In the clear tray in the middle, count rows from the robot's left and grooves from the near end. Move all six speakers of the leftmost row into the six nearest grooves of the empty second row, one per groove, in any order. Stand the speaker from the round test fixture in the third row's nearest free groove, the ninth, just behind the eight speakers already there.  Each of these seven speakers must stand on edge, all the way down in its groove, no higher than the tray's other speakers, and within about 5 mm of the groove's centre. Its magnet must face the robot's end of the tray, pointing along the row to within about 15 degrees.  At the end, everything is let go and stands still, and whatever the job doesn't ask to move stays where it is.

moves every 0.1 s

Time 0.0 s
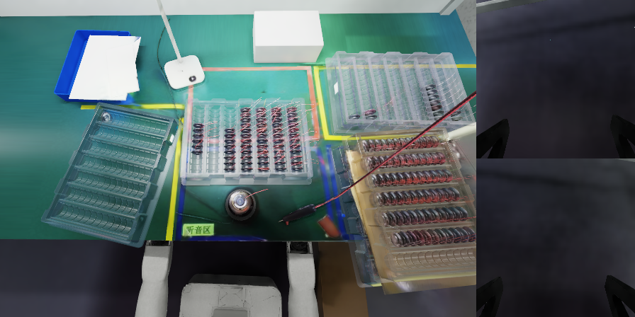C574 R562749275507560580599486501089e552720122 L420748282494559580599515497089e424719128 E500536

R495497486500500500460 L500497486500500500460 E501500
R492492474500500499460 L500495472500500500460
R489493464500500500460 L499495462499500500460
R492499475499500500475 L499502473498500500462
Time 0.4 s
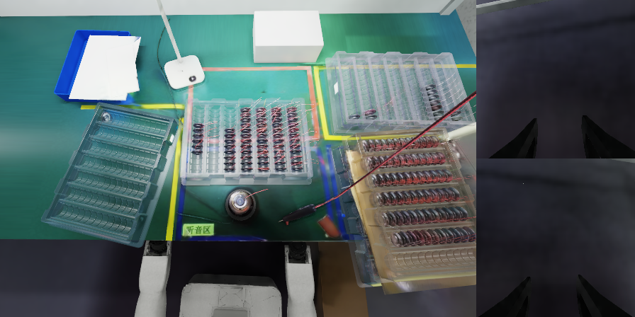C574 R559747266507560580599487501035e551719114 L419746272494559581599515497031e424719120 E500536

R493498476499500500491 L500501475499500500478
R492493473 L500495471500500500493
R490488467 L500491466
R492498476 L500501474
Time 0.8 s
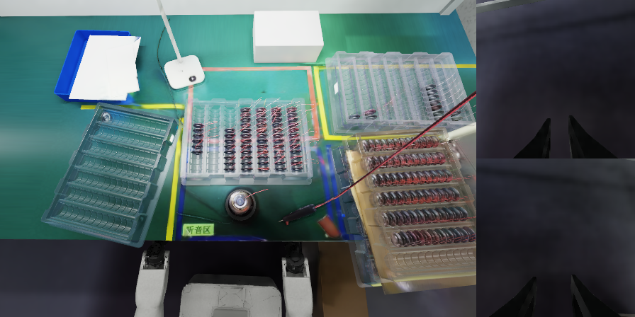C574 R555744255507560580599487501030e549718104 L419743262494558581599515497016e423718109 E500536

R493500476 L500501474
R492495472 L499495470
R490489467 L499490466
R492497476 L500500474
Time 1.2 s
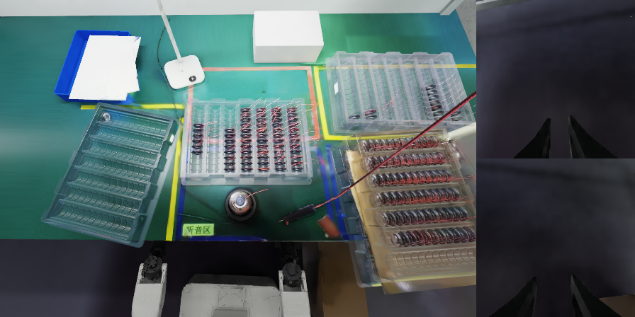C574 R552742246507560580599487501030e547716094 L418741253494558581599515497016e423716100 E500536

R492499476 L500501474
R492493473 L500495471
R490488467 L499490466
R492497475 L500500474
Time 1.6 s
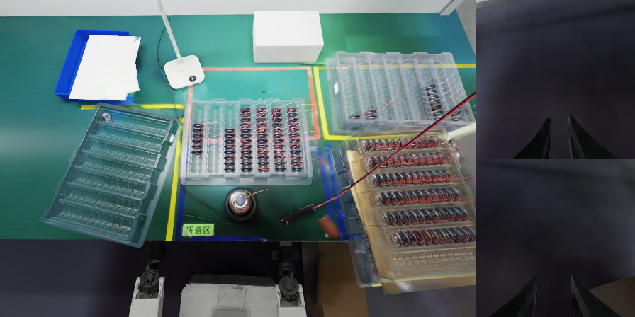C574 R547740236507560580599487501030e545712084 L418739242494558581599515497016e422712089 E500536

R493499476 L500501474
R492494473 L501495471
R490490470 L501491468
R492497475 L501500474
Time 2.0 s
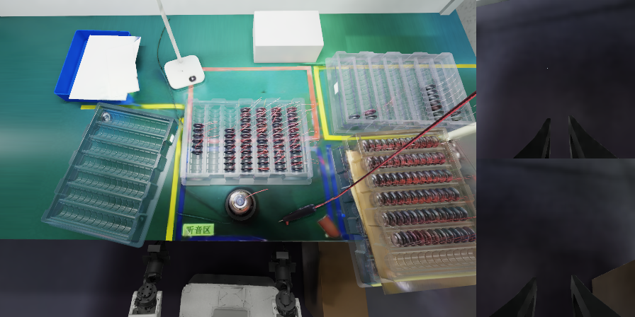C574 R543739224507560579599487501030e543707072 L417737230494559581599515496016e422707078 E500536

R495499481 L500501479
R496495485 L500497483
R496493486 L500495484
R495496486 L501499484
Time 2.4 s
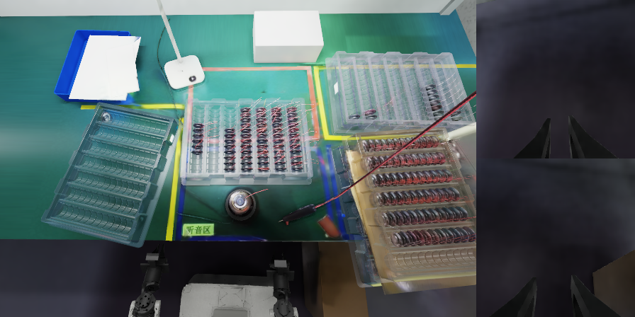C574 R541737218507560579599487501030e542703066 L417736224494559581599516496016e422703071 E500536

R497498489 L501500487
R498498492 L500499491
R498496494 L500499492
R498496495 L500499493
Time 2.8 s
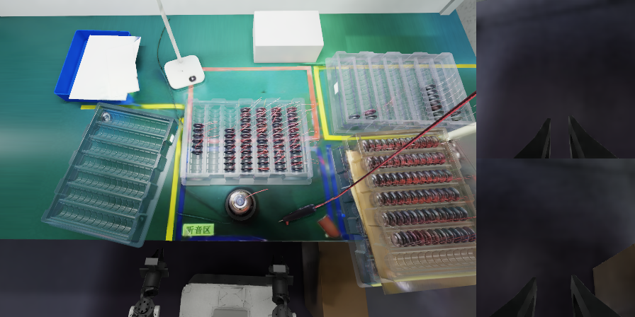C574 R540737214507561579599487501030e541701063 L417736220494559581599516496016e422701068 E500536

R498497494 L501499492
R498497494e507496494 L500499492
R499498497e507497497 L500499495
R499498500 L500500498
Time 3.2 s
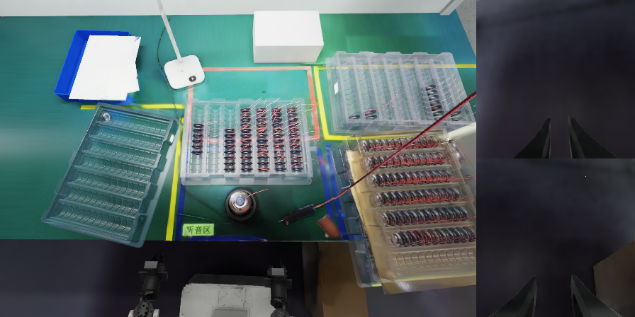C574 R539737212508561579599487500030e542699060 L417736218494559580599515496016e422699065 E500536

R501498502
R501498502
R501498502
R501498502
R501499501
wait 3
R500493500e502493500 L500493500e500493500
R500486500e502486500 L500486500e500486500
R500479500e501481500 L500480500e499481500
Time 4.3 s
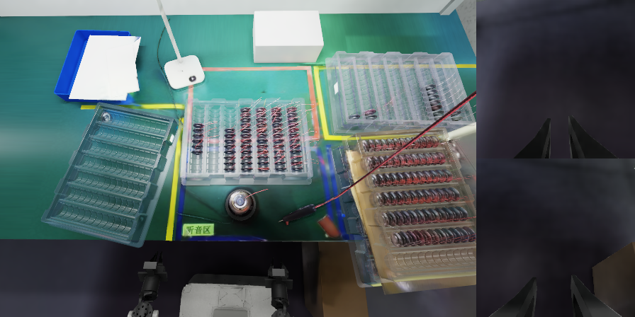C574 R539735212508561579599486501030e543698060 L417734218494559580599515496016e423698065 E500536

R499478500e500479499 L500478500e499479500
R499478500e500477500 L500477500e499478500
R500478500e500477500 L500477500e499477500
R500478499e499477499 L500477500e499477501
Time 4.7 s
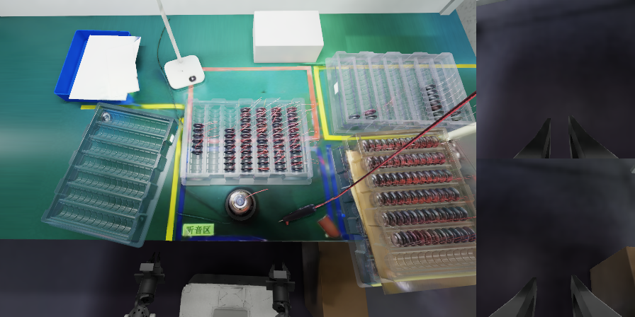C574 R539728212508560580599486501030e543691060 L417727218494559581599515496016e423691065 E500536

R499478499e500477499 L500477500e499477501
R500478499e500477499 L499477500e500477500
R499477500e499477500 L500477500e500477501
R499478500e500477500 L500477500e500477500
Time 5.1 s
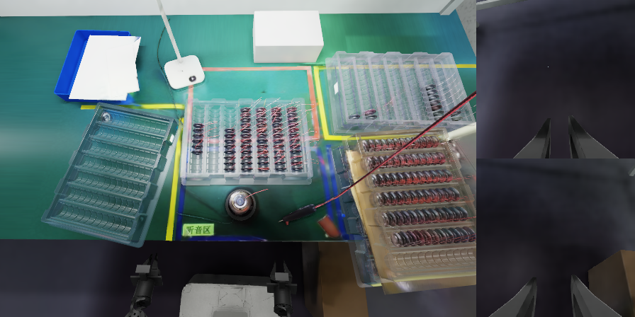C574 R539721212508560580599486501030e543684060 L417720218494559581599515496016e423684065 E500536

R499478500e500477500 L499477500e499477501
R499478500e500477499 L499477500e500477501
R500478499e500477499 L500477500e500477500
R500478499e500476499 L500478500e500477500
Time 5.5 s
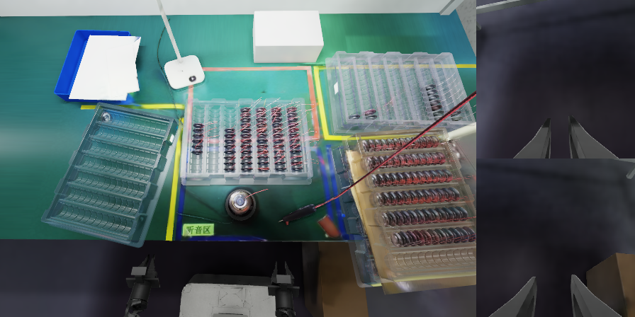C574 R539714212508560580599486501030e543677060 L417713218494559581599515496016e423677065 E500536

R499478499e499477499 L499478500e499477501
R499477500e500477500 L499478500e499477500
R500477500e500477500 L500478500e500477500
R500478500e499477500 L500478500e500477500
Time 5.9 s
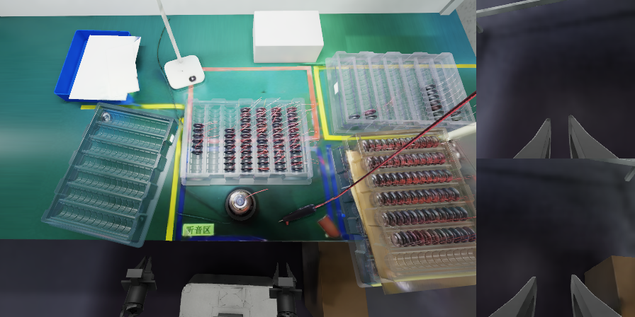C574 R539706212508560580599486501030e543669060 L417705218494559581599515496016e423669065 E500536

R499478499e500477499 L499477500e500477500
R500478499e500477499 L499477500e500478500
R500478500e499477499 L500478500e500477500
R499478500e500477500 L500478500e500477500
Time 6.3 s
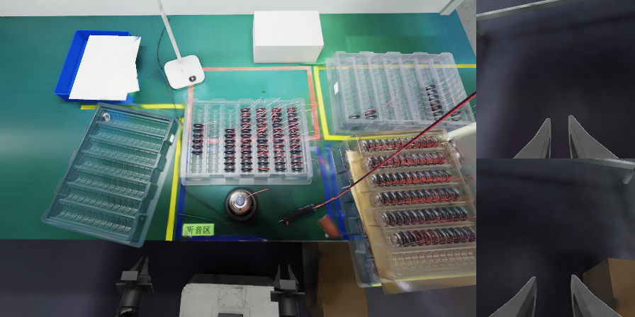C574 R539699212508560580599486501030e543662060 L417698218494559581599515496016e423662065 E500536

R500477500e500476499 L499477500e499477500
R499477500e499477499 L499478500e500477500
R499478499e500477499 L500478500e500478500
R500478499e500477499 L500478500e500478500
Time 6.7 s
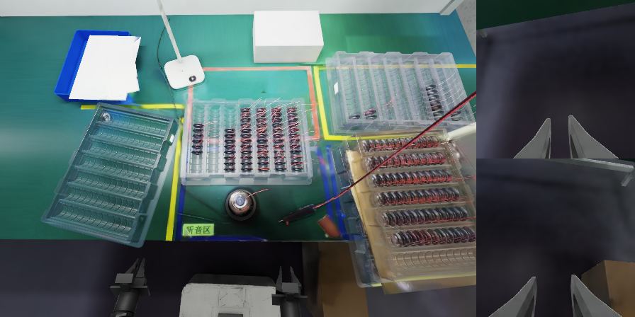C574 R539692212508560580599486501030e543655060 L417691218494559581599515496016e423655065 E500536

R500478500e500477499 L499478500e499477500
R499477500e500477500 L499477500e499477500
R499477500e500476499 L500477500e500477500
R499478500e500477499 L500478500e500477500
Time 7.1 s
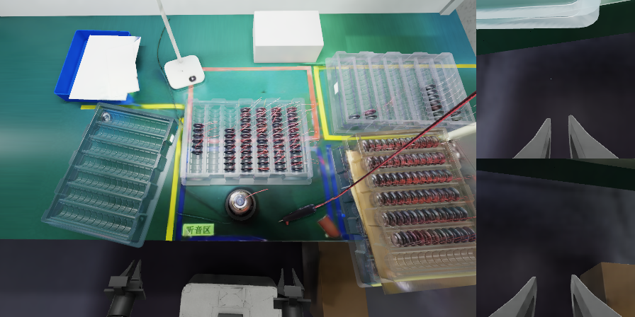C574 R539685212508560579599486501030e543648060 L417684218494559581599515496016e423648065 E500536

R500478500e500477499 L500478500e500477500
R500478500e499477499 L499478500e500478500
R499477500e500477499 L499478500e500478500
R500477499e500477499 L499478500e500477500
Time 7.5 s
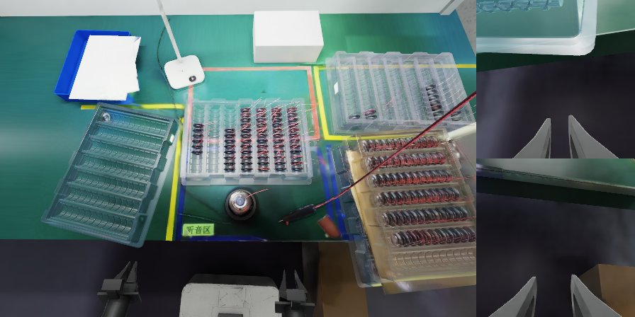C574 R539678212508560579599486501030e543641060 L417677218494559581599515496016e423641065 E500536

R500478499e500476499 L500478500e500477500
R499478500e500477499 L500477500e500477500
R499477500e499477500 L500477500e499477500
R499477500e500477499 L500478500e499477500
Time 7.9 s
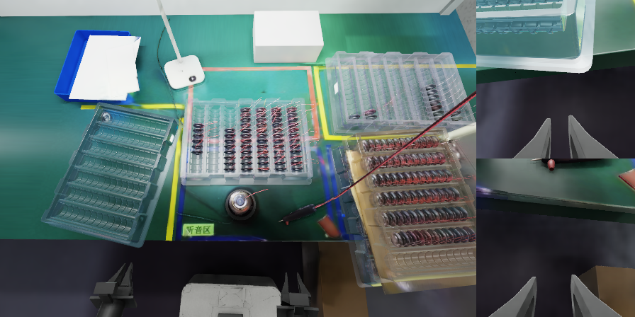C574 R539672212508560579599486501030e543635060 L417671218494559581599515496016e423635065 E500536

R500478499e500477499 L499478500e500477500
R500478499e500477499 L500477500e500477500
R499478500e500477499 L500478500e500477500
R499478500e500477500 L499478500e500477500
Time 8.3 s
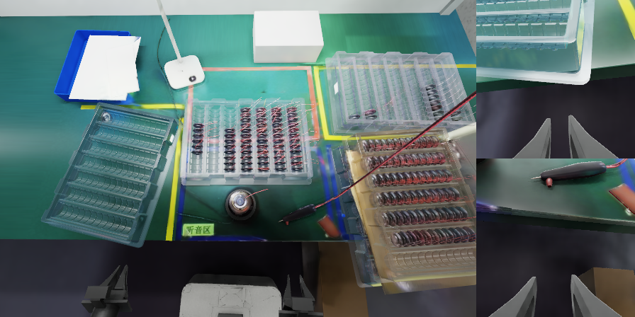C574 R539664212508560579599486501030e543627060 L417663218494559581599515496016e423627065 E500536

R500477500e499477499 L499477500e500477500
R500477500e500477499 L500477500e500477500
R500478499e500477499 L500478500e500477500
R500478499e500477499 L500478500e500477500
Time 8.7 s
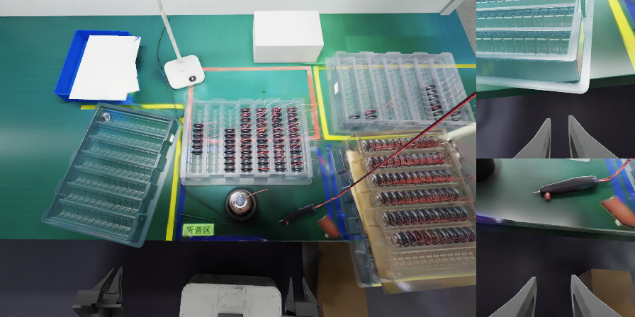C574 R539657212508560579599486501030e543620060 L417656218494559581599515496016e423620065 E500536

R499478500e500477499 L500477500e499477500
R499478500e500477500 L499477500e499477500
R500477500e500477499 L500477500e500477500
R500477500e500477499 L500478500e500477500
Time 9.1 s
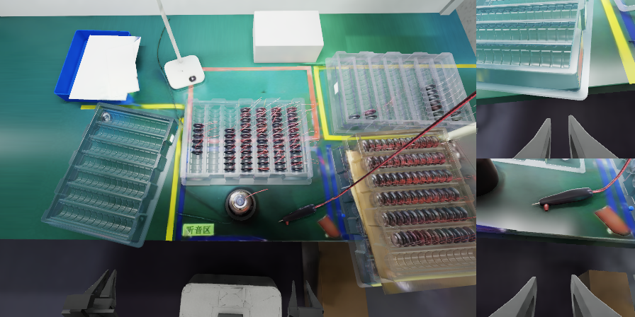C574 R539651212508560579599486501030e543614060 L417650218494559581599515496016e423614065 E500536

R499478499e500477499 L500478500e500477500
R500478500e500477499 L500478500e500477500
R499478500e499477499 L500477500e500477500
R499477500e500477499 L500477499e500477500
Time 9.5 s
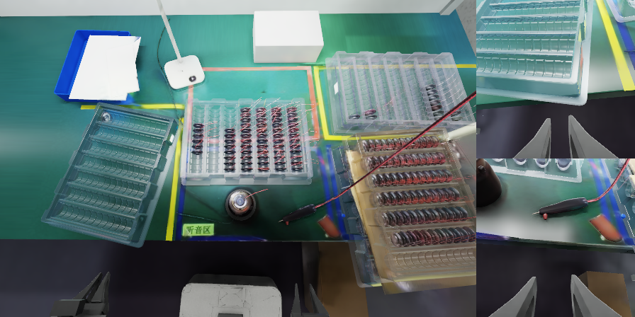C574 R539643212508560579599486501030e543606060 L417642218494559581599515496016e423606065 E500536

R500477500e500477499 L500477500e500477500
R500477500e499477499 L500477500e500478501
R499483500e500483499 L499483500e500483500
R500491499e500489499 L500490500e500490500
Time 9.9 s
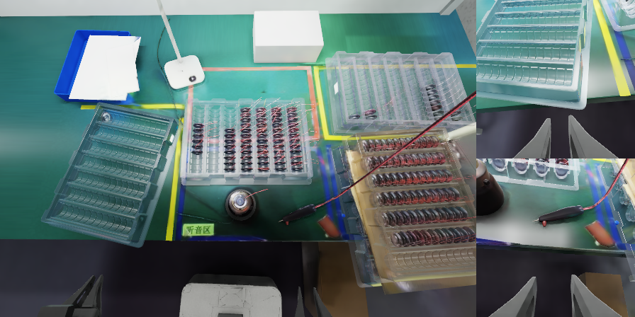C574 R539637212508560580599486501030e543601060 L417636218494559581599515496016e423601065 E500536

R500497499e500495499 L500496500e500495500
Re500496499 Le500497500
Re499497500 Le500497500
Re500497500 Le500497500
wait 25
B505500502
B510500503
B515500503
R500498501 B519500503
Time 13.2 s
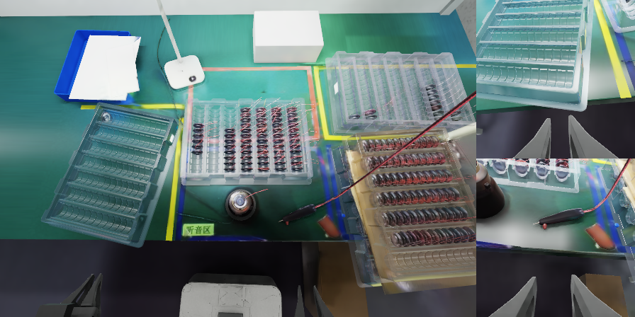C574 R539637214507560580599486501030e543600062 L417636219494559581599515497016e423600067 E500536

B521500503
B521500503
R499498500 B521500503
B521500503
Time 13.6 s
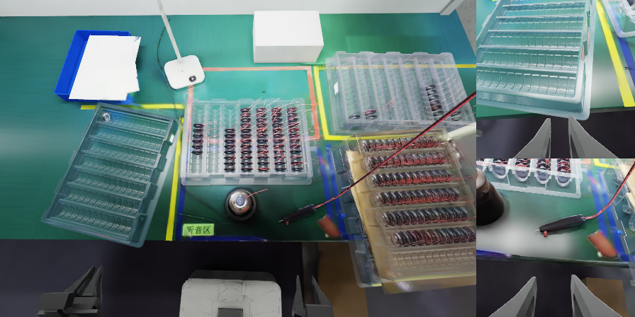C574 R539637219507560580599486502030e544600067 L416636223493559581599515497016e423600071 E500536

B521500503
B521500503
B521500503
B522500503
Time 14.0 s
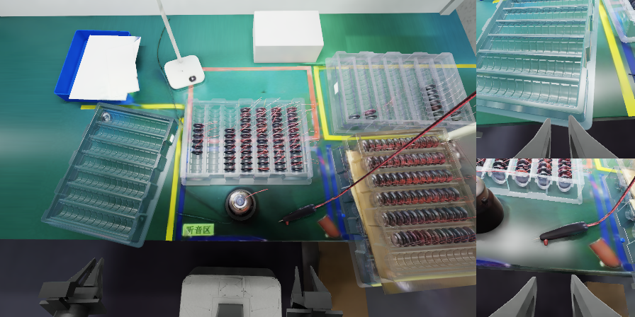C574 R538637223506560580599486502030e544600071 L416636227493559581599515498016e424600075 E500536

B522500503
B522500503
B522500503
B521500503
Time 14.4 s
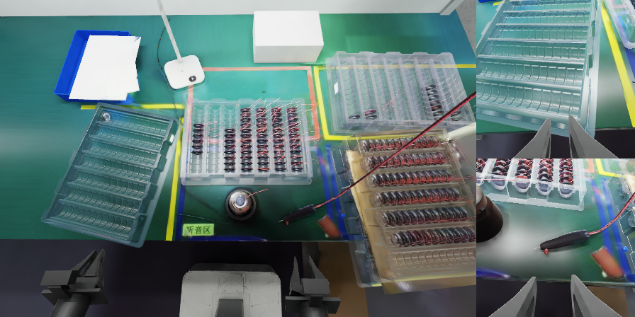C574 R538637229506560580599486503030e545600077 L415636232492559581599515499016e424600080 E500536

B521500503
B521501503
B521501502
B522501503
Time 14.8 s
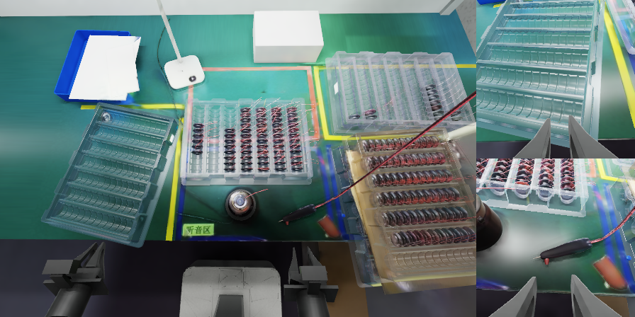C574 R537637234505560580599486504030e545600083 L415636236492559580599515499016e425600084 E500536

B522501503
B522501503
B521500503
B521500503
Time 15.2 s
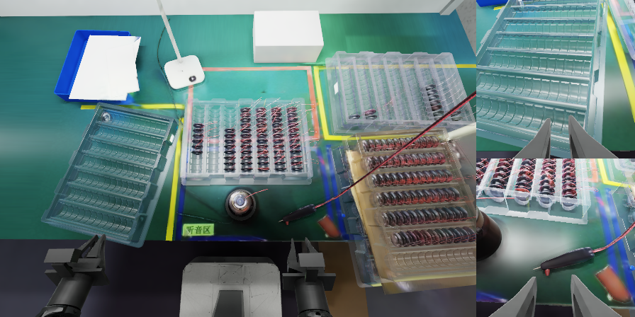C574 R537637239505560580599486504030e546600088 L414636241491559580599515500016e425600089 E500536

B521500503
B521501503
B522501503
B522501503
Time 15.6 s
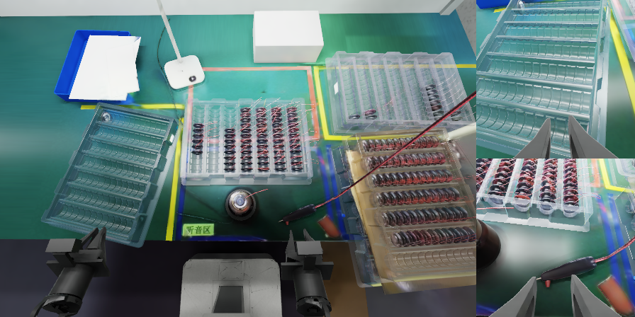C574 R536637244504560580599486505030e546600092 L414636244491559580599515500016e426600092 E500536

B522501503
B517501502
B512500501
B507500500
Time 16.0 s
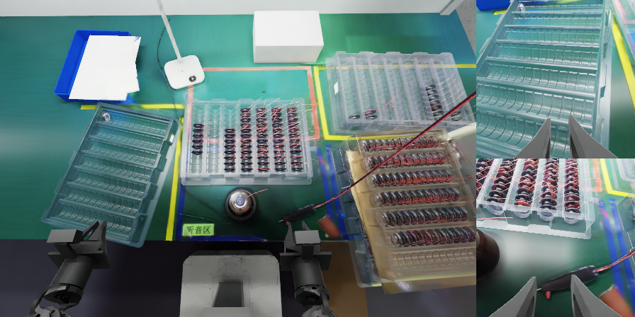C574 R536637248504560580599486505030e546600097 L413636248490559580599515501016e426600096 E500536

hold
hold
hold
L509494510496507503500
L518489520493514505500
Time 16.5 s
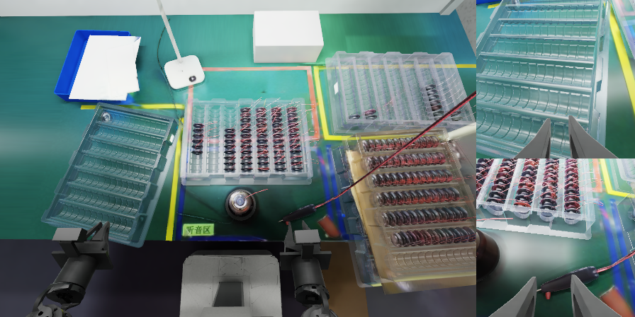C574 R536637249504560580599486506030e546600097 L417637248494564577599515495016e423601099 E500536

L522482529494519506500
L516477534496518507500
L519483531494518507500
L522485530493519506500
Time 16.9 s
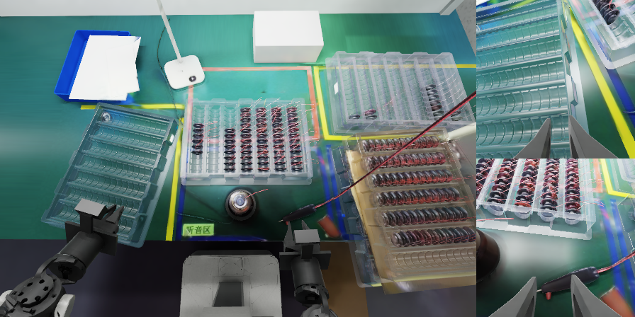C574 R536637249504560580599486506030e547600097 L426632259509571570593519469016e403605114 E500536

L518486531493518507500
L518487532493518508500
R501497500 L518486533493518508500
R501494500 L518484533493517507500e550521549
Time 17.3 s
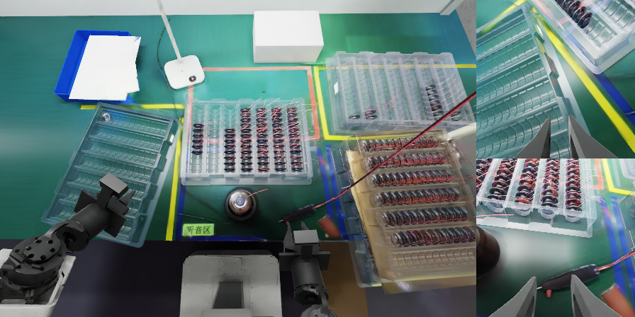C574 R536637248504561579599486506030e547596097 L432629269517578561580525446016e393604133 E500536

R500497501 L526488534491517505500e543524558
R500502500 L537494534488521505500e518516572
R500503500 L533491541489522507500e497507583
L528488545490523508500e485498589
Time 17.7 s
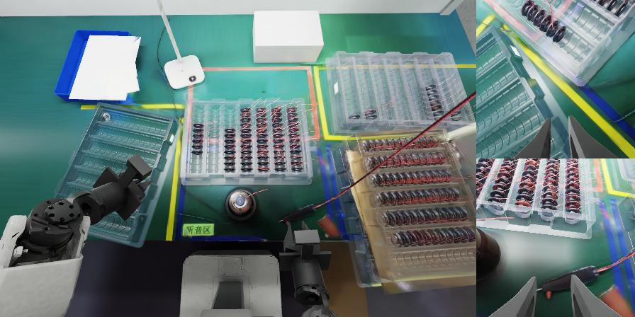C574 R535637248504561579599486506030e547595097 L443629276526584547567520428016e401609149 E500536

L526491544490524509500e484493591
L528494544489526510500e488489592
L529495545489527510500e493486594
L530496547488528510500e498482596
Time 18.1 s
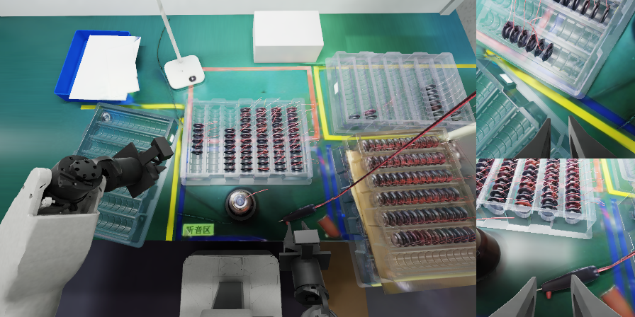C574 R535637248504561580599487506030e547595097 L451630284529590533549516414016e398608169 E500536

L530498549488529511500e502479597
L531500550487530511500e506474598
L530503549487530511500e509471596
L528505547488528511500e511469591
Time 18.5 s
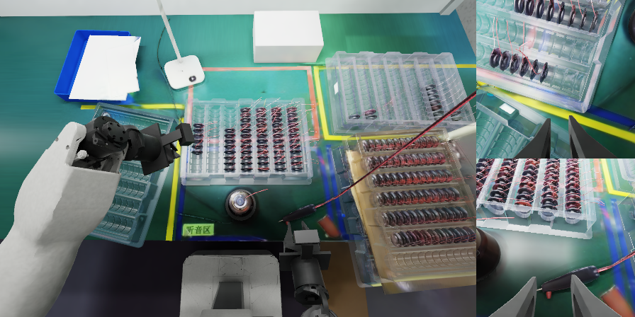C574 R535637248504560580599487506030e547595097 L458631292529594519530510405016e399606186 E500536

L523504543489525510500e510469581
L518505537491520509500e509471568
L514506531494516507500e507475554
L511505525496511505500e505479541
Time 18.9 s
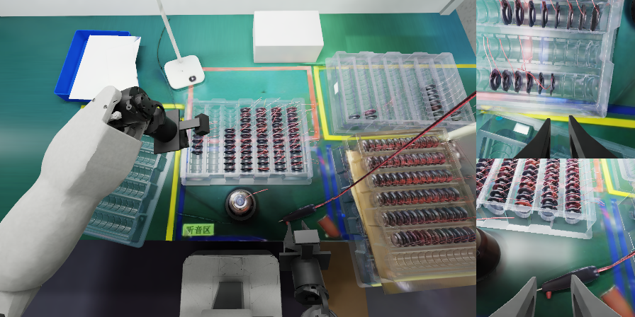C574 R535637248504560580599487506030e547595097 L463636301523597505509503400016e400599204 E500536

L507502518498506503500e503484527
L503499512499503501500
L502501507
L504505504499502500500
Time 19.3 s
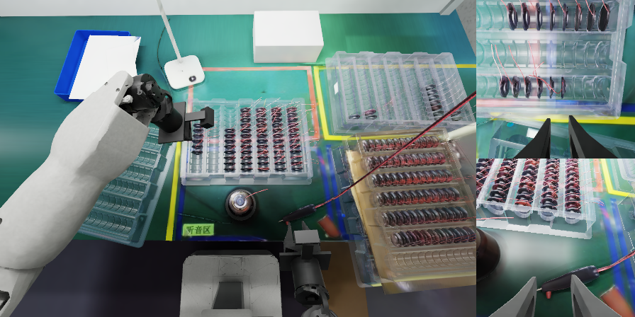C574 R536637248504560580599487506030e546595097 L464637306521598501504501400016e401595212 E500536

L506505504499503500500e497491510
L505503504e494489511
L499496506
L494493508
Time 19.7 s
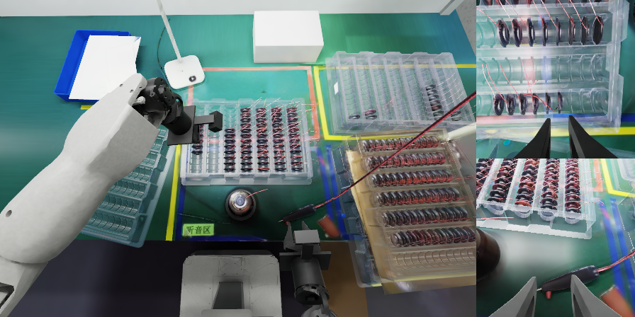C574 R536637248504560580599487506030e546595097 L469639306522597498499499400016e401594214 E500536

L495496504
L498498502
L499498501
L500498501
L500498501
L499498501
L500498500
hold
L500498500
L499498500
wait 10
L496513496
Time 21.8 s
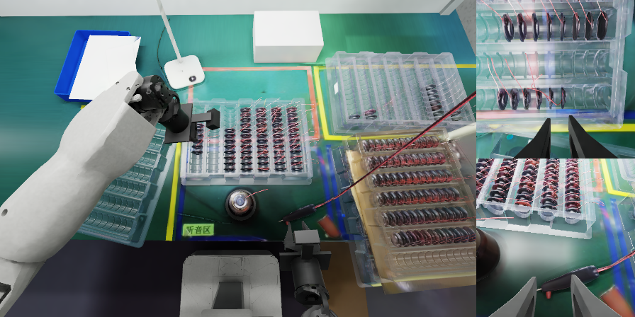C574 R536637248504560580599487506030e546595097 L468639307522598500500500400016e401594214 E500536

L493524493
L493525491
L495526489
L499521494e497499497
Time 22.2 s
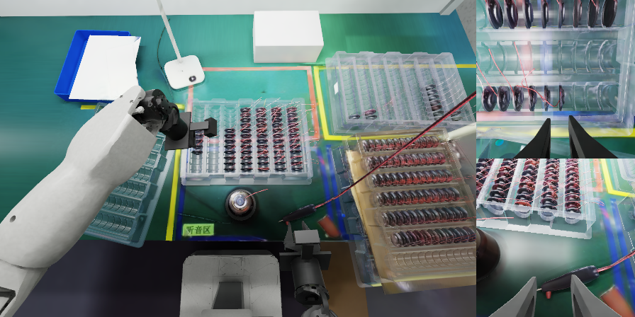C574 R536637248504560580599487506030e546595097 L465648305521598500501500400016e400595211 E500536

L500516496e497497500
L498512497
L497507502
L499508500
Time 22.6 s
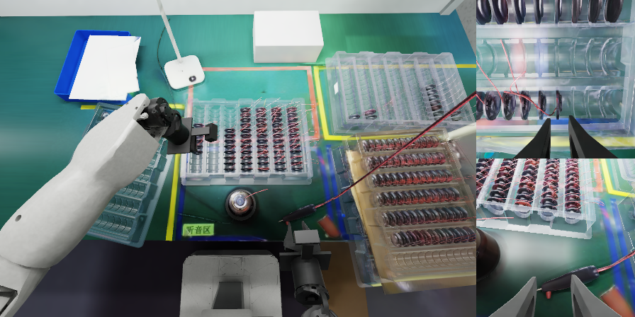C574 R536637248504560580599487506030e546595097 L465653304521598500501500400016e400595210 E500536

L501505499
L501505498
L502507498
L502506498
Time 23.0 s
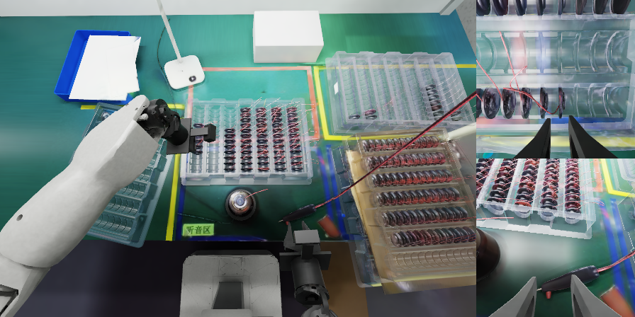C574 R536637248504560580599487506030e546595097 L463655305521598500501500400016e400596210 E500536

L502505498
L502504498
L502503498
L503502497
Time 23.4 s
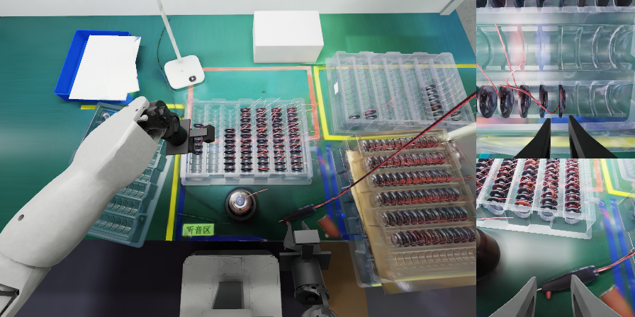C574 R536637248504560580599487506030e546595097 L462657305520598500501500400016e400596210 E500536

L504501498
L504500498
L503499498
hold
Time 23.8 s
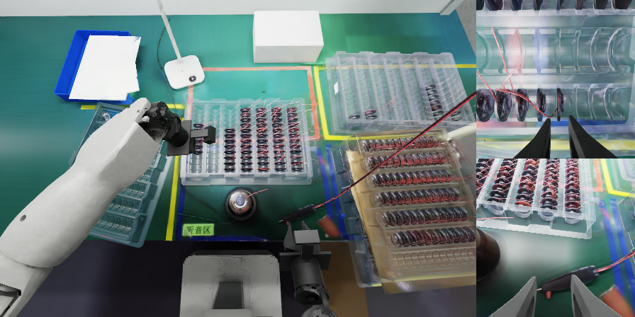C574 R536637248504560580599487506030e546595097 L463657304521598500501500400016e400596210 E500536

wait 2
L500498501
hold
L500498500
L500498500
hold
L502500499
L505502499
L506503498
L506503497
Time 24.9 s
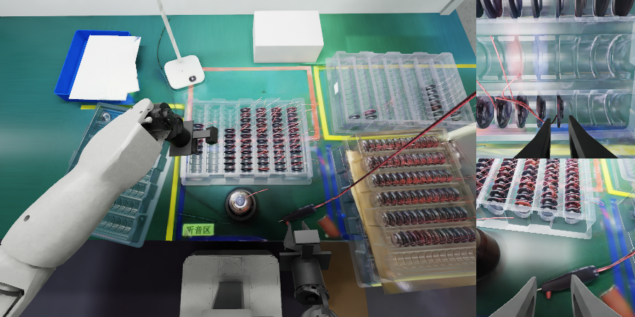C574 R536637248504560580599487506030e546595097 L465658304521598500501500400016e401596210 E500536

L503505497
L500507499
L499508499
L500507498
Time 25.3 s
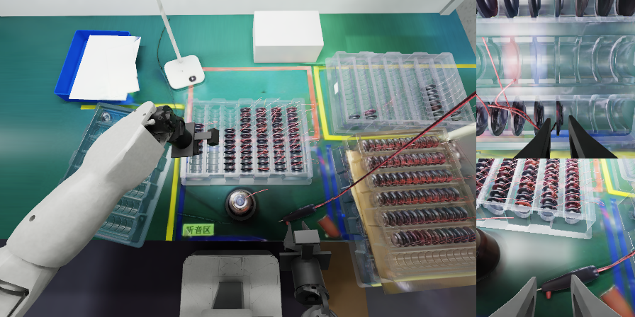C574 R536637248504560580599487506030e546595097 L465660304521598500501500400016e402597210 E500536

L500506498
L500507498
L500507499
L500507499
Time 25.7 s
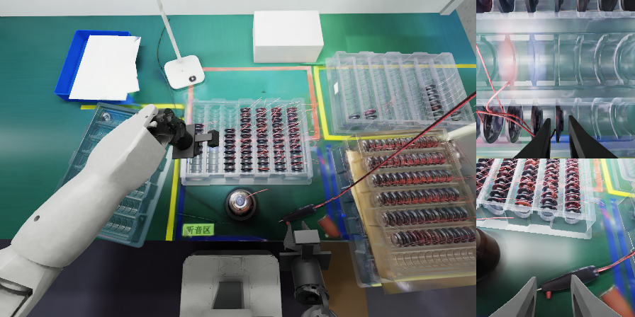C574 R536637248504560580599487506030e546595097 L465663304521598500501500400016e403597209 E500536

L501504499
hold
hold
hold
hold
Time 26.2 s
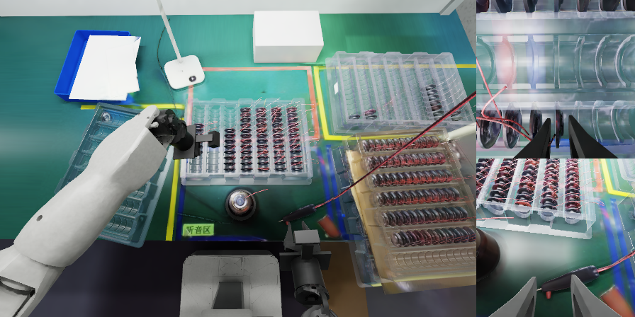C574 R536637248504560580599487506030e546595097 L465664304521598500501500400016e404598209 E500536

L500499499500500501491
L500499499500500501491
hold
L500498500
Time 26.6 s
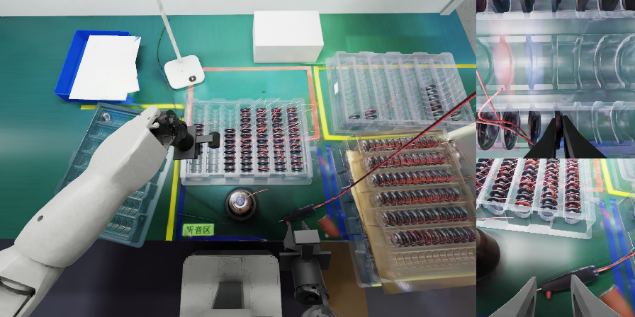C574 R536637248504560580599487506030e546595097 L465664304521598500501500400007e403598209 E500536

L500498500
hold
L500478500500499500508
L500458500
L506459494
L512471489
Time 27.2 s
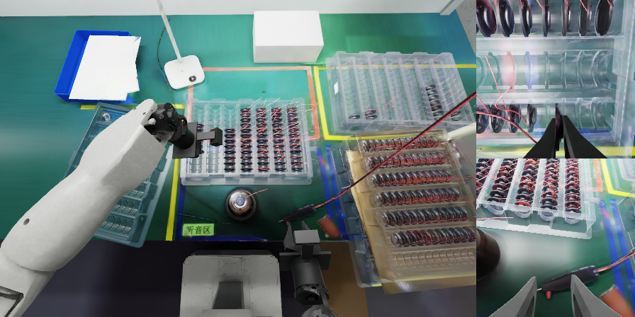C574 R536637248504560580599487506030e546595097 L469653302521598499501499400007e401597209 E500536

L516486484
L522495475
L525501469
L517502478
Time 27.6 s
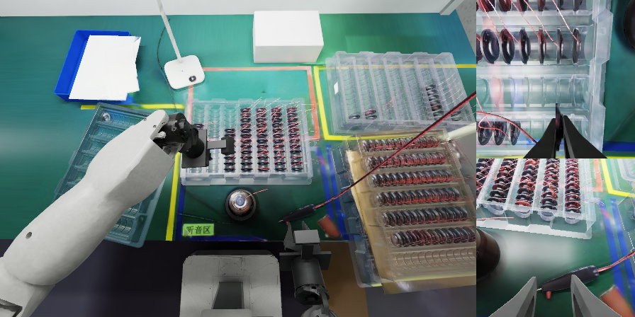C574 R536637248504560580599487506030e546595097 L476651295521598501502500400007e401598207 E500536

L512504484
L511506488
L509504491
L506507495
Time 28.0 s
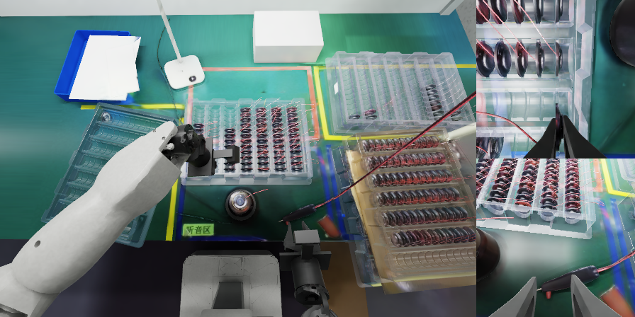C574 R536637248504560580599487506030e546595097 L480654289520598500501499400007e402600204 E500536

L501512499
L499508501
L499507500e508504493
L500507500e510505493
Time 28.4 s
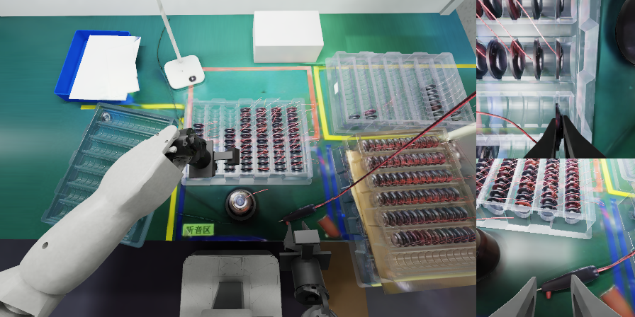C574 R536637248504560580599487506030e546595097 L479658290520598501502501400007e404601202 E500536

L502506499
L503507496
L501506499
L500503500
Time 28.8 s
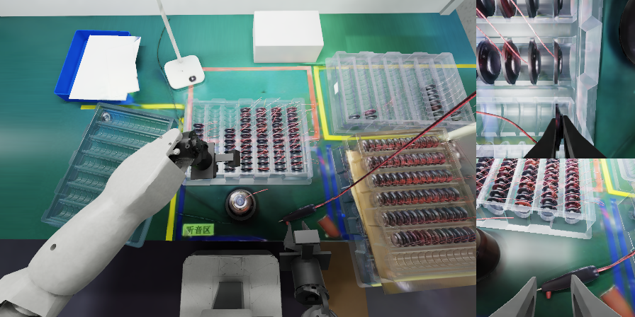C574 R536637248504560580599487506030e546595097 L479661289520598500502500400007e406603201 E500536

L500502500
L501503500
L500505500e508503495
L501504499e509504494
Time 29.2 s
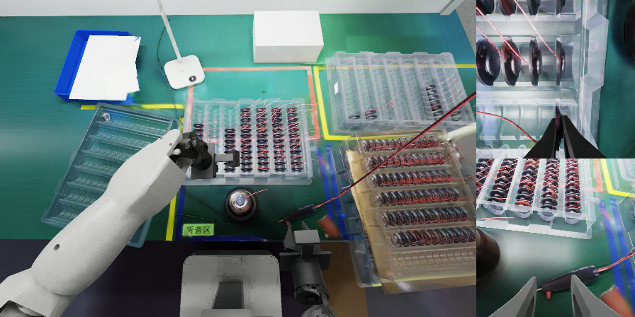C574 R536637248504560580599487506030e546595097 L479662289520598500502500400007e407603200 E500536

L501503498
L502501498
hold
hold
L501487499
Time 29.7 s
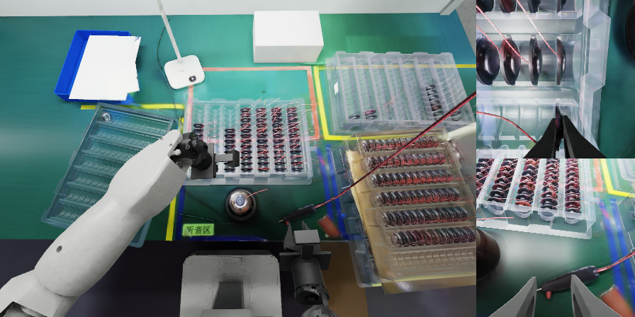C574 R536637248504560580599487506030e546595097 L479663289520598500502500400007e408604200 E500536

L501474499
L501474502
L500480506
L499489505
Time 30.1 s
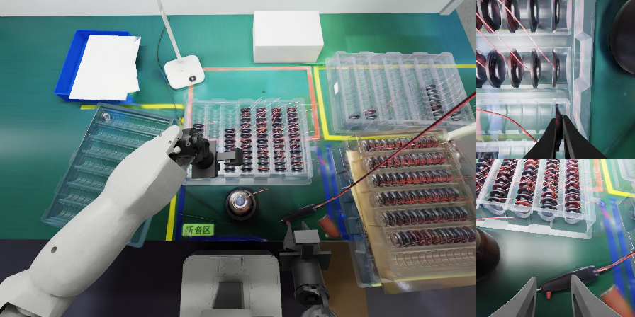C574 R536637248504560580599487506030e546595097 L481657289521598499501499400007e408603201 E500536

L498496502
L498501498
L498503496
L497508497
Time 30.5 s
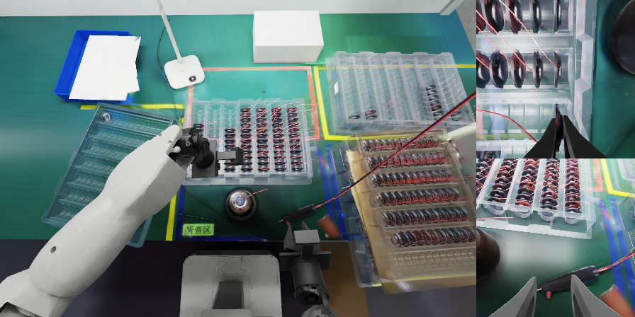C574 R536637248504560580599487506030e546595097 L482656289521598500501500400007e408603201 E500536

L498510498
L498507499
L499506499
L499505500
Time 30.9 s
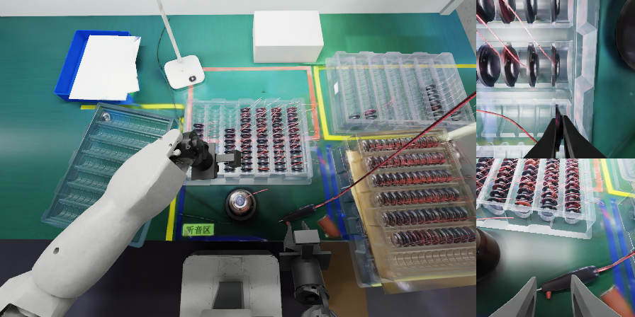C574 R536637248504560580599487506030e546595097 L480660288520598500502500400007e408604200 E500536

L499502500
L498502500e505502495
L499503500e507502495
L500505499
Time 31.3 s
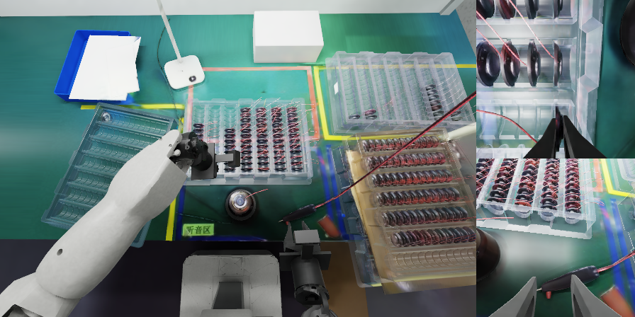C574 R536637248504560580599487506030e546595097 L480661289521598500502500400007e409605198 E500536

L500505499
L499502499
hold
hold
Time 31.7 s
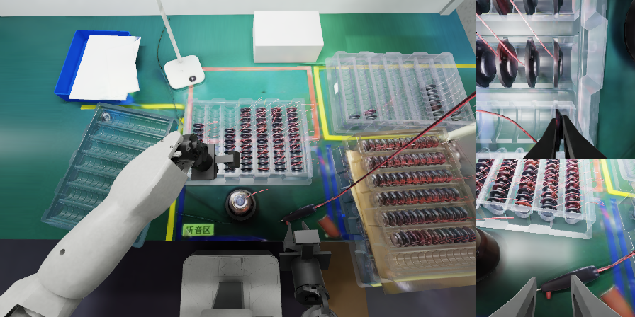C574 R536637248504560580599487506030e546595097 L479663289520598501502500400007e410605198 E500536

hold
hold
L500499499500500500514
L500499500499500500508
hold
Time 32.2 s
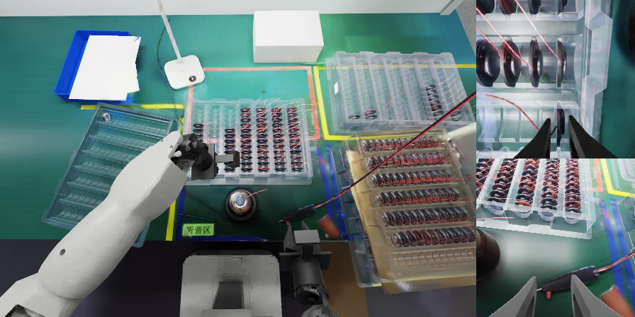C574 R536637248504560580599487506030e546595097 L479663289520598501502501400015e410605198 E500536

L500498497
L500498498
L500498499
L501498499
L500487500
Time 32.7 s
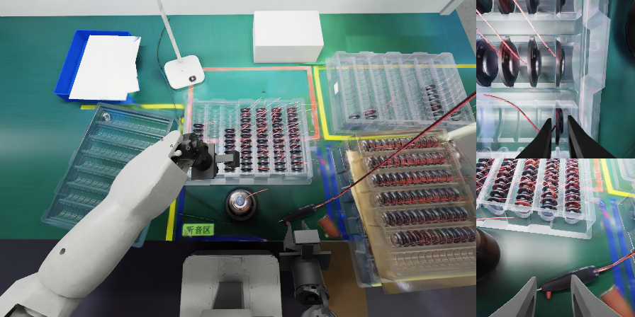C574 R536637248504560580599487506030e546595097 L479663289520598500502500400014e410605198 E500536

L500475502
L497472507
L495476512
L484487527503499500500
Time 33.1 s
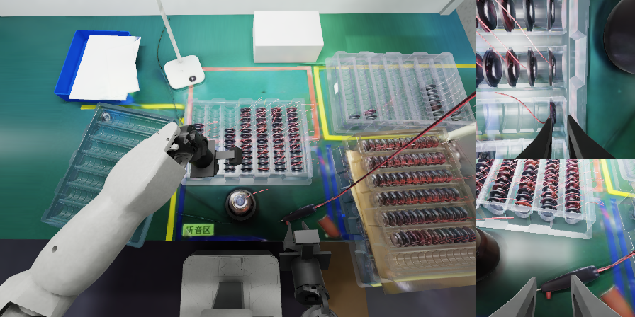C574 R536637248504560580599487506030e546595097 L481656288522597496500496400014e409604201 E500536

L477493537504499501500
L475495540503499501500
L476495541503499501500
L478495541504499500500
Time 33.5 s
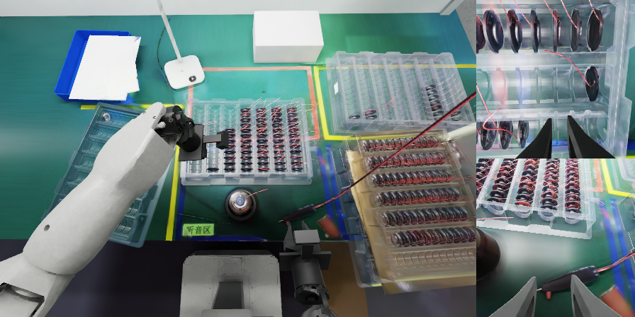C574 R536637248504560580599487506030e546595097 L471656301521598496501496400014e408600208 E500536

L481496538504499500500
L486496528503499500500e497487517
L493499517e496491511
L497502510
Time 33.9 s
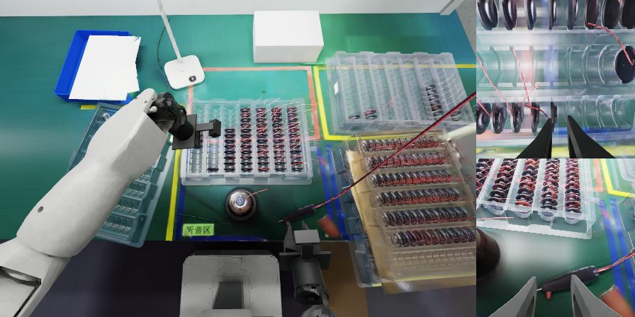C574 R536637248504560580599487506030e546595097 L467656308522598497501496400014e408597213 E500536

L497506506503499501500
L498510502
L499506502
L498507502
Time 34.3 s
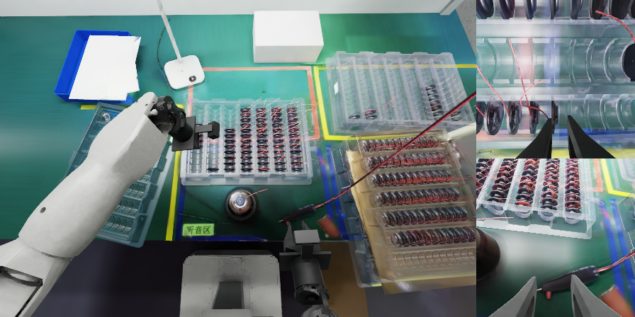C574 R536637248504560580599487506030e546595097 L465659308521598497502497400014e408597212 E500536

L499506504
L499505506
L499507505
L500509504
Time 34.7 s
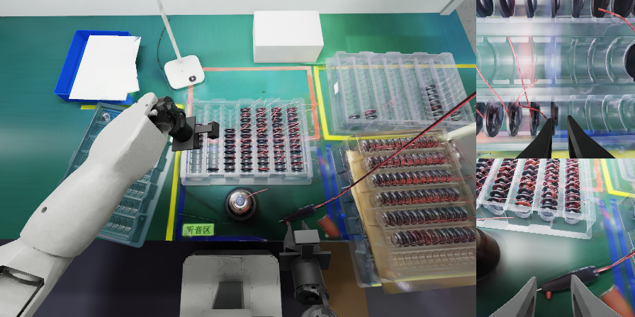C574 R535637248504560580599487506030e546595097 L465660308521598497502497400014e408597212 E500536

L499510503
L499512503503500501500
L498514503503500501500
L498513503503499501500
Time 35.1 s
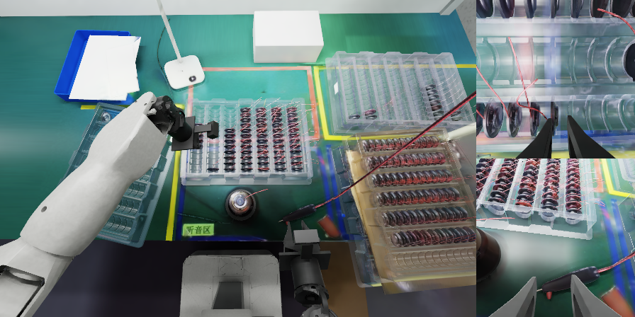C574 R535637248503560580599487506030e547595098 L465660308523597496501496400014e408597212 E500536

L498513503504499502500
L498513503504499502500
L498513503504499502500
L498513503504499502500
L498513503504499502500
L498513503504499502500
L498513503504499502500
L498500503504499502500
L498487503504499502500
L498485507503499502500
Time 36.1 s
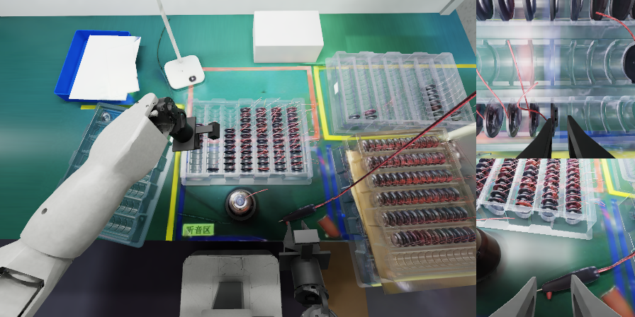C574 R535637248503560580599487506030e547595098 L466660308521598498502498400014e408598212 E500536

L499485512
L497492513503499500500
L498495510504499500500
L498500504503499500500
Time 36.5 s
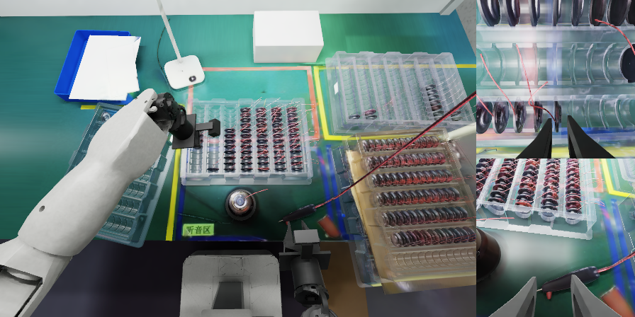C574 R535637248503560580599487506030e547595097 L466657309521598498502497400014e408597213 E500536

L499504501
L499505502
L499505503
L500505505
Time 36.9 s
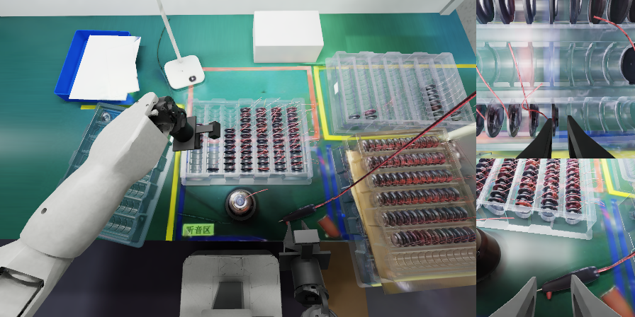C574 R535637248503560580599487506030e547595097 L466659308521598498502497400014e408598212 E500536

L499506506
L499506505e499497502
L499506504
L498505505
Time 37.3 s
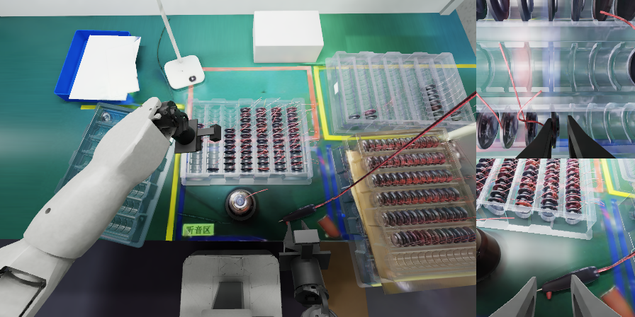C574 R535637248503560580599487506030e547595097 L466663308521598499502498400014e408598212 E500536

L498503505
L498503506
L499503506
L499501505
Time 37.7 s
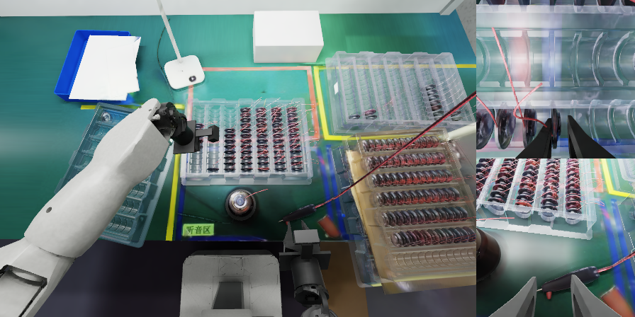C574 R535637248503560580599487506030e547595097 L465665308521598498502497400014e408598212 E500536

L500498505
L500497506
L500497506
L500497506
L501497505
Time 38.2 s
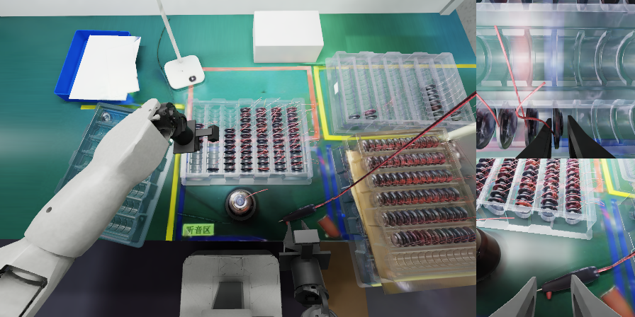C574 R535637248503560580599487506030e547595097 L464665308520598499503498400014e408598212 E500536

L500498503
L500498502
hold
L500498501
L500498501
hold
L500499500500500500493
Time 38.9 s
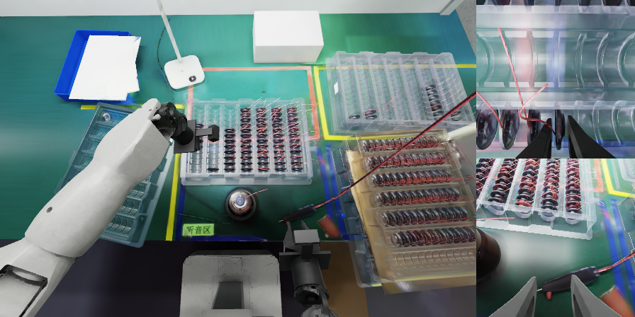C574 R535637248503560580599487506030e547595097 L465665309521598499503499400012e408598212 E500536

L500499500500500500493
hold
hold
hold
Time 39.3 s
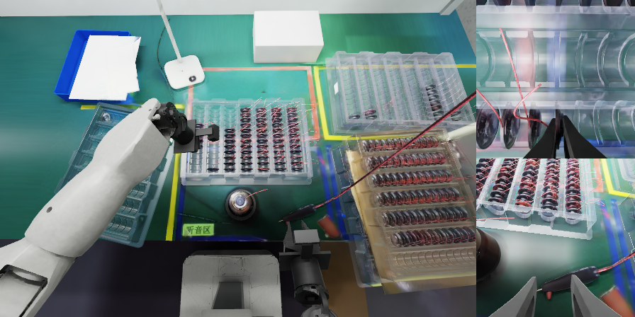C574 R535637248503560580599487506030e547595097 L465665309521598500503499400007e408598212 E500536

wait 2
L500480500500501500508
L500462500
L506462494
L513471489
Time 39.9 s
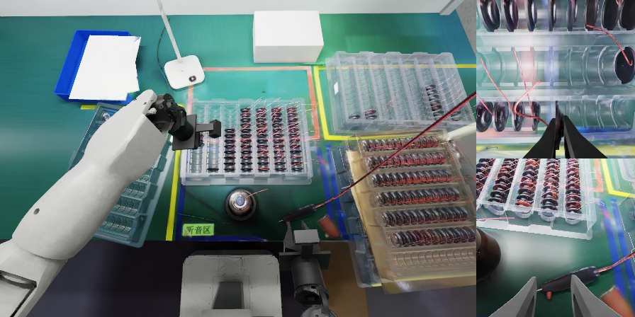C574 R535637248503560580599487506030e547595097 L468654308522598500501499400007e406597212 E500536

L516488481
L520498471
L522504466
L514504474
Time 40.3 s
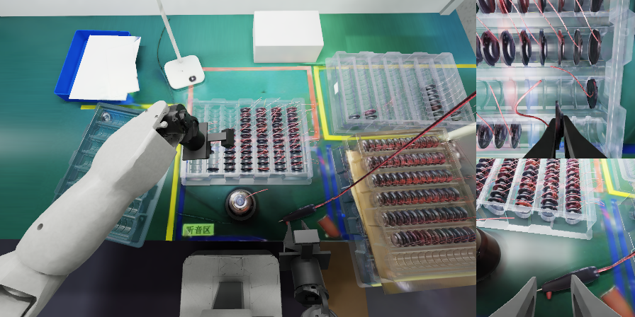C574 R535637248503560580599487506030e547595097 L477652298522598500501500400007e406599208 E500536

L510506482
L510508485
L508506489
L503509494
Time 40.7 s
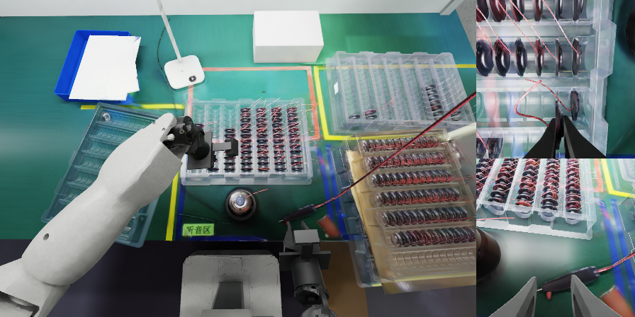C574 R535637248503560580599487506030e547595097 L479655294521598500501499400007e406601205 E500536

L499514498
L500510499
L500509498
L500509499
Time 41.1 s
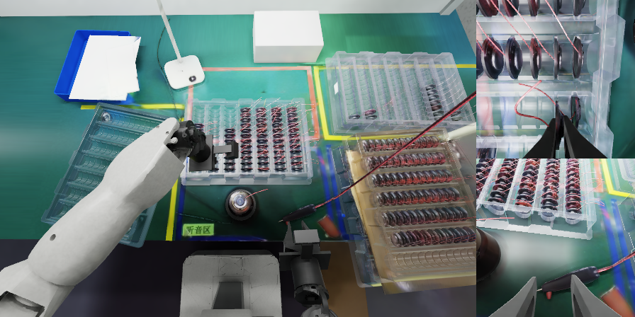C574 R535637248503560580599487506030e547595097 L479659294521598500501500400007e407601204 E500536

L500507499
L500507498
L499507499
L500504499
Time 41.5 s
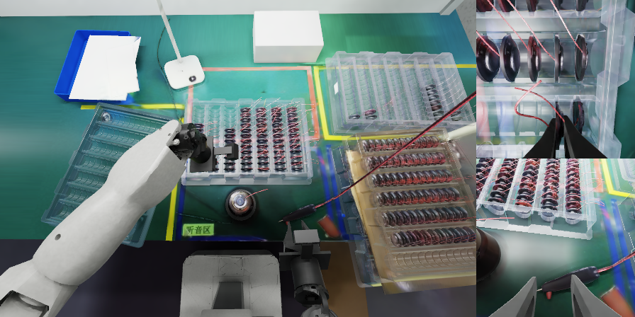C574 R535637248503560580599487506030e547595097 L478662294520598500501500400007e408602204 E500536

L500504498
L500504499
L500505499
L500505498e506503495
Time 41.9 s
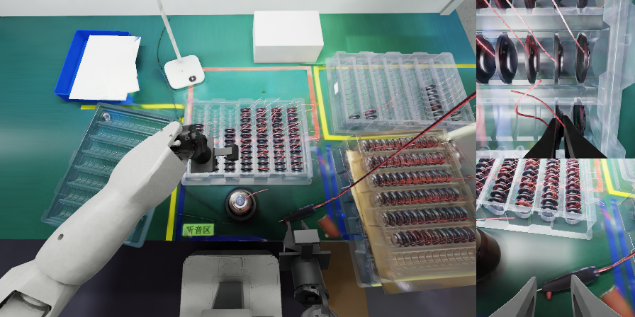C574 R535637248503560580599487506030e547595097 L478663294520598500501500400007e409602204 E500536

L500503499e506502495
L501502498
L500501498
hold
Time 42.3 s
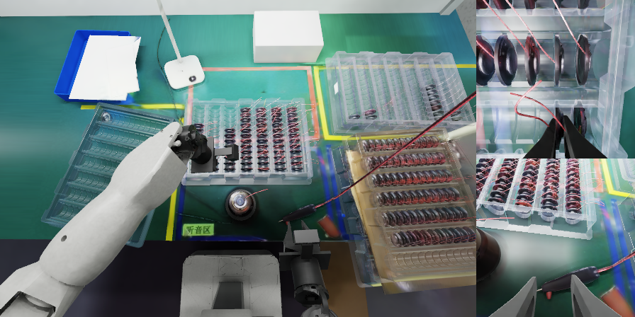C574 R535637248503560580599487506030e547595097 L479664294521598500502499400007e410603203 E500536

hold
L499500499500500500514
L499499499500500500510
L499499499500500501505
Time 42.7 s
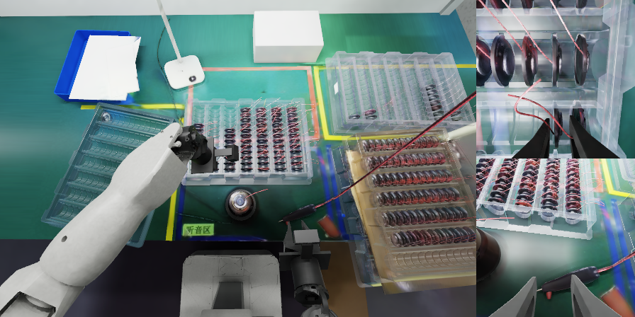C574 R535637248503560580599487506030e547595097 L479664294521598500502499400017e410603202 E500536

hold
hold
L500498501
L501483501
L501469501
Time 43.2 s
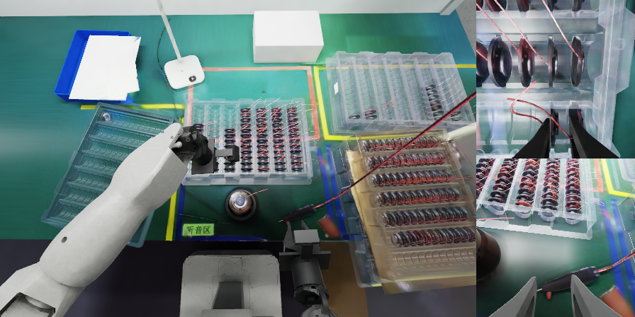C574 R535637248503560580599487506030e547595097 L480662293521598499501498400017e410603203 E500536

L497469507
L490475517
L481488527
L478495532
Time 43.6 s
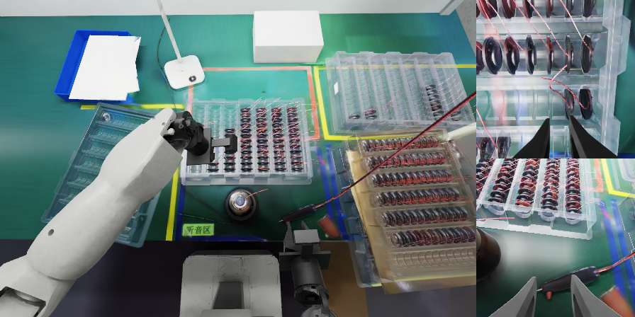C574 R535637248503560580599487506030e547595097 L478655297521598499501499400017e408601206 E500536

L479497532
L481497532
L482497533
L482498531
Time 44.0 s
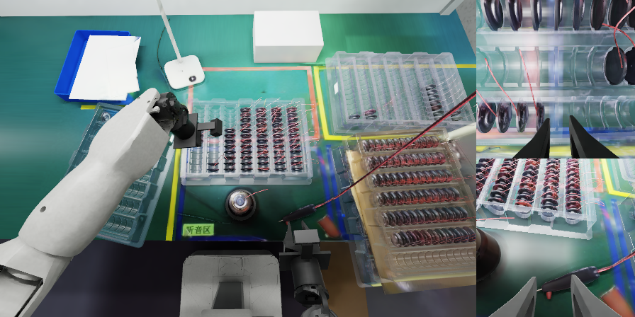C574 R535637248503560580599487506030e547595097 L466656311519598499502499400017e409597214 E500536

L490496522
L499500510
L502505502e499496503
L504509497e498498500
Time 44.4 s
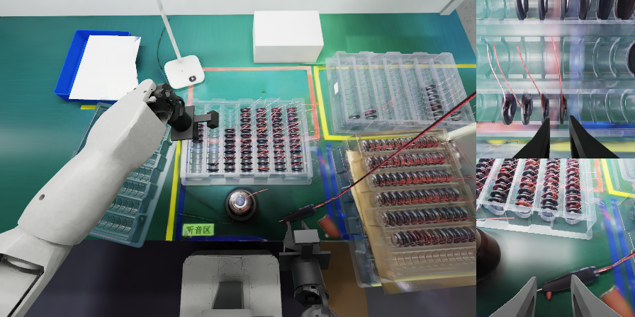C574 R535637248503560580599487506030e547595097 L465656315520598500502500400017e409595217 E500536

L500511495
L498506498
L499506499
L499508499
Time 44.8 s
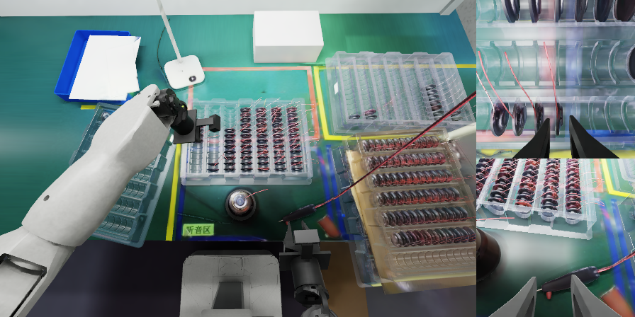C574 R535637248503560580599487506030e547595097 L466660314520598500502500400017e410595216 E500536

L500507499
L500507498
L500507498
L501506498
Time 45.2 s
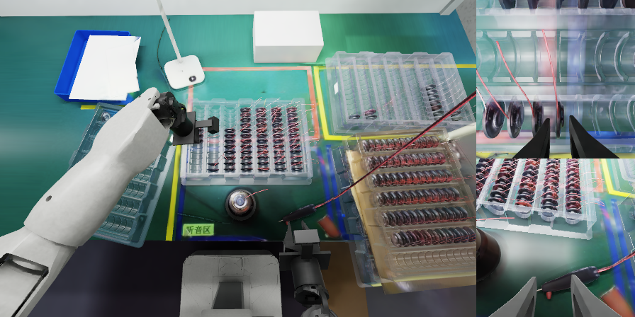C574 R535637248503560580599487506030e547595097 L464662314520598500502500400017e410595216 E500536

L502505498
L502505499
L502503499
L502501499
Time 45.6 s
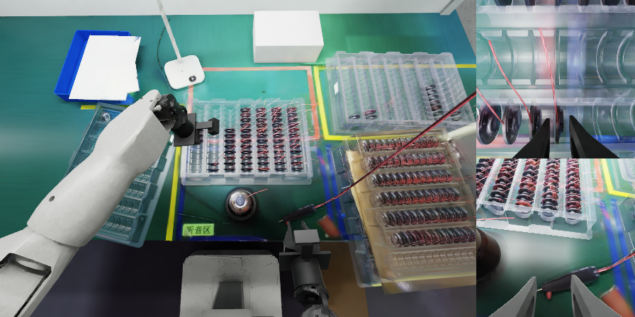C574 R535637248503560580599487506030e547595097 L464664314520598500502500400017e410596216 E500536

hold
hold
L501500499500500499490
L500500499500500499490
hold
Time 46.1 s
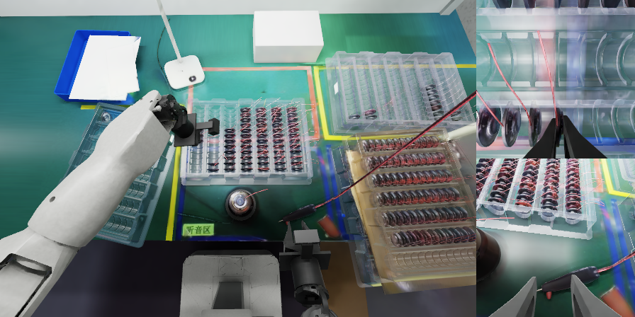C574 R535637248503560580599487506030e547595097 L465664314521598500502500400007e410596216 E500536

hold
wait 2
L500480500
L500460499500500500508
L506460494
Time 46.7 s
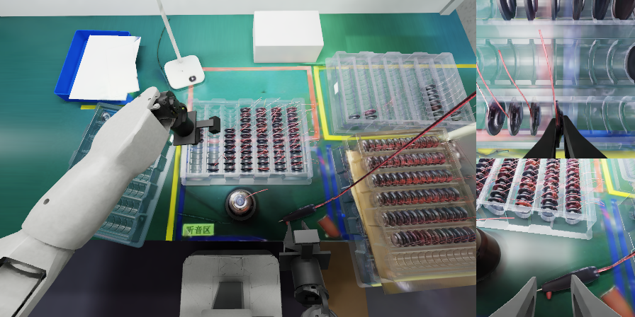C574 R535637248503560580599487506030e547595097 L466659313520598501502500400007e409596215 E500536

L513471488
L517486484
L522494476
L525500469
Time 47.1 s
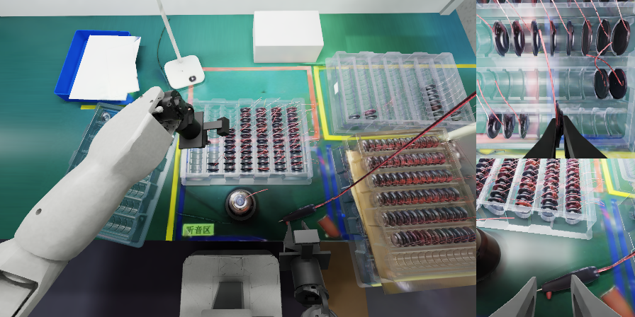C574 R535637248503560580599487506030e547595097 L473650308522598501501501400007e407596213 E500536

L516501479
L511503485
L511505488e500502495
L508503493
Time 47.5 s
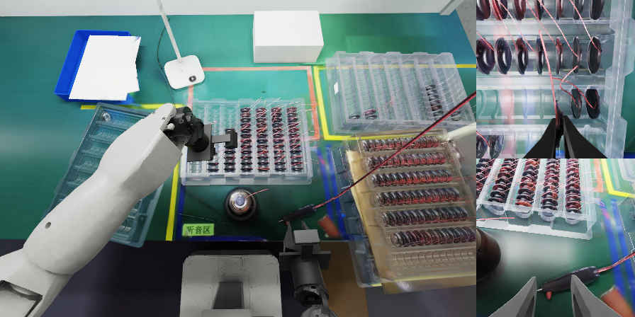C574 R535637248503560580599487506030e547595097 L478654299521598500502499400007e407599209 E500536

L503506498
L499509502
L499506503
L500507500
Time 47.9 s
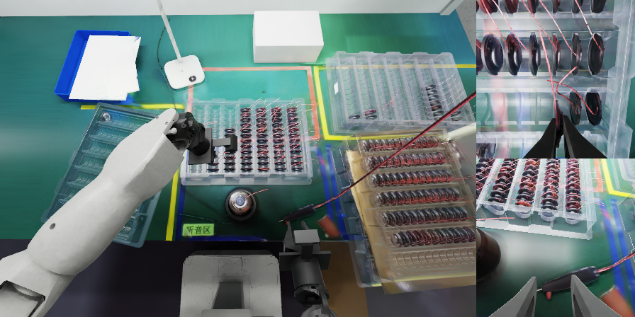C574 R535637248503560580599487506030e547595097 L478658299520598500502499400007e408599208 E500536

L501507501
L502505501
L501505500
L500504501
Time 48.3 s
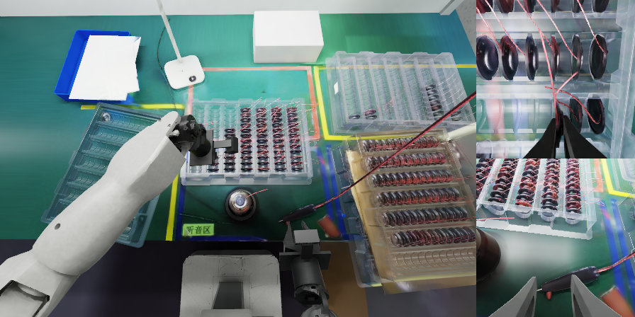C574 R535637248503560580599487506030e547595097 L478660298521598500502499400007e409600208 E500536

L500502502
L500503501
L499504501e506502497
L499505502e507502497
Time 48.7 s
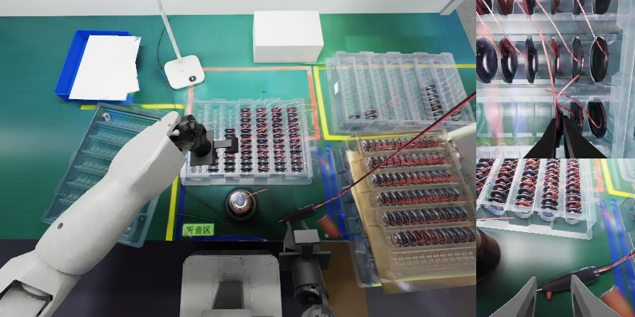C574 R535637248503560580599487506030e547595097 L479661298522598499502498400007e410600207 E500536

L499507501
L499506501
L499506501
L498506501
L498506501
L498506501
L498506501
L498506501
L499505501
L499493501
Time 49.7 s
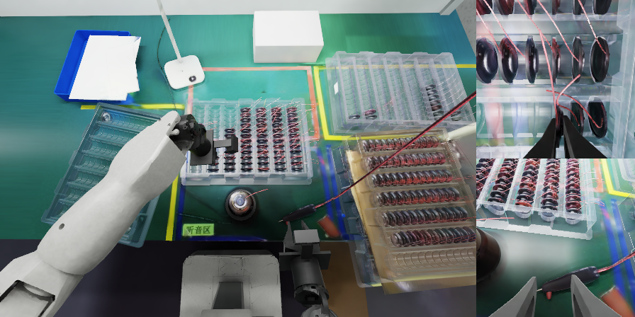C574 R535637248503560580599487506030e547595097 L479661299522597499502498400007e411601207 E500536

L498480502
L498479506
L501480511
L500488509
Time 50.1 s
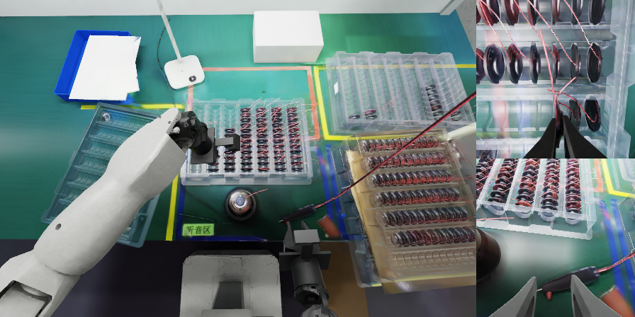C574 R535637248503560580599487506030e547595097 L480657299521598499501499400007e410600208 E500536

L499494505
L500501499
L500504497
L500508497
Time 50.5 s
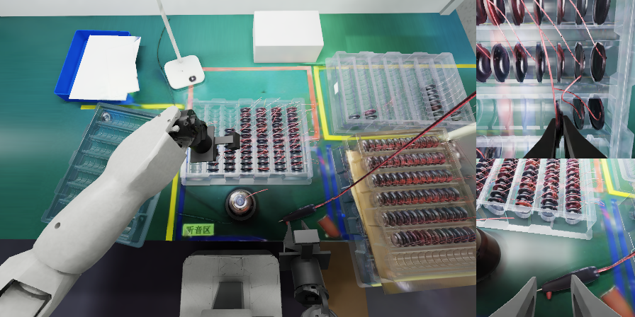C574 R535637248503560580599487506030e547595097 L480657300521598500501500400007e410600208 E500536

L499509499
L499506501
L500503501
L500503501
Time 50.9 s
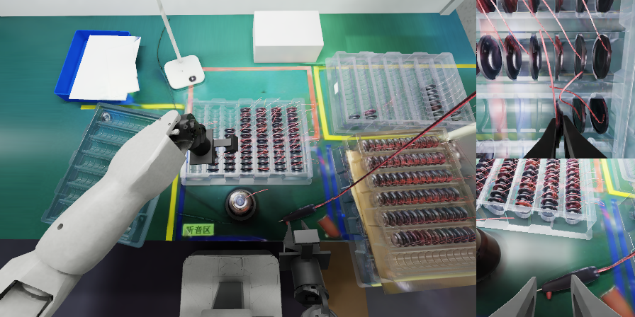C574 R535637248503560580599487506030e547595097 L478661299521598500502500400007e410601207 E500536

L500502501
L500503501
L500504501
L500504502
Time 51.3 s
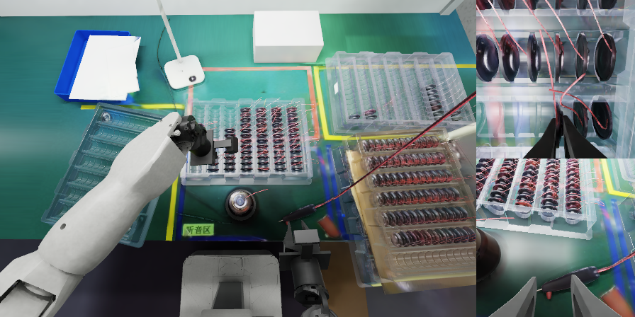C574 R535637248503560580599487506030e547595097 L478662299521598500502499400007e411601207 E500536

L500503501
hold
hold
hold
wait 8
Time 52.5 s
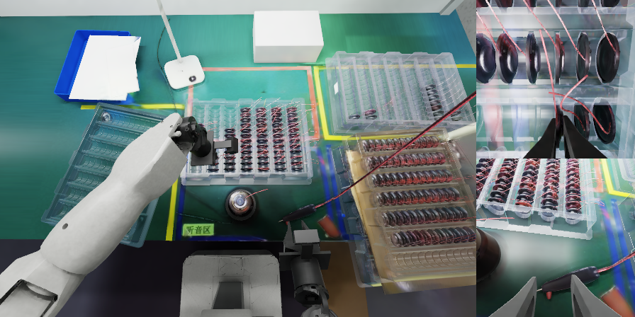C574 R535637248503560580599487506030e547595097 L478664299521598500502499400007e411601207 E500536

L501499500500500500514
L500499500500500500510
L500499500500500500505
hold
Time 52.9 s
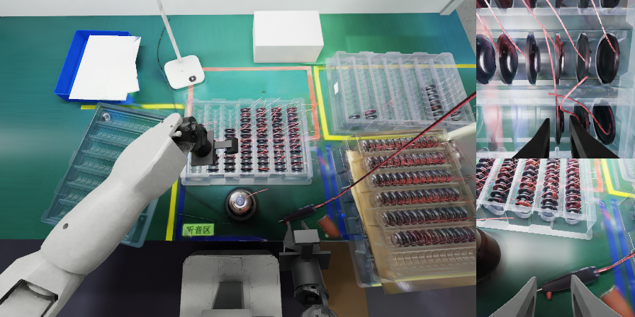C574 R535637248503560580599487506030e547595097 L479664299521598500502499400017e411601207 E500536

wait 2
L500486500
L500473500
L496472507
L490477516
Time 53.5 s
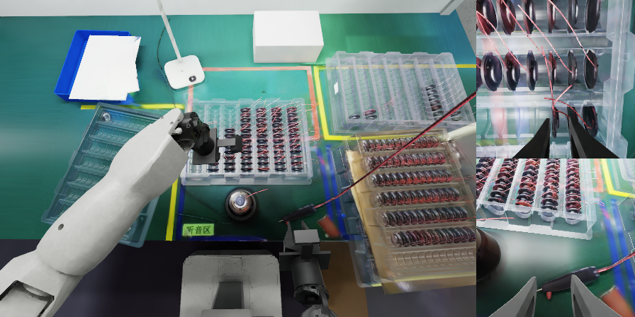C574 R535637248503560580599487506030e547595097 L481657299522597499500499400017e411600209 E500536

L480487527
L476494532
L478497531
L480498531
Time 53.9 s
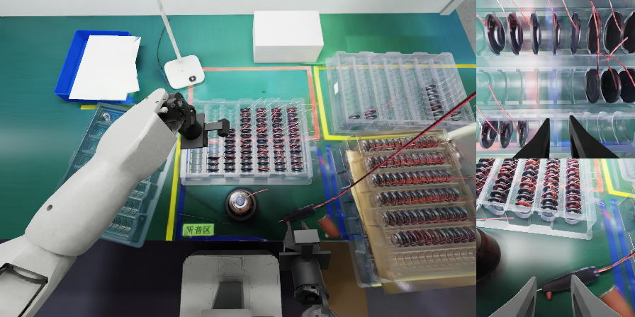C574 R535637248503560580599487506030e547595097 L471656310521598499501499400017e410596215 E500536

L481498531
L482498530
L491496520
L499499509
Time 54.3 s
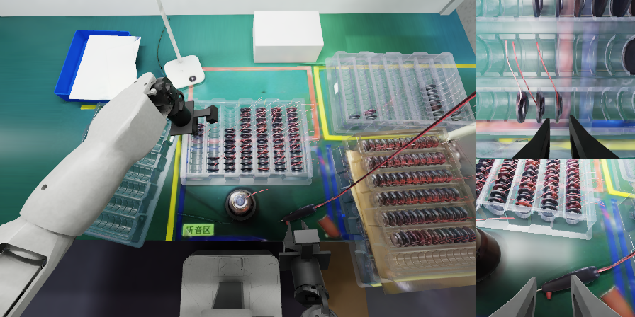C574 R535637248503560580599487506030e547595097 L464656320520598500502499400017e411593220 E500536

L502504502
L502509497
L501512494
L501509494
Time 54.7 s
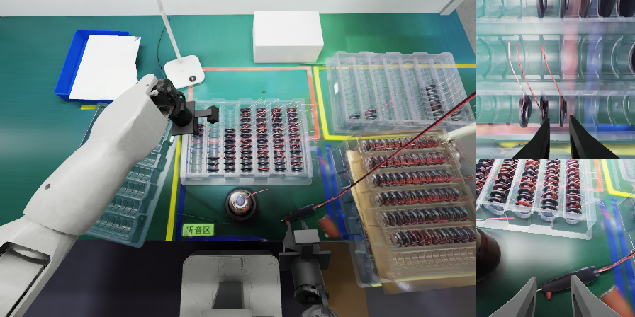C574 R535637248503560580599487506030e547595097 L465658320520598501502500400017e412593220 E500536

L501509495
L501508498
L502506499
L502506498
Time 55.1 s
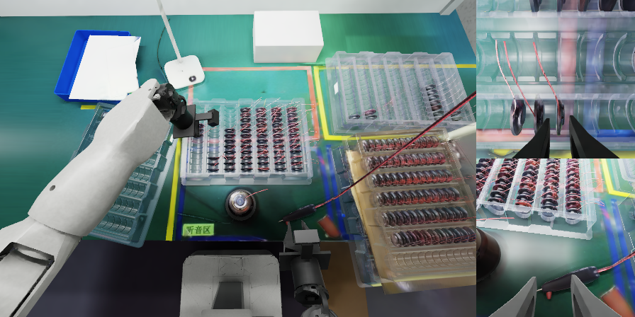C574 R535637248503560580599487506030e547595097 L464661319520598500502500400017e413594220 E500536

L501507498
L501506498
L501506497
L502506498
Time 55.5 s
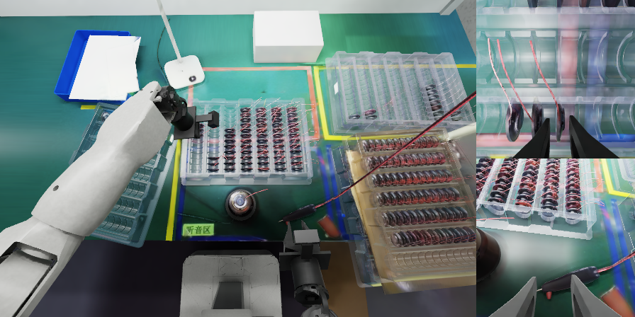C574 R535637248503560580599487506030e547595097 L464663319520598500502500400017e414594220 E500536

L502504498
L502502497
L501500498
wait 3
L500499499500500500490
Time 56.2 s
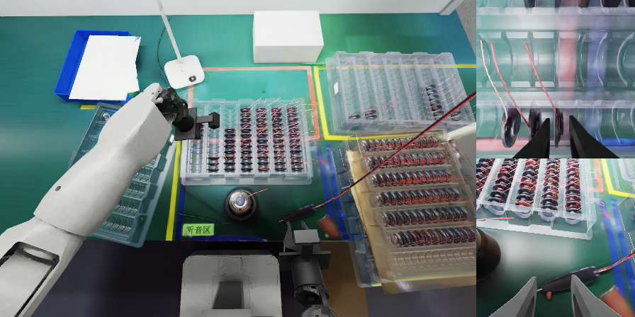C574 R535637248503560580599487506030e547595097 L465664319521598500502500400013e414594219 E500536

L500499499500500500490
hold
hold
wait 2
L501480500500500500508
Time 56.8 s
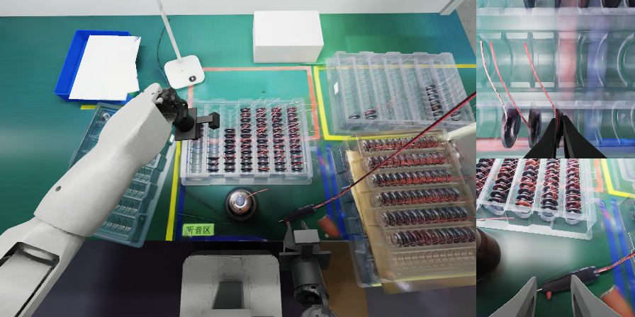C574 R535637248503560580599487506030e547595097 L465664319521598501502500400007e414594219 E500536

L501460500
L507460494
L513471488
L516487485
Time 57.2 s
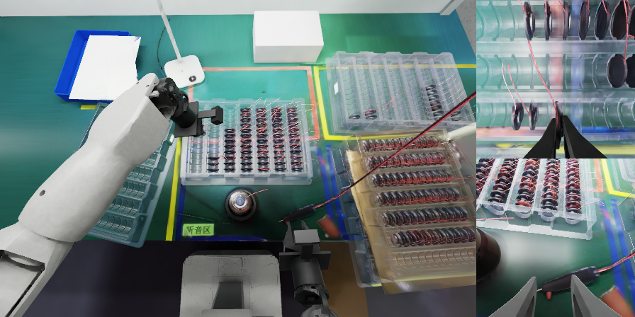C574 R535637248503560580599487506030e547595097 L469652316522598500502500400007e410594219 E500536

L521496476
L524501470
L515502479
L511504486
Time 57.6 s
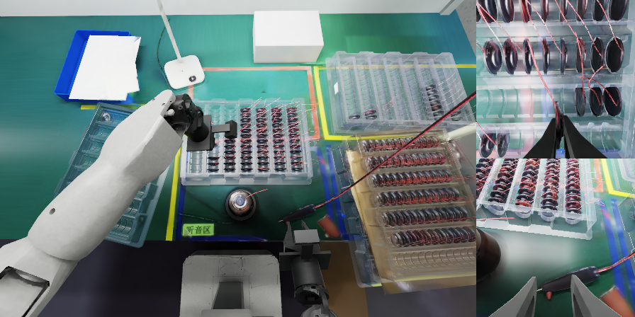C574 R535637248503560580599487506030e547595097 L478653305522598499501499400007e411597213 E500536

L510507489e500502495
L507504493e499500498
L503506498
L498509503
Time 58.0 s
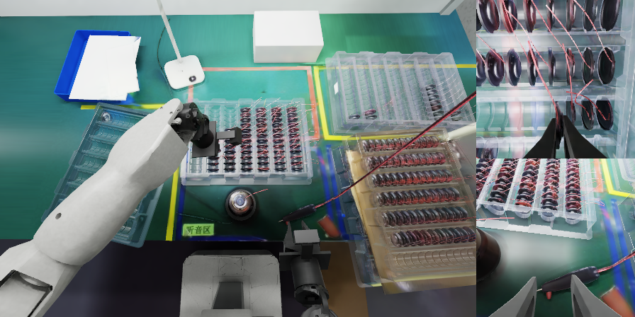C574 R535637248503560580599487506030e547595097 L480656303521598500501500400007e411598212 E500536

L497507504
L498508501
L499508501
L499506502
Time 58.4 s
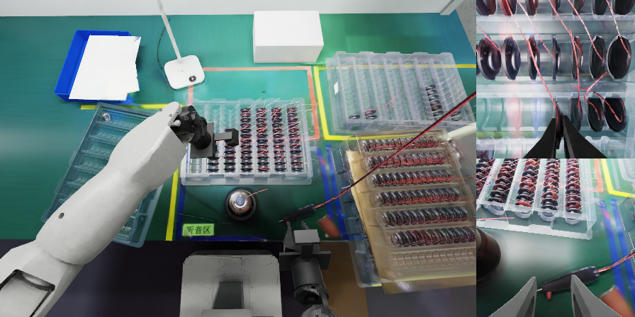C574 R535637248503560580599487506030e547595097 L479660303520598500502500400007e411599212 E500536

L501505501
L501505502
L501502502
L500502501
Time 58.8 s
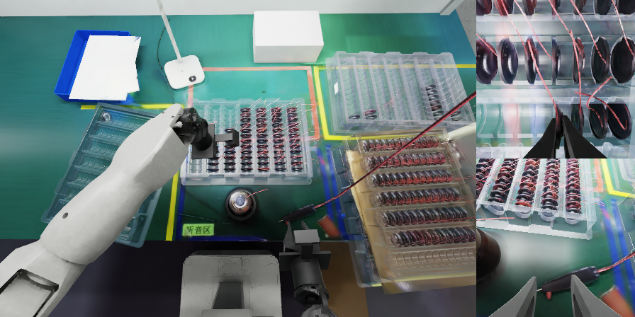C574 R535637248503560580599487506030e547595097 L479661304521598500501500400007e412599211 E500536

L499504502
L499506502
L499506502
L499506502
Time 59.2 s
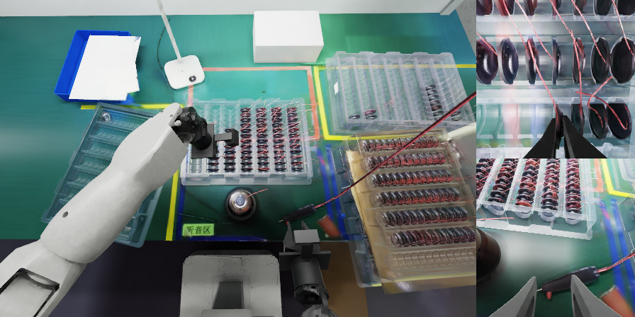C574 R535637248503560580599487506030e547595097 L479662304522598499502499400007e412599211 E500536

L499506501
L499506501
L499506501
L499506501
L499505502
L499505501
L499505501
L499493501
L499480501
L499479505
L500481511
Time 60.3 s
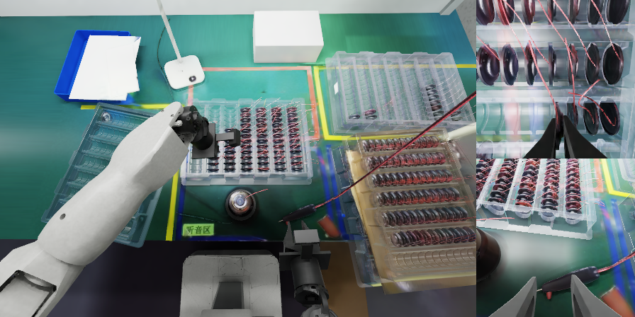C574 R535637248503560580599487506030e547595097 L480658303521598499501499400007e412599212 E500536

L500489509
L499495505
L499501500
L499504498
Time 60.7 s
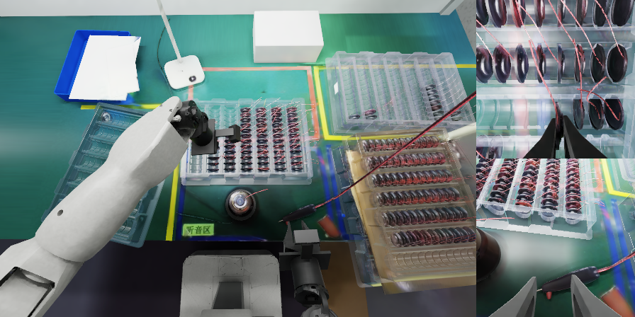C574 R535637248503560580599487506030e547595097 L480656305521598500502500400007e412598213 E500536

L498508498
L498510499
L499507501
L499505502
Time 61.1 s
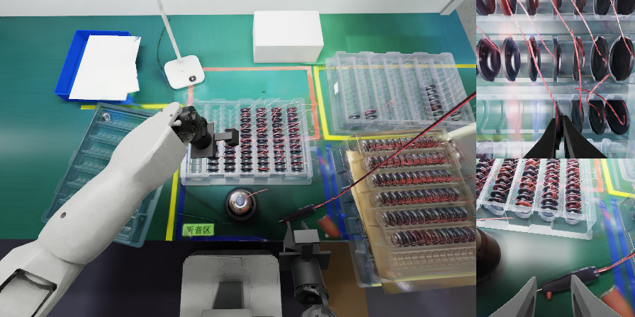C574 R535637248503560580599487506030e547595097 L479660304521598500502499400007e412599212 E500536

L500504503
L501502502
L501502501
L500503501
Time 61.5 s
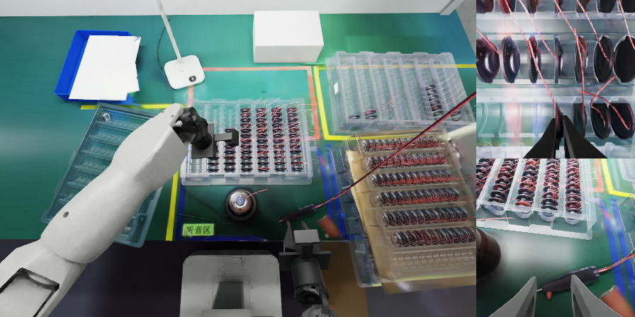C574 R535637248503560580599487506030e547595097 L479662304521598500502500400007e412599212 E500536

L500505502
L500504501
L500502501
hold
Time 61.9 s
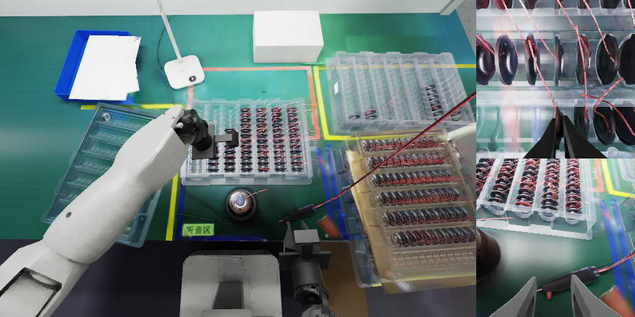C574 R535637248503560580599487506030e547595097 L479664304521598500502500400007e413599211 E500536

hold
hold
hold
L501498501
L500498501
L500498501
L500498501
L500498501
L500498501
L500498501
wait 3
L500499500500500500514
L500499500500500500510
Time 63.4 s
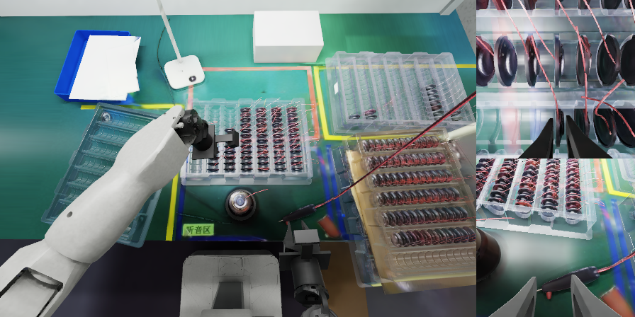C574 R535637248503560580599487506030e547595097 L479664304521598500502500400014e413599211 E500536

L500498500500500500505
hold
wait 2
L500486500
L500473500
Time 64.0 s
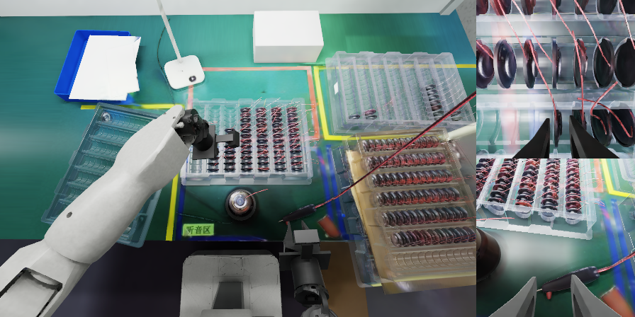C574 R535637248503560580599487506030e547595097 L479663304521598500501499400017e413599211 E500536

L496472507
L489477516
L479488526
L475495531
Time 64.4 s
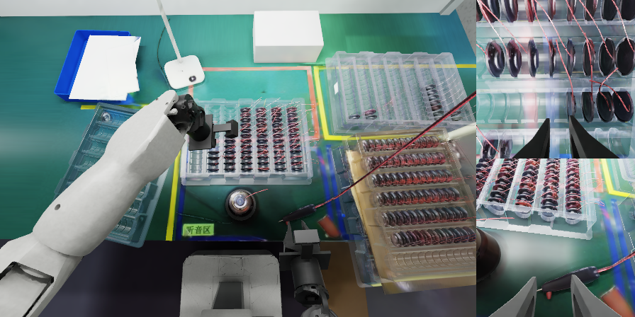C574 R535637248503560580599487506030e547595097 L479655308522598500501500400017e412597215 E500536

L477498531
L480497531
L481497531
L483497529
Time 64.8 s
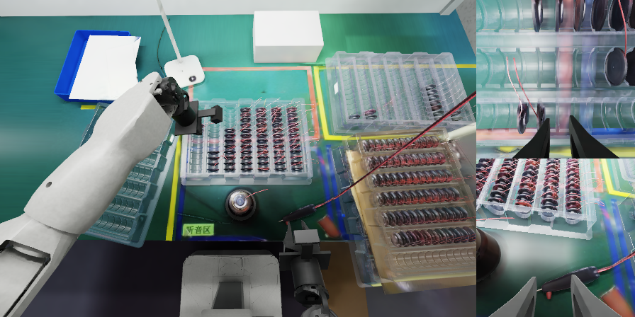C574 R535637248503560580599487506030e547595097 L466656321520598499502499400017e412592222 E500536

L491496521
L498501510
L501506502
L502510497
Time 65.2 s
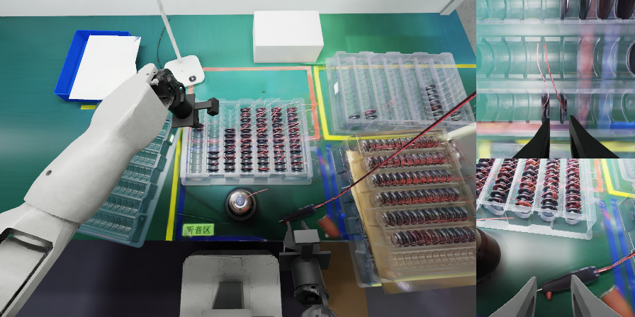C574 R535637248503560580599487506030e547595097 L465656325521598501502500400017e414590225 E500536

L501512494
L501509494
L501509495
L501508498
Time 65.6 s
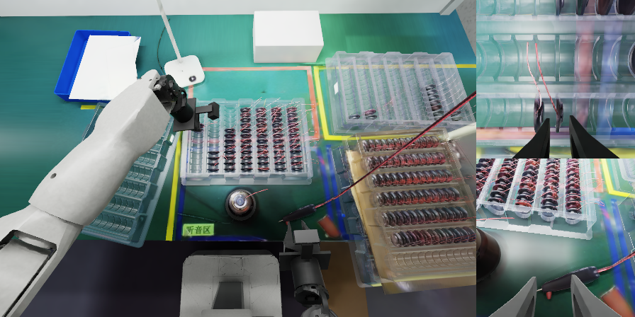C574 R535637248503560580599487506030e547595097 L465659324520598500502500400017e415591224 E500536

L501507499
L501507498
L501507498
L501507497
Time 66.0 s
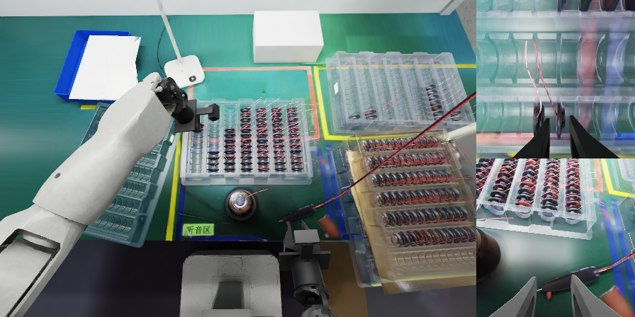C574 R535637248503560580599487506030e547595097 L465662324520598501502500400017e416591224 E500536

L501507497
L501507497
L501504498
L501502498
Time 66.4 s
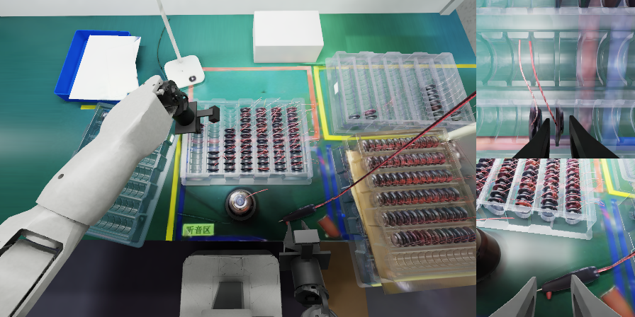C574 R535637248503560580599487506030e547595097 L465664324521598500502500400017e416591224 E500536

hold
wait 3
L501500499500500500490
L501500499500500500490
hold
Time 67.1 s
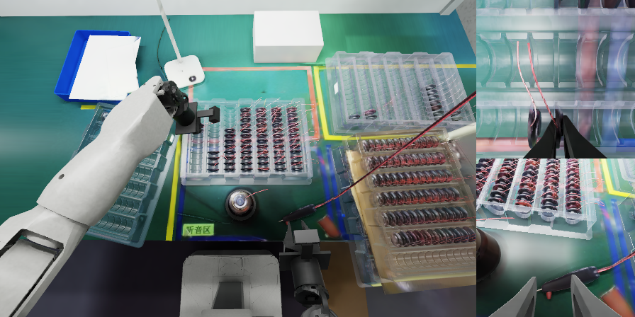C574 R535637248503560580599487506030e547595097 L465664324521598501502500400007e416592224 E500536

hold
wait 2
L500479500500500500508
L500459499
L505460494
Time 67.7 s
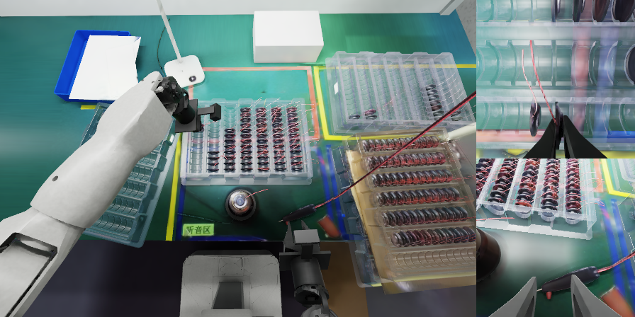C574 R535637248503560580599487506030e547595097 L467657322521598500502500400007e414592223 E500536

L513471488
L515486485
L520495476
L523501470
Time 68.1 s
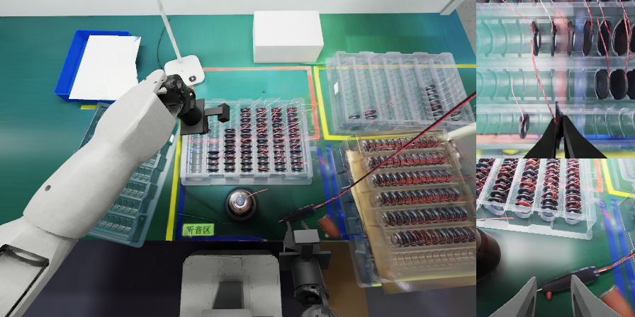C574 R535637248503560580599487506030e547595097 L474651316521598501502501400007e412593220 E500536

L514502479
L509503487
L508505490
L506502493
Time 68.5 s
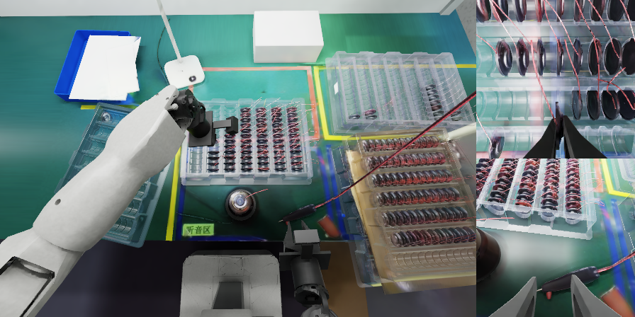C574 R535637248503560580599487506030e547595097 L479654309521598500501499400007e413596217 E500536

L501506498
L499512501
L499508502
L499507501
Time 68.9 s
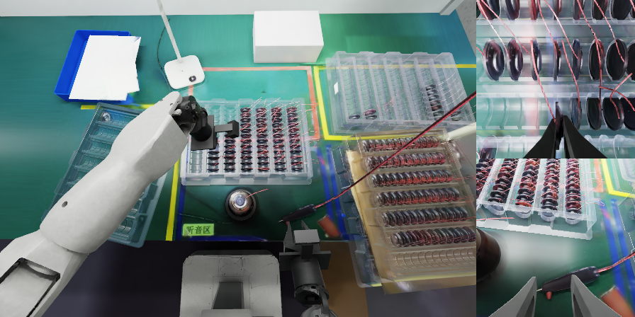C574 R535637248503560580599487506030e547595097 L479658309521598500502499400007e414597216 E500536

L499506501
L499504502
L499504501
L499504502
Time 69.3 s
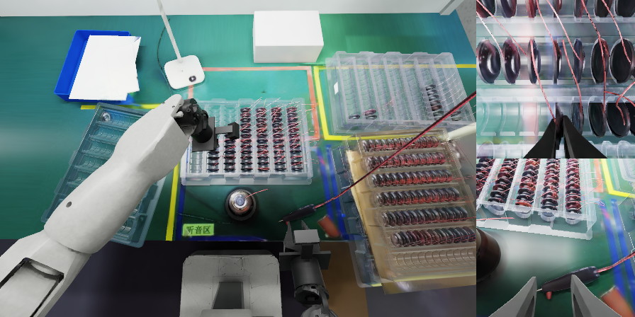C574 R535637248503560580599487506030e547595097 L479661309521598500502500400007e415597215 E500536

L499502502
L499502501
L499503502
L498503502
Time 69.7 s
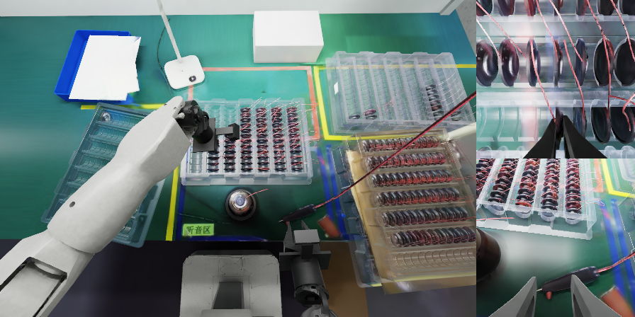C574 R535637248503560580599487506030e547595097 L479663309521598500502500400007e415598215 E500536

L498503501
L498501501
L499499502
L499498502
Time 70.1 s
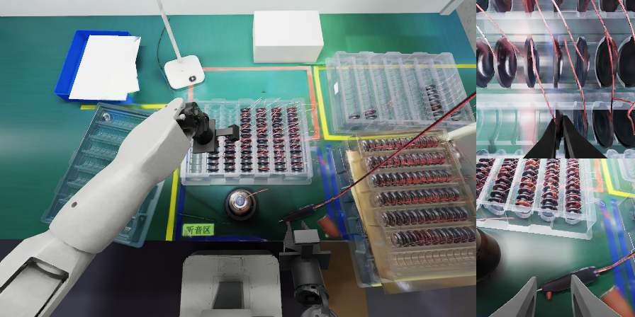C574 R535637248503560580599487506030e547595097 L479664309521598500502500400007e416598215 E500536

L499498501
L499497501
L499497502
L498497502
L499497501
L499498501
L499498501
L499498501
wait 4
L500499500499500500514
L500499500499500500510
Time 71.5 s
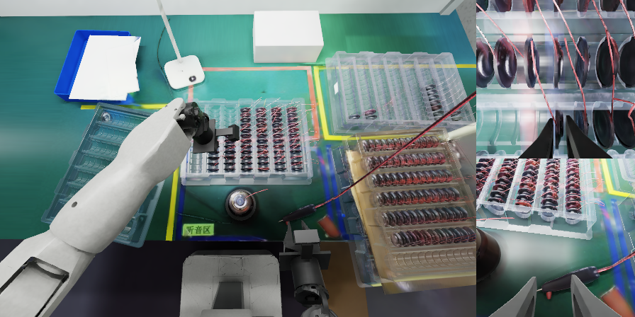C574 R535637248503560580599487506030e547595097 L479664309521598500502500400014e416598215 E500536

L500499500500500500505
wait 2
L500498500
L500486500
L500473500
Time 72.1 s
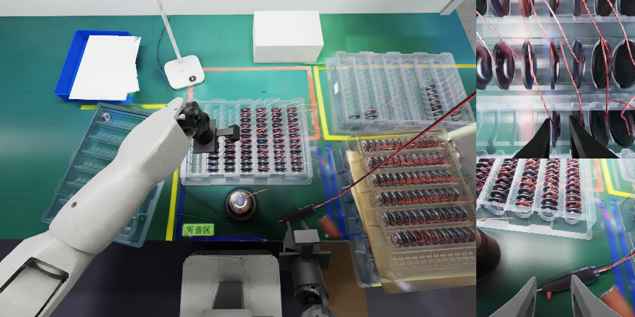C574 R535637248503560580599487506030e547595097 L481662308522598499501499400017e416597215 E500536

L496473507
L489478517
L479488526
L476495531
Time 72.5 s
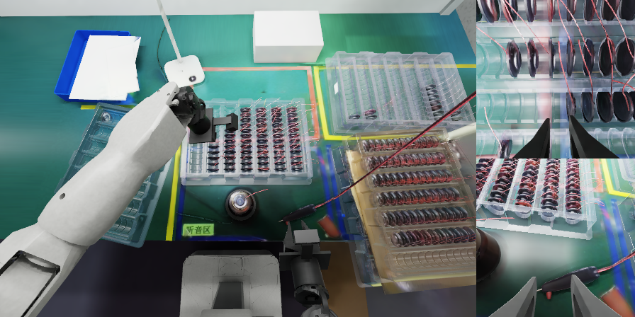C574 R535637248503560580599487506030e547595097 L479655313522598500501500400017e415595218 E500536

L478498531
L480498531
L481498531
L485497529
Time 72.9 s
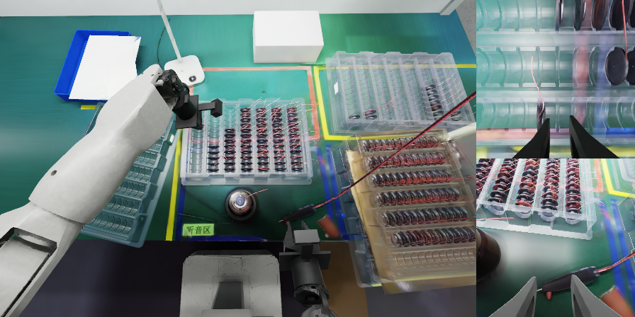C574 R535637248503560580599487506030e547595097 L467656324520598499502499400017e415590225 E500536

L492496520
L498500509
L502506502
L502510497
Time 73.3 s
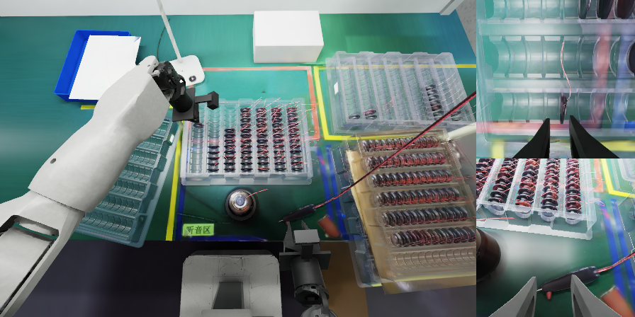C574 R535637248503560580599487506030e547595097 L465656330521598501502500400017e418587229 E500536

L502513494
L501509495
L501510495
L501509497
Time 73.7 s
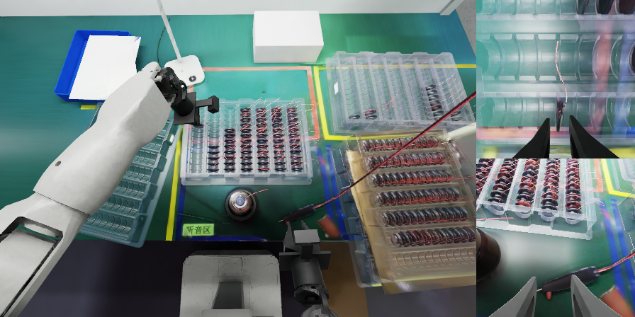C574 R535637248503560580599487506030e547595097 L464660329521598500502500400017e418588228 E500536

L502507498
L502507497
L502508498
L502508498
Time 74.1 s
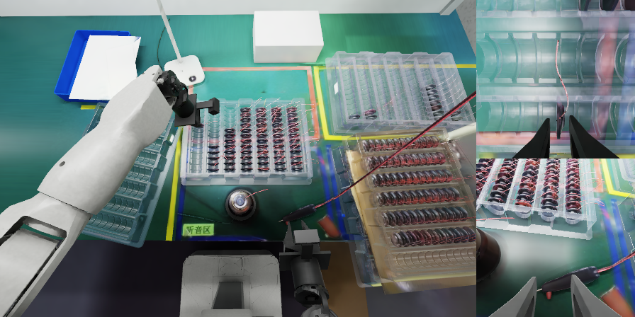C574 R535637248503560580599487506030e547595097 L464662329521598501502500400017e419588228 E500536

L502507497
L502506497
L502504498
L501503498
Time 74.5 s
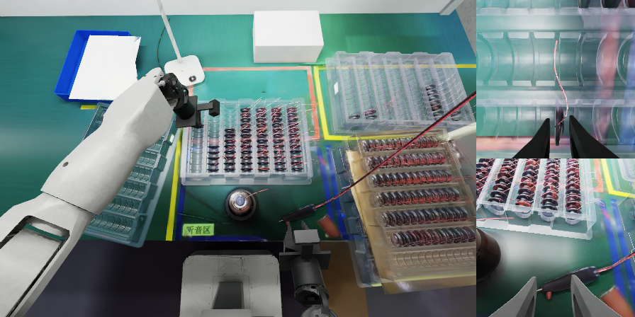C574 R535637248503560580599487506030e547595097 L465664329521598500502500400017e420589228 E500536

L501502498
L502501498
L501501498
hold
hold
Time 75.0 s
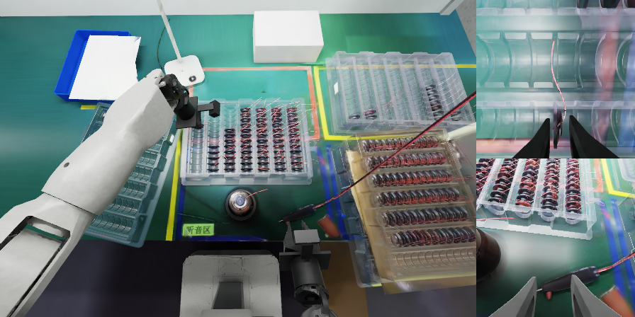C574 R535637248503560580599487506030e547595097 L465664329521598500502500400017e420589228 E500536

hold
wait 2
L500499500500500500490
L500499500500500500490
hold
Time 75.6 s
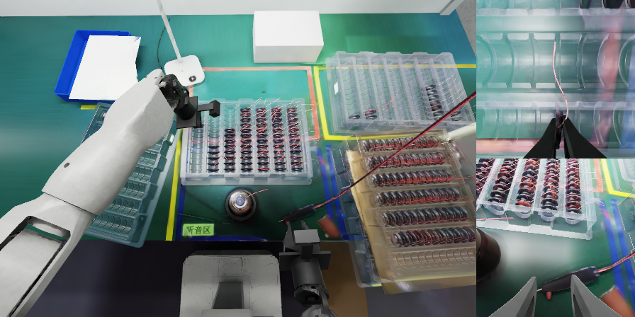C574 R535637248503560580599487506030e547595097 L465665329521598501502501400007e420589228 E500536

hold
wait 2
L500479499499500500508
L500460499
L506460494
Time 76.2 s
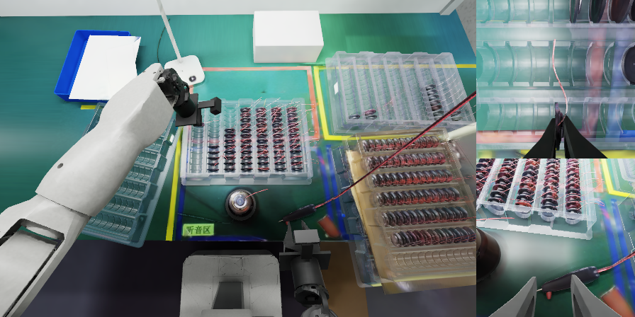C574 R535637248503560580599487506030e547595097 L467657327521598499502498400007e418589227 E500536

L512473490
L516488485
L521498475
L523503471
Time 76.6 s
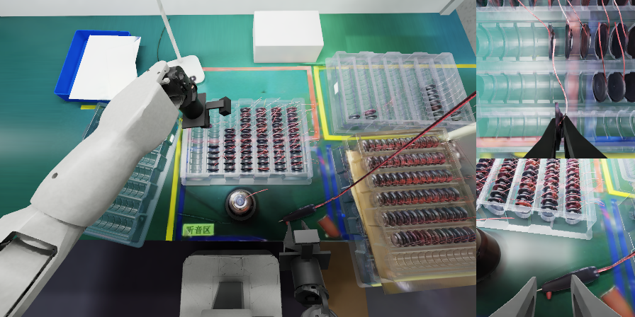C574 R535637248503560580599487506030e547595097 L474651322522598500501499400007e416591225 E500536

L514502481
L509503488
L508506490
L506503494
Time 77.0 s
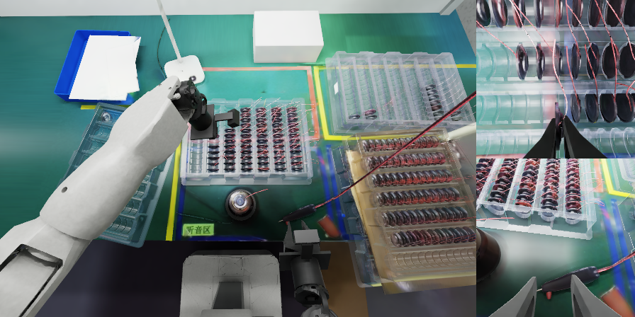C574 R535637248503560580599487506030e547595097 L480653315522598498501498400007e416594221 E500536

L502508499
L498513502
L497509503
L500507501
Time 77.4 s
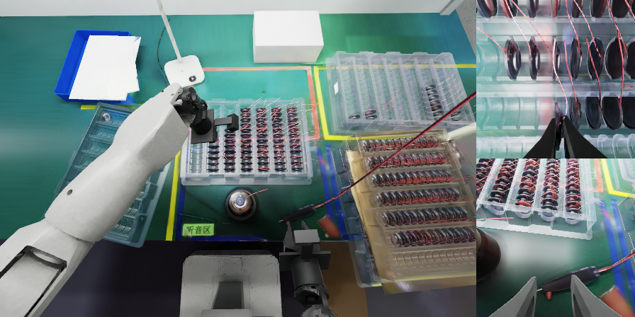C574 R535637248503560580599487506030e547595097 L479658314521598498502498400007e417595219 E500536

L501506502
L500505503
L499505502
L499505502
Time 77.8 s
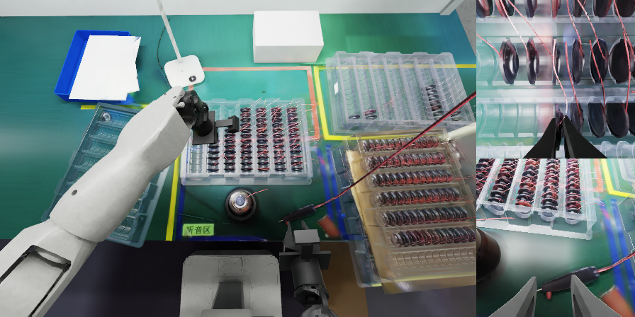C574 R535637248503560580599487506030e547595097 L479661314521598499502498400007e418595219 E500536

L499502502
L500502502
L499504502
L499505503
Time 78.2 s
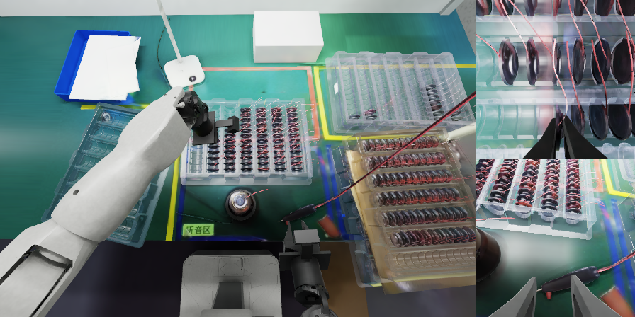C574 R535637248503560580599487506030e547595097 L479662314521598498502498400007e418595219 E500536

L499507503
L499506502
L499506502
L499506502
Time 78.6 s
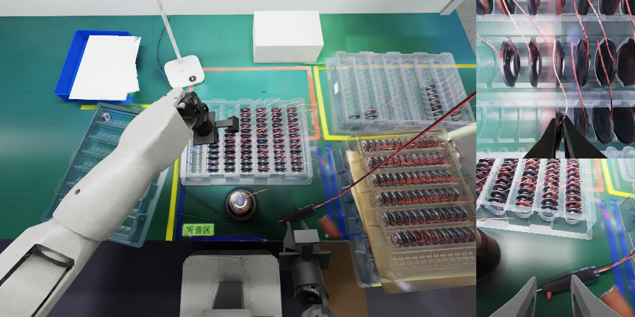C574 R535637248503560580599487506030e547595098 L479663314522598499502498400007e419595219 E500536

L499503500
L499498502
L499498502
L499498502
L499498502
L499498501
L500498501
hold
L500498501
hold
R492497503501496502500 L500499500500500500514
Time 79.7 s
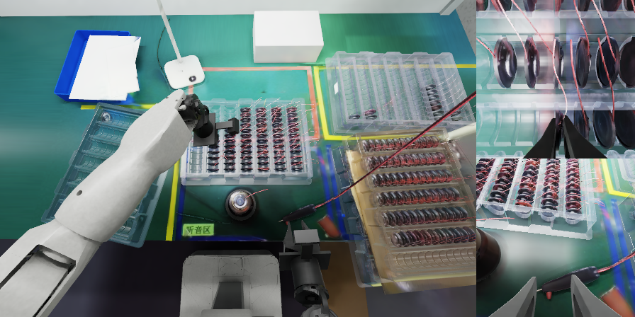C574 R535637248503560580599487506030e547595097 L479664314521598499502499400007e419596219 E500536

R483495507501492505500 L500499500500500500508
R479493509500491506500 L500491500
R480493510500491505500 L500483500
R483494508501492505500 L500472498
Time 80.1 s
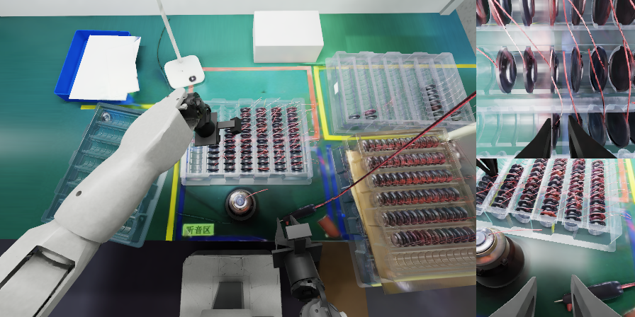C574 R527635252489560580598495518030e551597101 L481661313522598499501498400015e418596219 E500536

R486495507501493504500 L500464497
R487497506500494504500 L496460498500499499500
R485498505500494504500 L496460496498500495500
R485497506500494504500 L498461492495501492500
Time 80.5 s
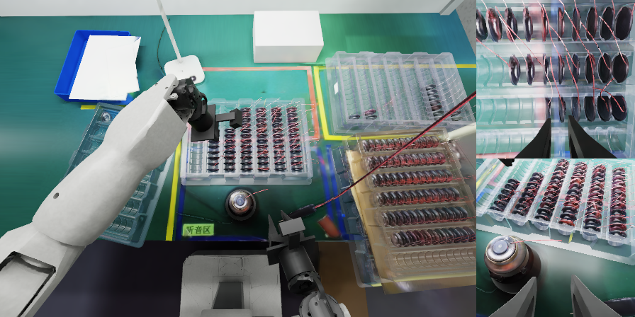C574 R521634254478558578596501526030e554599104 L482646310526596496500496400015e413594219 E500536

R486498505500494504500 L499463489493502491500
R492498504500496502500 L498478493496501495500e484490506
R492498504500496502500 L500477492496502495500e481489506
R488499504500495503500 L499470488495502493500
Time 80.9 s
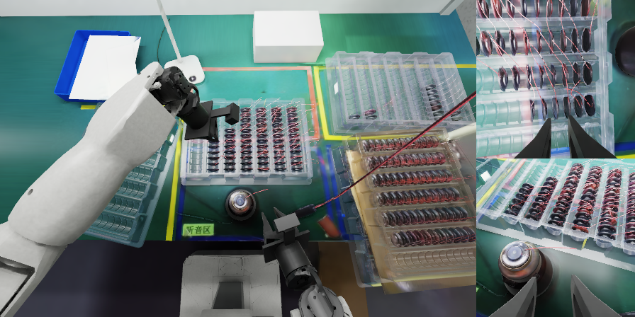C574 R517634255471557577594505532030e556601107 L483636305535593487496487401015e408592220 E500536

R485499505500494504500 L500463487494502491500
R491499504500496502500 L499477493497500494500
R492499504501496502500 L501481488495501495500e481488504
R488500504500495503500 L504474482493502492500e477485505
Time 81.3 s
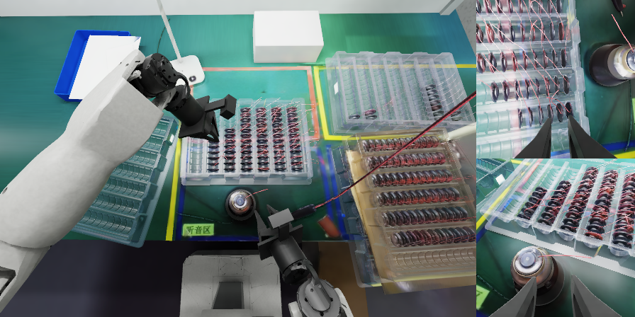C574 R513634257464556575592509538030e558602110 L486627299545586478491480402015e404590221 E500536

R486501505500494504500 L500466482493502492500
R492499505500496503500 L495473498498499495500
R492500505500497502500 L502476492496501495500
R488502505500496503500 L507475483493502492500e483486505
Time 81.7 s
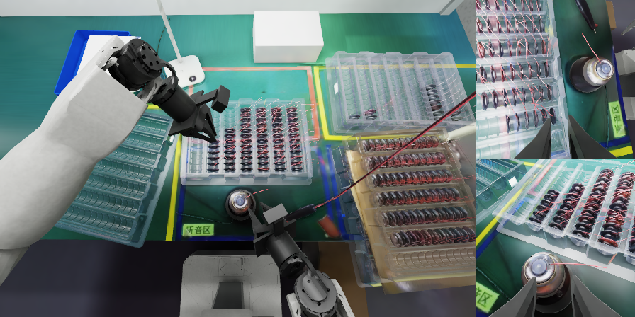C574 R510634258458554573590512543030e559604113 L485617297551582474489476403015e399587221 E500536

R486504505500495503500 L509471481493502491500e479483506
R492501505501497502500 L499479491497501496500
R494502505 L497478502499500497500
R493505505 L505480498497501496500e491486509
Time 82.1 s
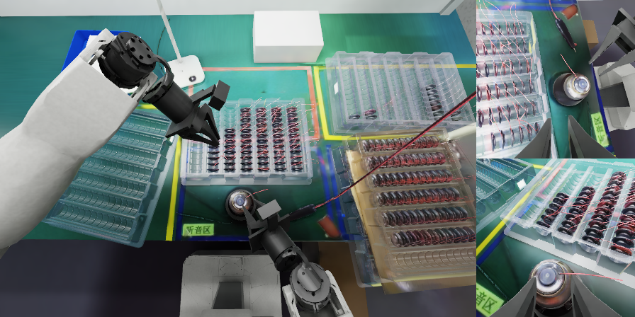C574 R505636260453553571587514547030e559605117 L489608291559573465482470406015e394584223 E500536

R493506504 L508483494496501495500e490484509
R495503505 L504484498498500497500
R495501504 L499485503499499498500
R495500503 L501489501498500498500
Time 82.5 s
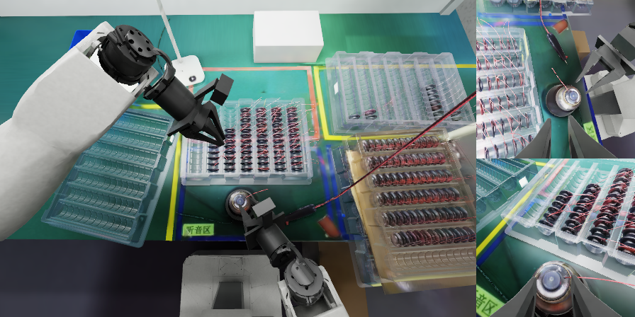C574 R503638261452553570587515548030e558606118 L491603289562569462480468407015e392580225 E500536

R496501503 L503491498498501498500e490485508
R497501503 L503491498498500498500e488482509
R496501503 L499489502499500499500
R496501502 L497487506
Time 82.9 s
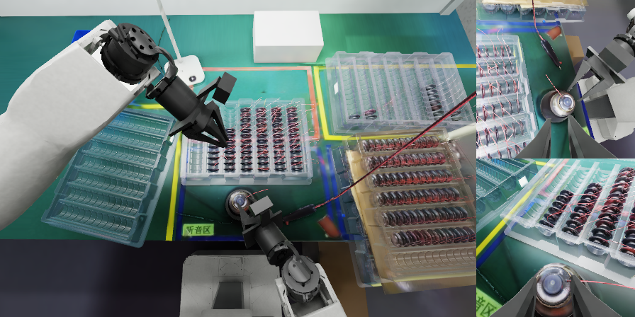C574 R502639262452553570587515547030e558607119 L493601288563566460478466409015e390577228 E500536

R497500501 L500492501
R499499501 L500497499e495493502
R499498501 L500498499e495493502
R499498501 L498497501
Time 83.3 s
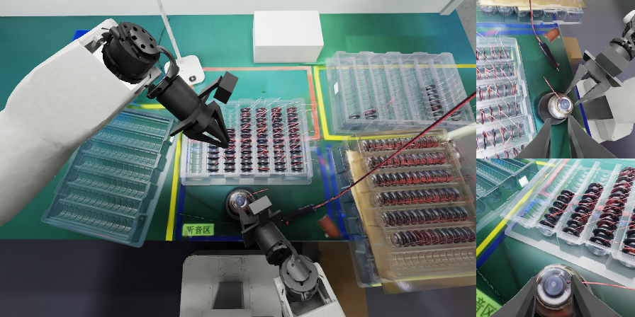C574 R502640262452553570587515547030e557607119 L494600287563566458477465409015e389575228 E500536

L497496503
L498497502
hold
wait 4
R499502500
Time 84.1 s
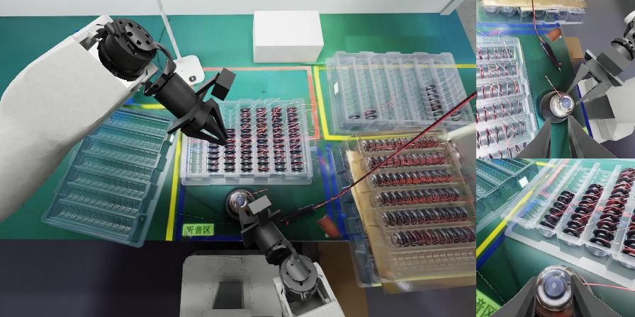C574 R501640262452553570587515547030e557607119 L493599288563566459478465409015e389575229 E500536

R499505501
R498506501
R499504501
R499503501
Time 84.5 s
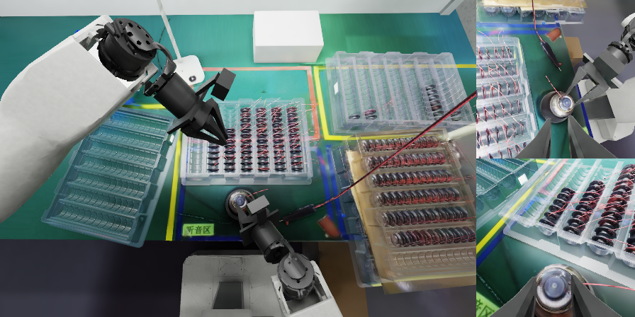C574 R501642263452553570587515547030e557607120 L493599288563566459478465409015e389575229 E500536

R500505501
R500507500
R500506499
R500505499
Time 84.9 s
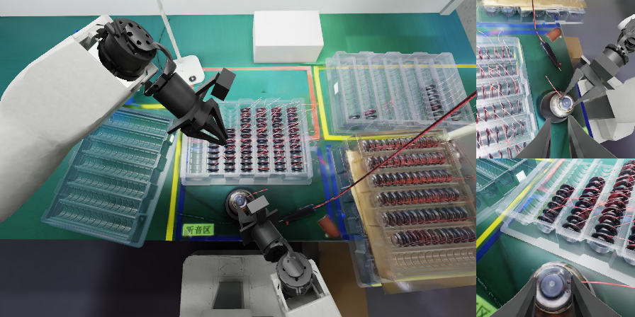C574 R501644263453553571587515547030e557607120 L493599288563566459478465409015e389575229 E500536

R500506500
R500507500
R499507500
R500500500
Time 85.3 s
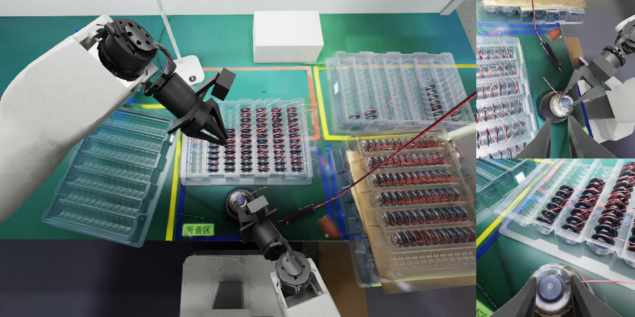C574 R501645264452551571587515547030e556607121 L493599288563566459478465409015e389575229 E500536

R500500500500500500500
hold
hold
hold
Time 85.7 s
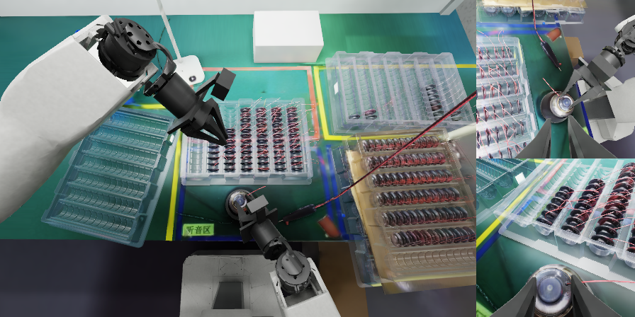C574 R501645264452551572587515548030e556607121 L493599288563566459478465409015e389575229 E500536

hold
R500501499500500500470 L500498500500500499510
R500500499500500500470 L500499500500500499509
R502501500499501499480 L500499499499500500506
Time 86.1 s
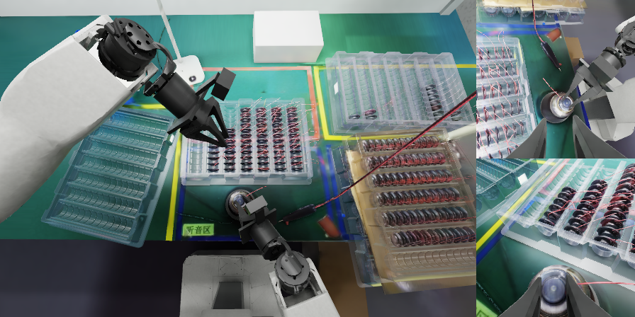C574 R500645264451550571586515548021e556607121 L493599288563566459478465409023e389575229 E500536

R502501500499500499480
R502501500500500499480
hold
R501495500
R501490501
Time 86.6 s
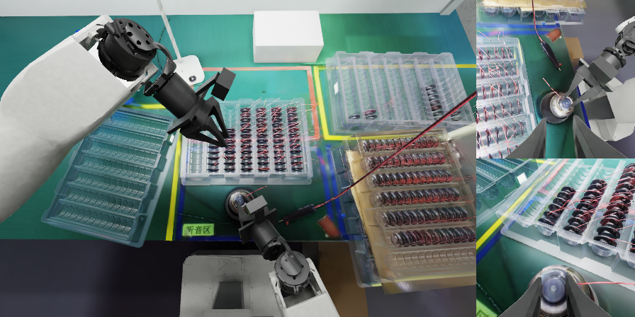C574 R500645264452551571587515548021e556607121 L493599288563566459478465409024e389575229 E500536

R502478502505500499490
R502466505510500498490 Le493489504
R502466505516500498490 Le492487505
R502473505519500497490 L497498504
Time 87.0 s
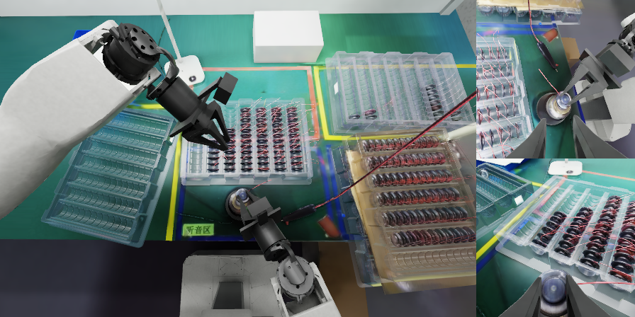C574 R502636266455543578588506548021e557607120 L494600287563565458477463410024e387573229 E500536

R501480503518500496490 L498495505
R501482504518499496490
R502480507519499496490 L501502497e493489504
R504481508519499496490 Le492487504
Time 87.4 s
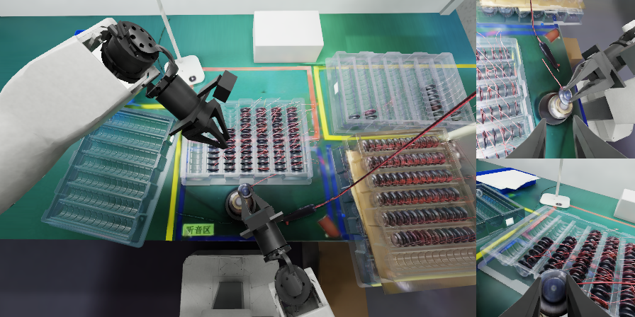C574 R503630268458524587588488546021e560606118 L494600287563565459477464409024e387572230 E500536

R503481508519500496490 L498496503
R502480510519500496490 L499495504
R500480511519499496490 L504503498
R500480512519499496490 L507509494
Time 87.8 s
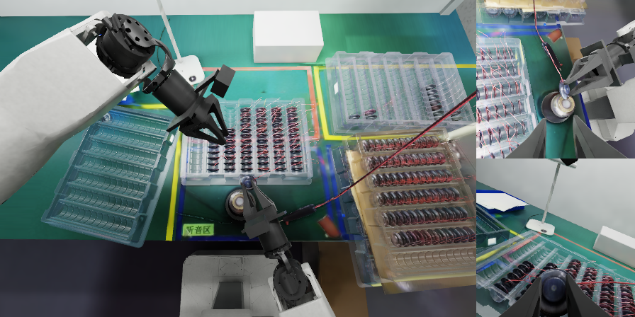C574 R505624272459503591587471540021e562606120 L493598289563566460478466409024e386570231 E500536

R501480512519499496490 L509509493
R499480512519499496490 L509510493e500497501
R497482511518499497490 L508510493e499496501
R496484510515499497490 L506507494
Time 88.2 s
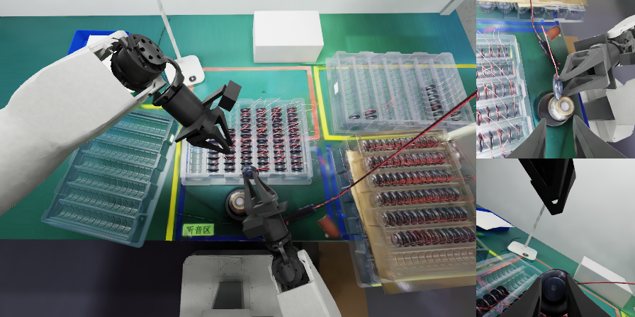C574 R505618276459482590585456530021e563608126 L495604286563566459478464409024e386570231 E500536

R496486508512499498490 L505502499
R497489504507499499490 L504501499
R496490503506499499490 L505502497
R494489503508499499490 L505503497
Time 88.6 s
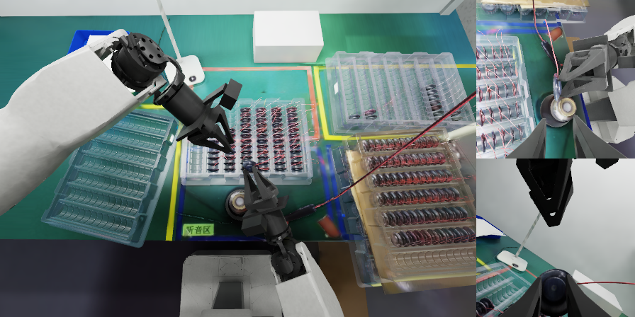C574 R505615278459473587583450524021e563610130 L495604287563566460479465409024e386570231 E500536

R493489503509499499490 L505504497
R493489504509500499490 L505504497
R495489504508500499490 L505505496
R495491502504499500490 L504504496
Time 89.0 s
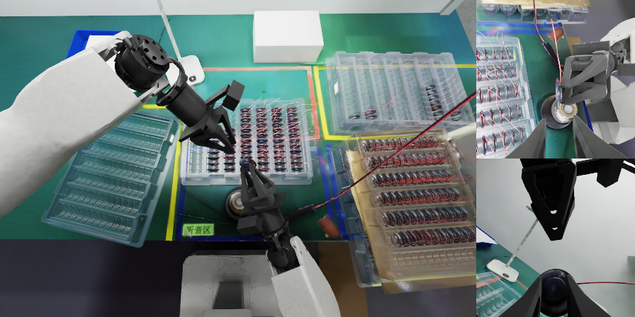C574 R503613280458464583582445517021e561611133 L497605287563566460479465409024e387571231 E500536

R497493501 L503503497
R498494500 L502502498
R498495500 L502502497
R498495499 L502502497
R498495499 L502501497
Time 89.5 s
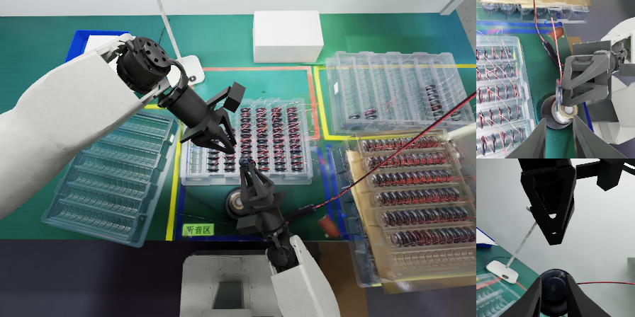C574 R503613280458463583582445517021e561611134 L497606286563566460479465409024e387571231 E500536

R499496500 L501500498
R499497500
R500498500
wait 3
L501501499
L502504497
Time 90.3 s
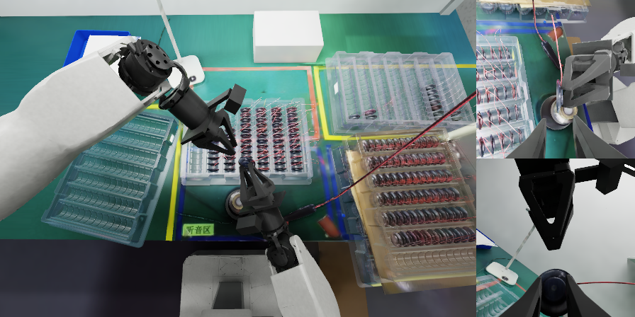C574 R503612280458463583582445517021e561611134 L497606286563566460479465409024e387571231 E500536

L502506496
L502507495
L502506495
L504504496
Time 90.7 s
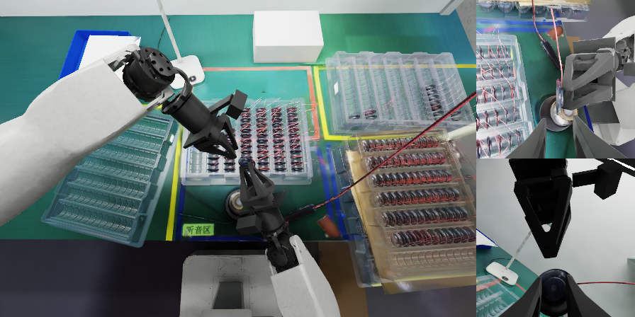C574 R503612280458463583582445517021e561611134 L498608285563566460479465409024e387572230 E500536

L505504496
L506504496
L505506495
L505505495
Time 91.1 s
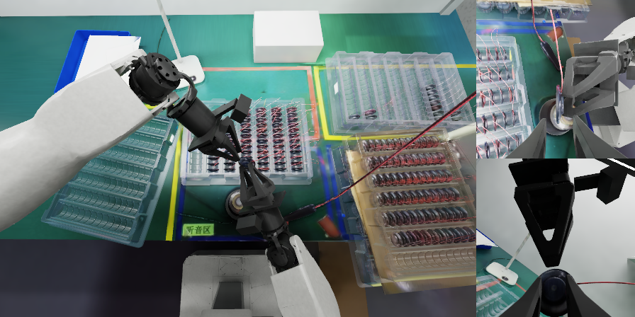C574 R503612280458463583582445517021e561611134 L500610284564566460479465409024e388573230 E500536

L505505496
L505505496
L505505496
L505505496
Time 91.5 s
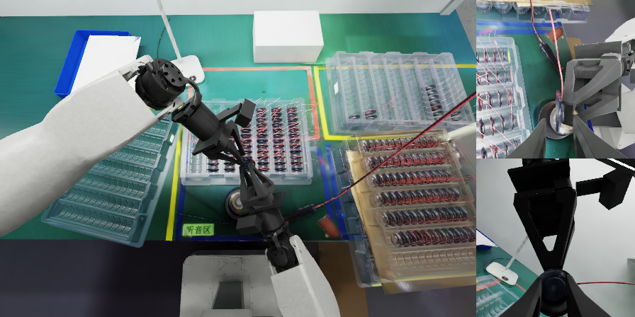C574 R503612280458463583582445517021e561611134 L502612282564566460478465409024e389574229 E500536

L505505496
L503503497
L501502498
hold
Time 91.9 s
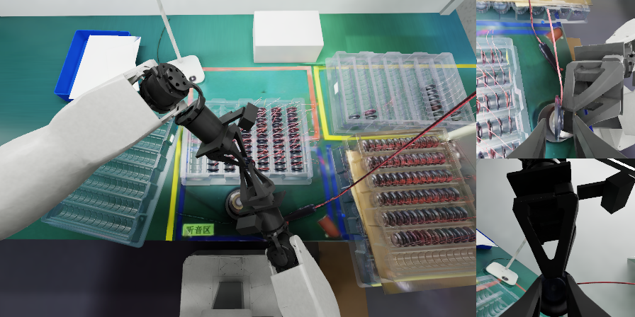C574 R503612280458463583582445517021e561611134 L503613281563566459478465409024e390575229 E500536

hold
hold
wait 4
L500498501500500500484
L500498501500500500484
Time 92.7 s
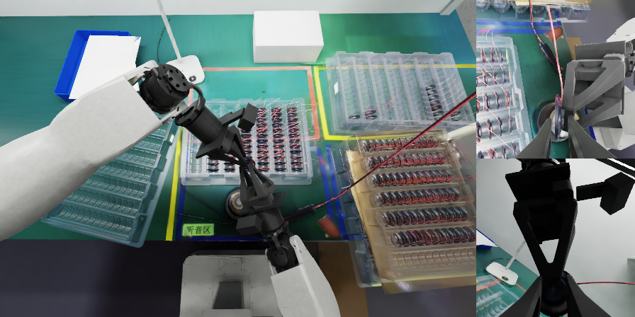C574 R503612280458463583582445517021e561611134 L503613281563566460478465409011e390575229 E500536

L500499500500500500493
hold
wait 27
R500499500500500500516
R500499500500500500516
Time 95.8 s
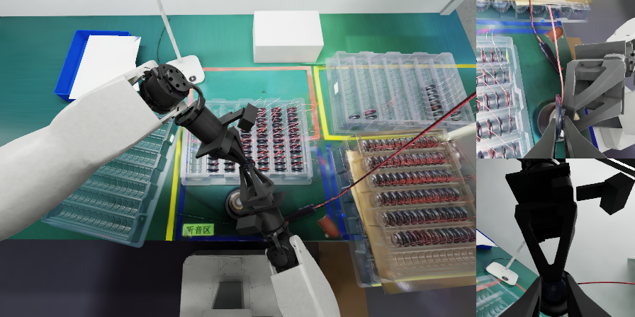C574 R503612280458463583582445517027e561611134 L503613281563566460478465409007e390575229 E500536

R500499500500500500514
hold
L500498500
L500498500
hold
R503501493 L493496514503499503500
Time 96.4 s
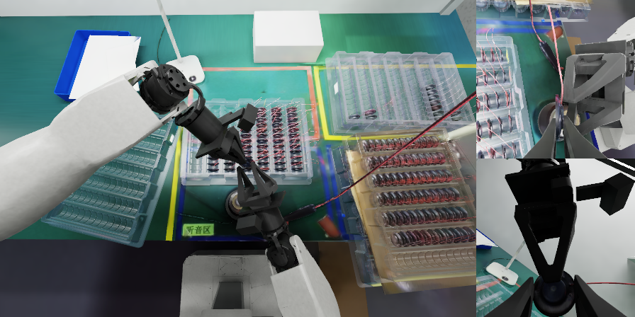C574 R503612280458463583582446517035e561611133 L503614282563566460479465409007e390575229 E500536

R506504487 L486493527505498506500
R507505486 L485492529505498506500
R508509485 L488492535507498507500
R510508485 L490501536508498509500
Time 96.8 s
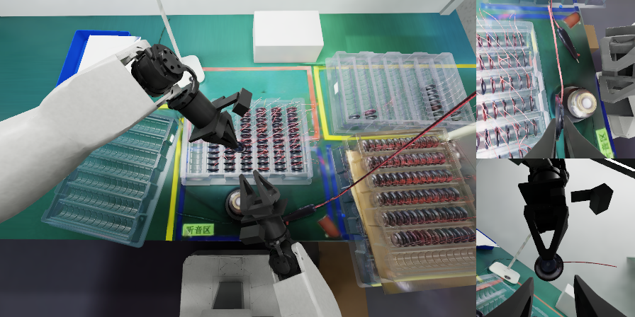C574 R505614275458462583583447518035e562610130 L497614293557575467484471406007e390570233 E500536

R508506486 L492505532507497509500
R508507485 L497506530506497509500
R508507484 L497509533507498510500
R508506486 L498508531508498509500
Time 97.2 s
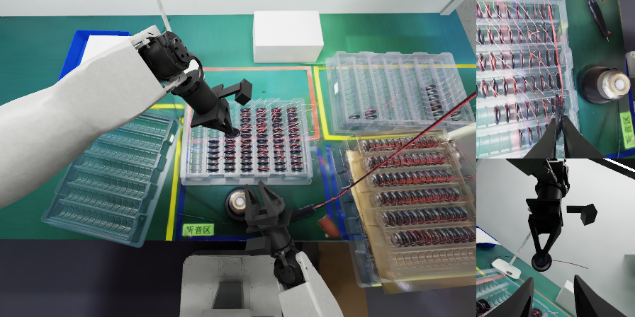C574 R508617269458462583583446518035e564608125 L494620304547585476491478403007e395567239 E500536

R505504492 L499508530508498508500
R502500497 L498513531508497510500
R501498499e508498502 L498514529507497509500
R501498500e508498503 L500514526506498508500
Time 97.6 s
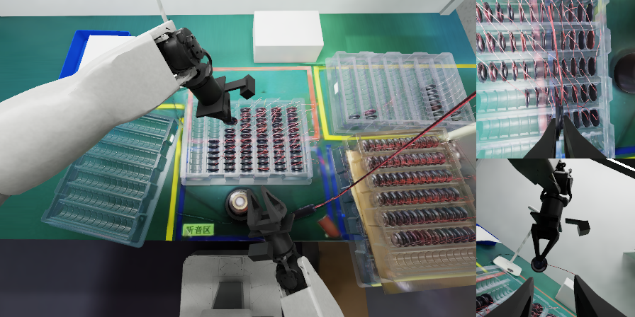C574 R509618267458463583583447517035e566607124 L493626314537592486496486401007e400565243 E500536

L500518527507498509500
L499517525508497509500
L502519519506498507500
L500525518505498507500
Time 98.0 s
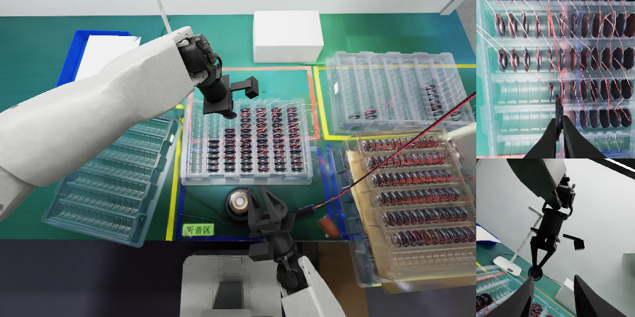C574 R509618267458463583582446518035e567607124 L492634323527596495501495400007e407565245 E500536

L500525518505498507500
L502522510502500503500
L503520505
Re507498503 L501519503
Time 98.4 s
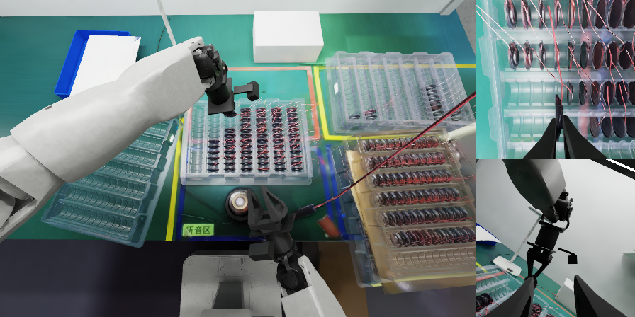C574 R509618267458463583582446518035e567607124 L492643329521598500502500400007e415566246 E500536

Re507498503 L500518500
L500514500
R502498501 L501510501
L501506501
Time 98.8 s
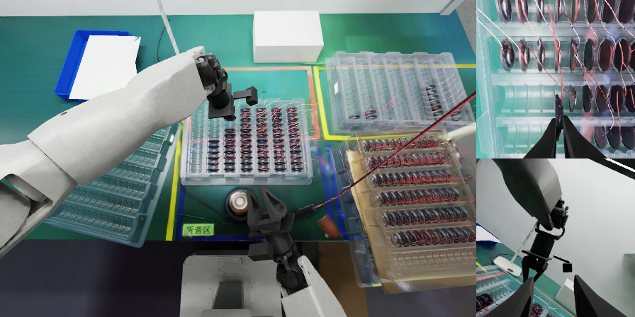C574 R509618267458463583582446518035e568607125 L492650329521598499502499400007e418569246 E500536

L501505501
L501506500
L501506500
L501506499
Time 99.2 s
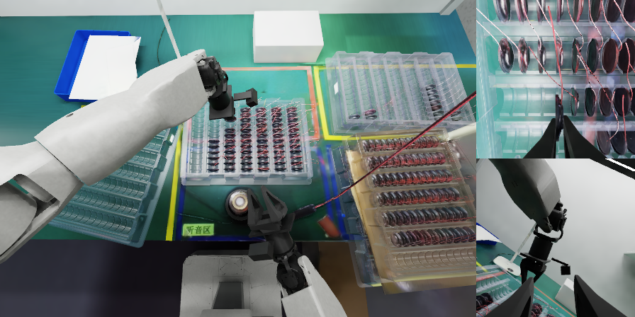C574 R509618267458463583582446518035e569607125 L492652330521598500502499400007e419569245 E500536

L501505499
L500502500
hold
hold
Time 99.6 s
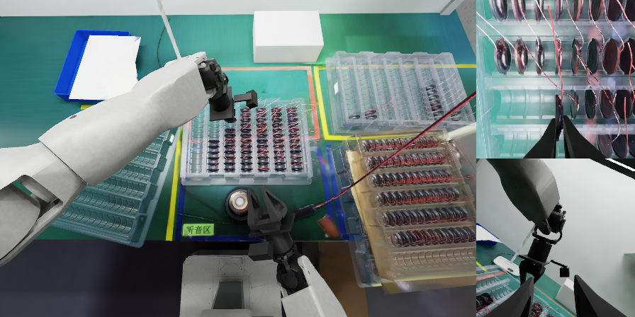C574 R509618267458463583582446518035e569607125 L492654329521598500502499400007e420570245 E500536

hold
L500502499
L499505498
L499508497
L500511497
L500512499
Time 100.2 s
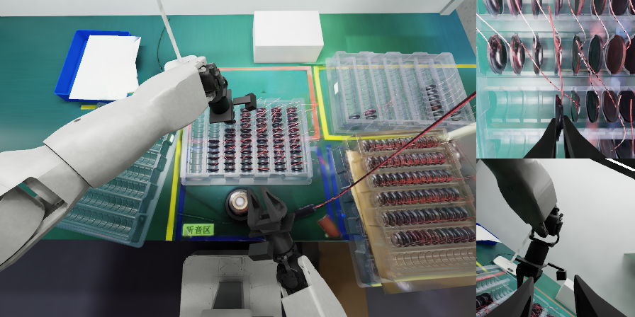C574 R509618267458463583582446518035e569607125 L491657329521598500502499400007e421571244 E500536

L501511499
L501506499
L501505499
L501505500
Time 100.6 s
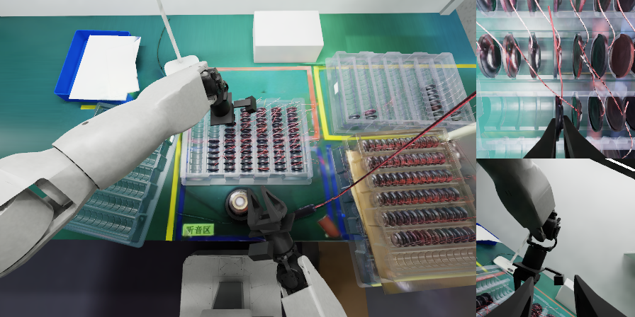C574 R509618267458463583582446518035e569607125 L491660329521598500502499400007e423572244 E500536

L500504500
L501504499
L501504499
L500505499
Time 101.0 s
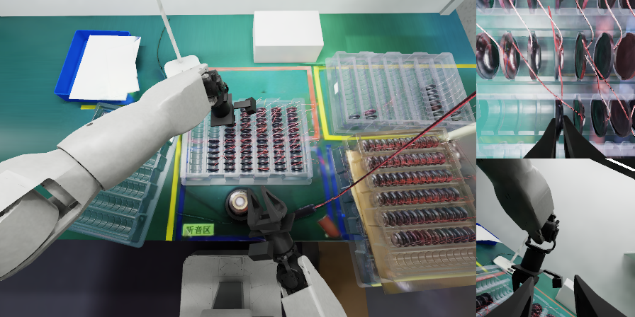C574 R509618267458463583582446518035e569607125 L492662329521598500502499400007e424573244 E500536

L500505499
L500503499
hold
hold
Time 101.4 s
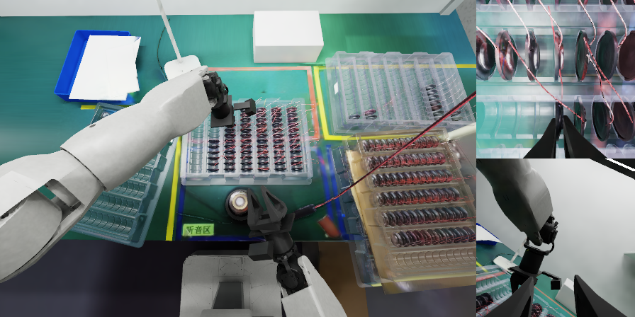C574 R509618267458463583582446518035e569607125 L491663329521598500502499400007e425573244 E500536

hold
L501499499500500500508
L501499499500500500508
L500499499500500500506
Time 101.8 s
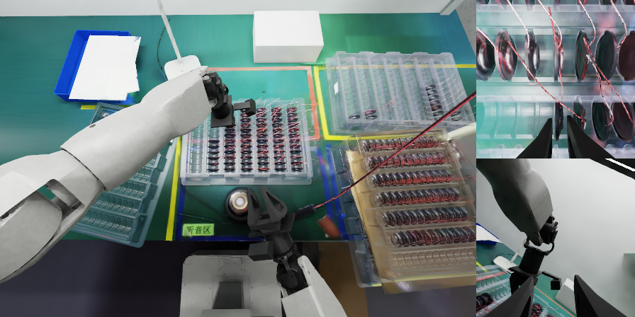C574 R509618267458463583582446518035e569607125 L491663329521598500502499400013e425573243 E500536

hold
hold
hold
L499492501
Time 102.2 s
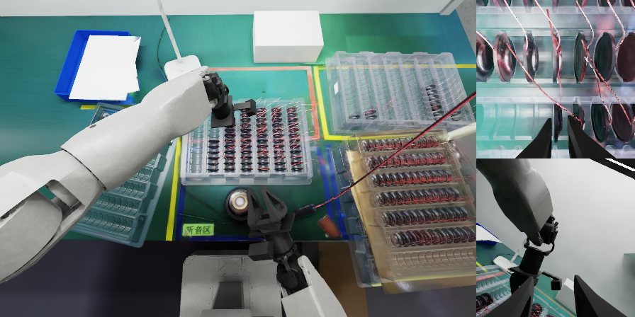C574 R509618267458463583582446518035e569607125 L492663329521598500502499400014e425573243 E500536

L499484501
L500469501
L498457501
L496447502
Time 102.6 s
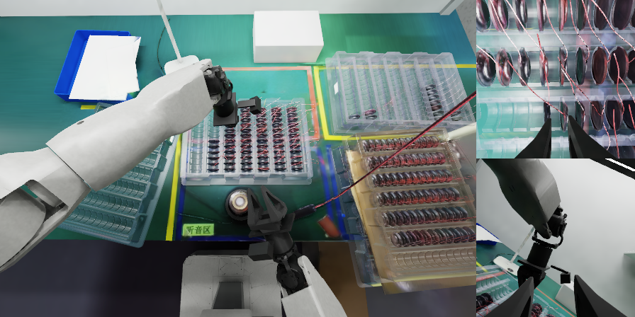C574 R509618267458463583582446518035e569607125 L494653326521598498501498400015e420571245 E500536

L495443507
L496463506
L496484505
L496496503
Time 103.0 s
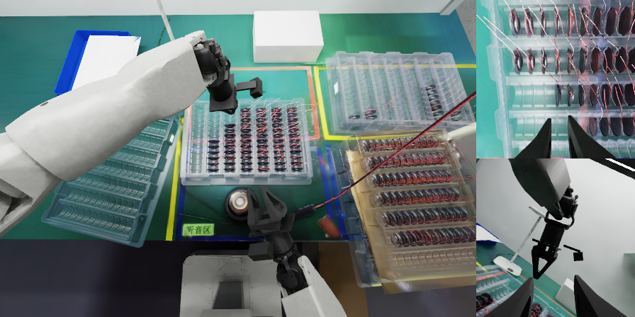C574 R509618267458463583582446518035e569607125 L494640329522598500501500400015e414565247 E500536

L498502498
hold
hold
L499498500
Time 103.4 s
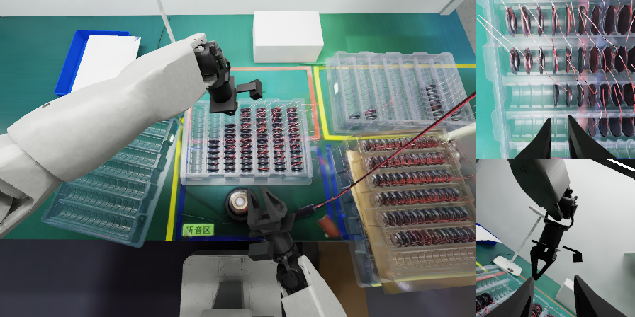C574 R509618267458463583582446518035e569607125 L494641328521598500501500400015e414566247 E500536

hold
hold
hold
hold
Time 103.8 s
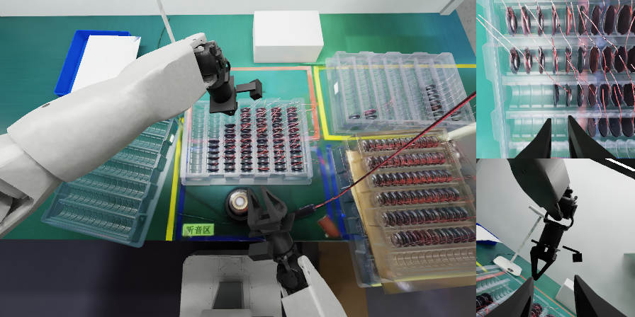C574 R509618267458463583582446518035e569607125 L494641328521598500501500400015e414566247 E500536

hold
hold
hold
hold
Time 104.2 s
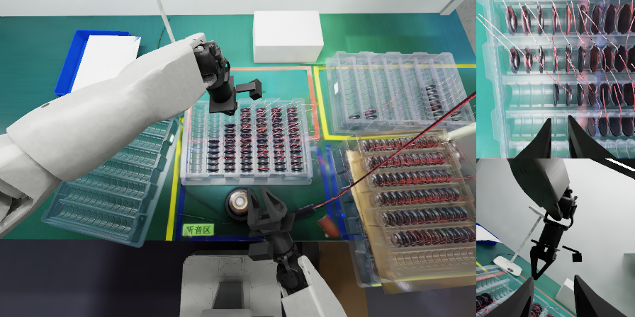C574 R509618267458463583582446518035e569607125 L494641328521598500501500400015e414566247 E500536

hold
hold
hold
hold
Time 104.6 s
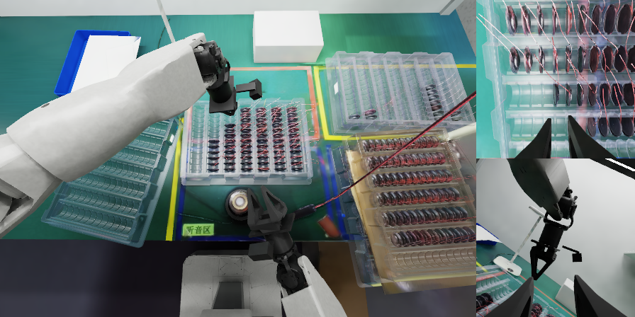C574 R509618267458463583582446518035e569607125 L494641328521598500501500400015e414566247 E500536

done
